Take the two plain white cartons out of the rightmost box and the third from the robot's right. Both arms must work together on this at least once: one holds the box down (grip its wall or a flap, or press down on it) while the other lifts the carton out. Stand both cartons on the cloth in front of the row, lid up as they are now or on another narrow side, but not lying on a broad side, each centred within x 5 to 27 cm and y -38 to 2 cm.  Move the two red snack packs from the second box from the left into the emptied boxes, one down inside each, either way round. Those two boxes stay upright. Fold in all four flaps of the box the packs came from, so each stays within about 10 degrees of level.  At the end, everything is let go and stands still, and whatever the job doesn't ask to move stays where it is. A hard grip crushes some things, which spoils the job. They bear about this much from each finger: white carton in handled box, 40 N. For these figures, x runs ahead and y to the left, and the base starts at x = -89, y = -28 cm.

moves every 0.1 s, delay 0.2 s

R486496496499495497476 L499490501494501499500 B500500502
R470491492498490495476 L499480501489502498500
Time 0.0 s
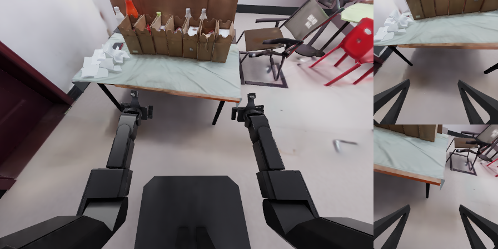C561 R576632348509555583599485499099e583607231 L438629349491553584599517500099e432607233

R462487492500487495488 L497465508493503499500
R464486490500487495500 L496458510494503499500
R466489488498487494500 L495463507491502498500
R468488490499488494500 L495466506493502499500
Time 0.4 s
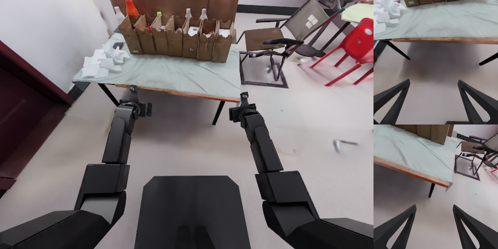C561 R567623344502557582597478512075e584601229 L441619348496569572599512493099e430599237

R466487490500488494500 L495464508493502499500
R464487488499487494500 L495467505490502498500
R466488489499488494500 L495467507493502499500
R467486490500488494500 L495466507493502499500
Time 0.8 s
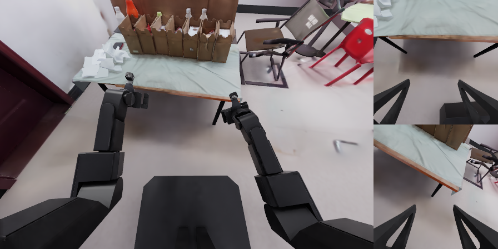C561 R554620340494560580591471529075e585601229 L440609348501581558599507488099e427596246

R465485490499487494500 L496469504490502498500
R467485492500488495500 L495469506491502498500e469473528
R466481495501488495500 L496476506492499499460e436451527
R465481494500487494500 L492486501490497505460
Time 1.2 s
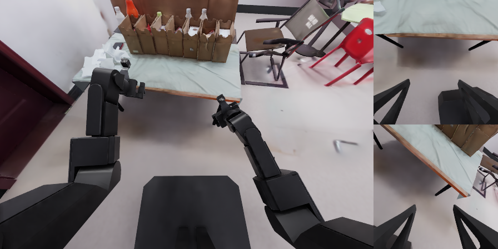C561 R541617335486563576583466544075e586601231 L441596350510587548599497485099e420587257

R465481494501487495500 L495489500491498506472
R465481494501488495500 L506490501494495502492
R463481493500487495500 L506493501494491502500
R464481494501488496500 L505494499494492501500e485461522
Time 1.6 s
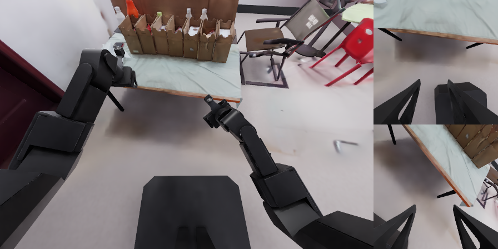C561 R530613332480567571571460558075e585600237 L440591351504592538600498494055e402569267

R462480494501488496500 L502491501496491503500
R458482491500486496500 L502492501496489502500
R460481493500487497500 L507494499495492501500
R462481493500488496500 L505494500495491502500e500464522
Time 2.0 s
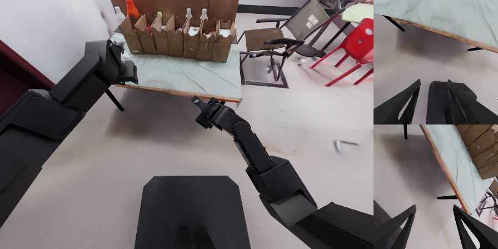C561 R518609329474571566556455570075e582599244 L442588351500595531599497511055e399555276

R460482492500487496500 L502493500495489501500
R461482492500487497500 L501493502495491502500
R462483492500488496500 L503496501494490501500e507470519
R462485492499487495500 L504495502494488502500
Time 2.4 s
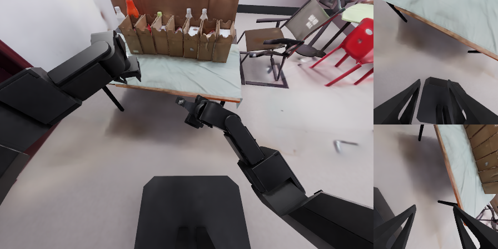C561 R504604325469574560541454579075e577598252 L445585351497597524597497526055e400543285

R462486491499487496500 L505493504496490501500
R464488494499488495500 L507498503497496500500
R463489491498488495500 L503502501
R464488493499489495500 L501503500e501488504
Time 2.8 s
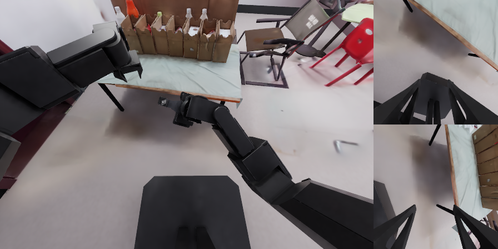C561 R492599322465578553523453585075e569595261 L446582351493598518592500538055e402534290

R463488492499488495500e481483531 Le500485504
R463489491498487494500e483479535 L497497502
R467490494500488493500
R464489492499488494500 L499502500
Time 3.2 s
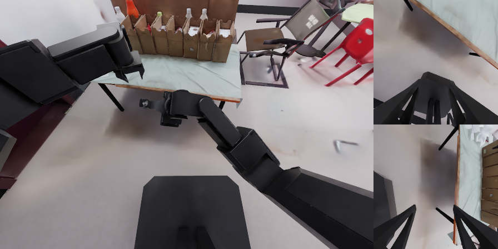C561 R479595318463582545506454589075e561590271 L447583351493598516593501538055e403531292

R464491489498487494500e479473533 Le499486502
R467489493499489495500e484468536 Le499483503
R483493500502493495500 L494496502502500503500
R484497497499495496500 L499500498
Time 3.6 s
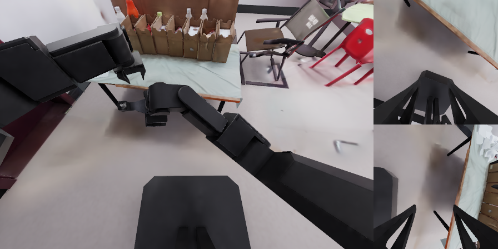C561 R466590315462585537487456589075e555582282 L447584351492598516593501538055e403529292

R482498494499494496500e490478520 L501502499
R480495494500494497500e491472525 L502501499e500488502
R488493500502494496500 L502501499e500487502
R491498498500496497500 L498497501
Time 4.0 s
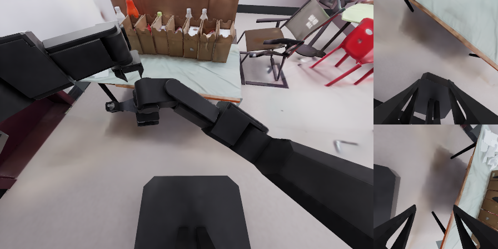C561 R460588313463587534480457588075e551575289 L447584351494599515592499539055e403526292

R490500497500497497500
R488497496500496498500e495474518 L502501498
R489496497500496498500e498468522 L501501499
R495496503503497496500
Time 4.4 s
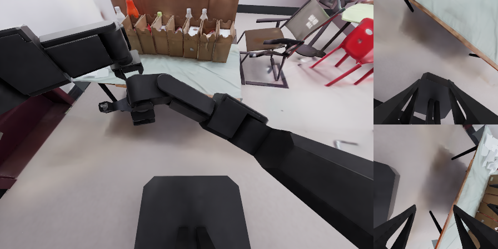C561 R457588312463588530476460588075e550569293 L446583351492598517592501538055e403524293

R498502501500499497500 Le500491501
R498503499e499487508 Le500492501
R499503498e501488507 L498498502
R501499502
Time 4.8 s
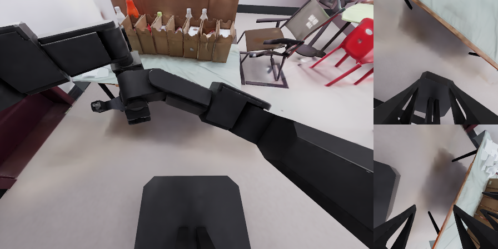C561 R454586312464588530473460587075e548561299 L446583351493598516592500538055e403523293

L501502499
hold
L501502499
hold
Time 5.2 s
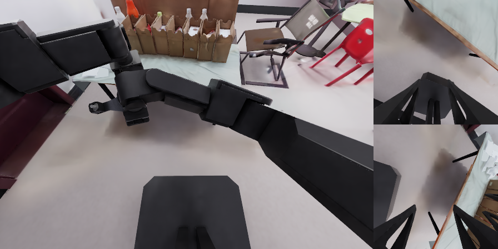C561 R454586312464588530472459587075e548559300 L446583351492598517592501538055e403522293

hold
hold
B504502497
B509504495
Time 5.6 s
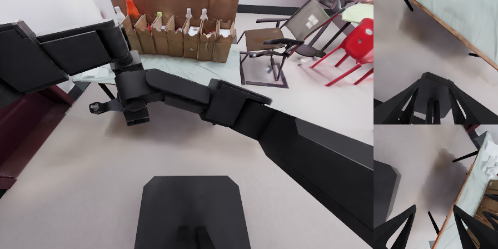C561 R454586312464589530472459587075e548559301 L446583351493598517592500538055e403522294

B514505494
B518507492
B519507492
B520508492
B520508492
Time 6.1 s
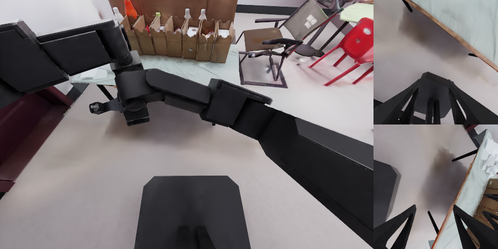C561 R452590319464589530471459587075e546562308 L444587359493598517592500539055e401526300

B520508492
B520508492
B520507492
B520507492
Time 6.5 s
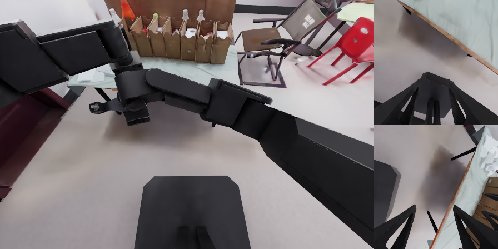C561 R452591316465589530472459587075e547564304 L445588355493598517592500538055e401527297

B520507492
B520508492
B520508492
B520508492
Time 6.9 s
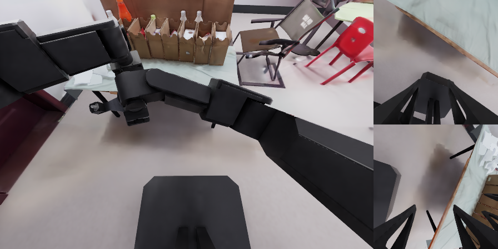C561 R450594315464589530471459587075e544567304 L442591355493598516592500539055e399530296

B520508492
B520508492
B520507492
B519507492
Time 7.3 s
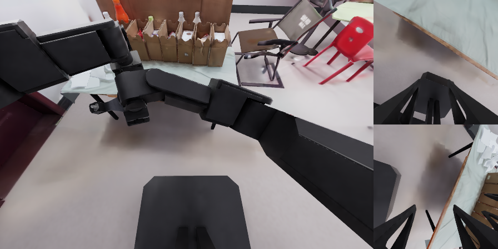C560 R450591315465589530472459587075e544563304 L442588355493598517592500538055e399527297

B519507492
B519508492
B520508492
B520508492
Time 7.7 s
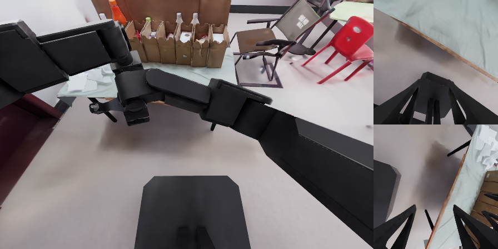C561 R453590315464589530471459587075e547562304 L445587355493598516592500539055e402526296

B520508492
B520508492
B520508492
B520508492
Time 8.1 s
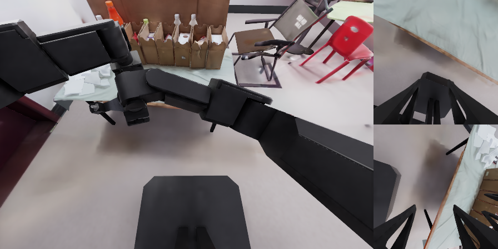C561 R450593316465589530471459587075e544565305 L442590356493598516592500539055e399529297

B520507492
B520507492
B520507492
B520508492
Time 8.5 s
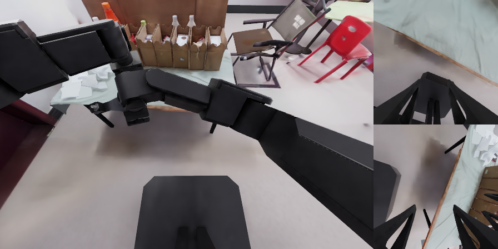C561 R451590315465589530471459587075e546563304 L443587355493598516592500539055e400526296

B519508492
B519508492
B519508492
B520508492
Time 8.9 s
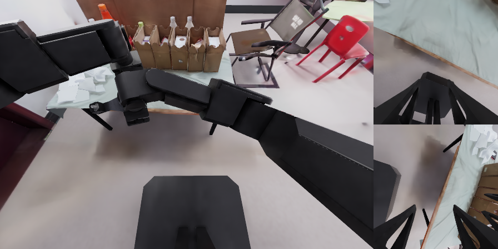C561 R453589314465589530472459587075e547561302 L446586354493598517593500538055e402525296

B520508492
B520508492
B520508492
B520508492
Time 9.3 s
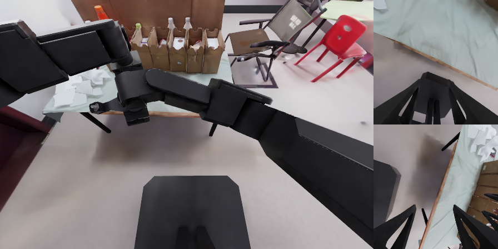C561 R450590318465589530472459587075e544562306 L442587357493598517592500538055e399526299

B520508492
B520508492
B520508492
B520507492
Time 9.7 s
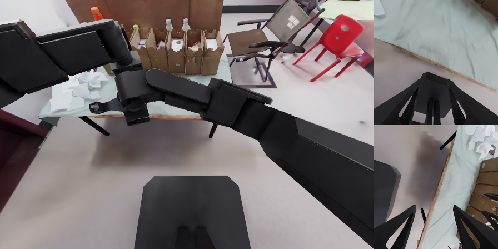C561 R452591314464589530471459587075e547563303 L444588353493598516592500539055e402526295

B519507492
B519507492
B519508492
B519508492
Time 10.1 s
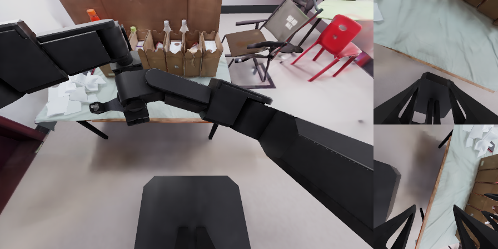C561 R451589317465589530472459587075e546562305 L444586356493598517592500538055e400525298

B520508492
B520508492
B520508492
B520508492
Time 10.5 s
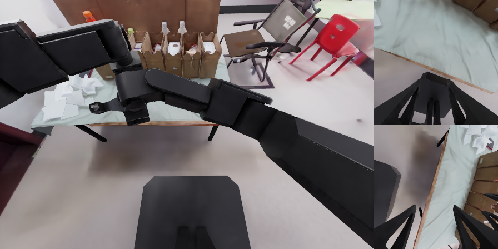C561 R449588312464589530471459586075e544560301 L441585351492598516592500539055e398523293

B520508492
B520508492
B520508492
B520508491
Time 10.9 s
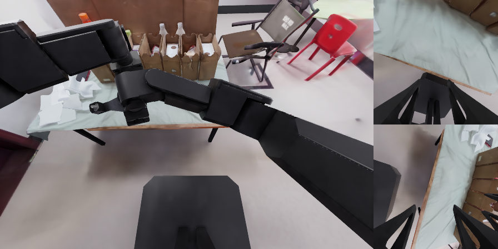C561 R452592315465589530472459587075e546564303 L445588355493598517592500538055e401527296

B519508492
B519508492
B519508492
B519508492
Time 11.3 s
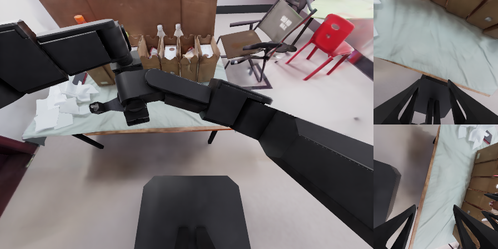C561 R454588311465589530471459587075e548560300 L446585351493598516592500538055e403523292

B520508492
B520508492
B520508492
B520508492
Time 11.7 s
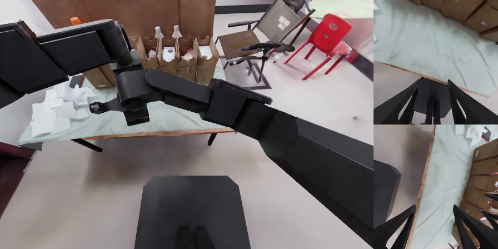C561 R451592318465589530472459587075e545565305 L443589357493598517593500538055e400528299

B520508492
B520508492
B519508492
B519508492
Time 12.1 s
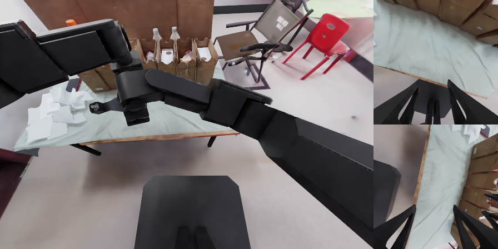C562 R456591316465589530471459587075e550564304 L448588355493598516592500539055e405527297

B519508492
B519508492
B520508492
B520508492
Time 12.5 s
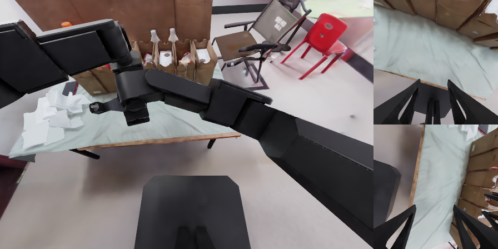C561 R450592311465589530472459587075e544564299 L442589350493598517592500538055e399528292

B520508492
B520508492
B519508492
B519508492
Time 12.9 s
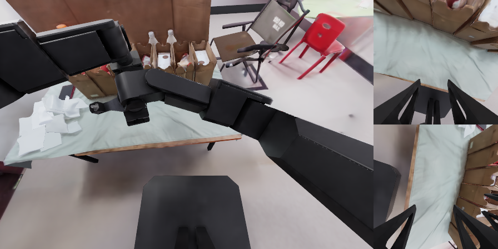C559 R454588321464589530470459586075e548561310 L445585360492598516592500540055e403524301

B519508492
B519507492
B520508492
B520508492
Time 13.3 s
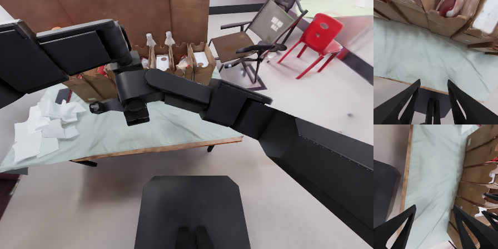C561 R452590315465589530472459587075e546562303 L444587354493598517592500538055e401526296

B520508492
B520508492
B520508492
B519508492
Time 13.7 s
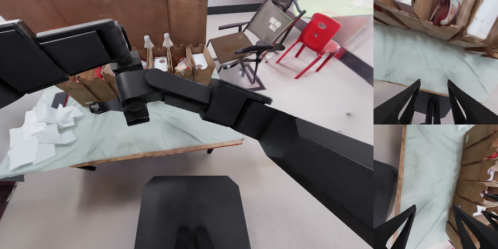C561 R452590316465589530472459587075e547562305 L445587356493598516592500538055e401526297

B519508492
B519508492
B519508492
B519508492
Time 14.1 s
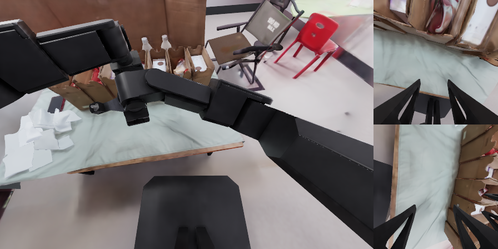C561 R452589316464589530471459587075e547562305 L445586355493598516592500539055e402525297

B520508492
B520508492
B520508492
B520508492
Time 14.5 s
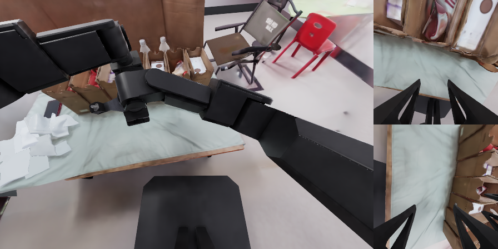C561 R450591315464589530471459587075e545563304 L442588355493598516592500539055e399526296

B519508492
B519508492
B519508492
B519508492
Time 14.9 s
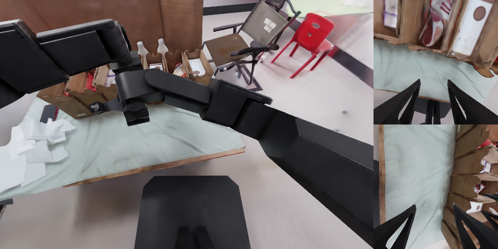C561 R453588316465589531473459587075e547560303 L446585355493598517593500537055e401524298

B520508492
B520507492
B520507492
B520507492
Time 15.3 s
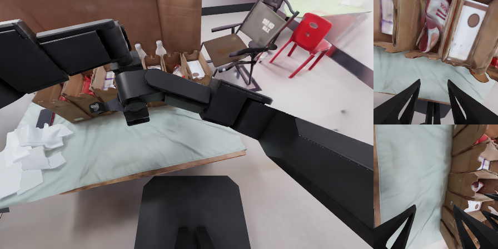C561 R454590315464589530471459587075e548562303 L446587354493598516592500539055e403526296

B520507492
B520507492
B520507492
B520506492
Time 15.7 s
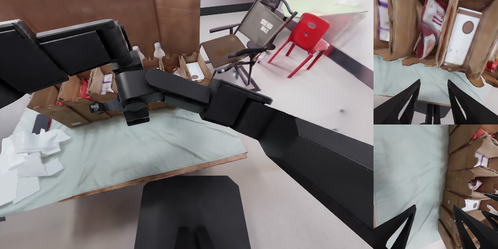C561 R451591316465589530472459587075e546563304 L444588355493598517592500538055e400527297

B520506492
B520506492
B520506492
B520506492
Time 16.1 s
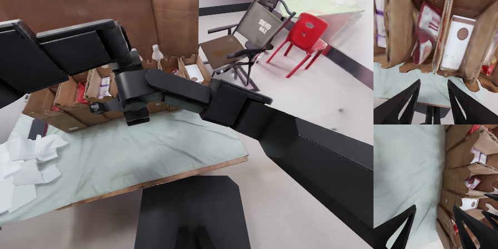C561 R449592320465589530472459587075e544564309 L442589360493598517592500538055e398528301

B520507492
B520507492
B520507492
B520506492
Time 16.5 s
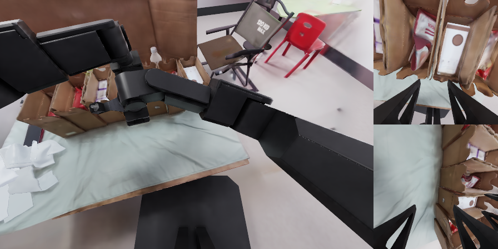C561 R453591314465589530471459587075e547563303 L445588354493598516592500539055e402527295

B520506492
B520506492
B520506491
B520507492
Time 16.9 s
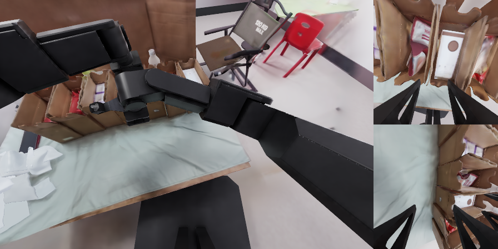C561 R450587314464589530471459586075e545560304 L442584354492598516592500539055e399523295

B520507492
B520507492
B520506492
B520506492
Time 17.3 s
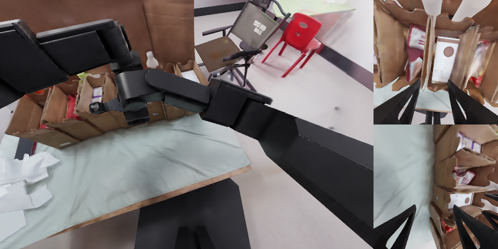C560 R451592315464589530471459587075e546564304 L443589354493598516592500539055e401527295

B520506492
B520506492
B516505494
B511503496
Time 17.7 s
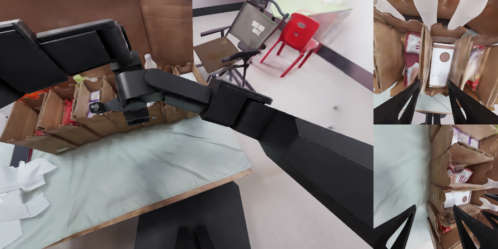C561 R450590310464589530471459586075e544562299 L442587349492598516592500539055e399526290

B507502498
hold
hold
hold
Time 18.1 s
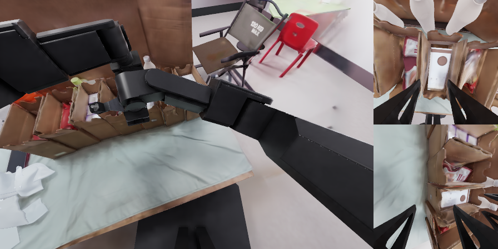C561 R451592313464589530470459586075e545565303 L443589353492598516592500540055e400528294

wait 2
R506513505505499503500 L504506497499501499500
R513524511511498506500 L508512493498503499500
R518525506506499502500 L507510494498503499500
R514527502503499501500e519505498 L510513491498504499500
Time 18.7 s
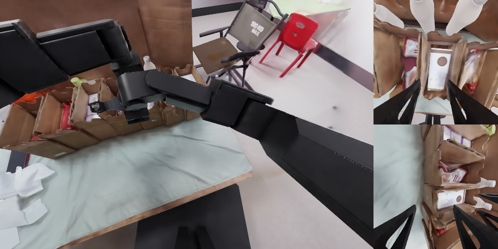C561 R451593316460584536472452583075e547565303 L443590352492598516592501539055e400528294

R504523506507498505500e514503499 L513513490498505498500
R505528507505498501500 L516517487497506498500
R507529511 L517517487497506498500
R501528511 L515519492498504498500
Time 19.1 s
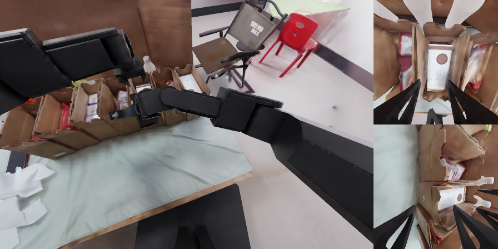C561 R455603320454578543473442577075e554568302 L445595349494599514594501535055e400532293

R500527509499502498500 L511521496499503499500
R500523507 L507520498
R498516502 L504513500
R498509499 L501511502500499499531
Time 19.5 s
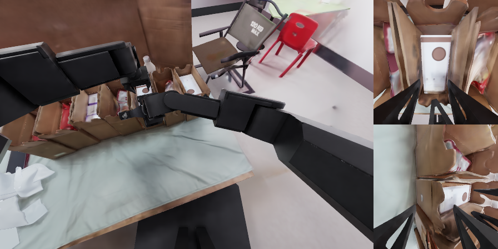C561 R456610325455578543474443578075e555568301 L448602347495599512595501531055e401536293

R498506497 L502510502500499499531
R497505496 L502511501499499500518
R498505496 L502507502
R498505496499499499494 L502507502
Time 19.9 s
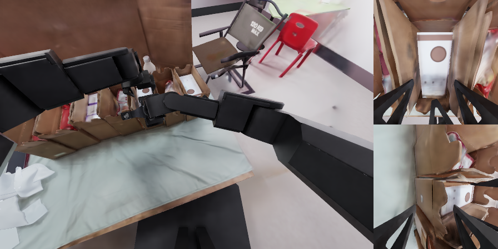C561 R456612326456579543474443578075e555569301 L449606347496599512595500531084e402539293

R498504497499499499494 L501508501
R499502499500500500488 L502511500
R500501499500500500488 L502510501
R500501499500500500488 L502506502
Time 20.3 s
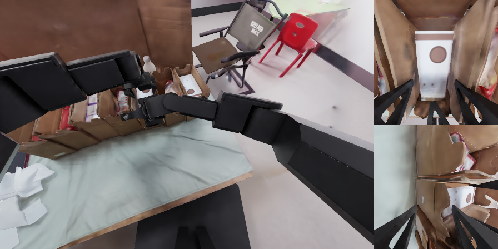C561 R455613325456579543474443578065e554569301 L449608347495599512595501531085e403540293

R500501499500500500488 L501502502
R500500499500500500488 L501501503
R500500500500500500488 L501501503
R500500500500500500488 L501501502
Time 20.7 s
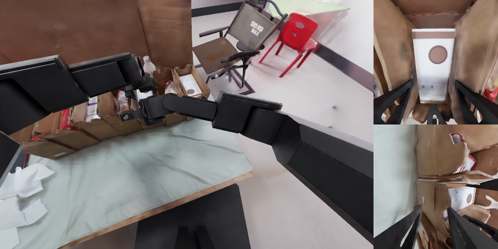C561 R455613325456579542474444578045e554569301 L449609347495599511595501530085e403541293

R500500500500500500488 L502501502
R501501499500499500488 L502501501
R502502500500499499488
R502502500500500499488
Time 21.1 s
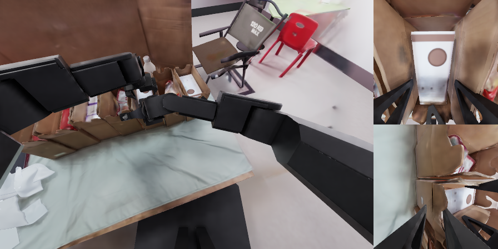C561 R454612325456579543474443578027e554569301 L450609347496599512595501531085e403541293

R502503501500500499488
R503504500500500499489
R503505501500500498492
R502501502500501500494
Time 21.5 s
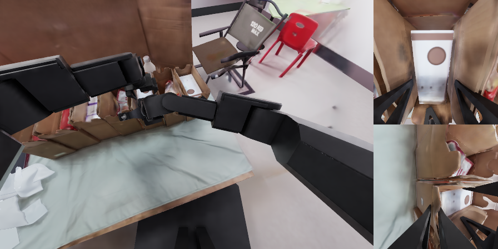C561 R454612324455579542473443578008e553569301 L450610347496599512595501531085e404541293

R502501502500501500495
R502501502
R502501502
R502501502500501500504
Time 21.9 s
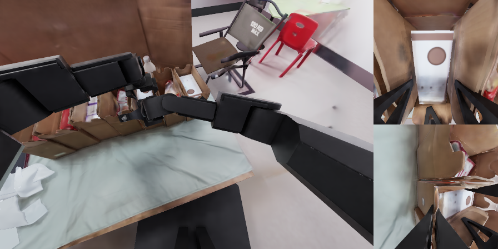C561 R454612324455579542473443578004e553569301 L450610347496599512595501531085e403542293

R502501502
R502502502
R502502501
R502501501
R502502501 L499503500
R502502501 L498506500
R501502501 L498507499500499500500
R502501501 L498508499
R502502501 L500507500
R501501501 L500506500
R502501501 L500507500
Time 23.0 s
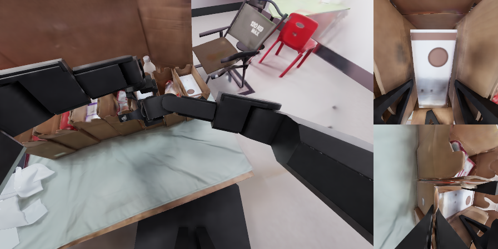C561 R454612324455579542473443578004e553569301 L449612347495599512595501532085e404543293

R502502501 L500507500
R502502501 L500507499
R502502501 L500507499
R502501501 L500507500
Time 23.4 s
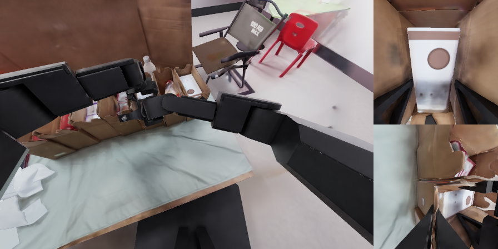C561 R454612324455579542473443578004e553569301 L449614347495599512595501532085e404545293

R502502501 L499508499
R502502501 L500508500500500500494
R502502501 L500508500500500500494
R502501501 L500507500500500500495
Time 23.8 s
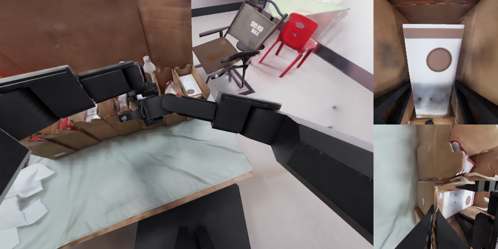C561 R454612324455579542473443578004e553569301 L449617347495599512595501532084e404546292

R502501501 L500507500
R502502501 L500507500
R502502501 L500507499
R502502501 L500505499
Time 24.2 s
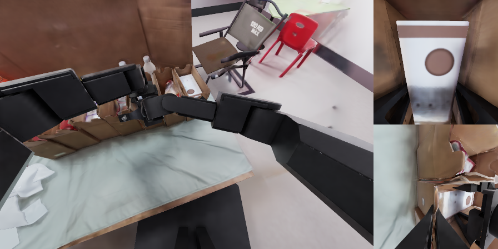C561 R454612324455579542473443578004e553569301 L449620347495599512595500532078e405548292

R502501501 L500502500
R502501501 L500501500500500500494
R502502501 L500500500500500499494
R502502501 L500500500500500499488
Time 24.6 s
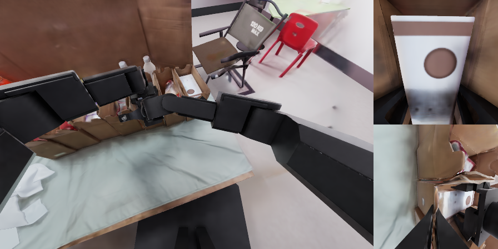C561 R454612324455579542473443578004e553569301 L449621347495599512595501532076e405549292

R502501501 L499501500500500500488
R502502501 L499501500500500500488
R502502502 L499501500500500500488
R502502501 L499501500500500500494
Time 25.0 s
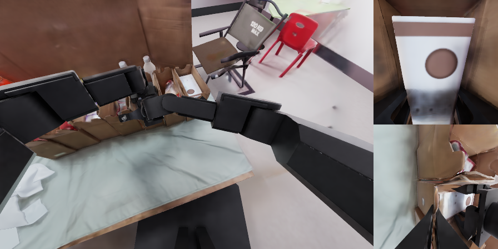C561 R454612324455579542473443578004e553569301 L449621347496599512595500531068e405549292

R502501501 L499501500500500500494
R502501501 L499501500500500500494
R501501501 L499501500500500500504
R501501501
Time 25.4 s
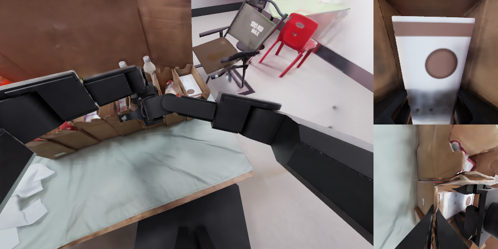C561 R454612324455579542473443578004e553569301 L449621347496599513595500531068e405549292

R501502501
R501502501
R501501501
R501501501
R501501501
R501501501 L500495500
R501502501 L500490500
R501501501 L501485501
R501501501 L501482501
R501501501 L501463503
R501502501 L503445502
R501502501 L504435504503502499500
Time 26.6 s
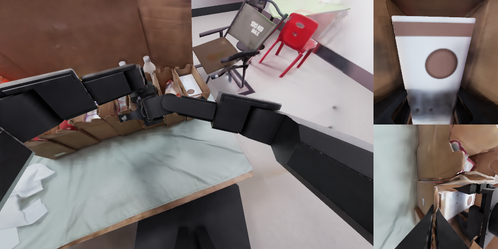C561 R454612324455579542473443578004e553569301 L448618347495599510594501533068e404547292

R501502501 L505436503503503499500
R501501501 L504439501502503500500
R501502501 L503442499502503500500
R501502501 L502440500503502500500
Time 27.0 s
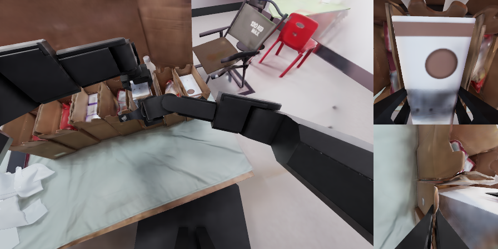C561 R454612324455579542473443578004e553569301 L449595347496599510594500533068e402531294

R501501501 L502441499
R501501501 L502440499502502500500
R501502501 L502441499e501447495
R501502501 L501462499502502501500e500463495
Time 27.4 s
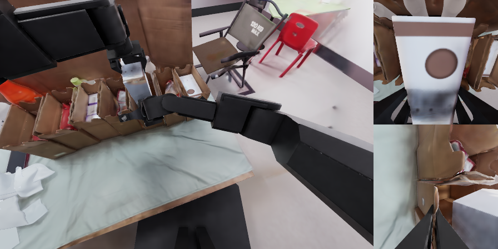C561 R454612324455579542473443578004e553569301 L449576348497599510594500533068e401518294

R501501501 L498481501504502502500
R501502501 L501498496
R501501501 L501500494
R501501501 L502497496
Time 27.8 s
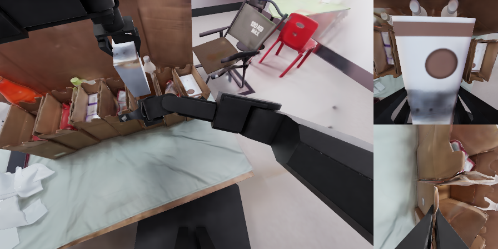C561 R454612324455579542473443578004e553569301 L449565349496599512594500533068e401506293

R501501501 L502496496
R501501501 L502496498
R501502501 L501496499
R501501501 L500497500
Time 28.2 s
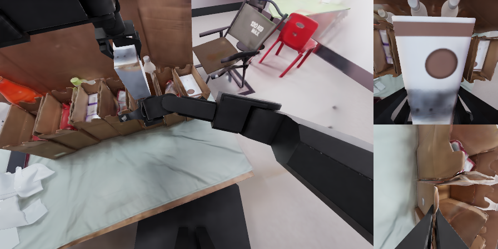C561 R454612324455579542473443578004e553569301 L449565347496599511595500532068e401507293

R501501501 L500498500
R501502501
R501502501
R501502501
R501501501
R501501501
R501501501500500499526 L486500496
R501501501500500499526 L471500492
R500500501500500500517 L460500489
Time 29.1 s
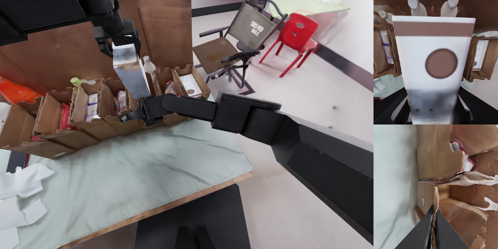C561 R454613324456579542473443578012e553569301 L448564347497599512595500530068e399506291

R496496498 L472501493e484489483
R495496497 L477503492e488487485
R495496497 L471501492500501503500
R496496498 L461503488
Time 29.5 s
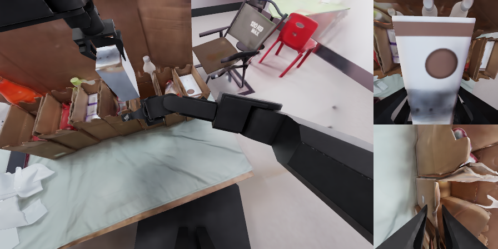C561 R455614325457580543474444578028e554569301 L437564344498599512595498532068e391505284

R498497499 L470504492
R501485493 L473504492
R504473486 L472503492e488493481
R502463479500498503500 L461502489e483492473
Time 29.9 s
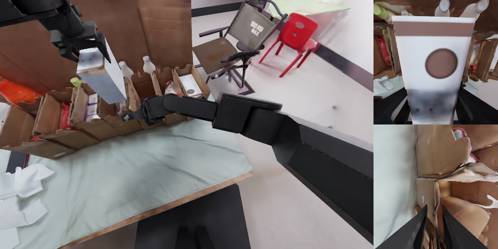C561 R456614324459581543473445579028e554569301 L425564340497599511595499531068e384502275

R503472489501498503500 L469502492500497502500
R508480500500502502537 L473505489
R513483506499507501537 L473504486
R513481506499507503523 L469503483
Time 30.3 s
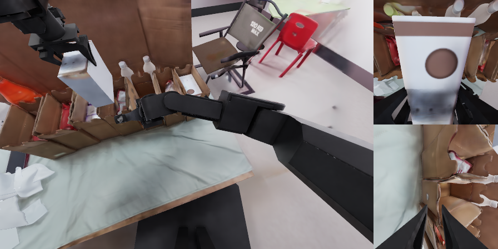C561 R457605318457581541473445579035e556569301 L415564336497599512595499532068e380501267

R514486508496509503505e512496502 L471504477
R516490511495513503500e511497501 L479506471e487498470
R513492513498511502500 L487505475e490497475
R513492513497510502500 L493506471
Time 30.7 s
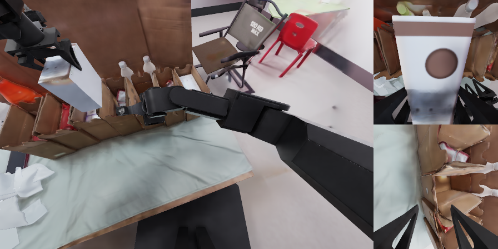C561 R462601320461582542485450585064e559569301 L405563329497599513594499533068e375501257

R514494513495511503500 L499507466
R516496515496512503500 L500505464
R518499515495512502500e511495502 L502506464
R516501512494511502500e510493503 L506507463
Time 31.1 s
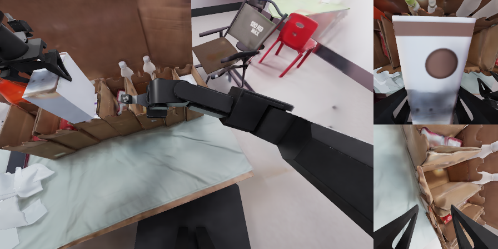C561 R468598327466583544502454589064e562569301 L402564316497599513594499533068e370502245

R518500515497511500500 L508507461
R512498512498508500500 L505506473
R510497511498508501500 L505505474
R514497515496511502500e508490505 L504505469
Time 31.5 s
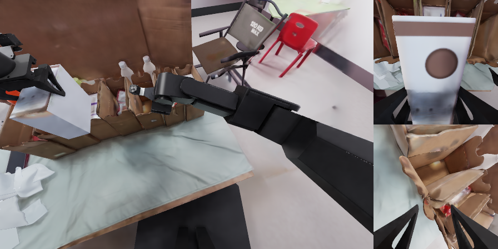C561 R472599329470586542514460591064e565568301 L404566303497599512595499533068e368505235

R517499517495512502500e510487506 L506507460
R517499517499508498500 L505507472
R514500514498508499500 L506505474
R513499513496510501500 L505504470
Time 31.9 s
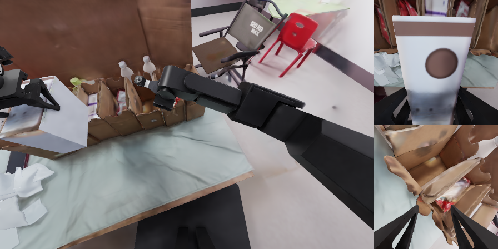C561 R477598334474587541528466590064e567566302 L405567291497599512594499533068e366508225

R517500516495512501500e508488506 L506506460499500500500
R514500514497509501500e508484508 L505506472
R518498518499509498500 L507508474
R517499517496512500500 L506511469
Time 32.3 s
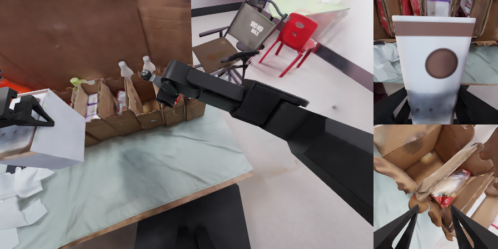C561 R480598337476589539539472588064e569565302 L407567281496599513594499534068e366511217

R517499517495512501500 L507513463
R520498520495514502500e509485506 L508523466497500500500
R524499522494517502500e510481506 L508546473e500492500
R520497520499510498500 L507540479495501499500e499488508
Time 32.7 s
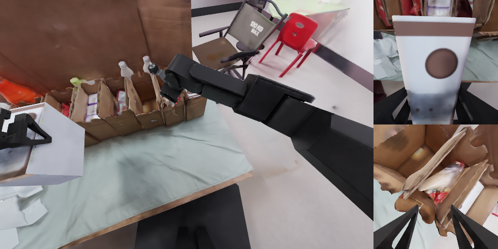C561 R485598341480592534554481582064e571562304 L409571271495599516594499534068e367514209

R509497509499504499500 L503513479491500499500
R502495503e501480504 L499489503
R502496502e501476505 L500489501
R507494505501501497500 L501489498
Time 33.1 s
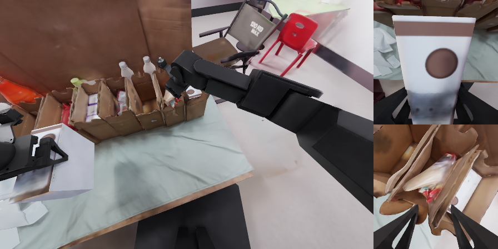C561 R489599345482592534561484578064e572558305 L410582265496599513594500534068e367512209

R506491506 L501486498
R507493507500503499500e502478503 L501495496
R507494505e502478505 L501495496
R514492511498506498500 L504511494497501500500
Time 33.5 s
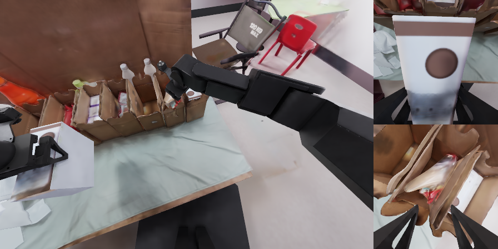C561 R492604343482592534562483577064e575558303 L412584264495599515594499534068e369514208

R518491518497511500500 L504526499e498491530
R519496519496513501500 L507538491494501500500e498492540
R520496519496514502500e505487503 L502537498496502502500
R520496519496514502500e505484504 L498537507
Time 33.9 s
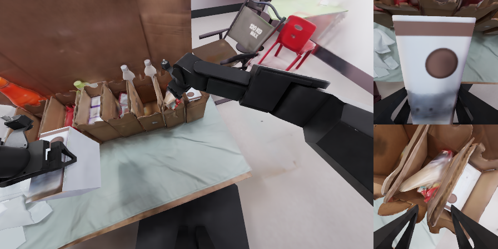C561 R493602348486594532567485573064e573553307 L413589264497599514594498534068e366511214

R522494522498512499500 L498543499496499501500
R515497514498508499500 L497531495495499502500
R515498514496510500500 L495530498496500503500
R518496517495513502500e502485503 L497536499
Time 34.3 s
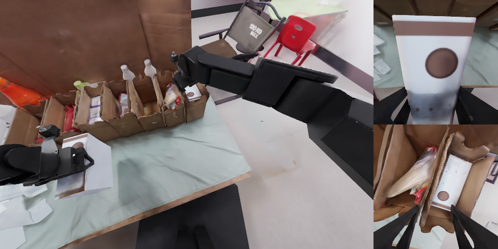C561 R499602354489595528579491561064e574549308 L415602265497599514595498532068e366512230

R518494521496514502500e502482504 L496539497496500502500
R521491522499512499500 L493535496496499502500
R518496516497510500500 L493529497497499502500
R515498512497509500500 L493526495497500502500e502518509
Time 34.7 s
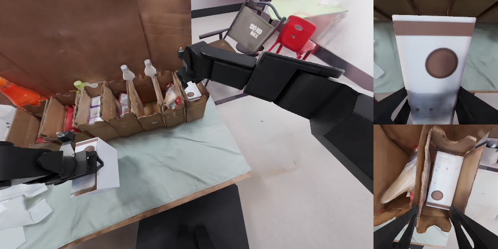C560 R505600363490597523588497548064e576546314 L418613272497599515595498532068e369515245

R513496513498509501500e501486503 L495522495497500502500e501518504
R510495511498507501500e500484504 L496517498
R512493512501504498500 L496512503
R509497508501503499500 L497511501
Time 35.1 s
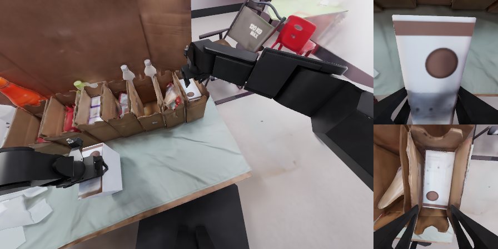C561 R507601361490598519592502540064e574545309 L415621264496599512594500533068e368520243

R507499504 L497512500
R506499503e500488502 L497512498
R505499503e500486503 L497512497
R507495506502500497500 L497512497e501511500
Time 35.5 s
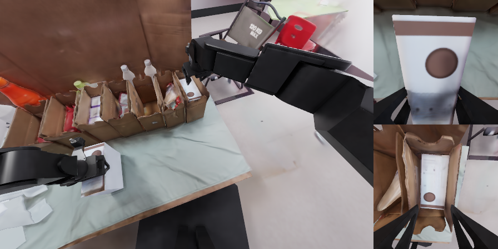C561 R507601362490598518593503538064e574542310 L415623266496599513594499533068e368522244

R503496504 L497512496e500511499
R502499501 L497509498
L497505501
L498505501500501501523
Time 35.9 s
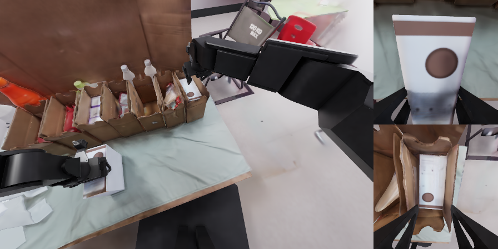C561 R509600363492598520593500538064e574540311 L415625265496599512594499533068e368524244

L498505500500501501523
L498505498499500501516
L498504498
L498503498
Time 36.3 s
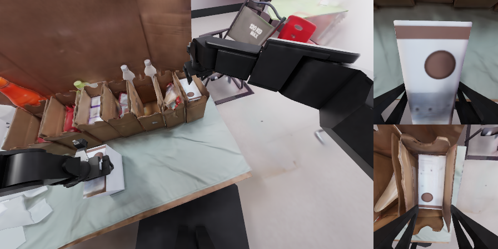C561 R509600363492598520593500538064e575540311 L415625266496599513595500533088e368524244

L499502498
L499501498
hold
hold
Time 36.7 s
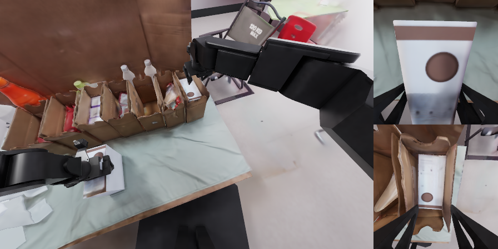C561 R509600363492598520593500538064e575539311 L415626266495599513595500533089e368524244

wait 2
R494501499499502500500 L500484500
R489503498499504500500 L500469500
R485505498500504500500 L503457502
R483505495 L506467504503501498500
R488511495 L506468503503501498500
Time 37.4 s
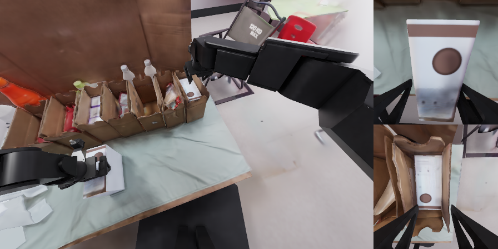C561 R509600364494598521595499532064e573539311 L413619264493599509594503534089e368521241

R496517498e494504500 L503463502
R498524496e493507499 L503455504504501499500
R497522494498499499531 L500457507503501499494
R495517494498500500531 L497459511503501498494
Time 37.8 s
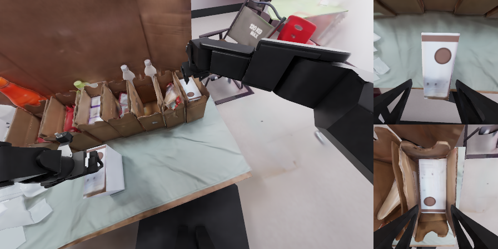C560 R509603369494597522595499531064e572540316 L414607270494599509594503534089e368514238

R494513494498500500518 L495470511504501499488
R494513494 L489478515504500500488
R495515495 L485481519503500500488
R495514494 L482484520504498501488
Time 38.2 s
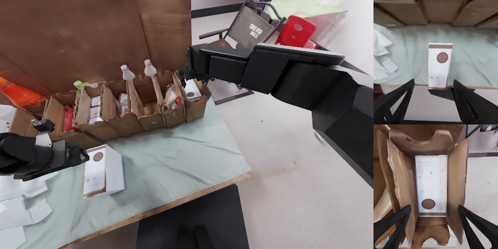C560 R508606369494597522595499531094e571541316 L412597273496600509595501532073e367509230

R495515493 L474492522504496502488
R495514494 L473496525503498501488
R495516494 L466497529503496502488
R495513494 L464497530503496502489
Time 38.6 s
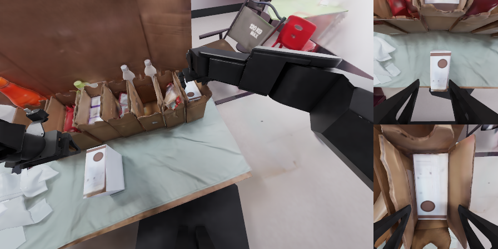C560 R508609369494597522595499531094e571543316 L406594281496599512595500531055e368508227

R495510494 L465498530503497502495
R494507494 L466498531503496502500
R494507494 L478497522503497502500
R494507494 L480497523503499501500
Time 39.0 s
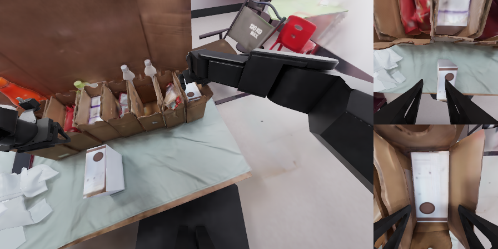C560 R509611369494598521595499531094e570544315 L395595289495599513594500534044e368508227

R494507494 L478498526503500500500
R496505495 L468498532503497502500
R498502498 L477496523503498502500
L479496523503498501500
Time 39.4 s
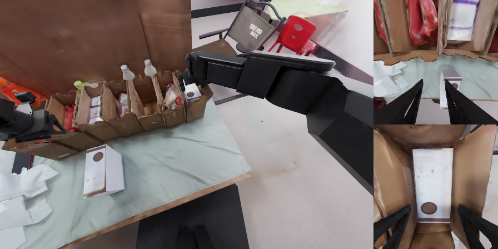C560 R507612368494598520595500531094e570544315 L387595297494599514594500535044e367509229

L477497525
L471497530503498501500
L477496523503498502500
L481496518502498502500
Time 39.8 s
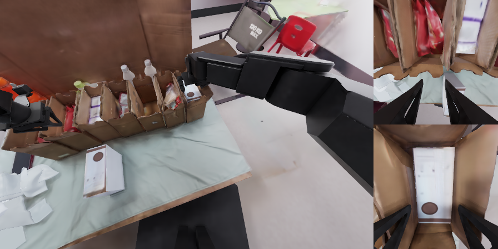C560 R507613368494598520595500531094e569545315 L377596307494599516594500535044e367511234

L486496517
L486496518503499501500
L487495516503499501500
L489495512e500506502
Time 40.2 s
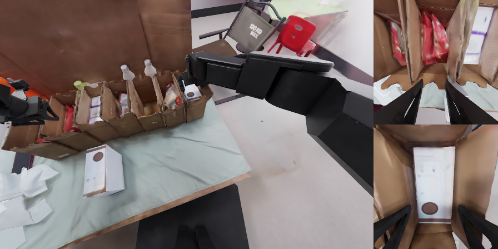C560 R507613368494598520595500532094e569545315 L371597312492598517593501537044e368512237

L491495512e500506502
L494499508
L494499507
L494498507
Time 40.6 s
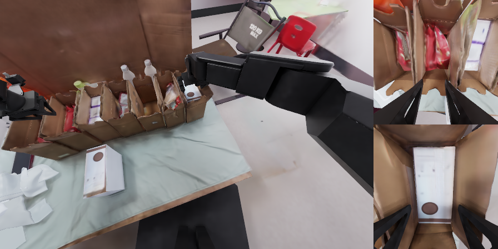C560 R507613368494598520595500532094e569545315 L368596316492598518593501537044e368514239

L494498507
L496497506
L498497504
L499496503
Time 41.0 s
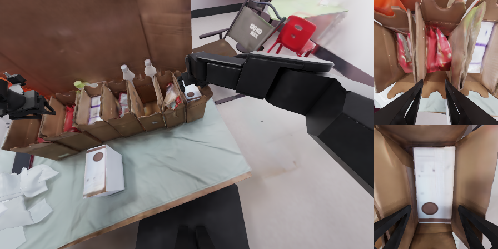C560 R507613368494598520595500532094e569545315 L366597317492598518593501537044e368514240

L500496503
L500496503
L500496503
L500496503
L500497502
L500498501
L500498501
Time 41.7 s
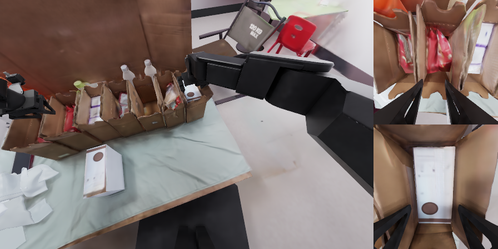C560 R507613368494598520595500532094e569545315 L366596318491598518593501537044e368514240

hold
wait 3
R499502499 L500502501
R498504498500499500500 L499504503499500499500
R497506497 L498505504
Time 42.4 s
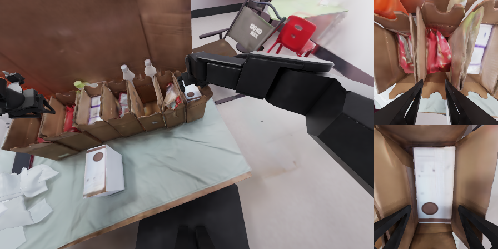C560 R507613368494598520595500532094e569545315 L366596318491598519593501537044e368515240

R499507498 L497506504498499499500
R500507499 L497507502497499499500
R502506500 L497507502
R502506500 L497507502497500499500
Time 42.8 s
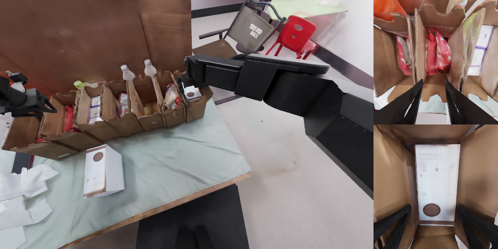C560 R506615367493598520595500532094e569546315 L365598320493598517593500537044e368516243

R501505500 L497507502497500499500
R501505499 L496507503
R500505499 L497507502497500500500
R500506499 L497507501497500499500
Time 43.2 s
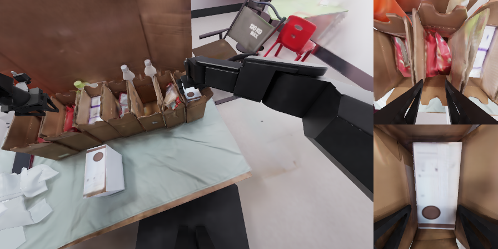C560 R506616367493598520595500532094e568547315 L364599322494599515593500537044e369517246

R500506499 L497507502498500499500
R500506498500499500494 L497507501497500500500
R500507498500499500494 L496509501497499500500
R501506498500500499491 L498508502497500499500
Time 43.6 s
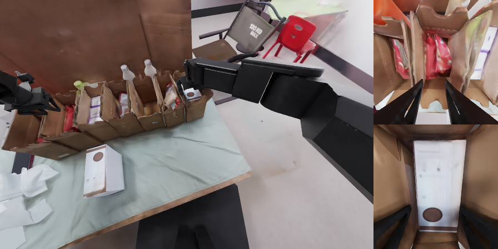C560 R505618367492598520594500533093e567548314 L363601324495599512593500536044e369519248

R501507499500500499488 L497508501497500499500
R499507498500500500489 L496508501497499500500
R498507497499500500495 L497508500497499500500
R498508497 L498509500
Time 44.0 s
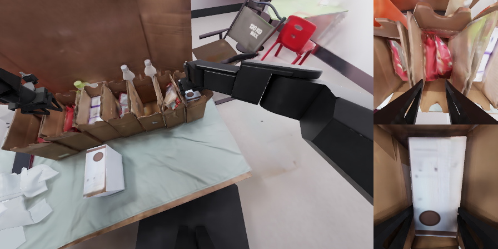C560 R506620367493598521594500533076e567549314 L363603325496599510593500536044e370520251

R498507498 L497509499498500499500
R498507498 L497509498
R499507498 L496510498
R498507497 L498511497
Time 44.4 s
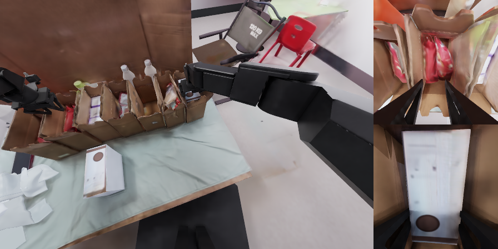C560 R506623367493598520595500532076e566550314 L362605327497599510593500536044e371521253

R498507497 L499512495
R498507497 L499513494497500500500
R498508497 L499513494
R499508497 L499512495
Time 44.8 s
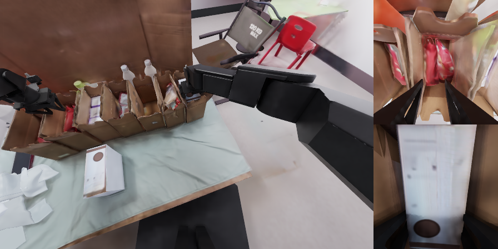C560 R506625367493598520595500532076e565551313 L361607328497599509593500536044e371522255

R498505497 L499512494
R499503497 L498513494
R499502498 L498513493
R499501498500499500494 L498513493
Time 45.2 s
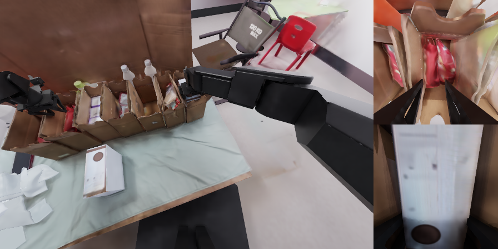C560 R506626367493598520595500532076e565552313 L361609328497600509593500536044e372523256

R499501498500499500494 L498512493
R499501497500499500488 L498512493
R499501498500499500488 L498513493
R500502498500500500488 L498513493
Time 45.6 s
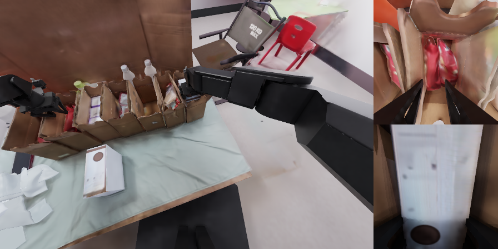C560 R506626367493598521595500533072e565552313 L360612328497600509593500536044e372524257

R500502498500500500494 L498512493
R500501498500500500494 L499509493
R500502498499500500494 L500507494
R500502498499500500504 L500506494
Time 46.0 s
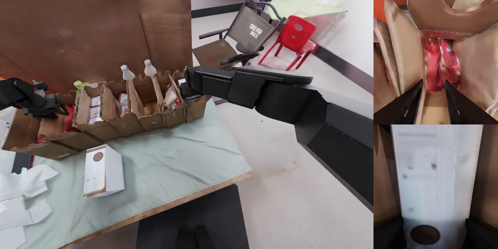C560 R506626367493598521595500533072e565552313 L359614327497600509593500536044e372525257

R500501498 L500506494
R499501498 L501506494
L501506494
L501504496
R499501498 L501502498
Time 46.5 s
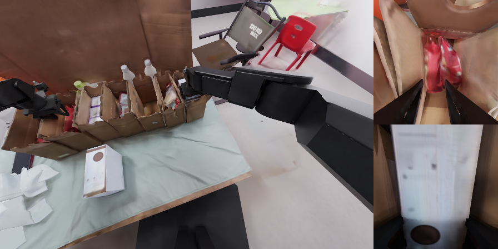C560 R506626367493598521595500533072e565552313 L359615326497600508593500536044e372526257

R499501498
R499501498
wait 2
R500495499 L498505502500498500500
R500490499 L496511503500496500500
R500485501 L496517502499497500500
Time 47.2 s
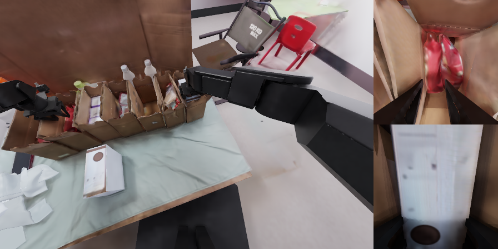C560 R506626367493598521595500533072e565552313 L359616326497600508593500536044e373527258

R500480503 L497518500
R500466505 L496517499
R500453507 L497516498
R500448513504499502500 L496514498
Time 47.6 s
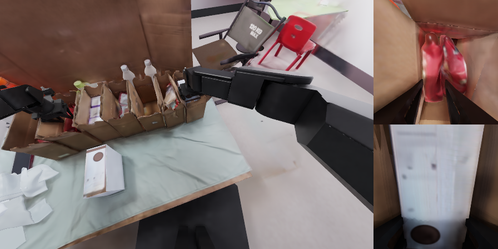C560 R505625363494599516594500533072e565551314 L359623327498600507592499538044e374530261

R500446515505500502500 L497511496
R500447511504500502500 L497509495
R500449510504500502500 L497507494
R500446511504500502500 L497507494498499501494
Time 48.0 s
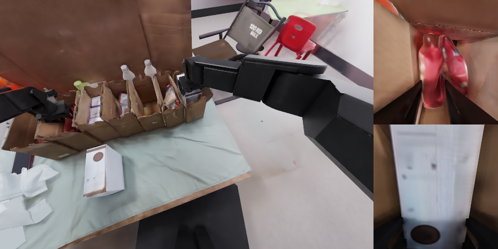C560 R505612364495598517594499534072e568544315 L359625328498600509592499538044e375531263

R500444511503501502500 L497507494498499501494
R500447512504501503500 L498507494498499501488
R500446512504500503500 L499505495499500501488
R502448509503501502500 L499503496499500501488
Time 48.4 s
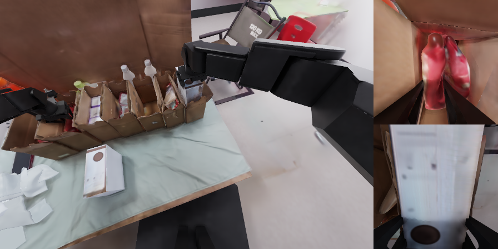C560 R505601364495598517594498534072e570538317 L359625328497600508592499539037e375531263

R502449510504501502500 L500503496499500500488
R500460510504500503500e505467503 L501503497499501500494
R501465509503500503500e504468502 L500503496499501500494
R506466510504500499500 L500503496499500500494
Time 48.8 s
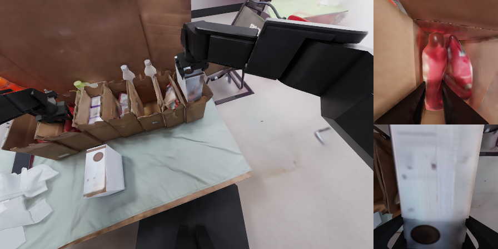C560 R504589364494598517594500534072e571530318 L358626328497600508592500539029e375532263

R505467509504501500500 L500503496499500501504
R503469507503501501500 L500503496
R502472506503501502500 L501502497
R503474507503501502500e503472500 L501503496
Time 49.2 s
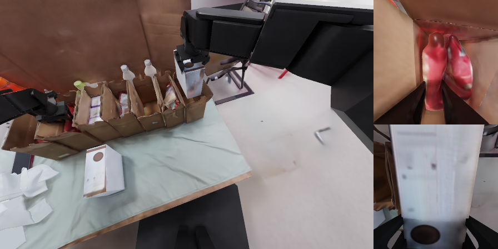C560 R504582365494598517594499534072e571523319 L358626328497600508592500539029e375532263

R503473507503501501500e502469500 L501502497
R506470511506500498500 L501502497
R502473509504500501500 L501502497
R502478506503500501500 L501503497
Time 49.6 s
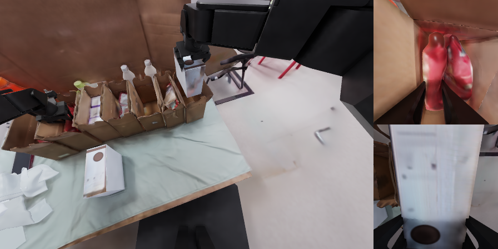C560 R504579365494598517594500534072e571518319 L358626328497600508592500539029e375532263

R502479507503501501500 L500502496
R502479507503501502500e503482499 L500502496
R502480507503500502500e503483499 L500502497
R504480508504500500500 L500502497
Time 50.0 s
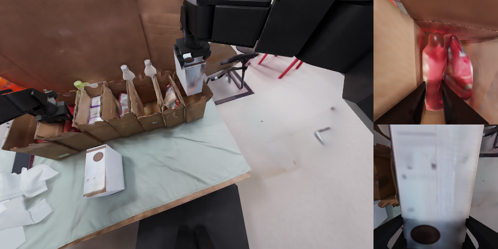C560 R504578365493598516594501534072e571516319 L358626328497600508592500540029e375532263

R503482507504501500500 L500502496
R501486505 L500502496
R500490503 L500502497
R500495501 L500502497
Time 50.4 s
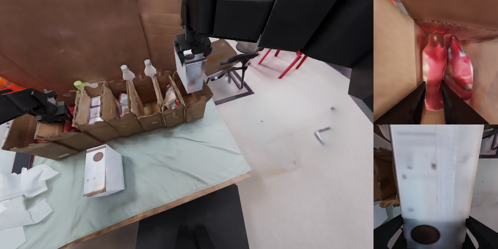C560 R505575366494598519594499533072e571514318 L358626328497600508592500540029e375532263

R500497500 L500502497
R499497500 L500502497
R499497500 L500502497
L500502497
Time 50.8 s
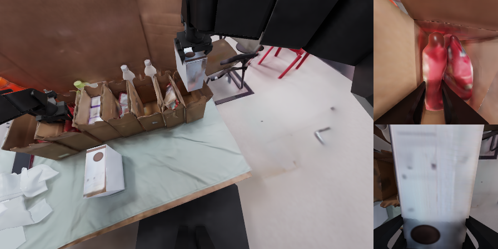C560 R505574366494598520594499533072e571513318 L358626328497600508592500540029e375532263

L501502497
L501502497
L500502497
R501501485500497500500 L500499497
R502502470500494500500 L500495497
R501503460499491500500 L500492498
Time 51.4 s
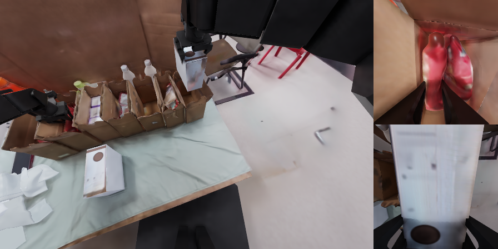C560 R505573365493598521594499533072e573513318 L358626328497600508592500540029e375532263

R499503471499493500500 L501492499
R499504470499493500500 L500489501
R501505466500493500500 L499485502
R502506458499491500500e513497497 L499484503
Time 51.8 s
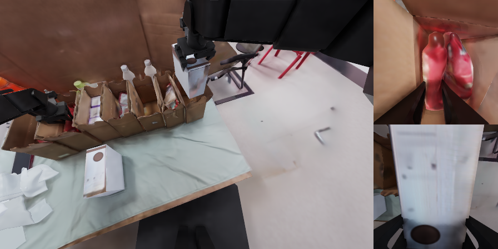C560 R506573354491598520591500541072e578512317 L359626327496600506592501540029e375531262

R501507468498493499500e506496498 L498484504
R502506470499493498500 L498475506
R503504469501494499500 L498467505
R504505460500491499500 L497461507503500500500
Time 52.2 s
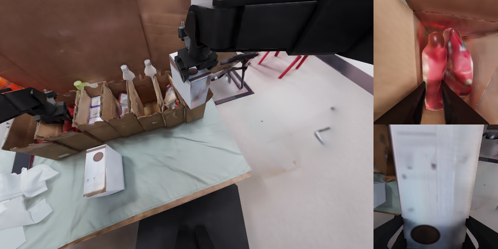C560 R506574342489598518587501549072e582512316 L359624325497600504592502539029e374530261

R501505469500492499500 L498470507503500499500
R502506470500493499500 L500471507504501499500
R503507467500494499500 L500467506503501500500
R504508458499492499500 L499460507504501500500
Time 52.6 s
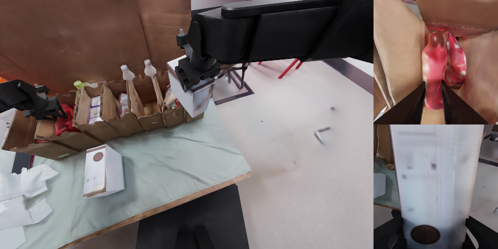C560 R507573330487597518583501556072e584512315 L359616325497600503592502540029e373525258

R502508469499493499500 L499468508504500500500
R501509469498492499500 L500469507504500500500
R502511466499493499500 L501465506503501500500
R501512458498491499500 L499458507504501500500
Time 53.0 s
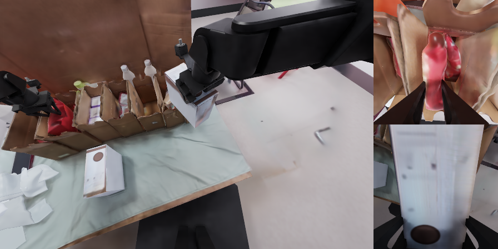C560 R507574319486597518578500563072e585512315 L359608325497600502592502540029e371522256

R495519456497488499500 L498455507505500500500
R489522460498488499500 L499454507505500500500
R488521466498490498500 L500460507505500499500
R484524472498489499500 L500461507505500500500
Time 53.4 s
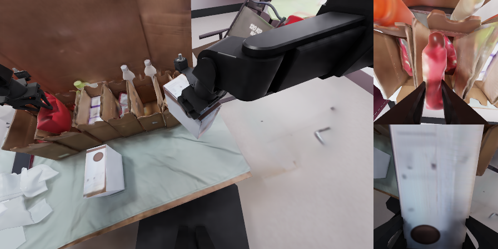C560 R507578307484597517571499570072e582515316 L359596325497600502592502540029e370518253

R481529478499489499500 L499459504503501500500
R482531479497490498500 L499459505504501500500
R479532483497490498500 L498461506505500500500
R477532492499492499500 L501464504504500500500
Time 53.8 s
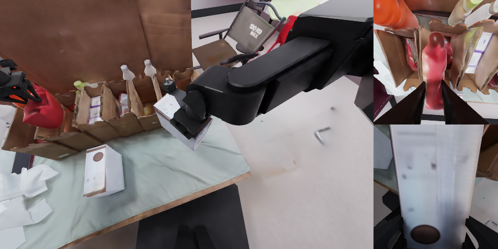C560 R502584298482597515561499579072e574519318 L359586326497600502592502540029e370516250

R476535493499492499500 L501463505505500500500
R484527492499495498500e481523500 L501470505505501500500
R485528493499495498500e482523499 L510478506504501501500
R479532491498493499500 L520482507503501500500
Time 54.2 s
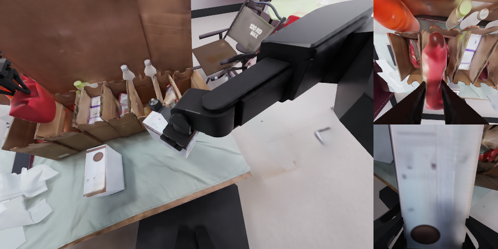C560 R493595295481597512550499587072e564527319 L359576327497600504592501539029e370514248

R475537491499492498500 L530482511504503500500
R483527493499495498500 L522483510505503500500
R489527496499497498500 L529486513505505500500
R489531496499496499500 L534488514504503500500
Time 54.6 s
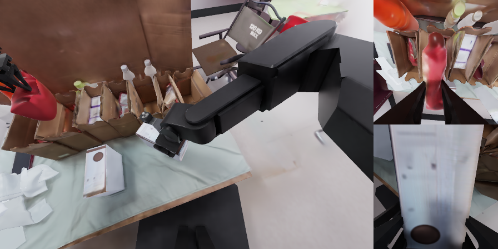C560 R486604293480597510542500591072e558532319 L365574327496600503591502541029e370513249

R488537494499496499500 L543489516504504500500e504493514
R492539492e491533492 L546489517504505500500e505492517
R496538495e496535491 L543490513503505500500
R501539495498502498500 L541492512503505500500
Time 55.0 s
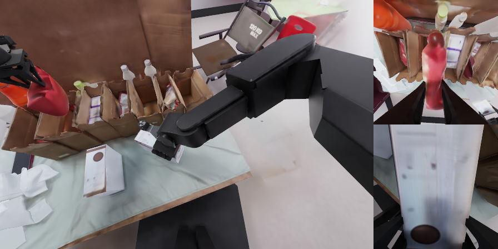C560 R481614292478597509536499593072e554539317 L378573332496600506592501540029e371513254

R501528498 L541493512503505500500
R501518498 L543493512503504500500
R500513497 L542493512503504500500
R500513495e503518494 L542493512503505500500e511491522
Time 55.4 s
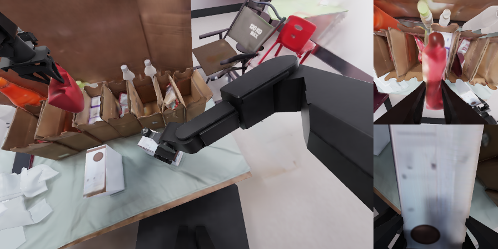C560 R481623292480598509537500593072e554547315 L393573336496600507592501539029e374512261

R500514495e504520493 L541493512503504500500e512489523
R500514492 L537490511503504501500
R501509498 L527490509503504500500
R501507500 L522489507503503500500
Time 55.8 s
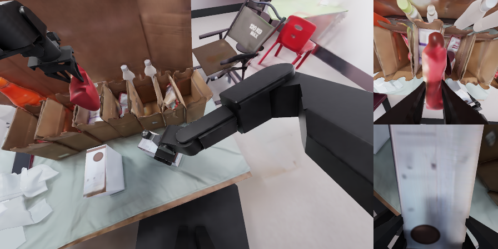C560 R481626291480598508536500593072e554551314 L407575340495600508593502537029e378511269

R501507500 L519489507503502500500
R501507499 L522489508504503499500e508488511
R501507499e504513495 L520489508504503499500e508486510
R501506498e505514494 L513488506503503501500
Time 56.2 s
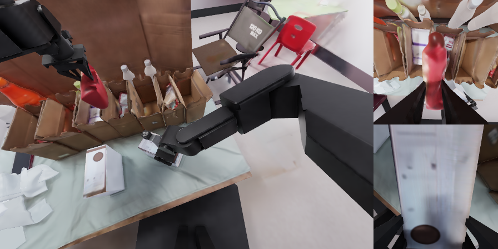C561 R479626286480598508536500593072e553552309 L411575336496600509593501536029e379512269

R502506498 L511490505
R502504497 L511491504
R501503497 L512491504
R501502497 L512491504
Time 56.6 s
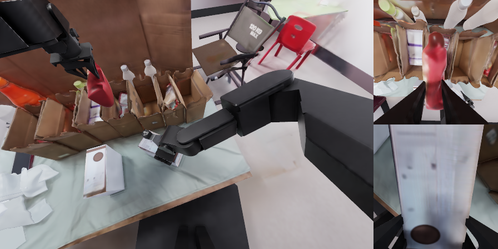C561 R479627287479597509537500593072e554554308 L416575338495599510594501535029e381509272

R500502497 L513491504502502499500e505490505
R500502497500499499520 L510491503502502499500e503490503
R501502497500499499520 L504488504503502501500
R500501497500499500513e502506497 L502489504503501500500
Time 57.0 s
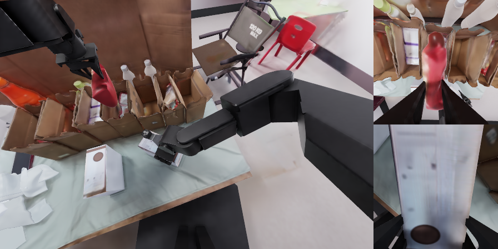C561 R479627287480598508537500593078e554555308 L419575338496600509594501534029e382508274

Re503504498 L503488504503501500500
L503489504503501500500
R500497503 L504489504503502499500
R500497503 L504492502
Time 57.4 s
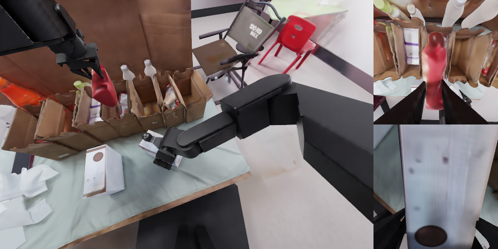C561 R479629285480598508536500593090e554556307 L419574338495599510594501534029e383508275

R500497503 L501496501
R500498502 L500496501
R499498501 L500497501
L500497501
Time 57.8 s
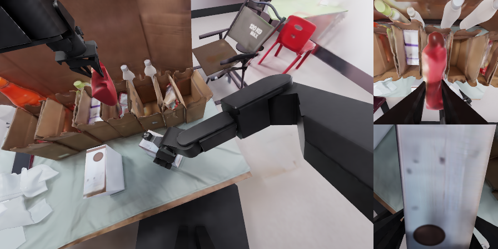C561 R479628286480598508536500593090e555556307 L419573339495599511594501533029e383507274

hold
hold
hold
hold
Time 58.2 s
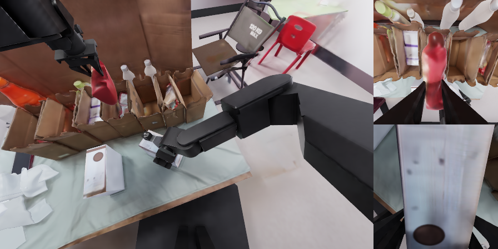C561 R479628286480598508536500593090e555556307 L419573339496599511594500533029e383507275

R500485500 L513500504500500500507
R500469500 L525500509499501500500
R498458500 L537501512498503500500
R497470499 L525502508
R501474498 L521502509498500499500
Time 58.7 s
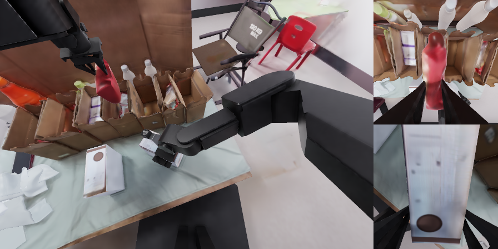C560 R481620291481598508538499593090e557552313 L429572346496599511595501531029e388506284

R507472498 L522503511498499499500
R506464502 L531502515
R514471504503503503500 L536504514497501500500
R523479504504507504500 L533507514496500500500e530499525
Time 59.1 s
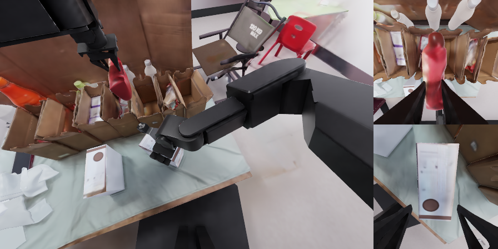C560 R482611291481598508537500593090e559547315 L438571349497599511596500529029e394506291

R525485502503507503500 L527508513
R527490504504507504500 L512517509
R531493506505508505500 L501528505
R539498506504509504500 L497537501497498500500
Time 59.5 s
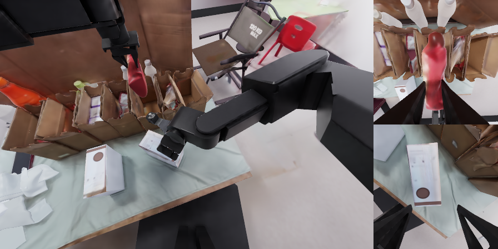C560 R491603295476596517549497587090e569543316 L452572355498599510597500526029e404508300

R540501504504508503500 L498536501
R538501501503508503500 L498534502
R538503500502509503500e541512482 L499535501
R524504496500505502500e527512486 L498524501
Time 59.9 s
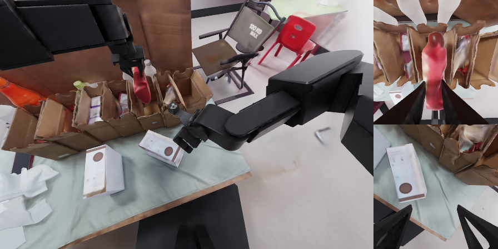C561 R504601297473592530561493579090e581543308 L450585349498600508596500527029e403515296

R524505496499506502500 L498523501
R526498503504507504500 L499528503
R537500504504510505500 L499535502
R527504498500507502500e530508480 L497528498
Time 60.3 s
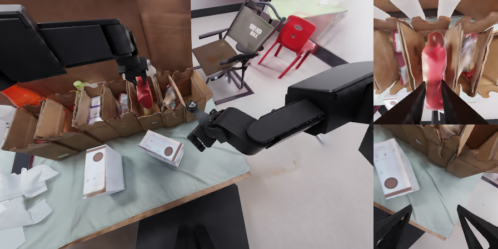C561 R514601300472588537569492572090e594545302 L450594350498600509596499527029e404522297

R523503498500506502500 L497525500
R523498503503507505500 L498527504
R537499506504511505500 L497535502
R526501501501507502500 L496529497498498501500
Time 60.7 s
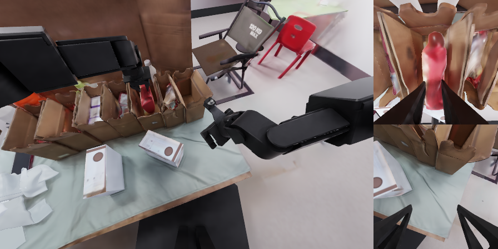C561 R526602302472585544577492563090e606547295 L450603350498600509596499527029e405528297

R521501500501506503500 L497525499
R523498504504507506500e528505468 L498527503
R538501504503511504500e537503457 L497534502
R528503501501508502500 L495530497497498502500e506523498
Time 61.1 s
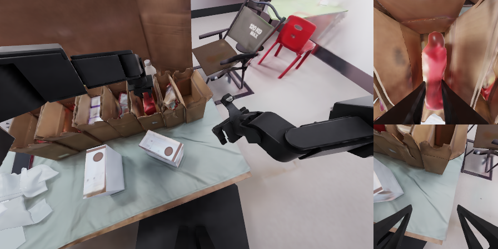C560 R536601310473581552583493555090e618547291 L452612354498600508596499526029e408534302

R520500503502506503500 L497517499e504516499
R525499507503508505500 L500510501
R539502507503511504500 L499511501
R528502504502508501500 L497509500
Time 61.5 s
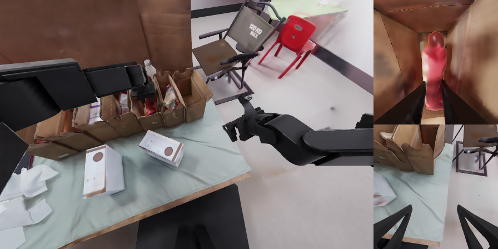C560 R548600313474576559590496544090e630546278 L452621354497600507596501527029e410541301

R525504505501508501500 L498511499
R527503508503509504500 L498512499
R541504509504512503500 L498514499
R532505506502508501500e512495475 L497512498
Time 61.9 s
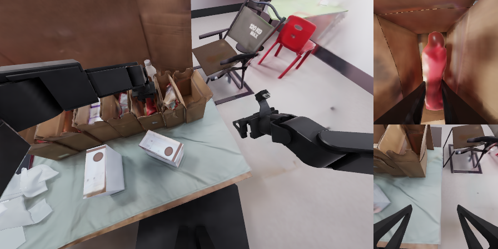C560 R557599315476572565593499536090e636544269 L452622355497600508596500527029e410541301

R512505501499503500500e504501489 L498508499
R501503500 L498505500
R498503500 L498504500500499500521
R498502500 L499504499500499500521
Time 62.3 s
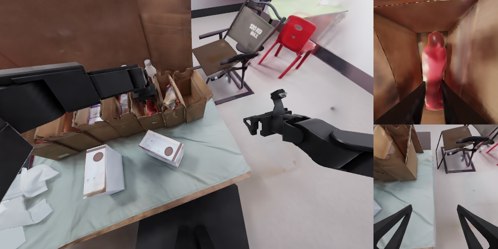C560 R568600317481570569596499527090e641541260 L451624355497600507596501527029e410543301

R498502500 L498505498499499500513
R498502500 L498505498
R499502500 L498504499
hold
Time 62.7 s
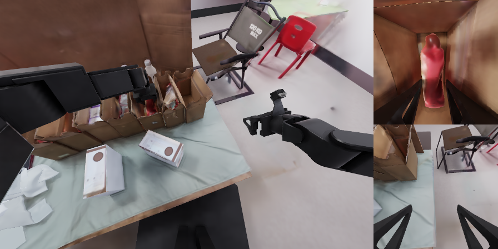C560 R567600318481570569596500527090e640542260 L451625355498600508596500528049e410543301

hold
L500485499
L500470500
L501458503
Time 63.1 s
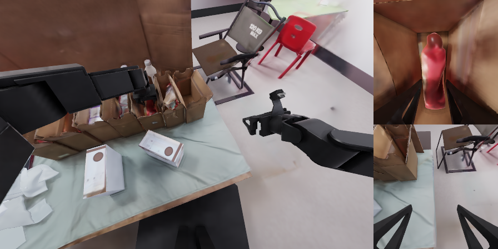C560 R567600318481570568596500527091e640542261 L451625354497600506596501529049e410542301

L500453503
L498457499
L499459497
L493460497501501500521
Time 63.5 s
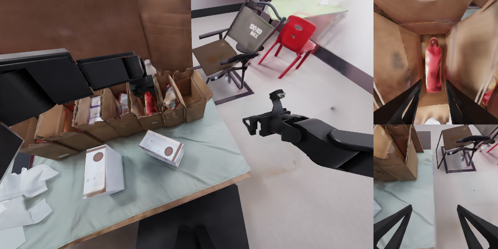C560 R567600318481570568596500527091e640542261 L451610355498600506596500529049e408534302

L487461497502501501521
L485473496502500501512
L477485494503500501500e480494485
L470492491503500501500
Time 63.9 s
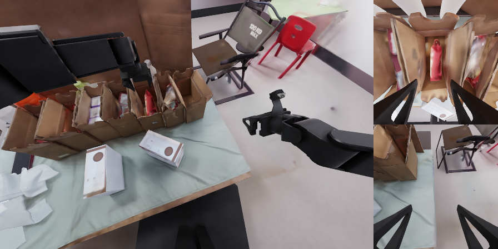C560 R567600318481570568596500527091e640542261 L449598355497600508596500529068e404527300

L466495489502498500500
L465496489502498501500
L467497491503499500500
L464498490503499501500
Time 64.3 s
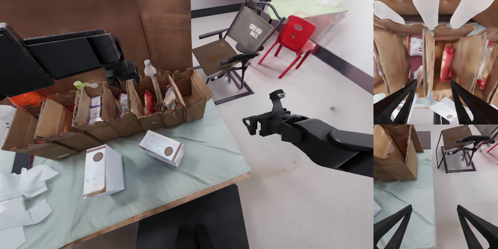C560 R567600318481570568596500527091e640542261 L437595353495599511595502532068e397524294

L460498490504498501500
L462497490504498501500e476501472
L463498488503498501500
L465498489503498500500
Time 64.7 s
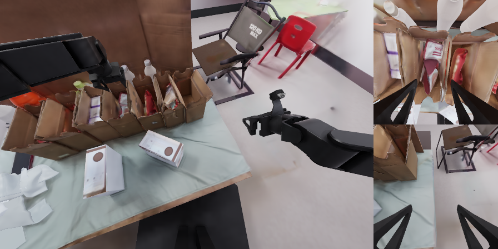C560 R567600318481570568596500527091e640542261 L423595351493599515594502534068e388524286

L464497490503499501500
L463497490503498501500
L461497490504497501500
L459497491504497501500
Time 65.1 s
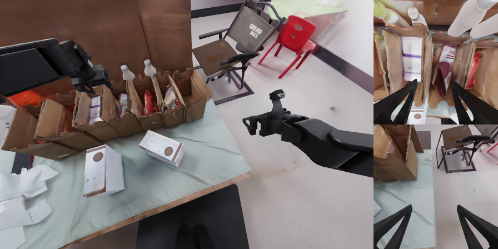C560 R567600318481570568596500527091e640542261 L409595347491598519593501536068e381524276

L458497490503497501500
L456498491503496502500
L455498491503495502500e488500475
L455497491503495501500e489501475
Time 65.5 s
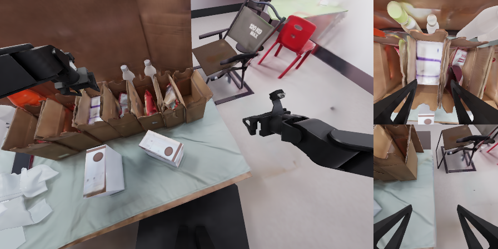C560 R567600318481570568596500527091e640542261 L394595344490597524593501537068e376522266

L456497491503495501500
L453496491504495502500
L454497491504496502500
L455504490503495502500
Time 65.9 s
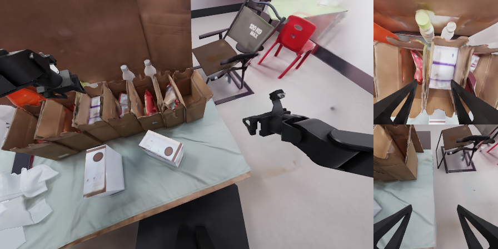C560 R567600318481570568596500527091e640542261 L379595342487595528592500539068e373522259

L456510491503494502500
L470508493501496501500
L480515496500497501500
L488520500
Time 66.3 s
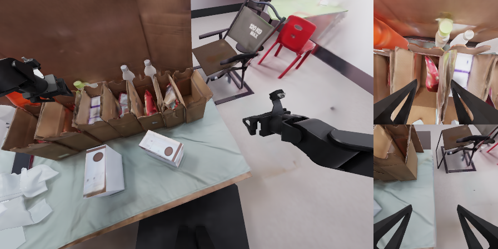C560 R567600318481570568596500527091e640542261 L366599339485594531590501543068e371522255

L490525498
Re500504497 L497521501
Re500504497 L499517502
L498515500
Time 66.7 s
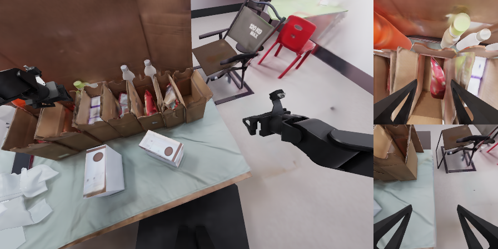C560 R567601317481571568596500527091e640542260 L363605340484593532590501544068e372525256

L498512500
L498510499
L499509500e501508500
L500509499e501508500
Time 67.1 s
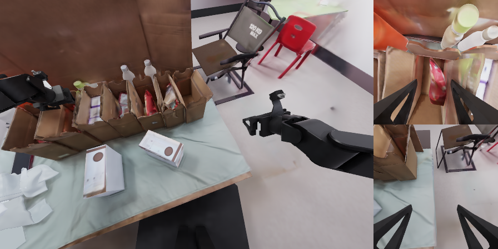C560 R567601317481571568596500526091e640543260 L362611340484593532590501544068e373528258

L500506502
L499504503
L499503502
hold
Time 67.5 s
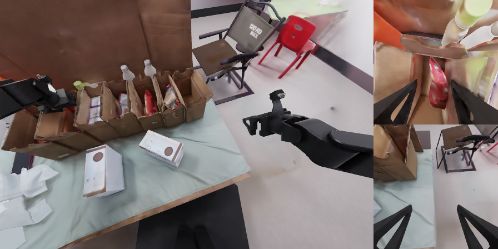C560 R567600318481571568596500527091e640543260 L362615340484594531590502544068e373530259

hold
hold
L500498501
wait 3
L500502501
L500505502
L501505502
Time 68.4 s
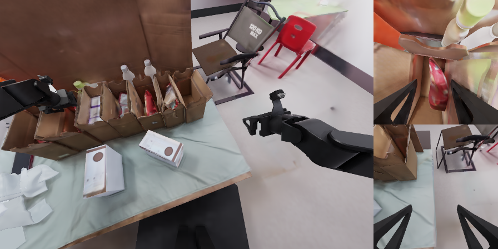C560 R567601318481571568596500527091e640543260 L362615340483594531590501544068e374531260

L501505502
L501506502500501499500
L500506501
L499506500
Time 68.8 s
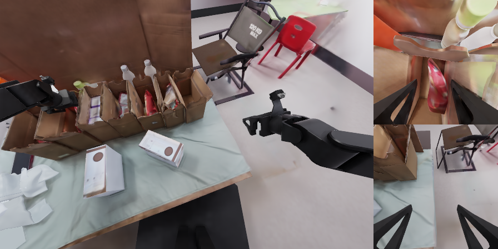C560 R567601318481571568596500527091e640543260 L363617341484594531590501544068e374531261

L500506502
L501505501
L502506502
L501506502
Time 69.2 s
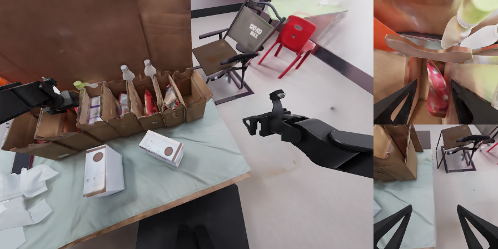C560 R567601318481571568596500527091e640543260 L363619342485594531590500543068e375533262

L501506501
L501506498
L501507497
L501506497
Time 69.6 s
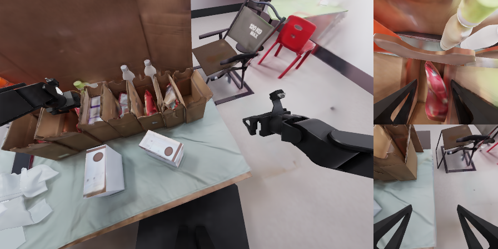C560 R567601318481571568596500527091e640543260 L363621343484594532590500544068e375534263

L501507497
L502508498
L502507497
L502507497
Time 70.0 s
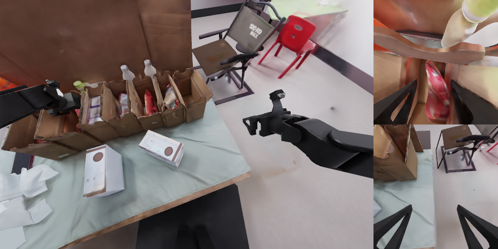C560 R567601318481571568596500527091e640543260 L362623342484594532590500544068e376535263

L502508497
L502508497
L504507496
L505506495
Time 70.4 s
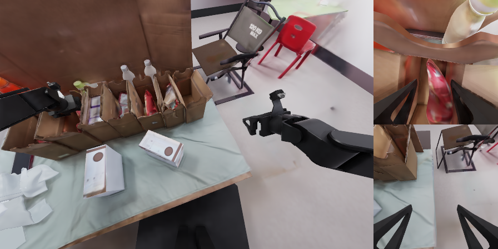C560 R567601318481571568596500527091e640543260 L362625341484594531590501544068e376535263

L505506494
L505506493
L505507491
L505506491
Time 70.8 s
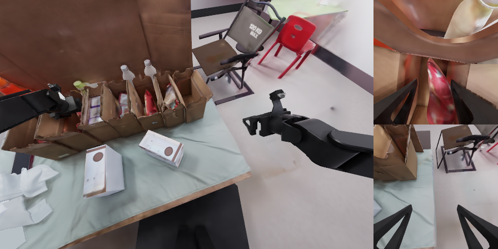C560 R567601318481571568596500527091e640543260 L362626340484593532590500544068e376536262

L507506491498503499500
L507506490
L506505490
L506504492
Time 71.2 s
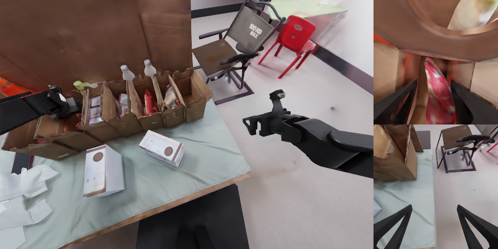C560 R567601318481571568596500527091e640543260 L362627339484593533590500544068e376536262

L505502495
L505502495499502500494
L505502495499501500494
L505502495499501500488
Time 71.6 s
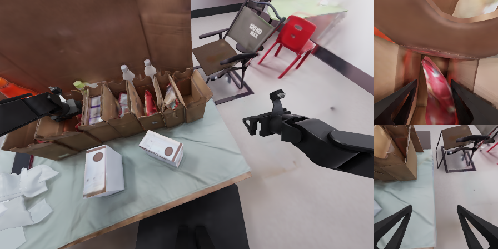C560 R567601318481571568596500527091e640543260 L362628338484593532590500544068e375537261

L503501496499501500488
L501501497499501500488
L499500498500500500488
L499500499500500500488
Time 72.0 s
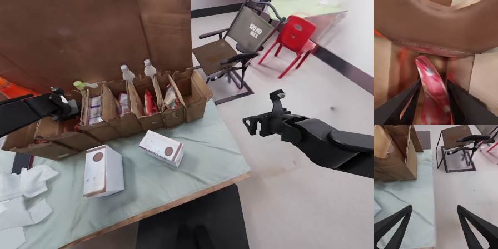C560 R567601318481571568596500527091e640543260 L364628338485594532590500543051e375537261

L499499500500500500488
L499499500500500500488
L499499500500500500488
L499499500500500500494
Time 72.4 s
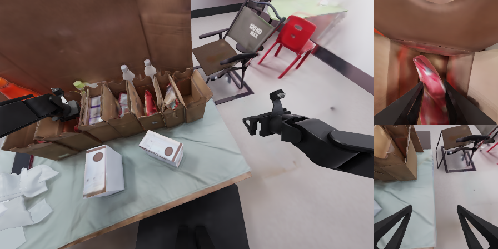C560 R567601318481571568596500527091e640543260 L364629337485594532590500543039e375536261

L499499500500500500494
L499499500500500500494
L499499500500500500504
hold
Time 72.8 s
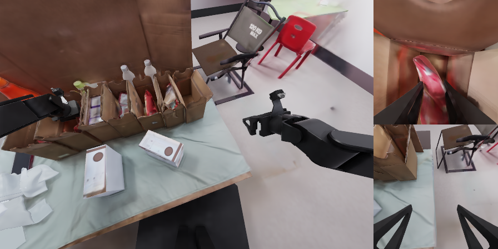C560 R567601318481571568596500527091e640543260 L364629337485594532591500542039e375536260

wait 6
L499489501500500501506
L500479501
L501459501
L504441506
L506434508504501499500
L507435508503502499500
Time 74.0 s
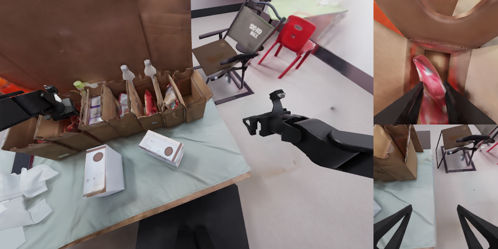C560 R567601318481571568596500527091e640543260 L362617334484595528590502544039e373530257

L509435509503503499500
L508434510504502499500
L506434508504501500500
L505434507504501500500e496490485
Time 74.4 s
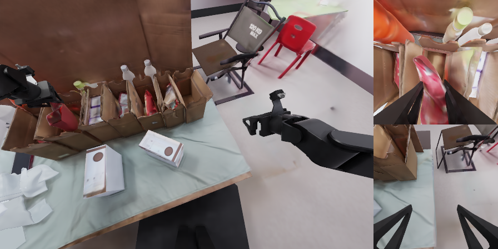C560 R567601318481571568596500527091e640543260 L363595334485595527590502543039e370521250

L519448511504502500500e499497494
L532462515505501499500
L544485513502504500500
L550491519503505500500
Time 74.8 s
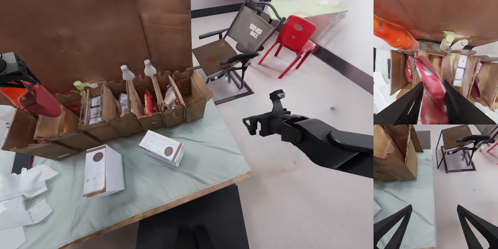C560 R567601318481571568596500527091e640543260 L364576336484594529589501546039e369518247

L552497518502506499500
L537497513501505499500
L533496511501504500500
L536495513
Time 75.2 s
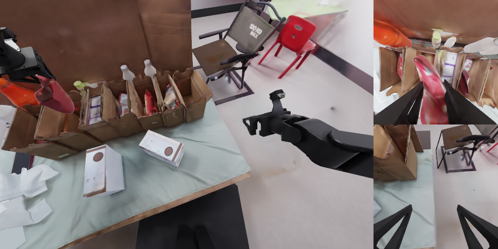C560 R567601318481571568596500527091e640543260 L378574340485594530590501544039e370520252

L548496516502504499500
L540497513502506499500
L535496511502505499500
L534495511
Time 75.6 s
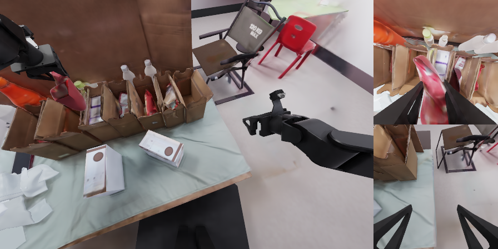C560 R567601318481571568596500527091e640543260 L392574344486594530591500542039e373522260

L546495515502503500500
L540497512501505499500
L537497510501505499500
L534495510e513494524
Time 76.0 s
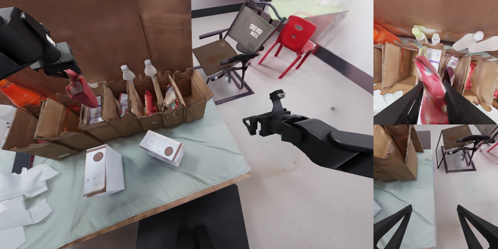C560 R567601318481571568596500527091e640543260 L403574347486594530591501542039e376523267

L545495514502504500500e518493531
L539494511501506500500
L535495510501504500500
L534495510
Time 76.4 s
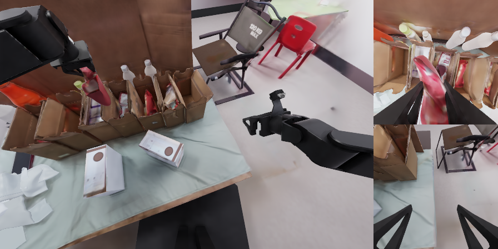C560 R567601318481571568596500527091e640543260 L414574350486594530591500540039e381522276

L545495513502503500500
L536496511502504499500
L532496509501504499500
L533495509e520491523
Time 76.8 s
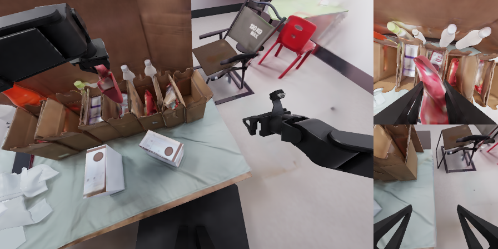C560 R567601318481571568596500527091e640543260 L426575353486594531592501540039e388522285

L544495513e528491530
L534493512502503501500
L528496511
L527497512
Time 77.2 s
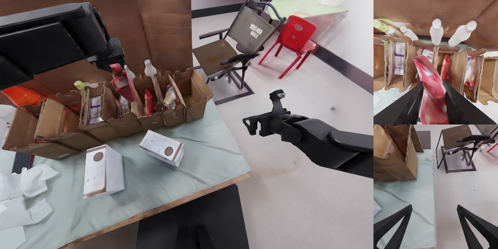C560 R567601318481571568596500527091e640543260 L439574355488594531593500537039e395521293

L539495515
L532494512502503500500
L528495512
L527496512
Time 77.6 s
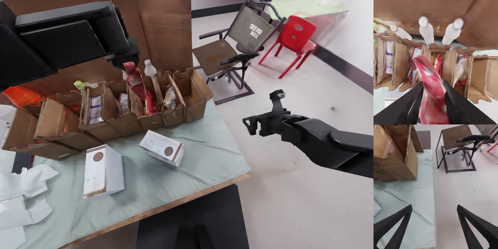C560 R567601318481571568596500527091e640543260 L448575358487594531593500538039e402521299

L538495514
L532494511
L522494510
L516495510
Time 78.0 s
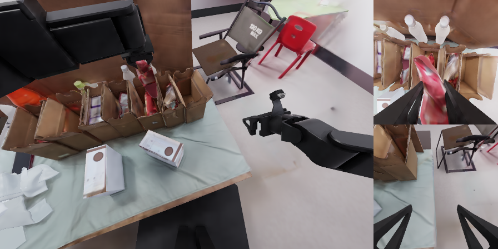C560 R567601318481571568596500527091e640543260 L459575361487594531593500537039e411522305

L519495510
L521495508
L516495507
L511495507e511492505
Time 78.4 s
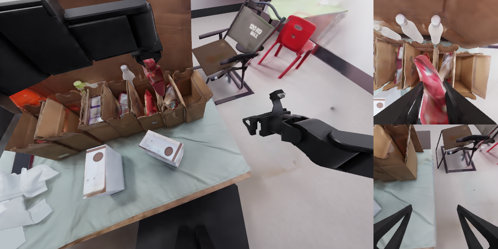C560 R567601318481571568596500527091e640543260 L465575363487594531593500537039e417521308

L511494506e510492505
L511492507502501501500
L513495506
L512496505
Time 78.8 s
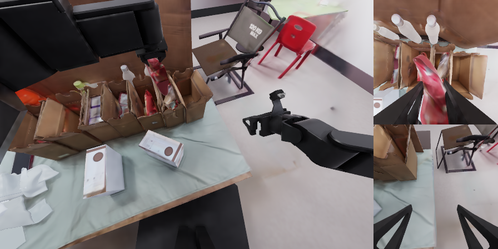C560 R567601318481571568596500527091e640543260 L468575365487594532593501537039e421520310

L509495504
L506495503
L504495503
L504494504
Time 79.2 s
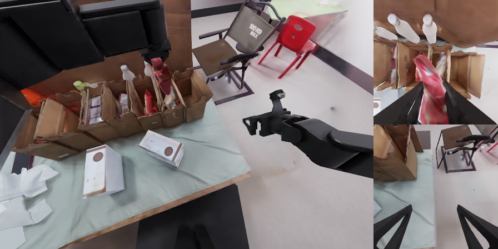C560 R567601318481571568596500527091e640543260 L470575365487594531593501537039e423520311

L504495503
L504495503
L504496502
L502497502
L501498502
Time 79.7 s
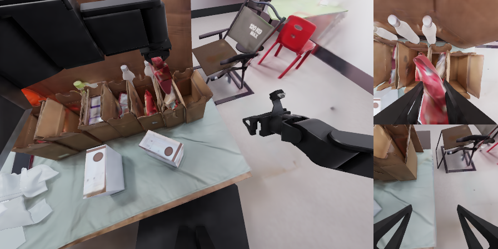C560 R567601318481571568596500527091e640543260 L471574366487594532593501537039e423520311

hold
hold
hold
hold
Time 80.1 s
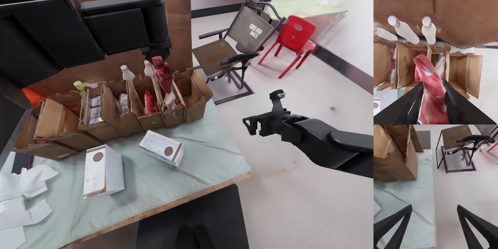C560 R567601318481571568596500527091e640543260 L471574366487594532593501537039e425520312

hold
L515500503
L529500506
L538500507
L536500508
L531501509
L530501509
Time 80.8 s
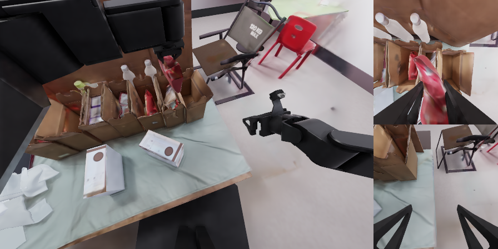C560 R567601318481571568596500527091e640543260 L485574368487594532594500535039e436520315

L532502508500500499500
L533504509
L527506508
L516518504
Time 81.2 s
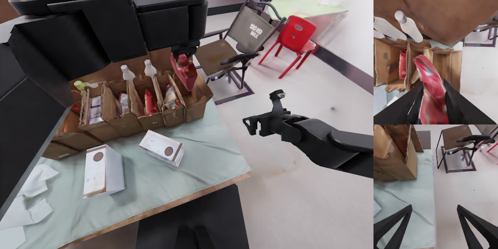C560 R567601318481571568596500527091e640543260 L498575372487593533593500535039e448521318

L505533502
L499536498497498499500
L498536498497498500500
L502534499
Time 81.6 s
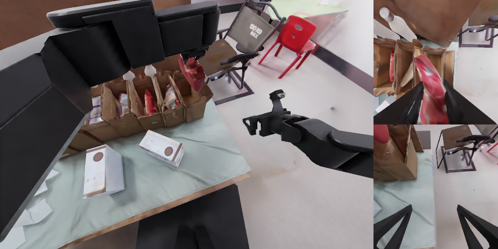C560 R567601318481571568596500527091e640543260 L502584373487594533593501536039e454527318

L502532497
L500538495
L499539498
L500535497
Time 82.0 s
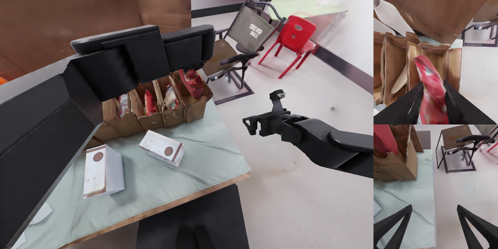C560 R567601318481571568596500527091e640543260 L502595374486593534593501536039e456537316

L500536496e504531491
L500537498e505532489
L501538493496499498500
L500538494497499499500
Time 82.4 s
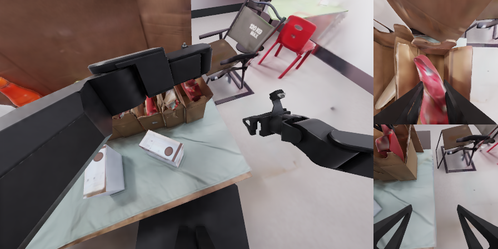C560 R567601318481571568596500527091e640543260 L502605375486592535594501535039e457546314

L499537498
L499534497
L498528495
L498519496
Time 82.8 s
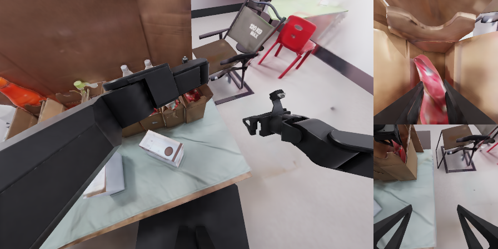C560 R567601318481571568596500527091e640543260 L503621374487593534594500535039e460556311

L498515498
L500515498
L500513496
L500508495
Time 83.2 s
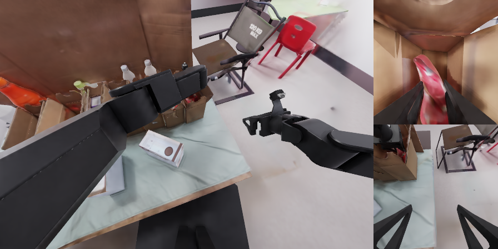C560 R567601318481571568596500527091e640543260 L502626375487593534594500535039e462559309

L500503497500500499523
L501502498500500499523
L501503497499500499515
L500504497
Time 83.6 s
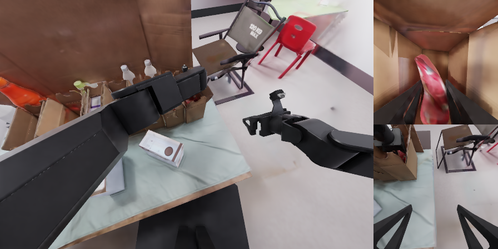C560 R567601318481571568596500527091e640543260 L502627374486593533593501536053e463560309

L501503497
L501502498
L500500499
L499476500
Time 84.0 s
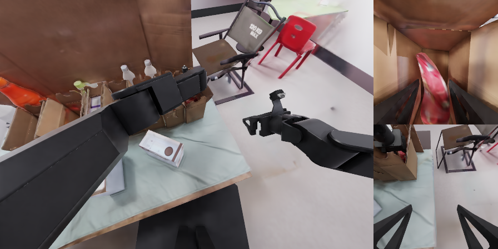C560 R567601318481571568596500527091e640543260 L502628374487594533593501536061e462560309

L499453500
L501433507504502500500
L501428510505503500500
L497440503503504501495
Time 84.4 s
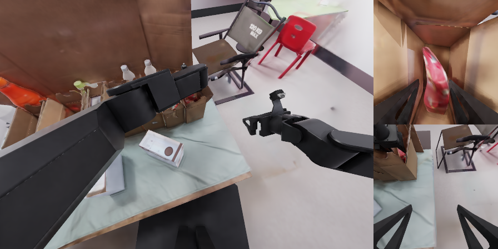C560 R567601318481571568596500527091e640543260 L502616372487595529592501539061e459554311

L489451498502504501495
L475469495502508502500e463482503
L466482493502512502500e452490497
L467493489500512502500
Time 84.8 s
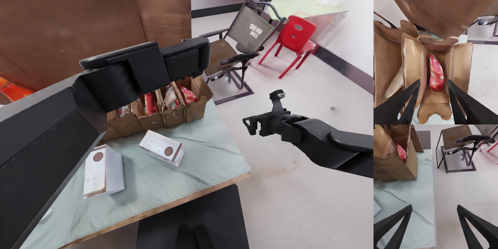C560 R567601318481571568596500527091e640543260 L498595372488594533594500534056e450542315

L467495488500511503500
L469496487500512502500
L466495488500512502500
L474496492500507502500
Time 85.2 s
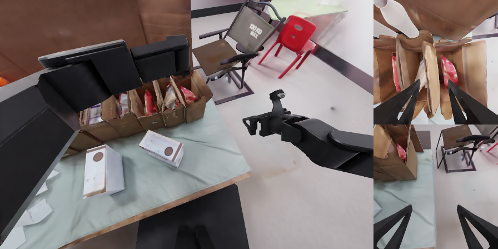C560 R567601318481571568596500527091e640543260 L487596368491594533598502521056e435540313

L475497491500507502500
L476496488500511501500
L463496486499511502500
L469498491499506502500
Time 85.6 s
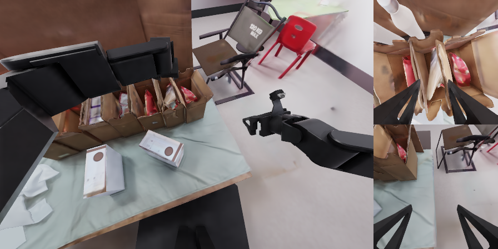C560 R567601317481571568596500526091e640543260 L476595364494594533600504505056e421538308

L474499490500507502500
L476498488500511501500
L463499485499510502500
L468499491499505502500
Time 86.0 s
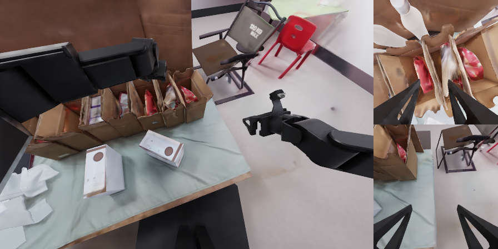C560 R567601318481571568596500527091e640543260 L466594362496594534600506495056e410536303

L474499489499506501500
L476500487499511501500
L463499485499510502500
L468499490499504502500
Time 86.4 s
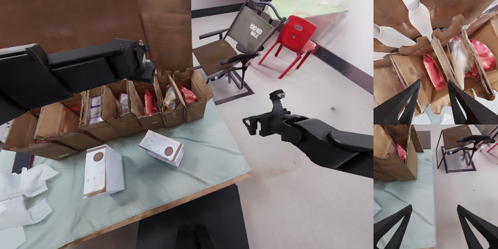C560 R567601318481571568596500527091e640543260 L454594358500594533598507480056e398533294

L473500490499506502500
L476500488499511501500
L461500485499509502500
L467500489499504502500
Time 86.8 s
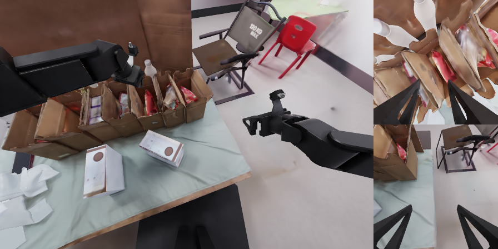C560 R567601318481571568596500526091e640543260 L443594354502595532594509468056e389530286

L472501490499504502500
L474501489499510502500
L459500487499508503500
L464499492499502502500e486495478
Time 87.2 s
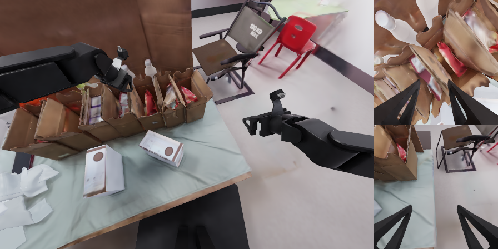C560 R567601318481571568596500527091e640543260 L433594349505595531589510456056e382527277

L465498496500503502500e488496480
L467498495500508501500
L453501490499506503500
L459500495500501503500
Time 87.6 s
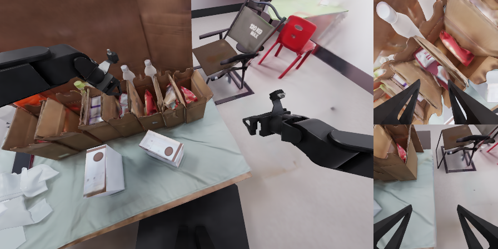C560 R567601318481571568596500527091e640543260 L423594345508595529582510444056e377524269

L464500495499502503500
L467500492499508502500
L455499491500506503500
L458498494500501503500
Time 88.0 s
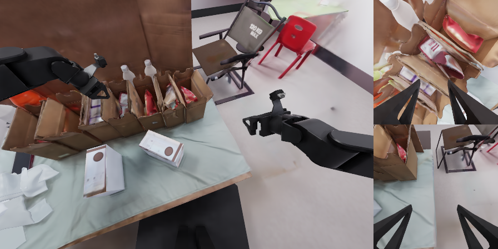C560 R567601318481571568596500527091e640543260 L412594341510596527575511435056e374522262

L462498494499502502500
L465499492499507502500
L455499491500506503500
L461498494500501503500
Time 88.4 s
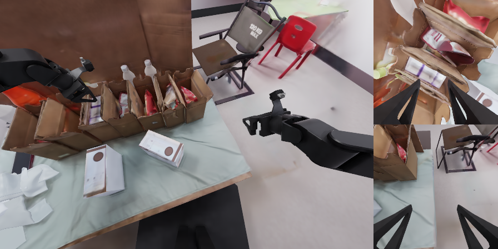C560 R567601318481571568596500527091e640543260 L402594338510596526568512428056e372520258

L462499493499501503500
L464499491499508502500
L456498490499507502500
L461497494e497500492
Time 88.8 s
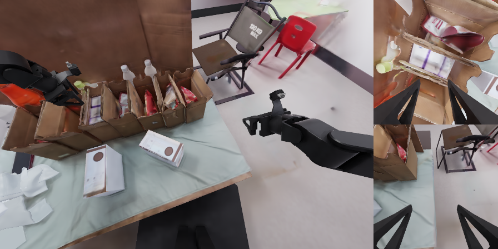C560 R567601318481571568596500527091e640543260 L389594334512596524557513419056e371518254

L463497494500501502500e498501493
L465498492501507501500
L459499490500505501500
L468497494500501501500
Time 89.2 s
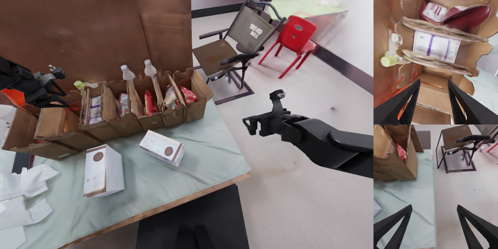C560 R567601318481571568596500527091e640543260 L377594330511597522547514413056e371518253

L473495496500500501500
L477496495500503501500
L479495498501502500500
L483495499501502500500
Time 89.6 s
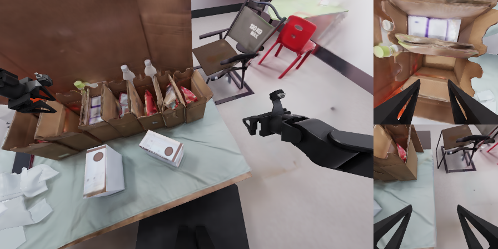C560 R567601318481571568596500527091e640543260 L366595326511598519541513410056e371518253

L486495500501501500500
L489495502501501501500
L491496502
L493497502501501500500
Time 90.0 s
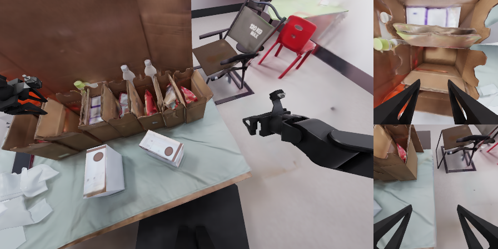C560 R567601318481571568596500527091e640543260 L360594325511598519537513408056e371517253

L492498501
L493498501500501500500
L494498501
L498499502
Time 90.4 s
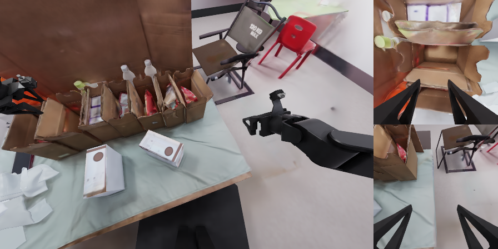C560 R567601318481571568596500527091e640543260 L358594325511597520535515407056e371517253

hold
hold
hold
hold
hold
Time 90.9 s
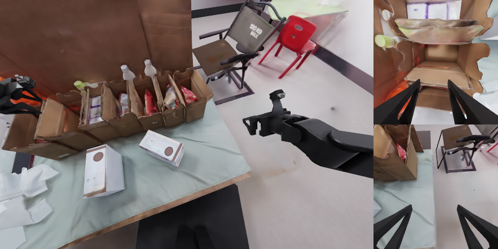C560 R567601318481571568596500527091e640543260 L357594325511597519535514407056e371517253

hold
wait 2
L505502514506501500500
L509505529511502501500
L514508533511503501500
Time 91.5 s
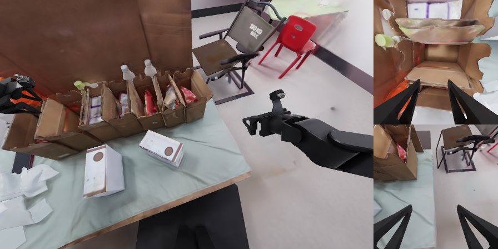C560 R567601318481571568596500527091e640543260 L357593327510597523535518408056e371517254

L517510533511503501500
L516509533512502501500
L515508531512502501500
L514514529510503500500
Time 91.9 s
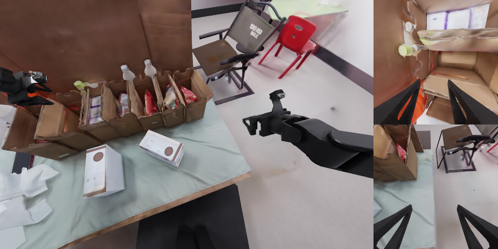C560 R567601318481571568596500527091e640543260 L359595340508592538533533412056e372519258

L513519529508503500500
L505527522503501501500
L496531513
L489532509
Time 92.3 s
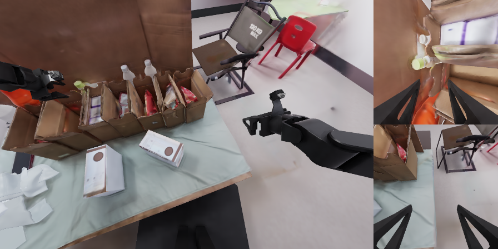C560 R567601318481571568596500527091e640543260 L365601354509585551529547416056e375524265

L488534507
L491522503
L495511498
L496504494500499500494
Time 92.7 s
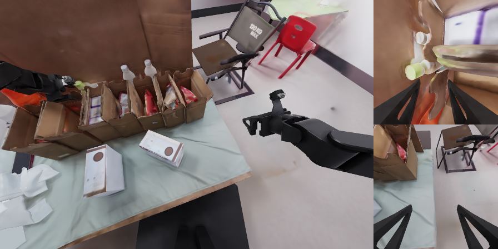C560 R567601318481571568596500527091e640543260 L363612359509586551529546416056e380529273

L496504491500499500494
L497505488499500500488
L498504488499500500488
L503503490500500500488
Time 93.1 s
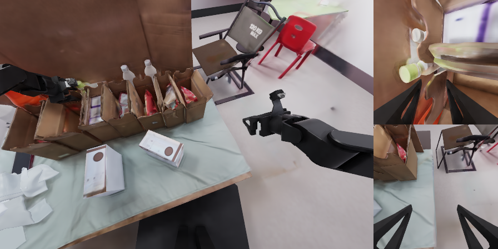C560 R567601318481571568596500527091e640543260 L362613358508586550530546416048e381531274

L506504491500501499488e493505487
L506504490500502499488
L504502492501501499488
L503500493500501499488
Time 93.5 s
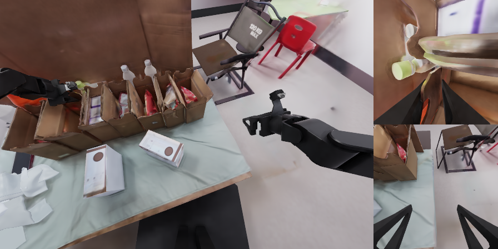C560 R567601318481571568596500527091e640543260 L362615355507586550530546416026e379531271

L502499496500500499488
L503492494501500499520
L504485491501501499525
L504480488501501499516
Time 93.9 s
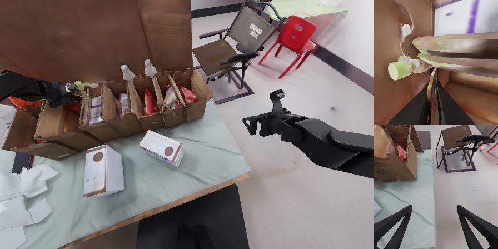C560 R567601318481571568596500527091e640543260 L363615354507586550530546416019e378531268

L503479489
L508488488
L510498485
L510507483493502498500
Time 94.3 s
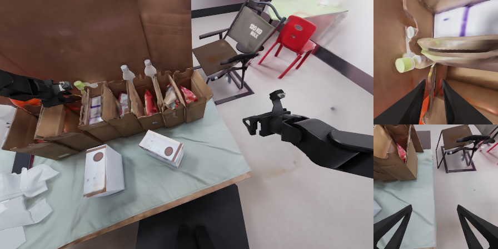C560 R567601318481571568596500527091e640543260 L363610350507586550531546417034e375529264

L508510483486502496500
L505508491487500495500
L503510493488499496500
L500514490491499498500
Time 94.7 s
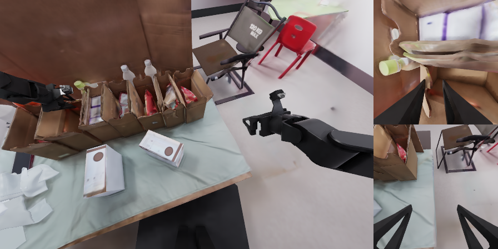C560 R567601318481571568596500527091e640543260 L368612343514592537531531410034e375529263

L497514491494499499500
L497509493496500499500
L498505497
L499482498
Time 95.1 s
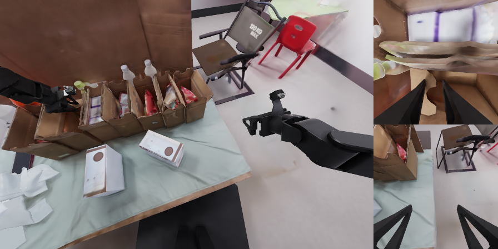C560 R567601318481571568596500527091e640543260 L368616341517594529532522408034e377529268

L499460497
L503452493500500500531
L504458486498500500532
L510476476490502500519
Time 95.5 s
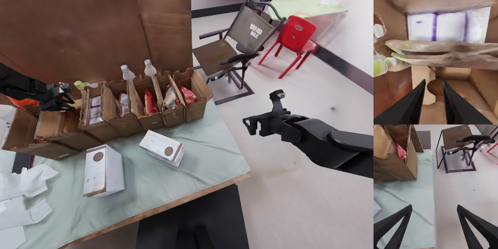C560 R567601318481571568596500527091e640543260 L368609339516596524534518408041e376527267

L513486474486503499500
L513491472485503499500
L513495469484502500500
L510499465483501501500
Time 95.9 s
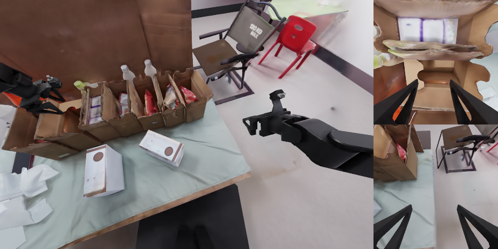C560 R567601318481571568596500527091e640543260 L373600327518598505533499406065e374522263

L508500463482501502500
L503500460482501503500
L504499458482501502500
L504509464487502501500
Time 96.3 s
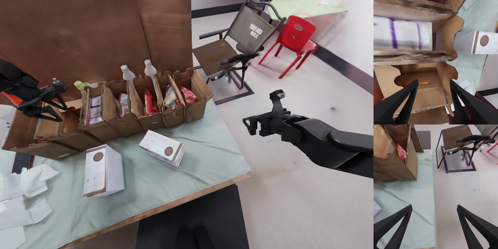C560 R567601318481571568596500527091e640543260 L378599315518597481533476409065e375519265

L504518472492502502500
L508525479496500499500
L507527482498501498500
L506527484
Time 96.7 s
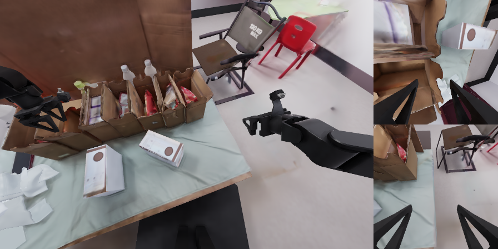C560 R567601318481571568596500527091e640543260 L380604306516594469532466412065e375517266

L506520489
L506515490e499503498
L505508493e500499499
L503502493
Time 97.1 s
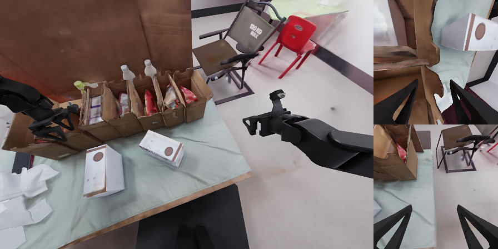C560 R567601318481571568596500527091e640543260 L381614302518594470533465412065e375522265

L503500501500502500494
L502501504500502500494
L501502507500501499488
L500503508500500499488
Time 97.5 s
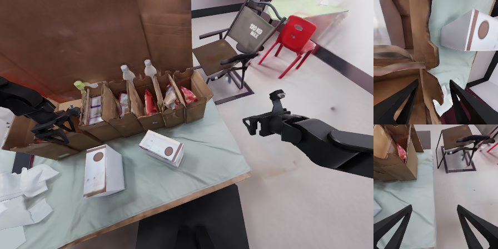C560 R567601318481571568596500527091e640543260 L381615301516593468532464412059e376522266

L497503509501499500488
L496503506500499501488
L499503503500499500488
L499503504500500500488
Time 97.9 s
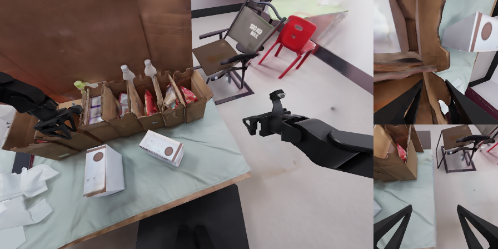C560 R567601318481571568596500527091e640543260 L380615304517593469531465412043e377523268

L498504504500500500488e505498510
L499503505500499500488e506497510
L498500501499501501488
L499499501500500500489
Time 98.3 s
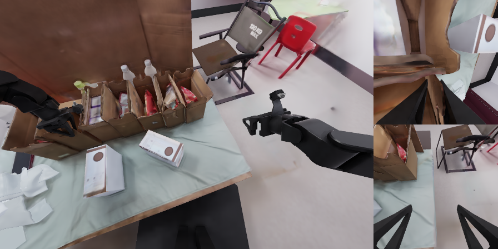C560 R567601318481571568596500527091e640543260 L380617306517593467531464412020e378524271

L499499500501500500491
L500500501501500500493
L501499500500500500495
hold
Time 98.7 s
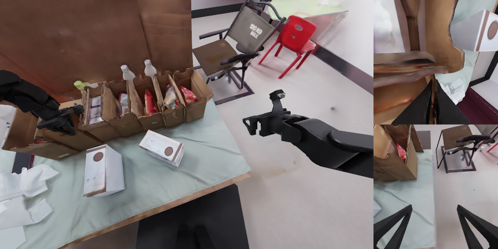C560 R567601318481571568596500527091e640543260 L380617306517593468531464412005e379523272

hold
hold
L500500499500500500504
L499494501500500500533
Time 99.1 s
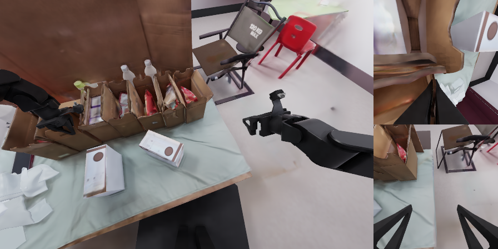C560 R567601318481571568596500527091e640543260 L380617306517593468531464412003e379523272

L498488504500500500533
L498483507501499500523
L496484505500499500506
L492491507
L490499512
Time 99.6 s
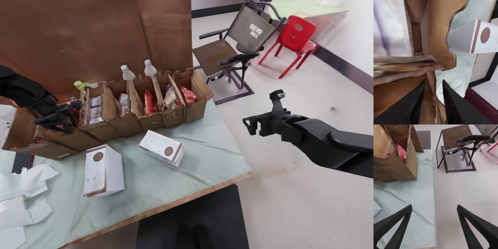C560 R567601318481571568596500527091e640543260 L381612308518593469530464412034e379522273

L492508518504499503500
L498513521507499502500e507504511
L498516514508499501500e504501506
L495516510507501504500
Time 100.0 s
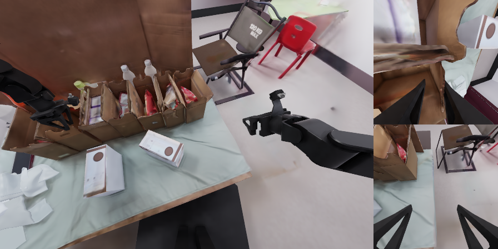C560 R567601318481571568596500527091e640543260 L377614314517595474532470410035e380522275

L499514507506501503500
L504514503504501501500
L504510498
L503504498
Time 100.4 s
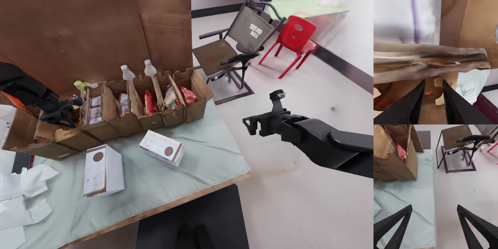C560 R567601318481571568596500527091e640543260 L375619318511598483534480408035e381523276

L502481497
L502458497
L497451500502499499500
L493459501504496500500
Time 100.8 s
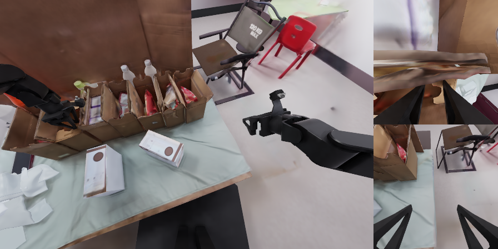C560 R567601318481571568596500527091e640543260 L376613318512598481534478408036e380521273

L495479496504491501500
L494490495505486502500
L494494494506485502500
L496495494506485501500
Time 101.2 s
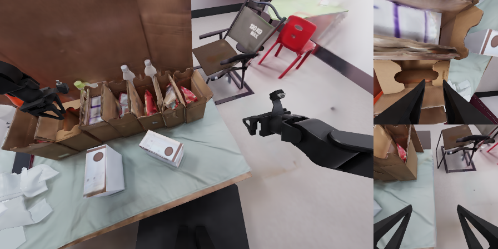C560 R567601318481571568596500527091e640543260 L374601320513599492547486413036e376514265

L499495494506486499500
L497495495507486500500
L497495496507485500500
L498495496507485500500
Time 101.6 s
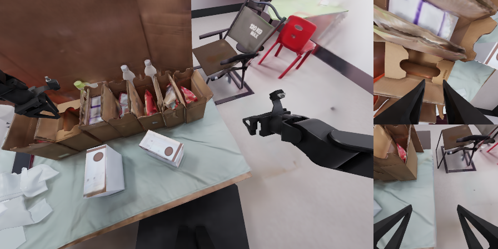C560 R567601318481571568596500527091e640543260 L371600319512599503565495424036e372512257

L498495499507485500500
L499495498506486500500
L497495499505486498500
L497495500504485496500
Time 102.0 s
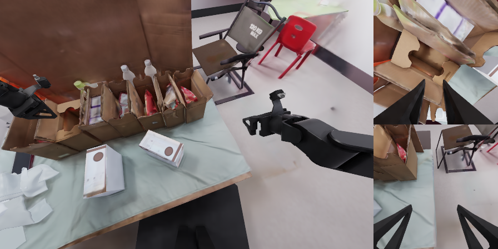C560 R567601318481571568596500527091e640543260 L367598319506598517583504445036e370511248

L493496501502484496500
L494497500501484495500
L491498500500483494500
L489498500500483494500
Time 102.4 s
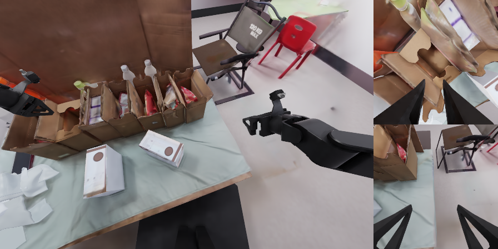C560 R567601318481571568596500527091e640543260 L364596321507597524594501466036e369511244

L485498501500483495500
L482498501500482495500
L480499502500481496500
L481499502500482496500
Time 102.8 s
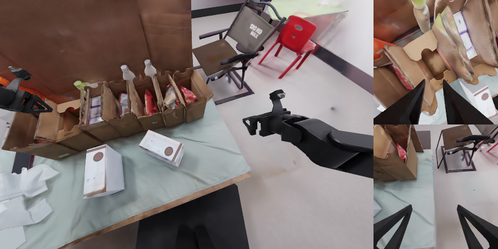C560 R567601318481571568596500527091e640543260 L362595323511596527599491489036e369511244

L483500502500482495500
L484500502500482495500
L483503502500486493500
L485505504501490491500
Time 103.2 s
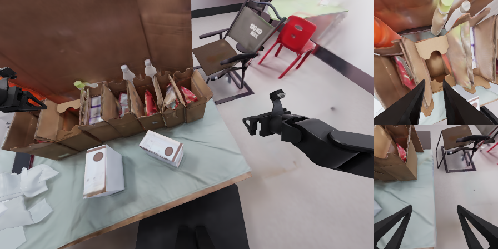C560 R567601318481571568596500527091e640543260 L357595324511595530598485512036e369511244

L482506503501492493500
L486506502500494495500
L488506501500495495500
L490506502500496495500
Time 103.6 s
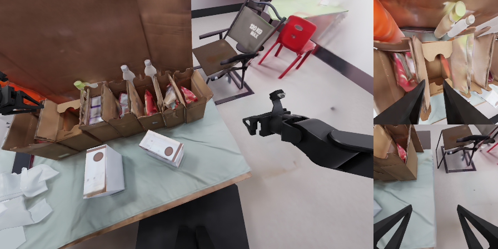C560 R567601318481571568596500527091e640543260 L353597325518592534593472524036e369513247

L490506502500496496500
L490505502500495496500e501510505
L491505501500496497500e500510503
L494502503501497498500
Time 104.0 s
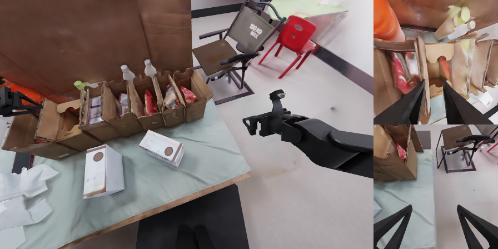C560 R567601318481571568596500527091e640543260 L350598325524590536589465529036e370515250

L497501502
L499499502
L500499502
L500499502
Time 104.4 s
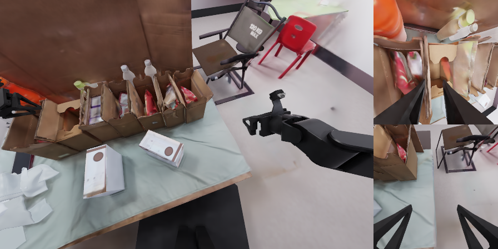C560 R567601318481571568596500527091e640543260 L348599325525590537587463532036e370517250

L500499502
L500500502
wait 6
L500500505500499500500
L499500510500497501500
L500500514500497501500
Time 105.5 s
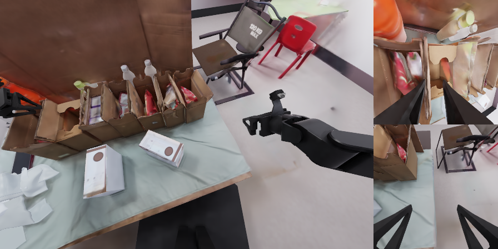C560 R567601318481571568596500527091e640543260 L348599326525590537587463532036e370517251

L501498515501497500500
L497503509
L494507502
L492510498e500512501
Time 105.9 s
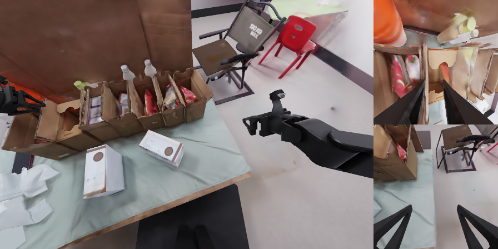C560 R567601318481571568596500527091e640543260 L348601330523590537586463535036e371519254

L493510497e500513499
L496507500
L498507500
L500509500
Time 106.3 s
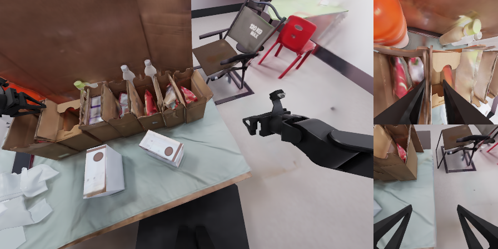C560 R567601318481571568596500527091e640543260 L346603330522589539585463536036e371522255

L500509499
L501509500
L503506501
L503503501e500506498
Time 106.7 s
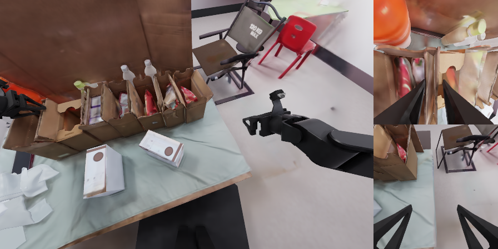C560 R567601318481571568596500527091e640543260 L344606329522590539586463536036e372524256

L504502501e499505497
L505501502
L505501502
L505502501
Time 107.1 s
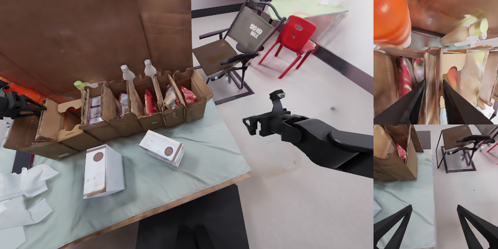C560 R567601318481571568596500527091e640543260 L344606329522590539586463536036e372525255

L504501501
L503501501
L503501501
L503500502
L503500502
L503501501
L503501501
L503500501
L503500501
L503500501
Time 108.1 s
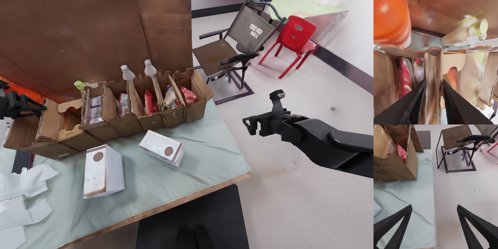C560 R567601318481571568596500527091e640543260 L344606329522589539585463537036e372525255

L502499501
L502499501
hold
hold
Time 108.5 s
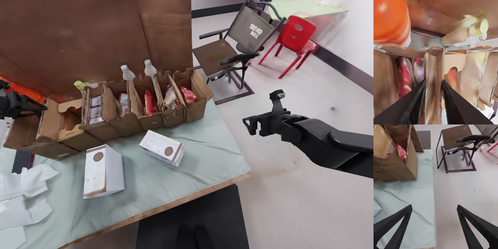C560 R567601318481571568596500527091e640543260 L344607330522589539585463537036e372525256

hold
L500496500
L500494500
L499492499
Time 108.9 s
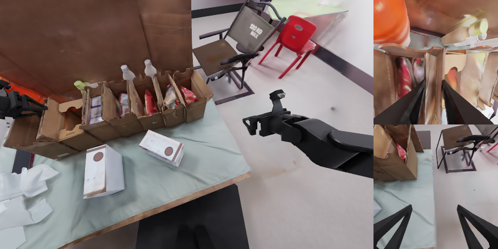C560 R567601318481571568596500527091e640543260 L344607330522589539585463536036e372525256

L497490498
L494489496
L491487496
L485488494500497502500
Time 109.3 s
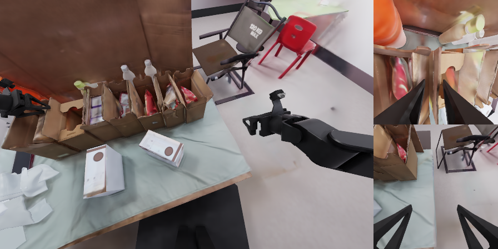C560 R567601318481571568596500527091e640543260 L348606331525589537586462534036e372525256

L483490493501497502500e497499490
L484493493501497502500e497500491
L486494494501496500500
L485496491499496501500
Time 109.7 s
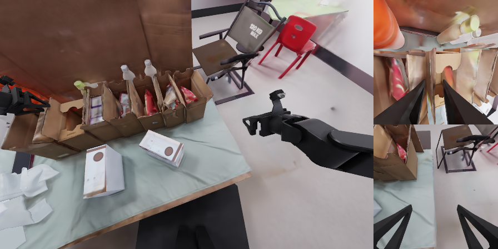C560 R567601318481571568596500527091e640543260 L348604332525589538587462533036e371525255

L484496492500496502500
L486496493500497502500
L491498494
L496499498
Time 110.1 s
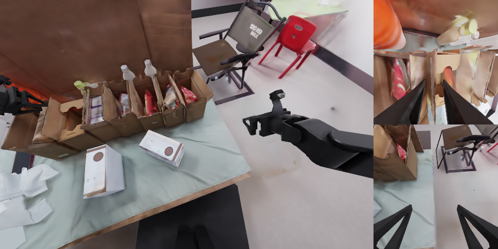C560 R567601318481571568596500527091e640543260 L346603331523589539586462534036e371525254

L497500499
L497500499
L497500499
hold
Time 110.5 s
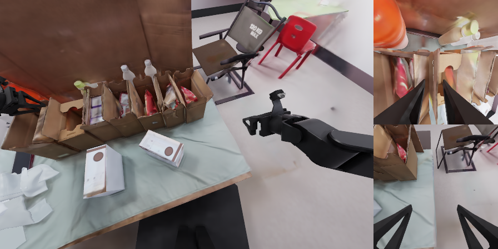C560 R567601318481571568596500527091e640543260 L346603330523589539586463535036e371524253

hold
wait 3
L503499501498500504500
L506498501496500509500
L516495504497503509500
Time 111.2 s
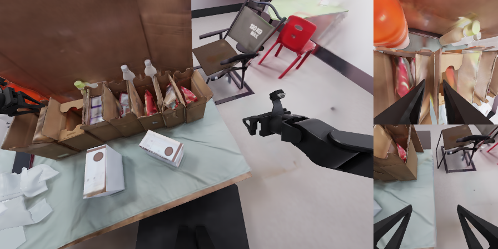C560 R567601318481571568596500527091e640543260 L344603330521590538586465537036e371524253

L523492508498504508500
L521495507496504509500
L520496506496504509500
L516500506499504504500
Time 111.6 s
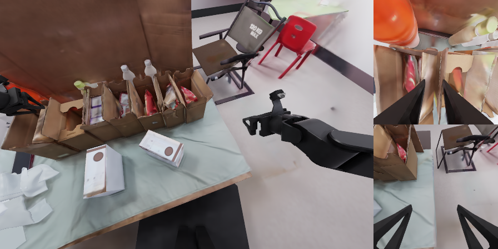C560 R567601318481571568596500527091e640543260 L345603329503596529590484541036e370522251

L515505505501504500500
L508508502
L508508502
L508510501
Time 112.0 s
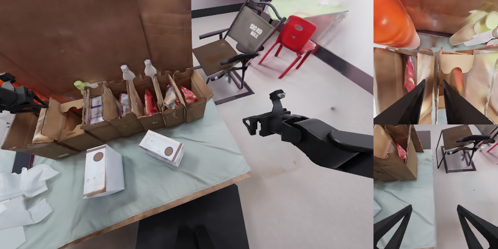C560 R567601318481571568596500527091e640543260 L346603330499595530591489540036e370521251

L509510503
L508511503
L506511502
L504508501
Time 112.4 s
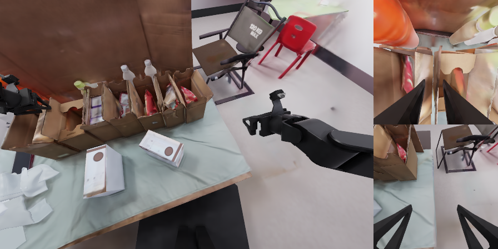C560 R567601318481571568596500527091e640543260 L348606330499596529591488539036e370522252

L504504502
L504502503
L505502503
L505502503
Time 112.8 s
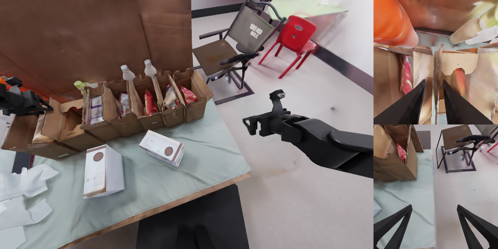C560 R567601318481571568596500527091e640543260 L347608330499596529591489539036e371523253

L506502503
L504502502
L502501501
hold
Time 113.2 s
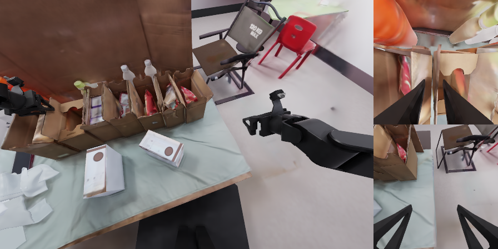C560 R567601318481571568596500527091e640543260 L348608330500596529591488539036e371523253

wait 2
L502499501500500500494
L503499502500500500494
L504499502500501500488
L505499502500501500488
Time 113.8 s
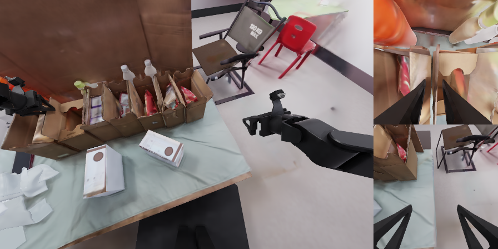C560 R567601318481571568596500527091e640543260 L349609331500596529591488539032e371523253

L504499501500501500488
L503499501500501500489
L509499504498501506491
L514498506495501511494
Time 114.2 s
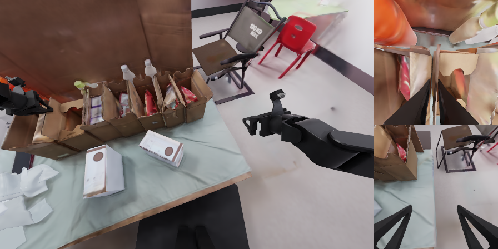C560 R567601318481571568596500527091e640543260 L349609331500596529591488539010e371523254

L524500508495504510495
L524501508495504511500
L518502505495503512500
L518502505495504511500
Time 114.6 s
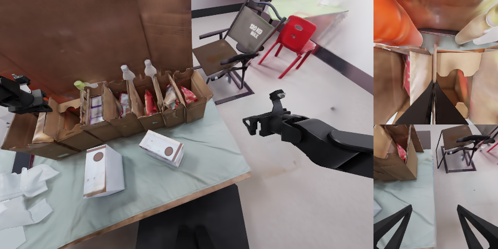C560 R567601318481571568596500527091e640543260 L349609331484596522591506542002e371523255

L517502505494504511504
L516502504494503511500
L516503504494502511500
L515503503494503512500
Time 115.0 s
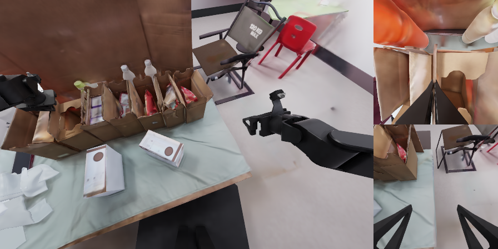C560 R567601318481571568596500527091e640543260 L352609332463592513587529540002e374524261

L508502501497503506500
L502501499
L500501494502501492538
L501500492505500487538
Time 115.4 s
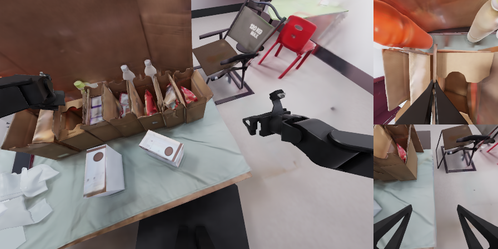C560 R567601318481571568596500527091e640543260 L354609333454588510584540536002e375525264

L494496488507499487527
L493494487507498486508
L495496488506499485500
L497497491506500486500
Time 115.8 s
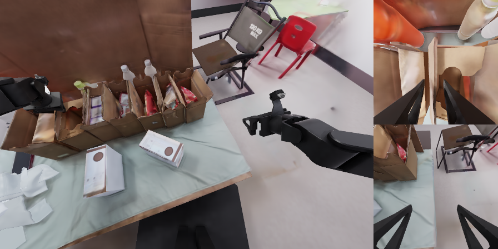C560 R567601318481571568596500527091e640543260 L355611330474595517591518538039e373524258

L502497491504498493500
L508498489502497499500e496501486
L524502491501500498500e497503489
L535505495502503496500
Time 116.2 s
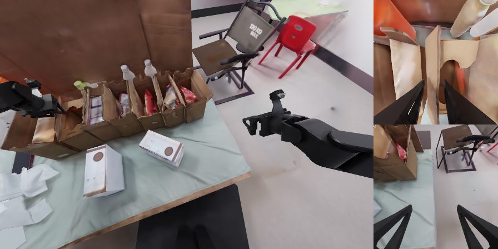C560 R567601318481571568596500527091e640543260 L357612327485596522591505541039e371523253

L527507497502502497500
L519511496
L512513496
L511515498
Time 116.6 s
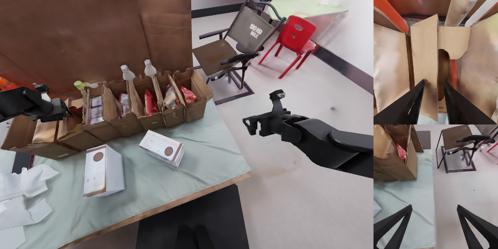C560 R567601318481571568596500527091e640543260 L365615326488596524592502539039e370524251

L510510499
L508506499
L508485499
L508463499
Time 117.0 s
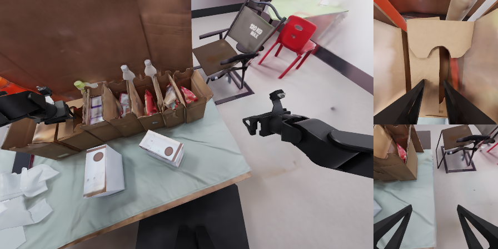C560 R567601318481571568596500527091e640543260 L366617325487596525592502540039e370524251

L509449506
L502443511504501500500
L505461518500501506500
L510477524496501513500
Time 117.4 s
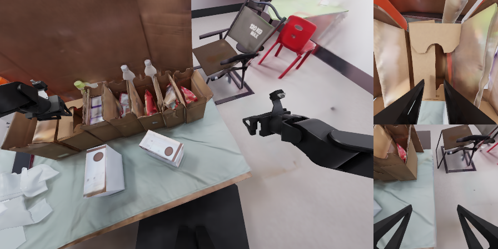C560 R567601318481571568596500527091e640543260 L368605325489597521592502540039e370522251

L522491532496502512500
L525499530496504509500
L514499522496502508500e511512528
L500497512498499506500e506507513
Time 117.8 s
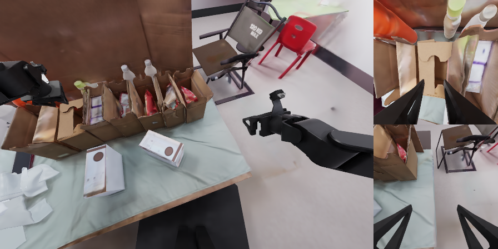C560 R567601318481571568596500527091e640543260 L374599335473595515591520536039e372523258

L498497510500497504500
L499499508498498505500
L503499511498500505500
L502497511499500504500
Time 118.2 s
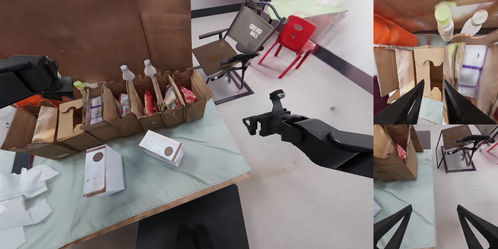C560 R567601318481571568596500527091e640543260 L374599339464593511588529537039e376525265

L499495510500499504500
L497496509500498504500
L500497509499499504500
L501497509499500504500
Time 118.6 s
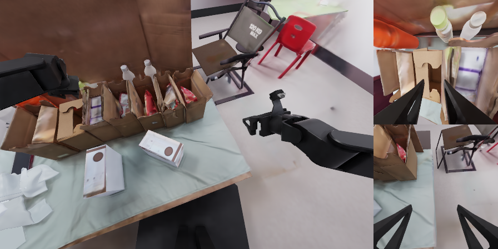C560 R567601318481571568596500527091e640543260 L375599342460591509587534536039e378526270

L499496506
L497496502
L495496501
L496496501
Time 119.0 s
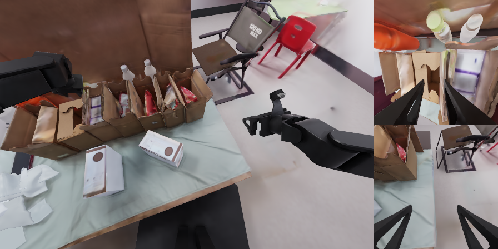C560 R567601318481571568596500527091e640543260 L377599344457590508586537535039e380527273

L496496501
L496496501
L497496500
L497498500
L498498500
hold
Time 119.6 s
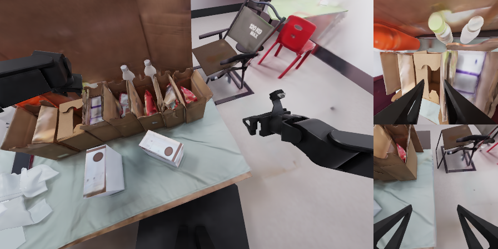C560 R567601318481571568596500527091e640543260 L376598344457590508586538535039e380527273

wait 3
L500505502
L500510504
L503514503
L509516503
L512517502
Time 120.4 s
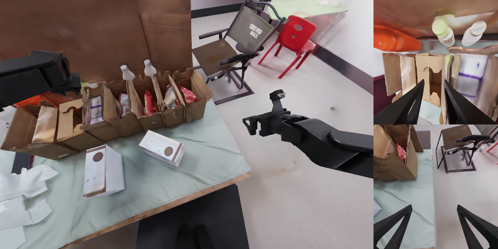C560 R567601318481571568596500527091e640543260 L374598346455589509585538537039e380527274

L510515501
L508513500
L507512500
L507511501
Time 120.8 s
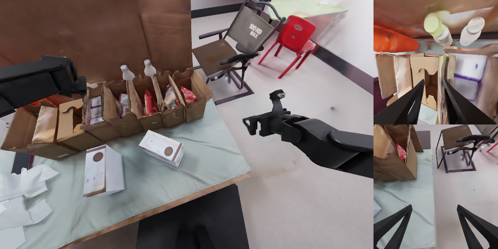C560 R567601318481571568596500527091e640543260 L376603346455589509585539536039e382530276

L508512501
L508511500
L507508500
L505505499
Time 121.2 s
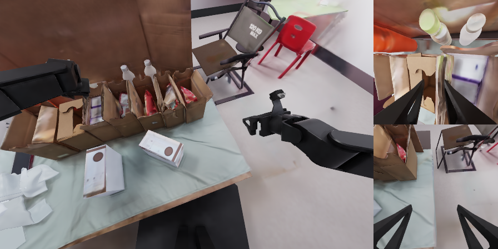C560 R567601318481571568596500527091e640543260 L377606347455589509585539536039e382531277

L504504499
L505504499
L505504500
L504503500
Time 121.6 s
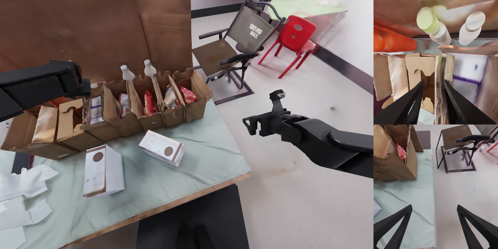C560 R567601318481571568596500527091e640543260 L378607347456589509585539536039e383531277

L504502501
hold
hold
hold
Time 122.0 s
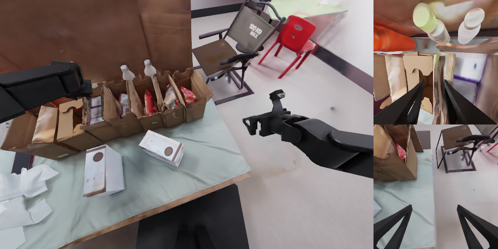C560 R567601318481571568596500527091e640543260 L379608347456589509585538535039e383532277

hold
hold
L498503499500499500494
L497507499501499500494
L496505498500500500488
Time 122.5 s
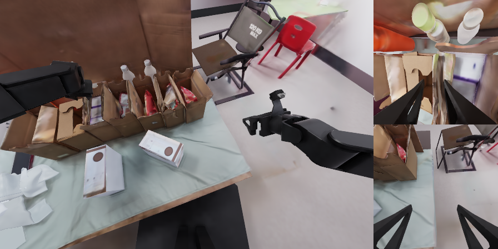C560 R567601318481571568596500527091e640543260 L379608347456590509585538536038e383532278

L497501497499500500488
L497498499500500500488
L497497500500499500488
L491496497503499494489
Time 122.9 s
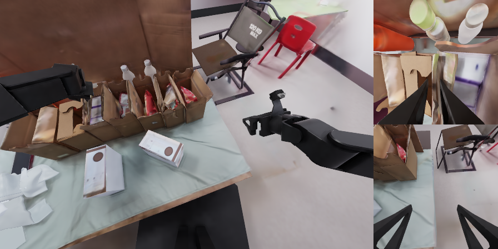C560 R567601318481571568596500527091e640543260 L378610346456590509585538536020e383533277

L485496495505500488492
L478493491506498488494
L478495490506497489495
L488500492505499487500
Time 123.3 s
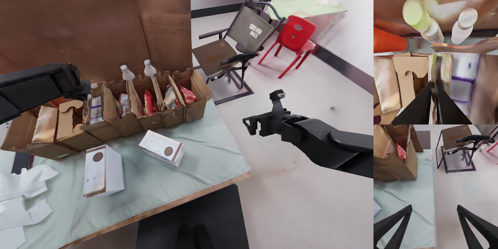C560 R567601318481571568596500527091e640543260 L378609347468594514590525536005e381533273

L491501493504500487500
L488501493504499488500
L487502492504498488504
L487502492505498487500
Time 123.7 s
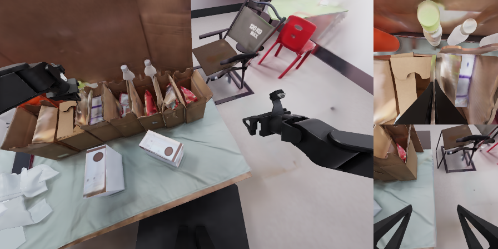C560 R567601318481571568596500527091e640543260 L375608346488597523593503538002e376531265

L487503492504499487500
L487503492504499488500
L486503492504498488500
L487504492504499488500
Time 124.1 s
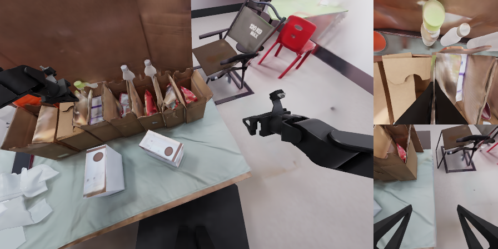C560 R567601318481571568596500527091e640543260 L373608345508595531591480537002e374531259

L486504492504499488500
L492504494501498494500
L498504496
L504503494496500508539
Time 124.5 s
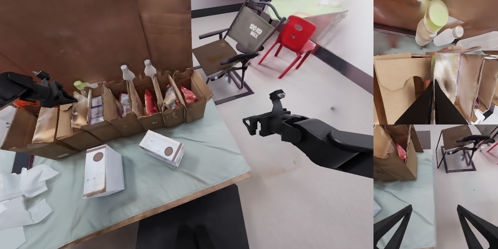C560 R567601318481571568596500527091e640543260 L371608345526588539584459535002e373533257

L506504490494501514539e498498496
L517500490493504514527e498497496
L517495492494504513507
L515494492495504514500
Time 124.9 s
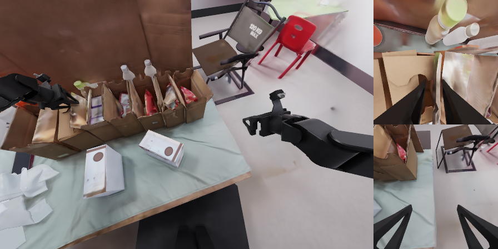C560 R567601318481571568596500527091e640543260 L370612342511594532588475541035e373533257

L514495492495504515500
L507497485497504508500
L500499479499504502500
L486501472499501503500
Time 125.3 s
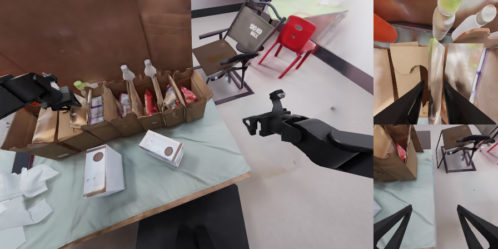C560 R567601318481571568596500527091e640543260 L374612338493597524591496541039e372532256

L482505468498500503500
L491510475498502502500
L496514481498502502500
L500517486
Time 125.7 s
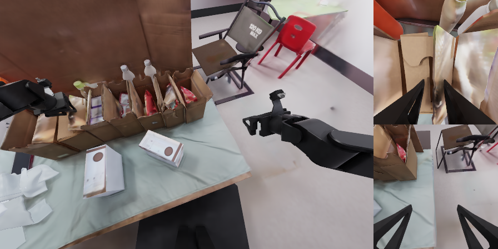C560 R567601318481571568596500527091e640543260 L368613330490596525591499541039e371529252

L501517490
L501510493
L501507494
L501484492
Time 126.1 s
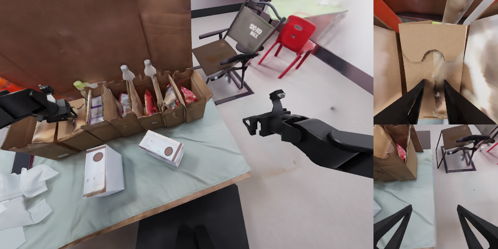C560 R567601318481571568596500527091e640543260 L367617327489596525592500540039e370529250

L501461492
L505445487502502501500
L508440484506502502500
L518447471506503502500
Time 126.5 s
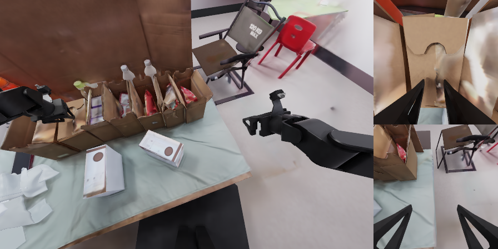C560 R567601318481571568596500527091e640543260 L367608323489597521591501541039e369524245

L525452467506504502500
L521470477503505501500
L513487491502504500500
L508497500
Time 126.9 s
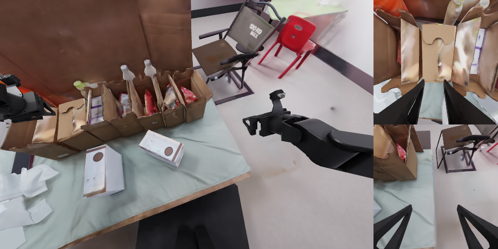C560 R567601318481571568596500527091e640543260 L371591313486595528591501541039e367513234

L506498499
L505497499
L505497499
L503498499
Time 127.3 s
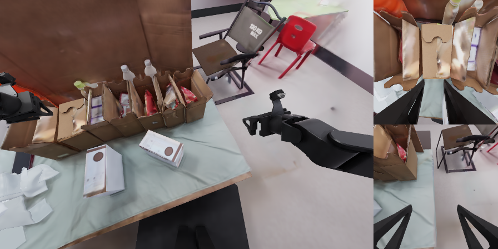C560 R567601318481571568596500527091e640543260 L372591313487595529591500540039e367511232

L502499499
hold
hold
hold
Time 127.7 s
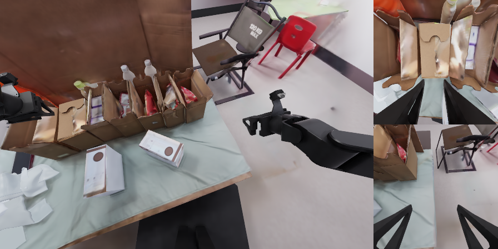C560 R567601318481571568596500527091e640543260 L373591313488595529592500539039e367511232

hold
hold
hold
hold
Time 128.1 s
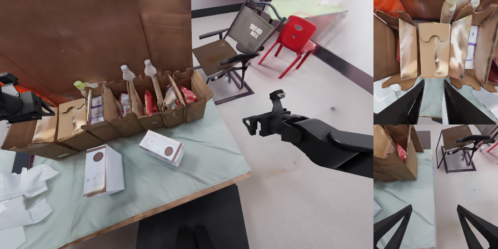C560 R567601318481571568596500527091e640543260 L373591313488595529592500539039e367511232

hold
hold
hold
hold
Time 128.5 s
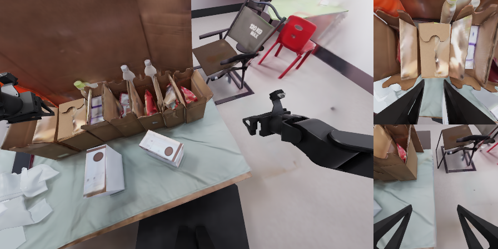C560 R567601318481571568596500527091e640543260 L373591313488595529592500539039e367511232

hold
hold
hold
hold
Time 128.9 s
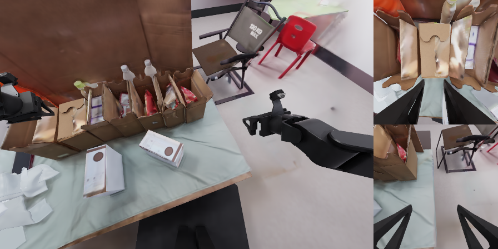C560 R567601318481571568596500527091e640543260 L373591313488595529592500539039e367511232

done
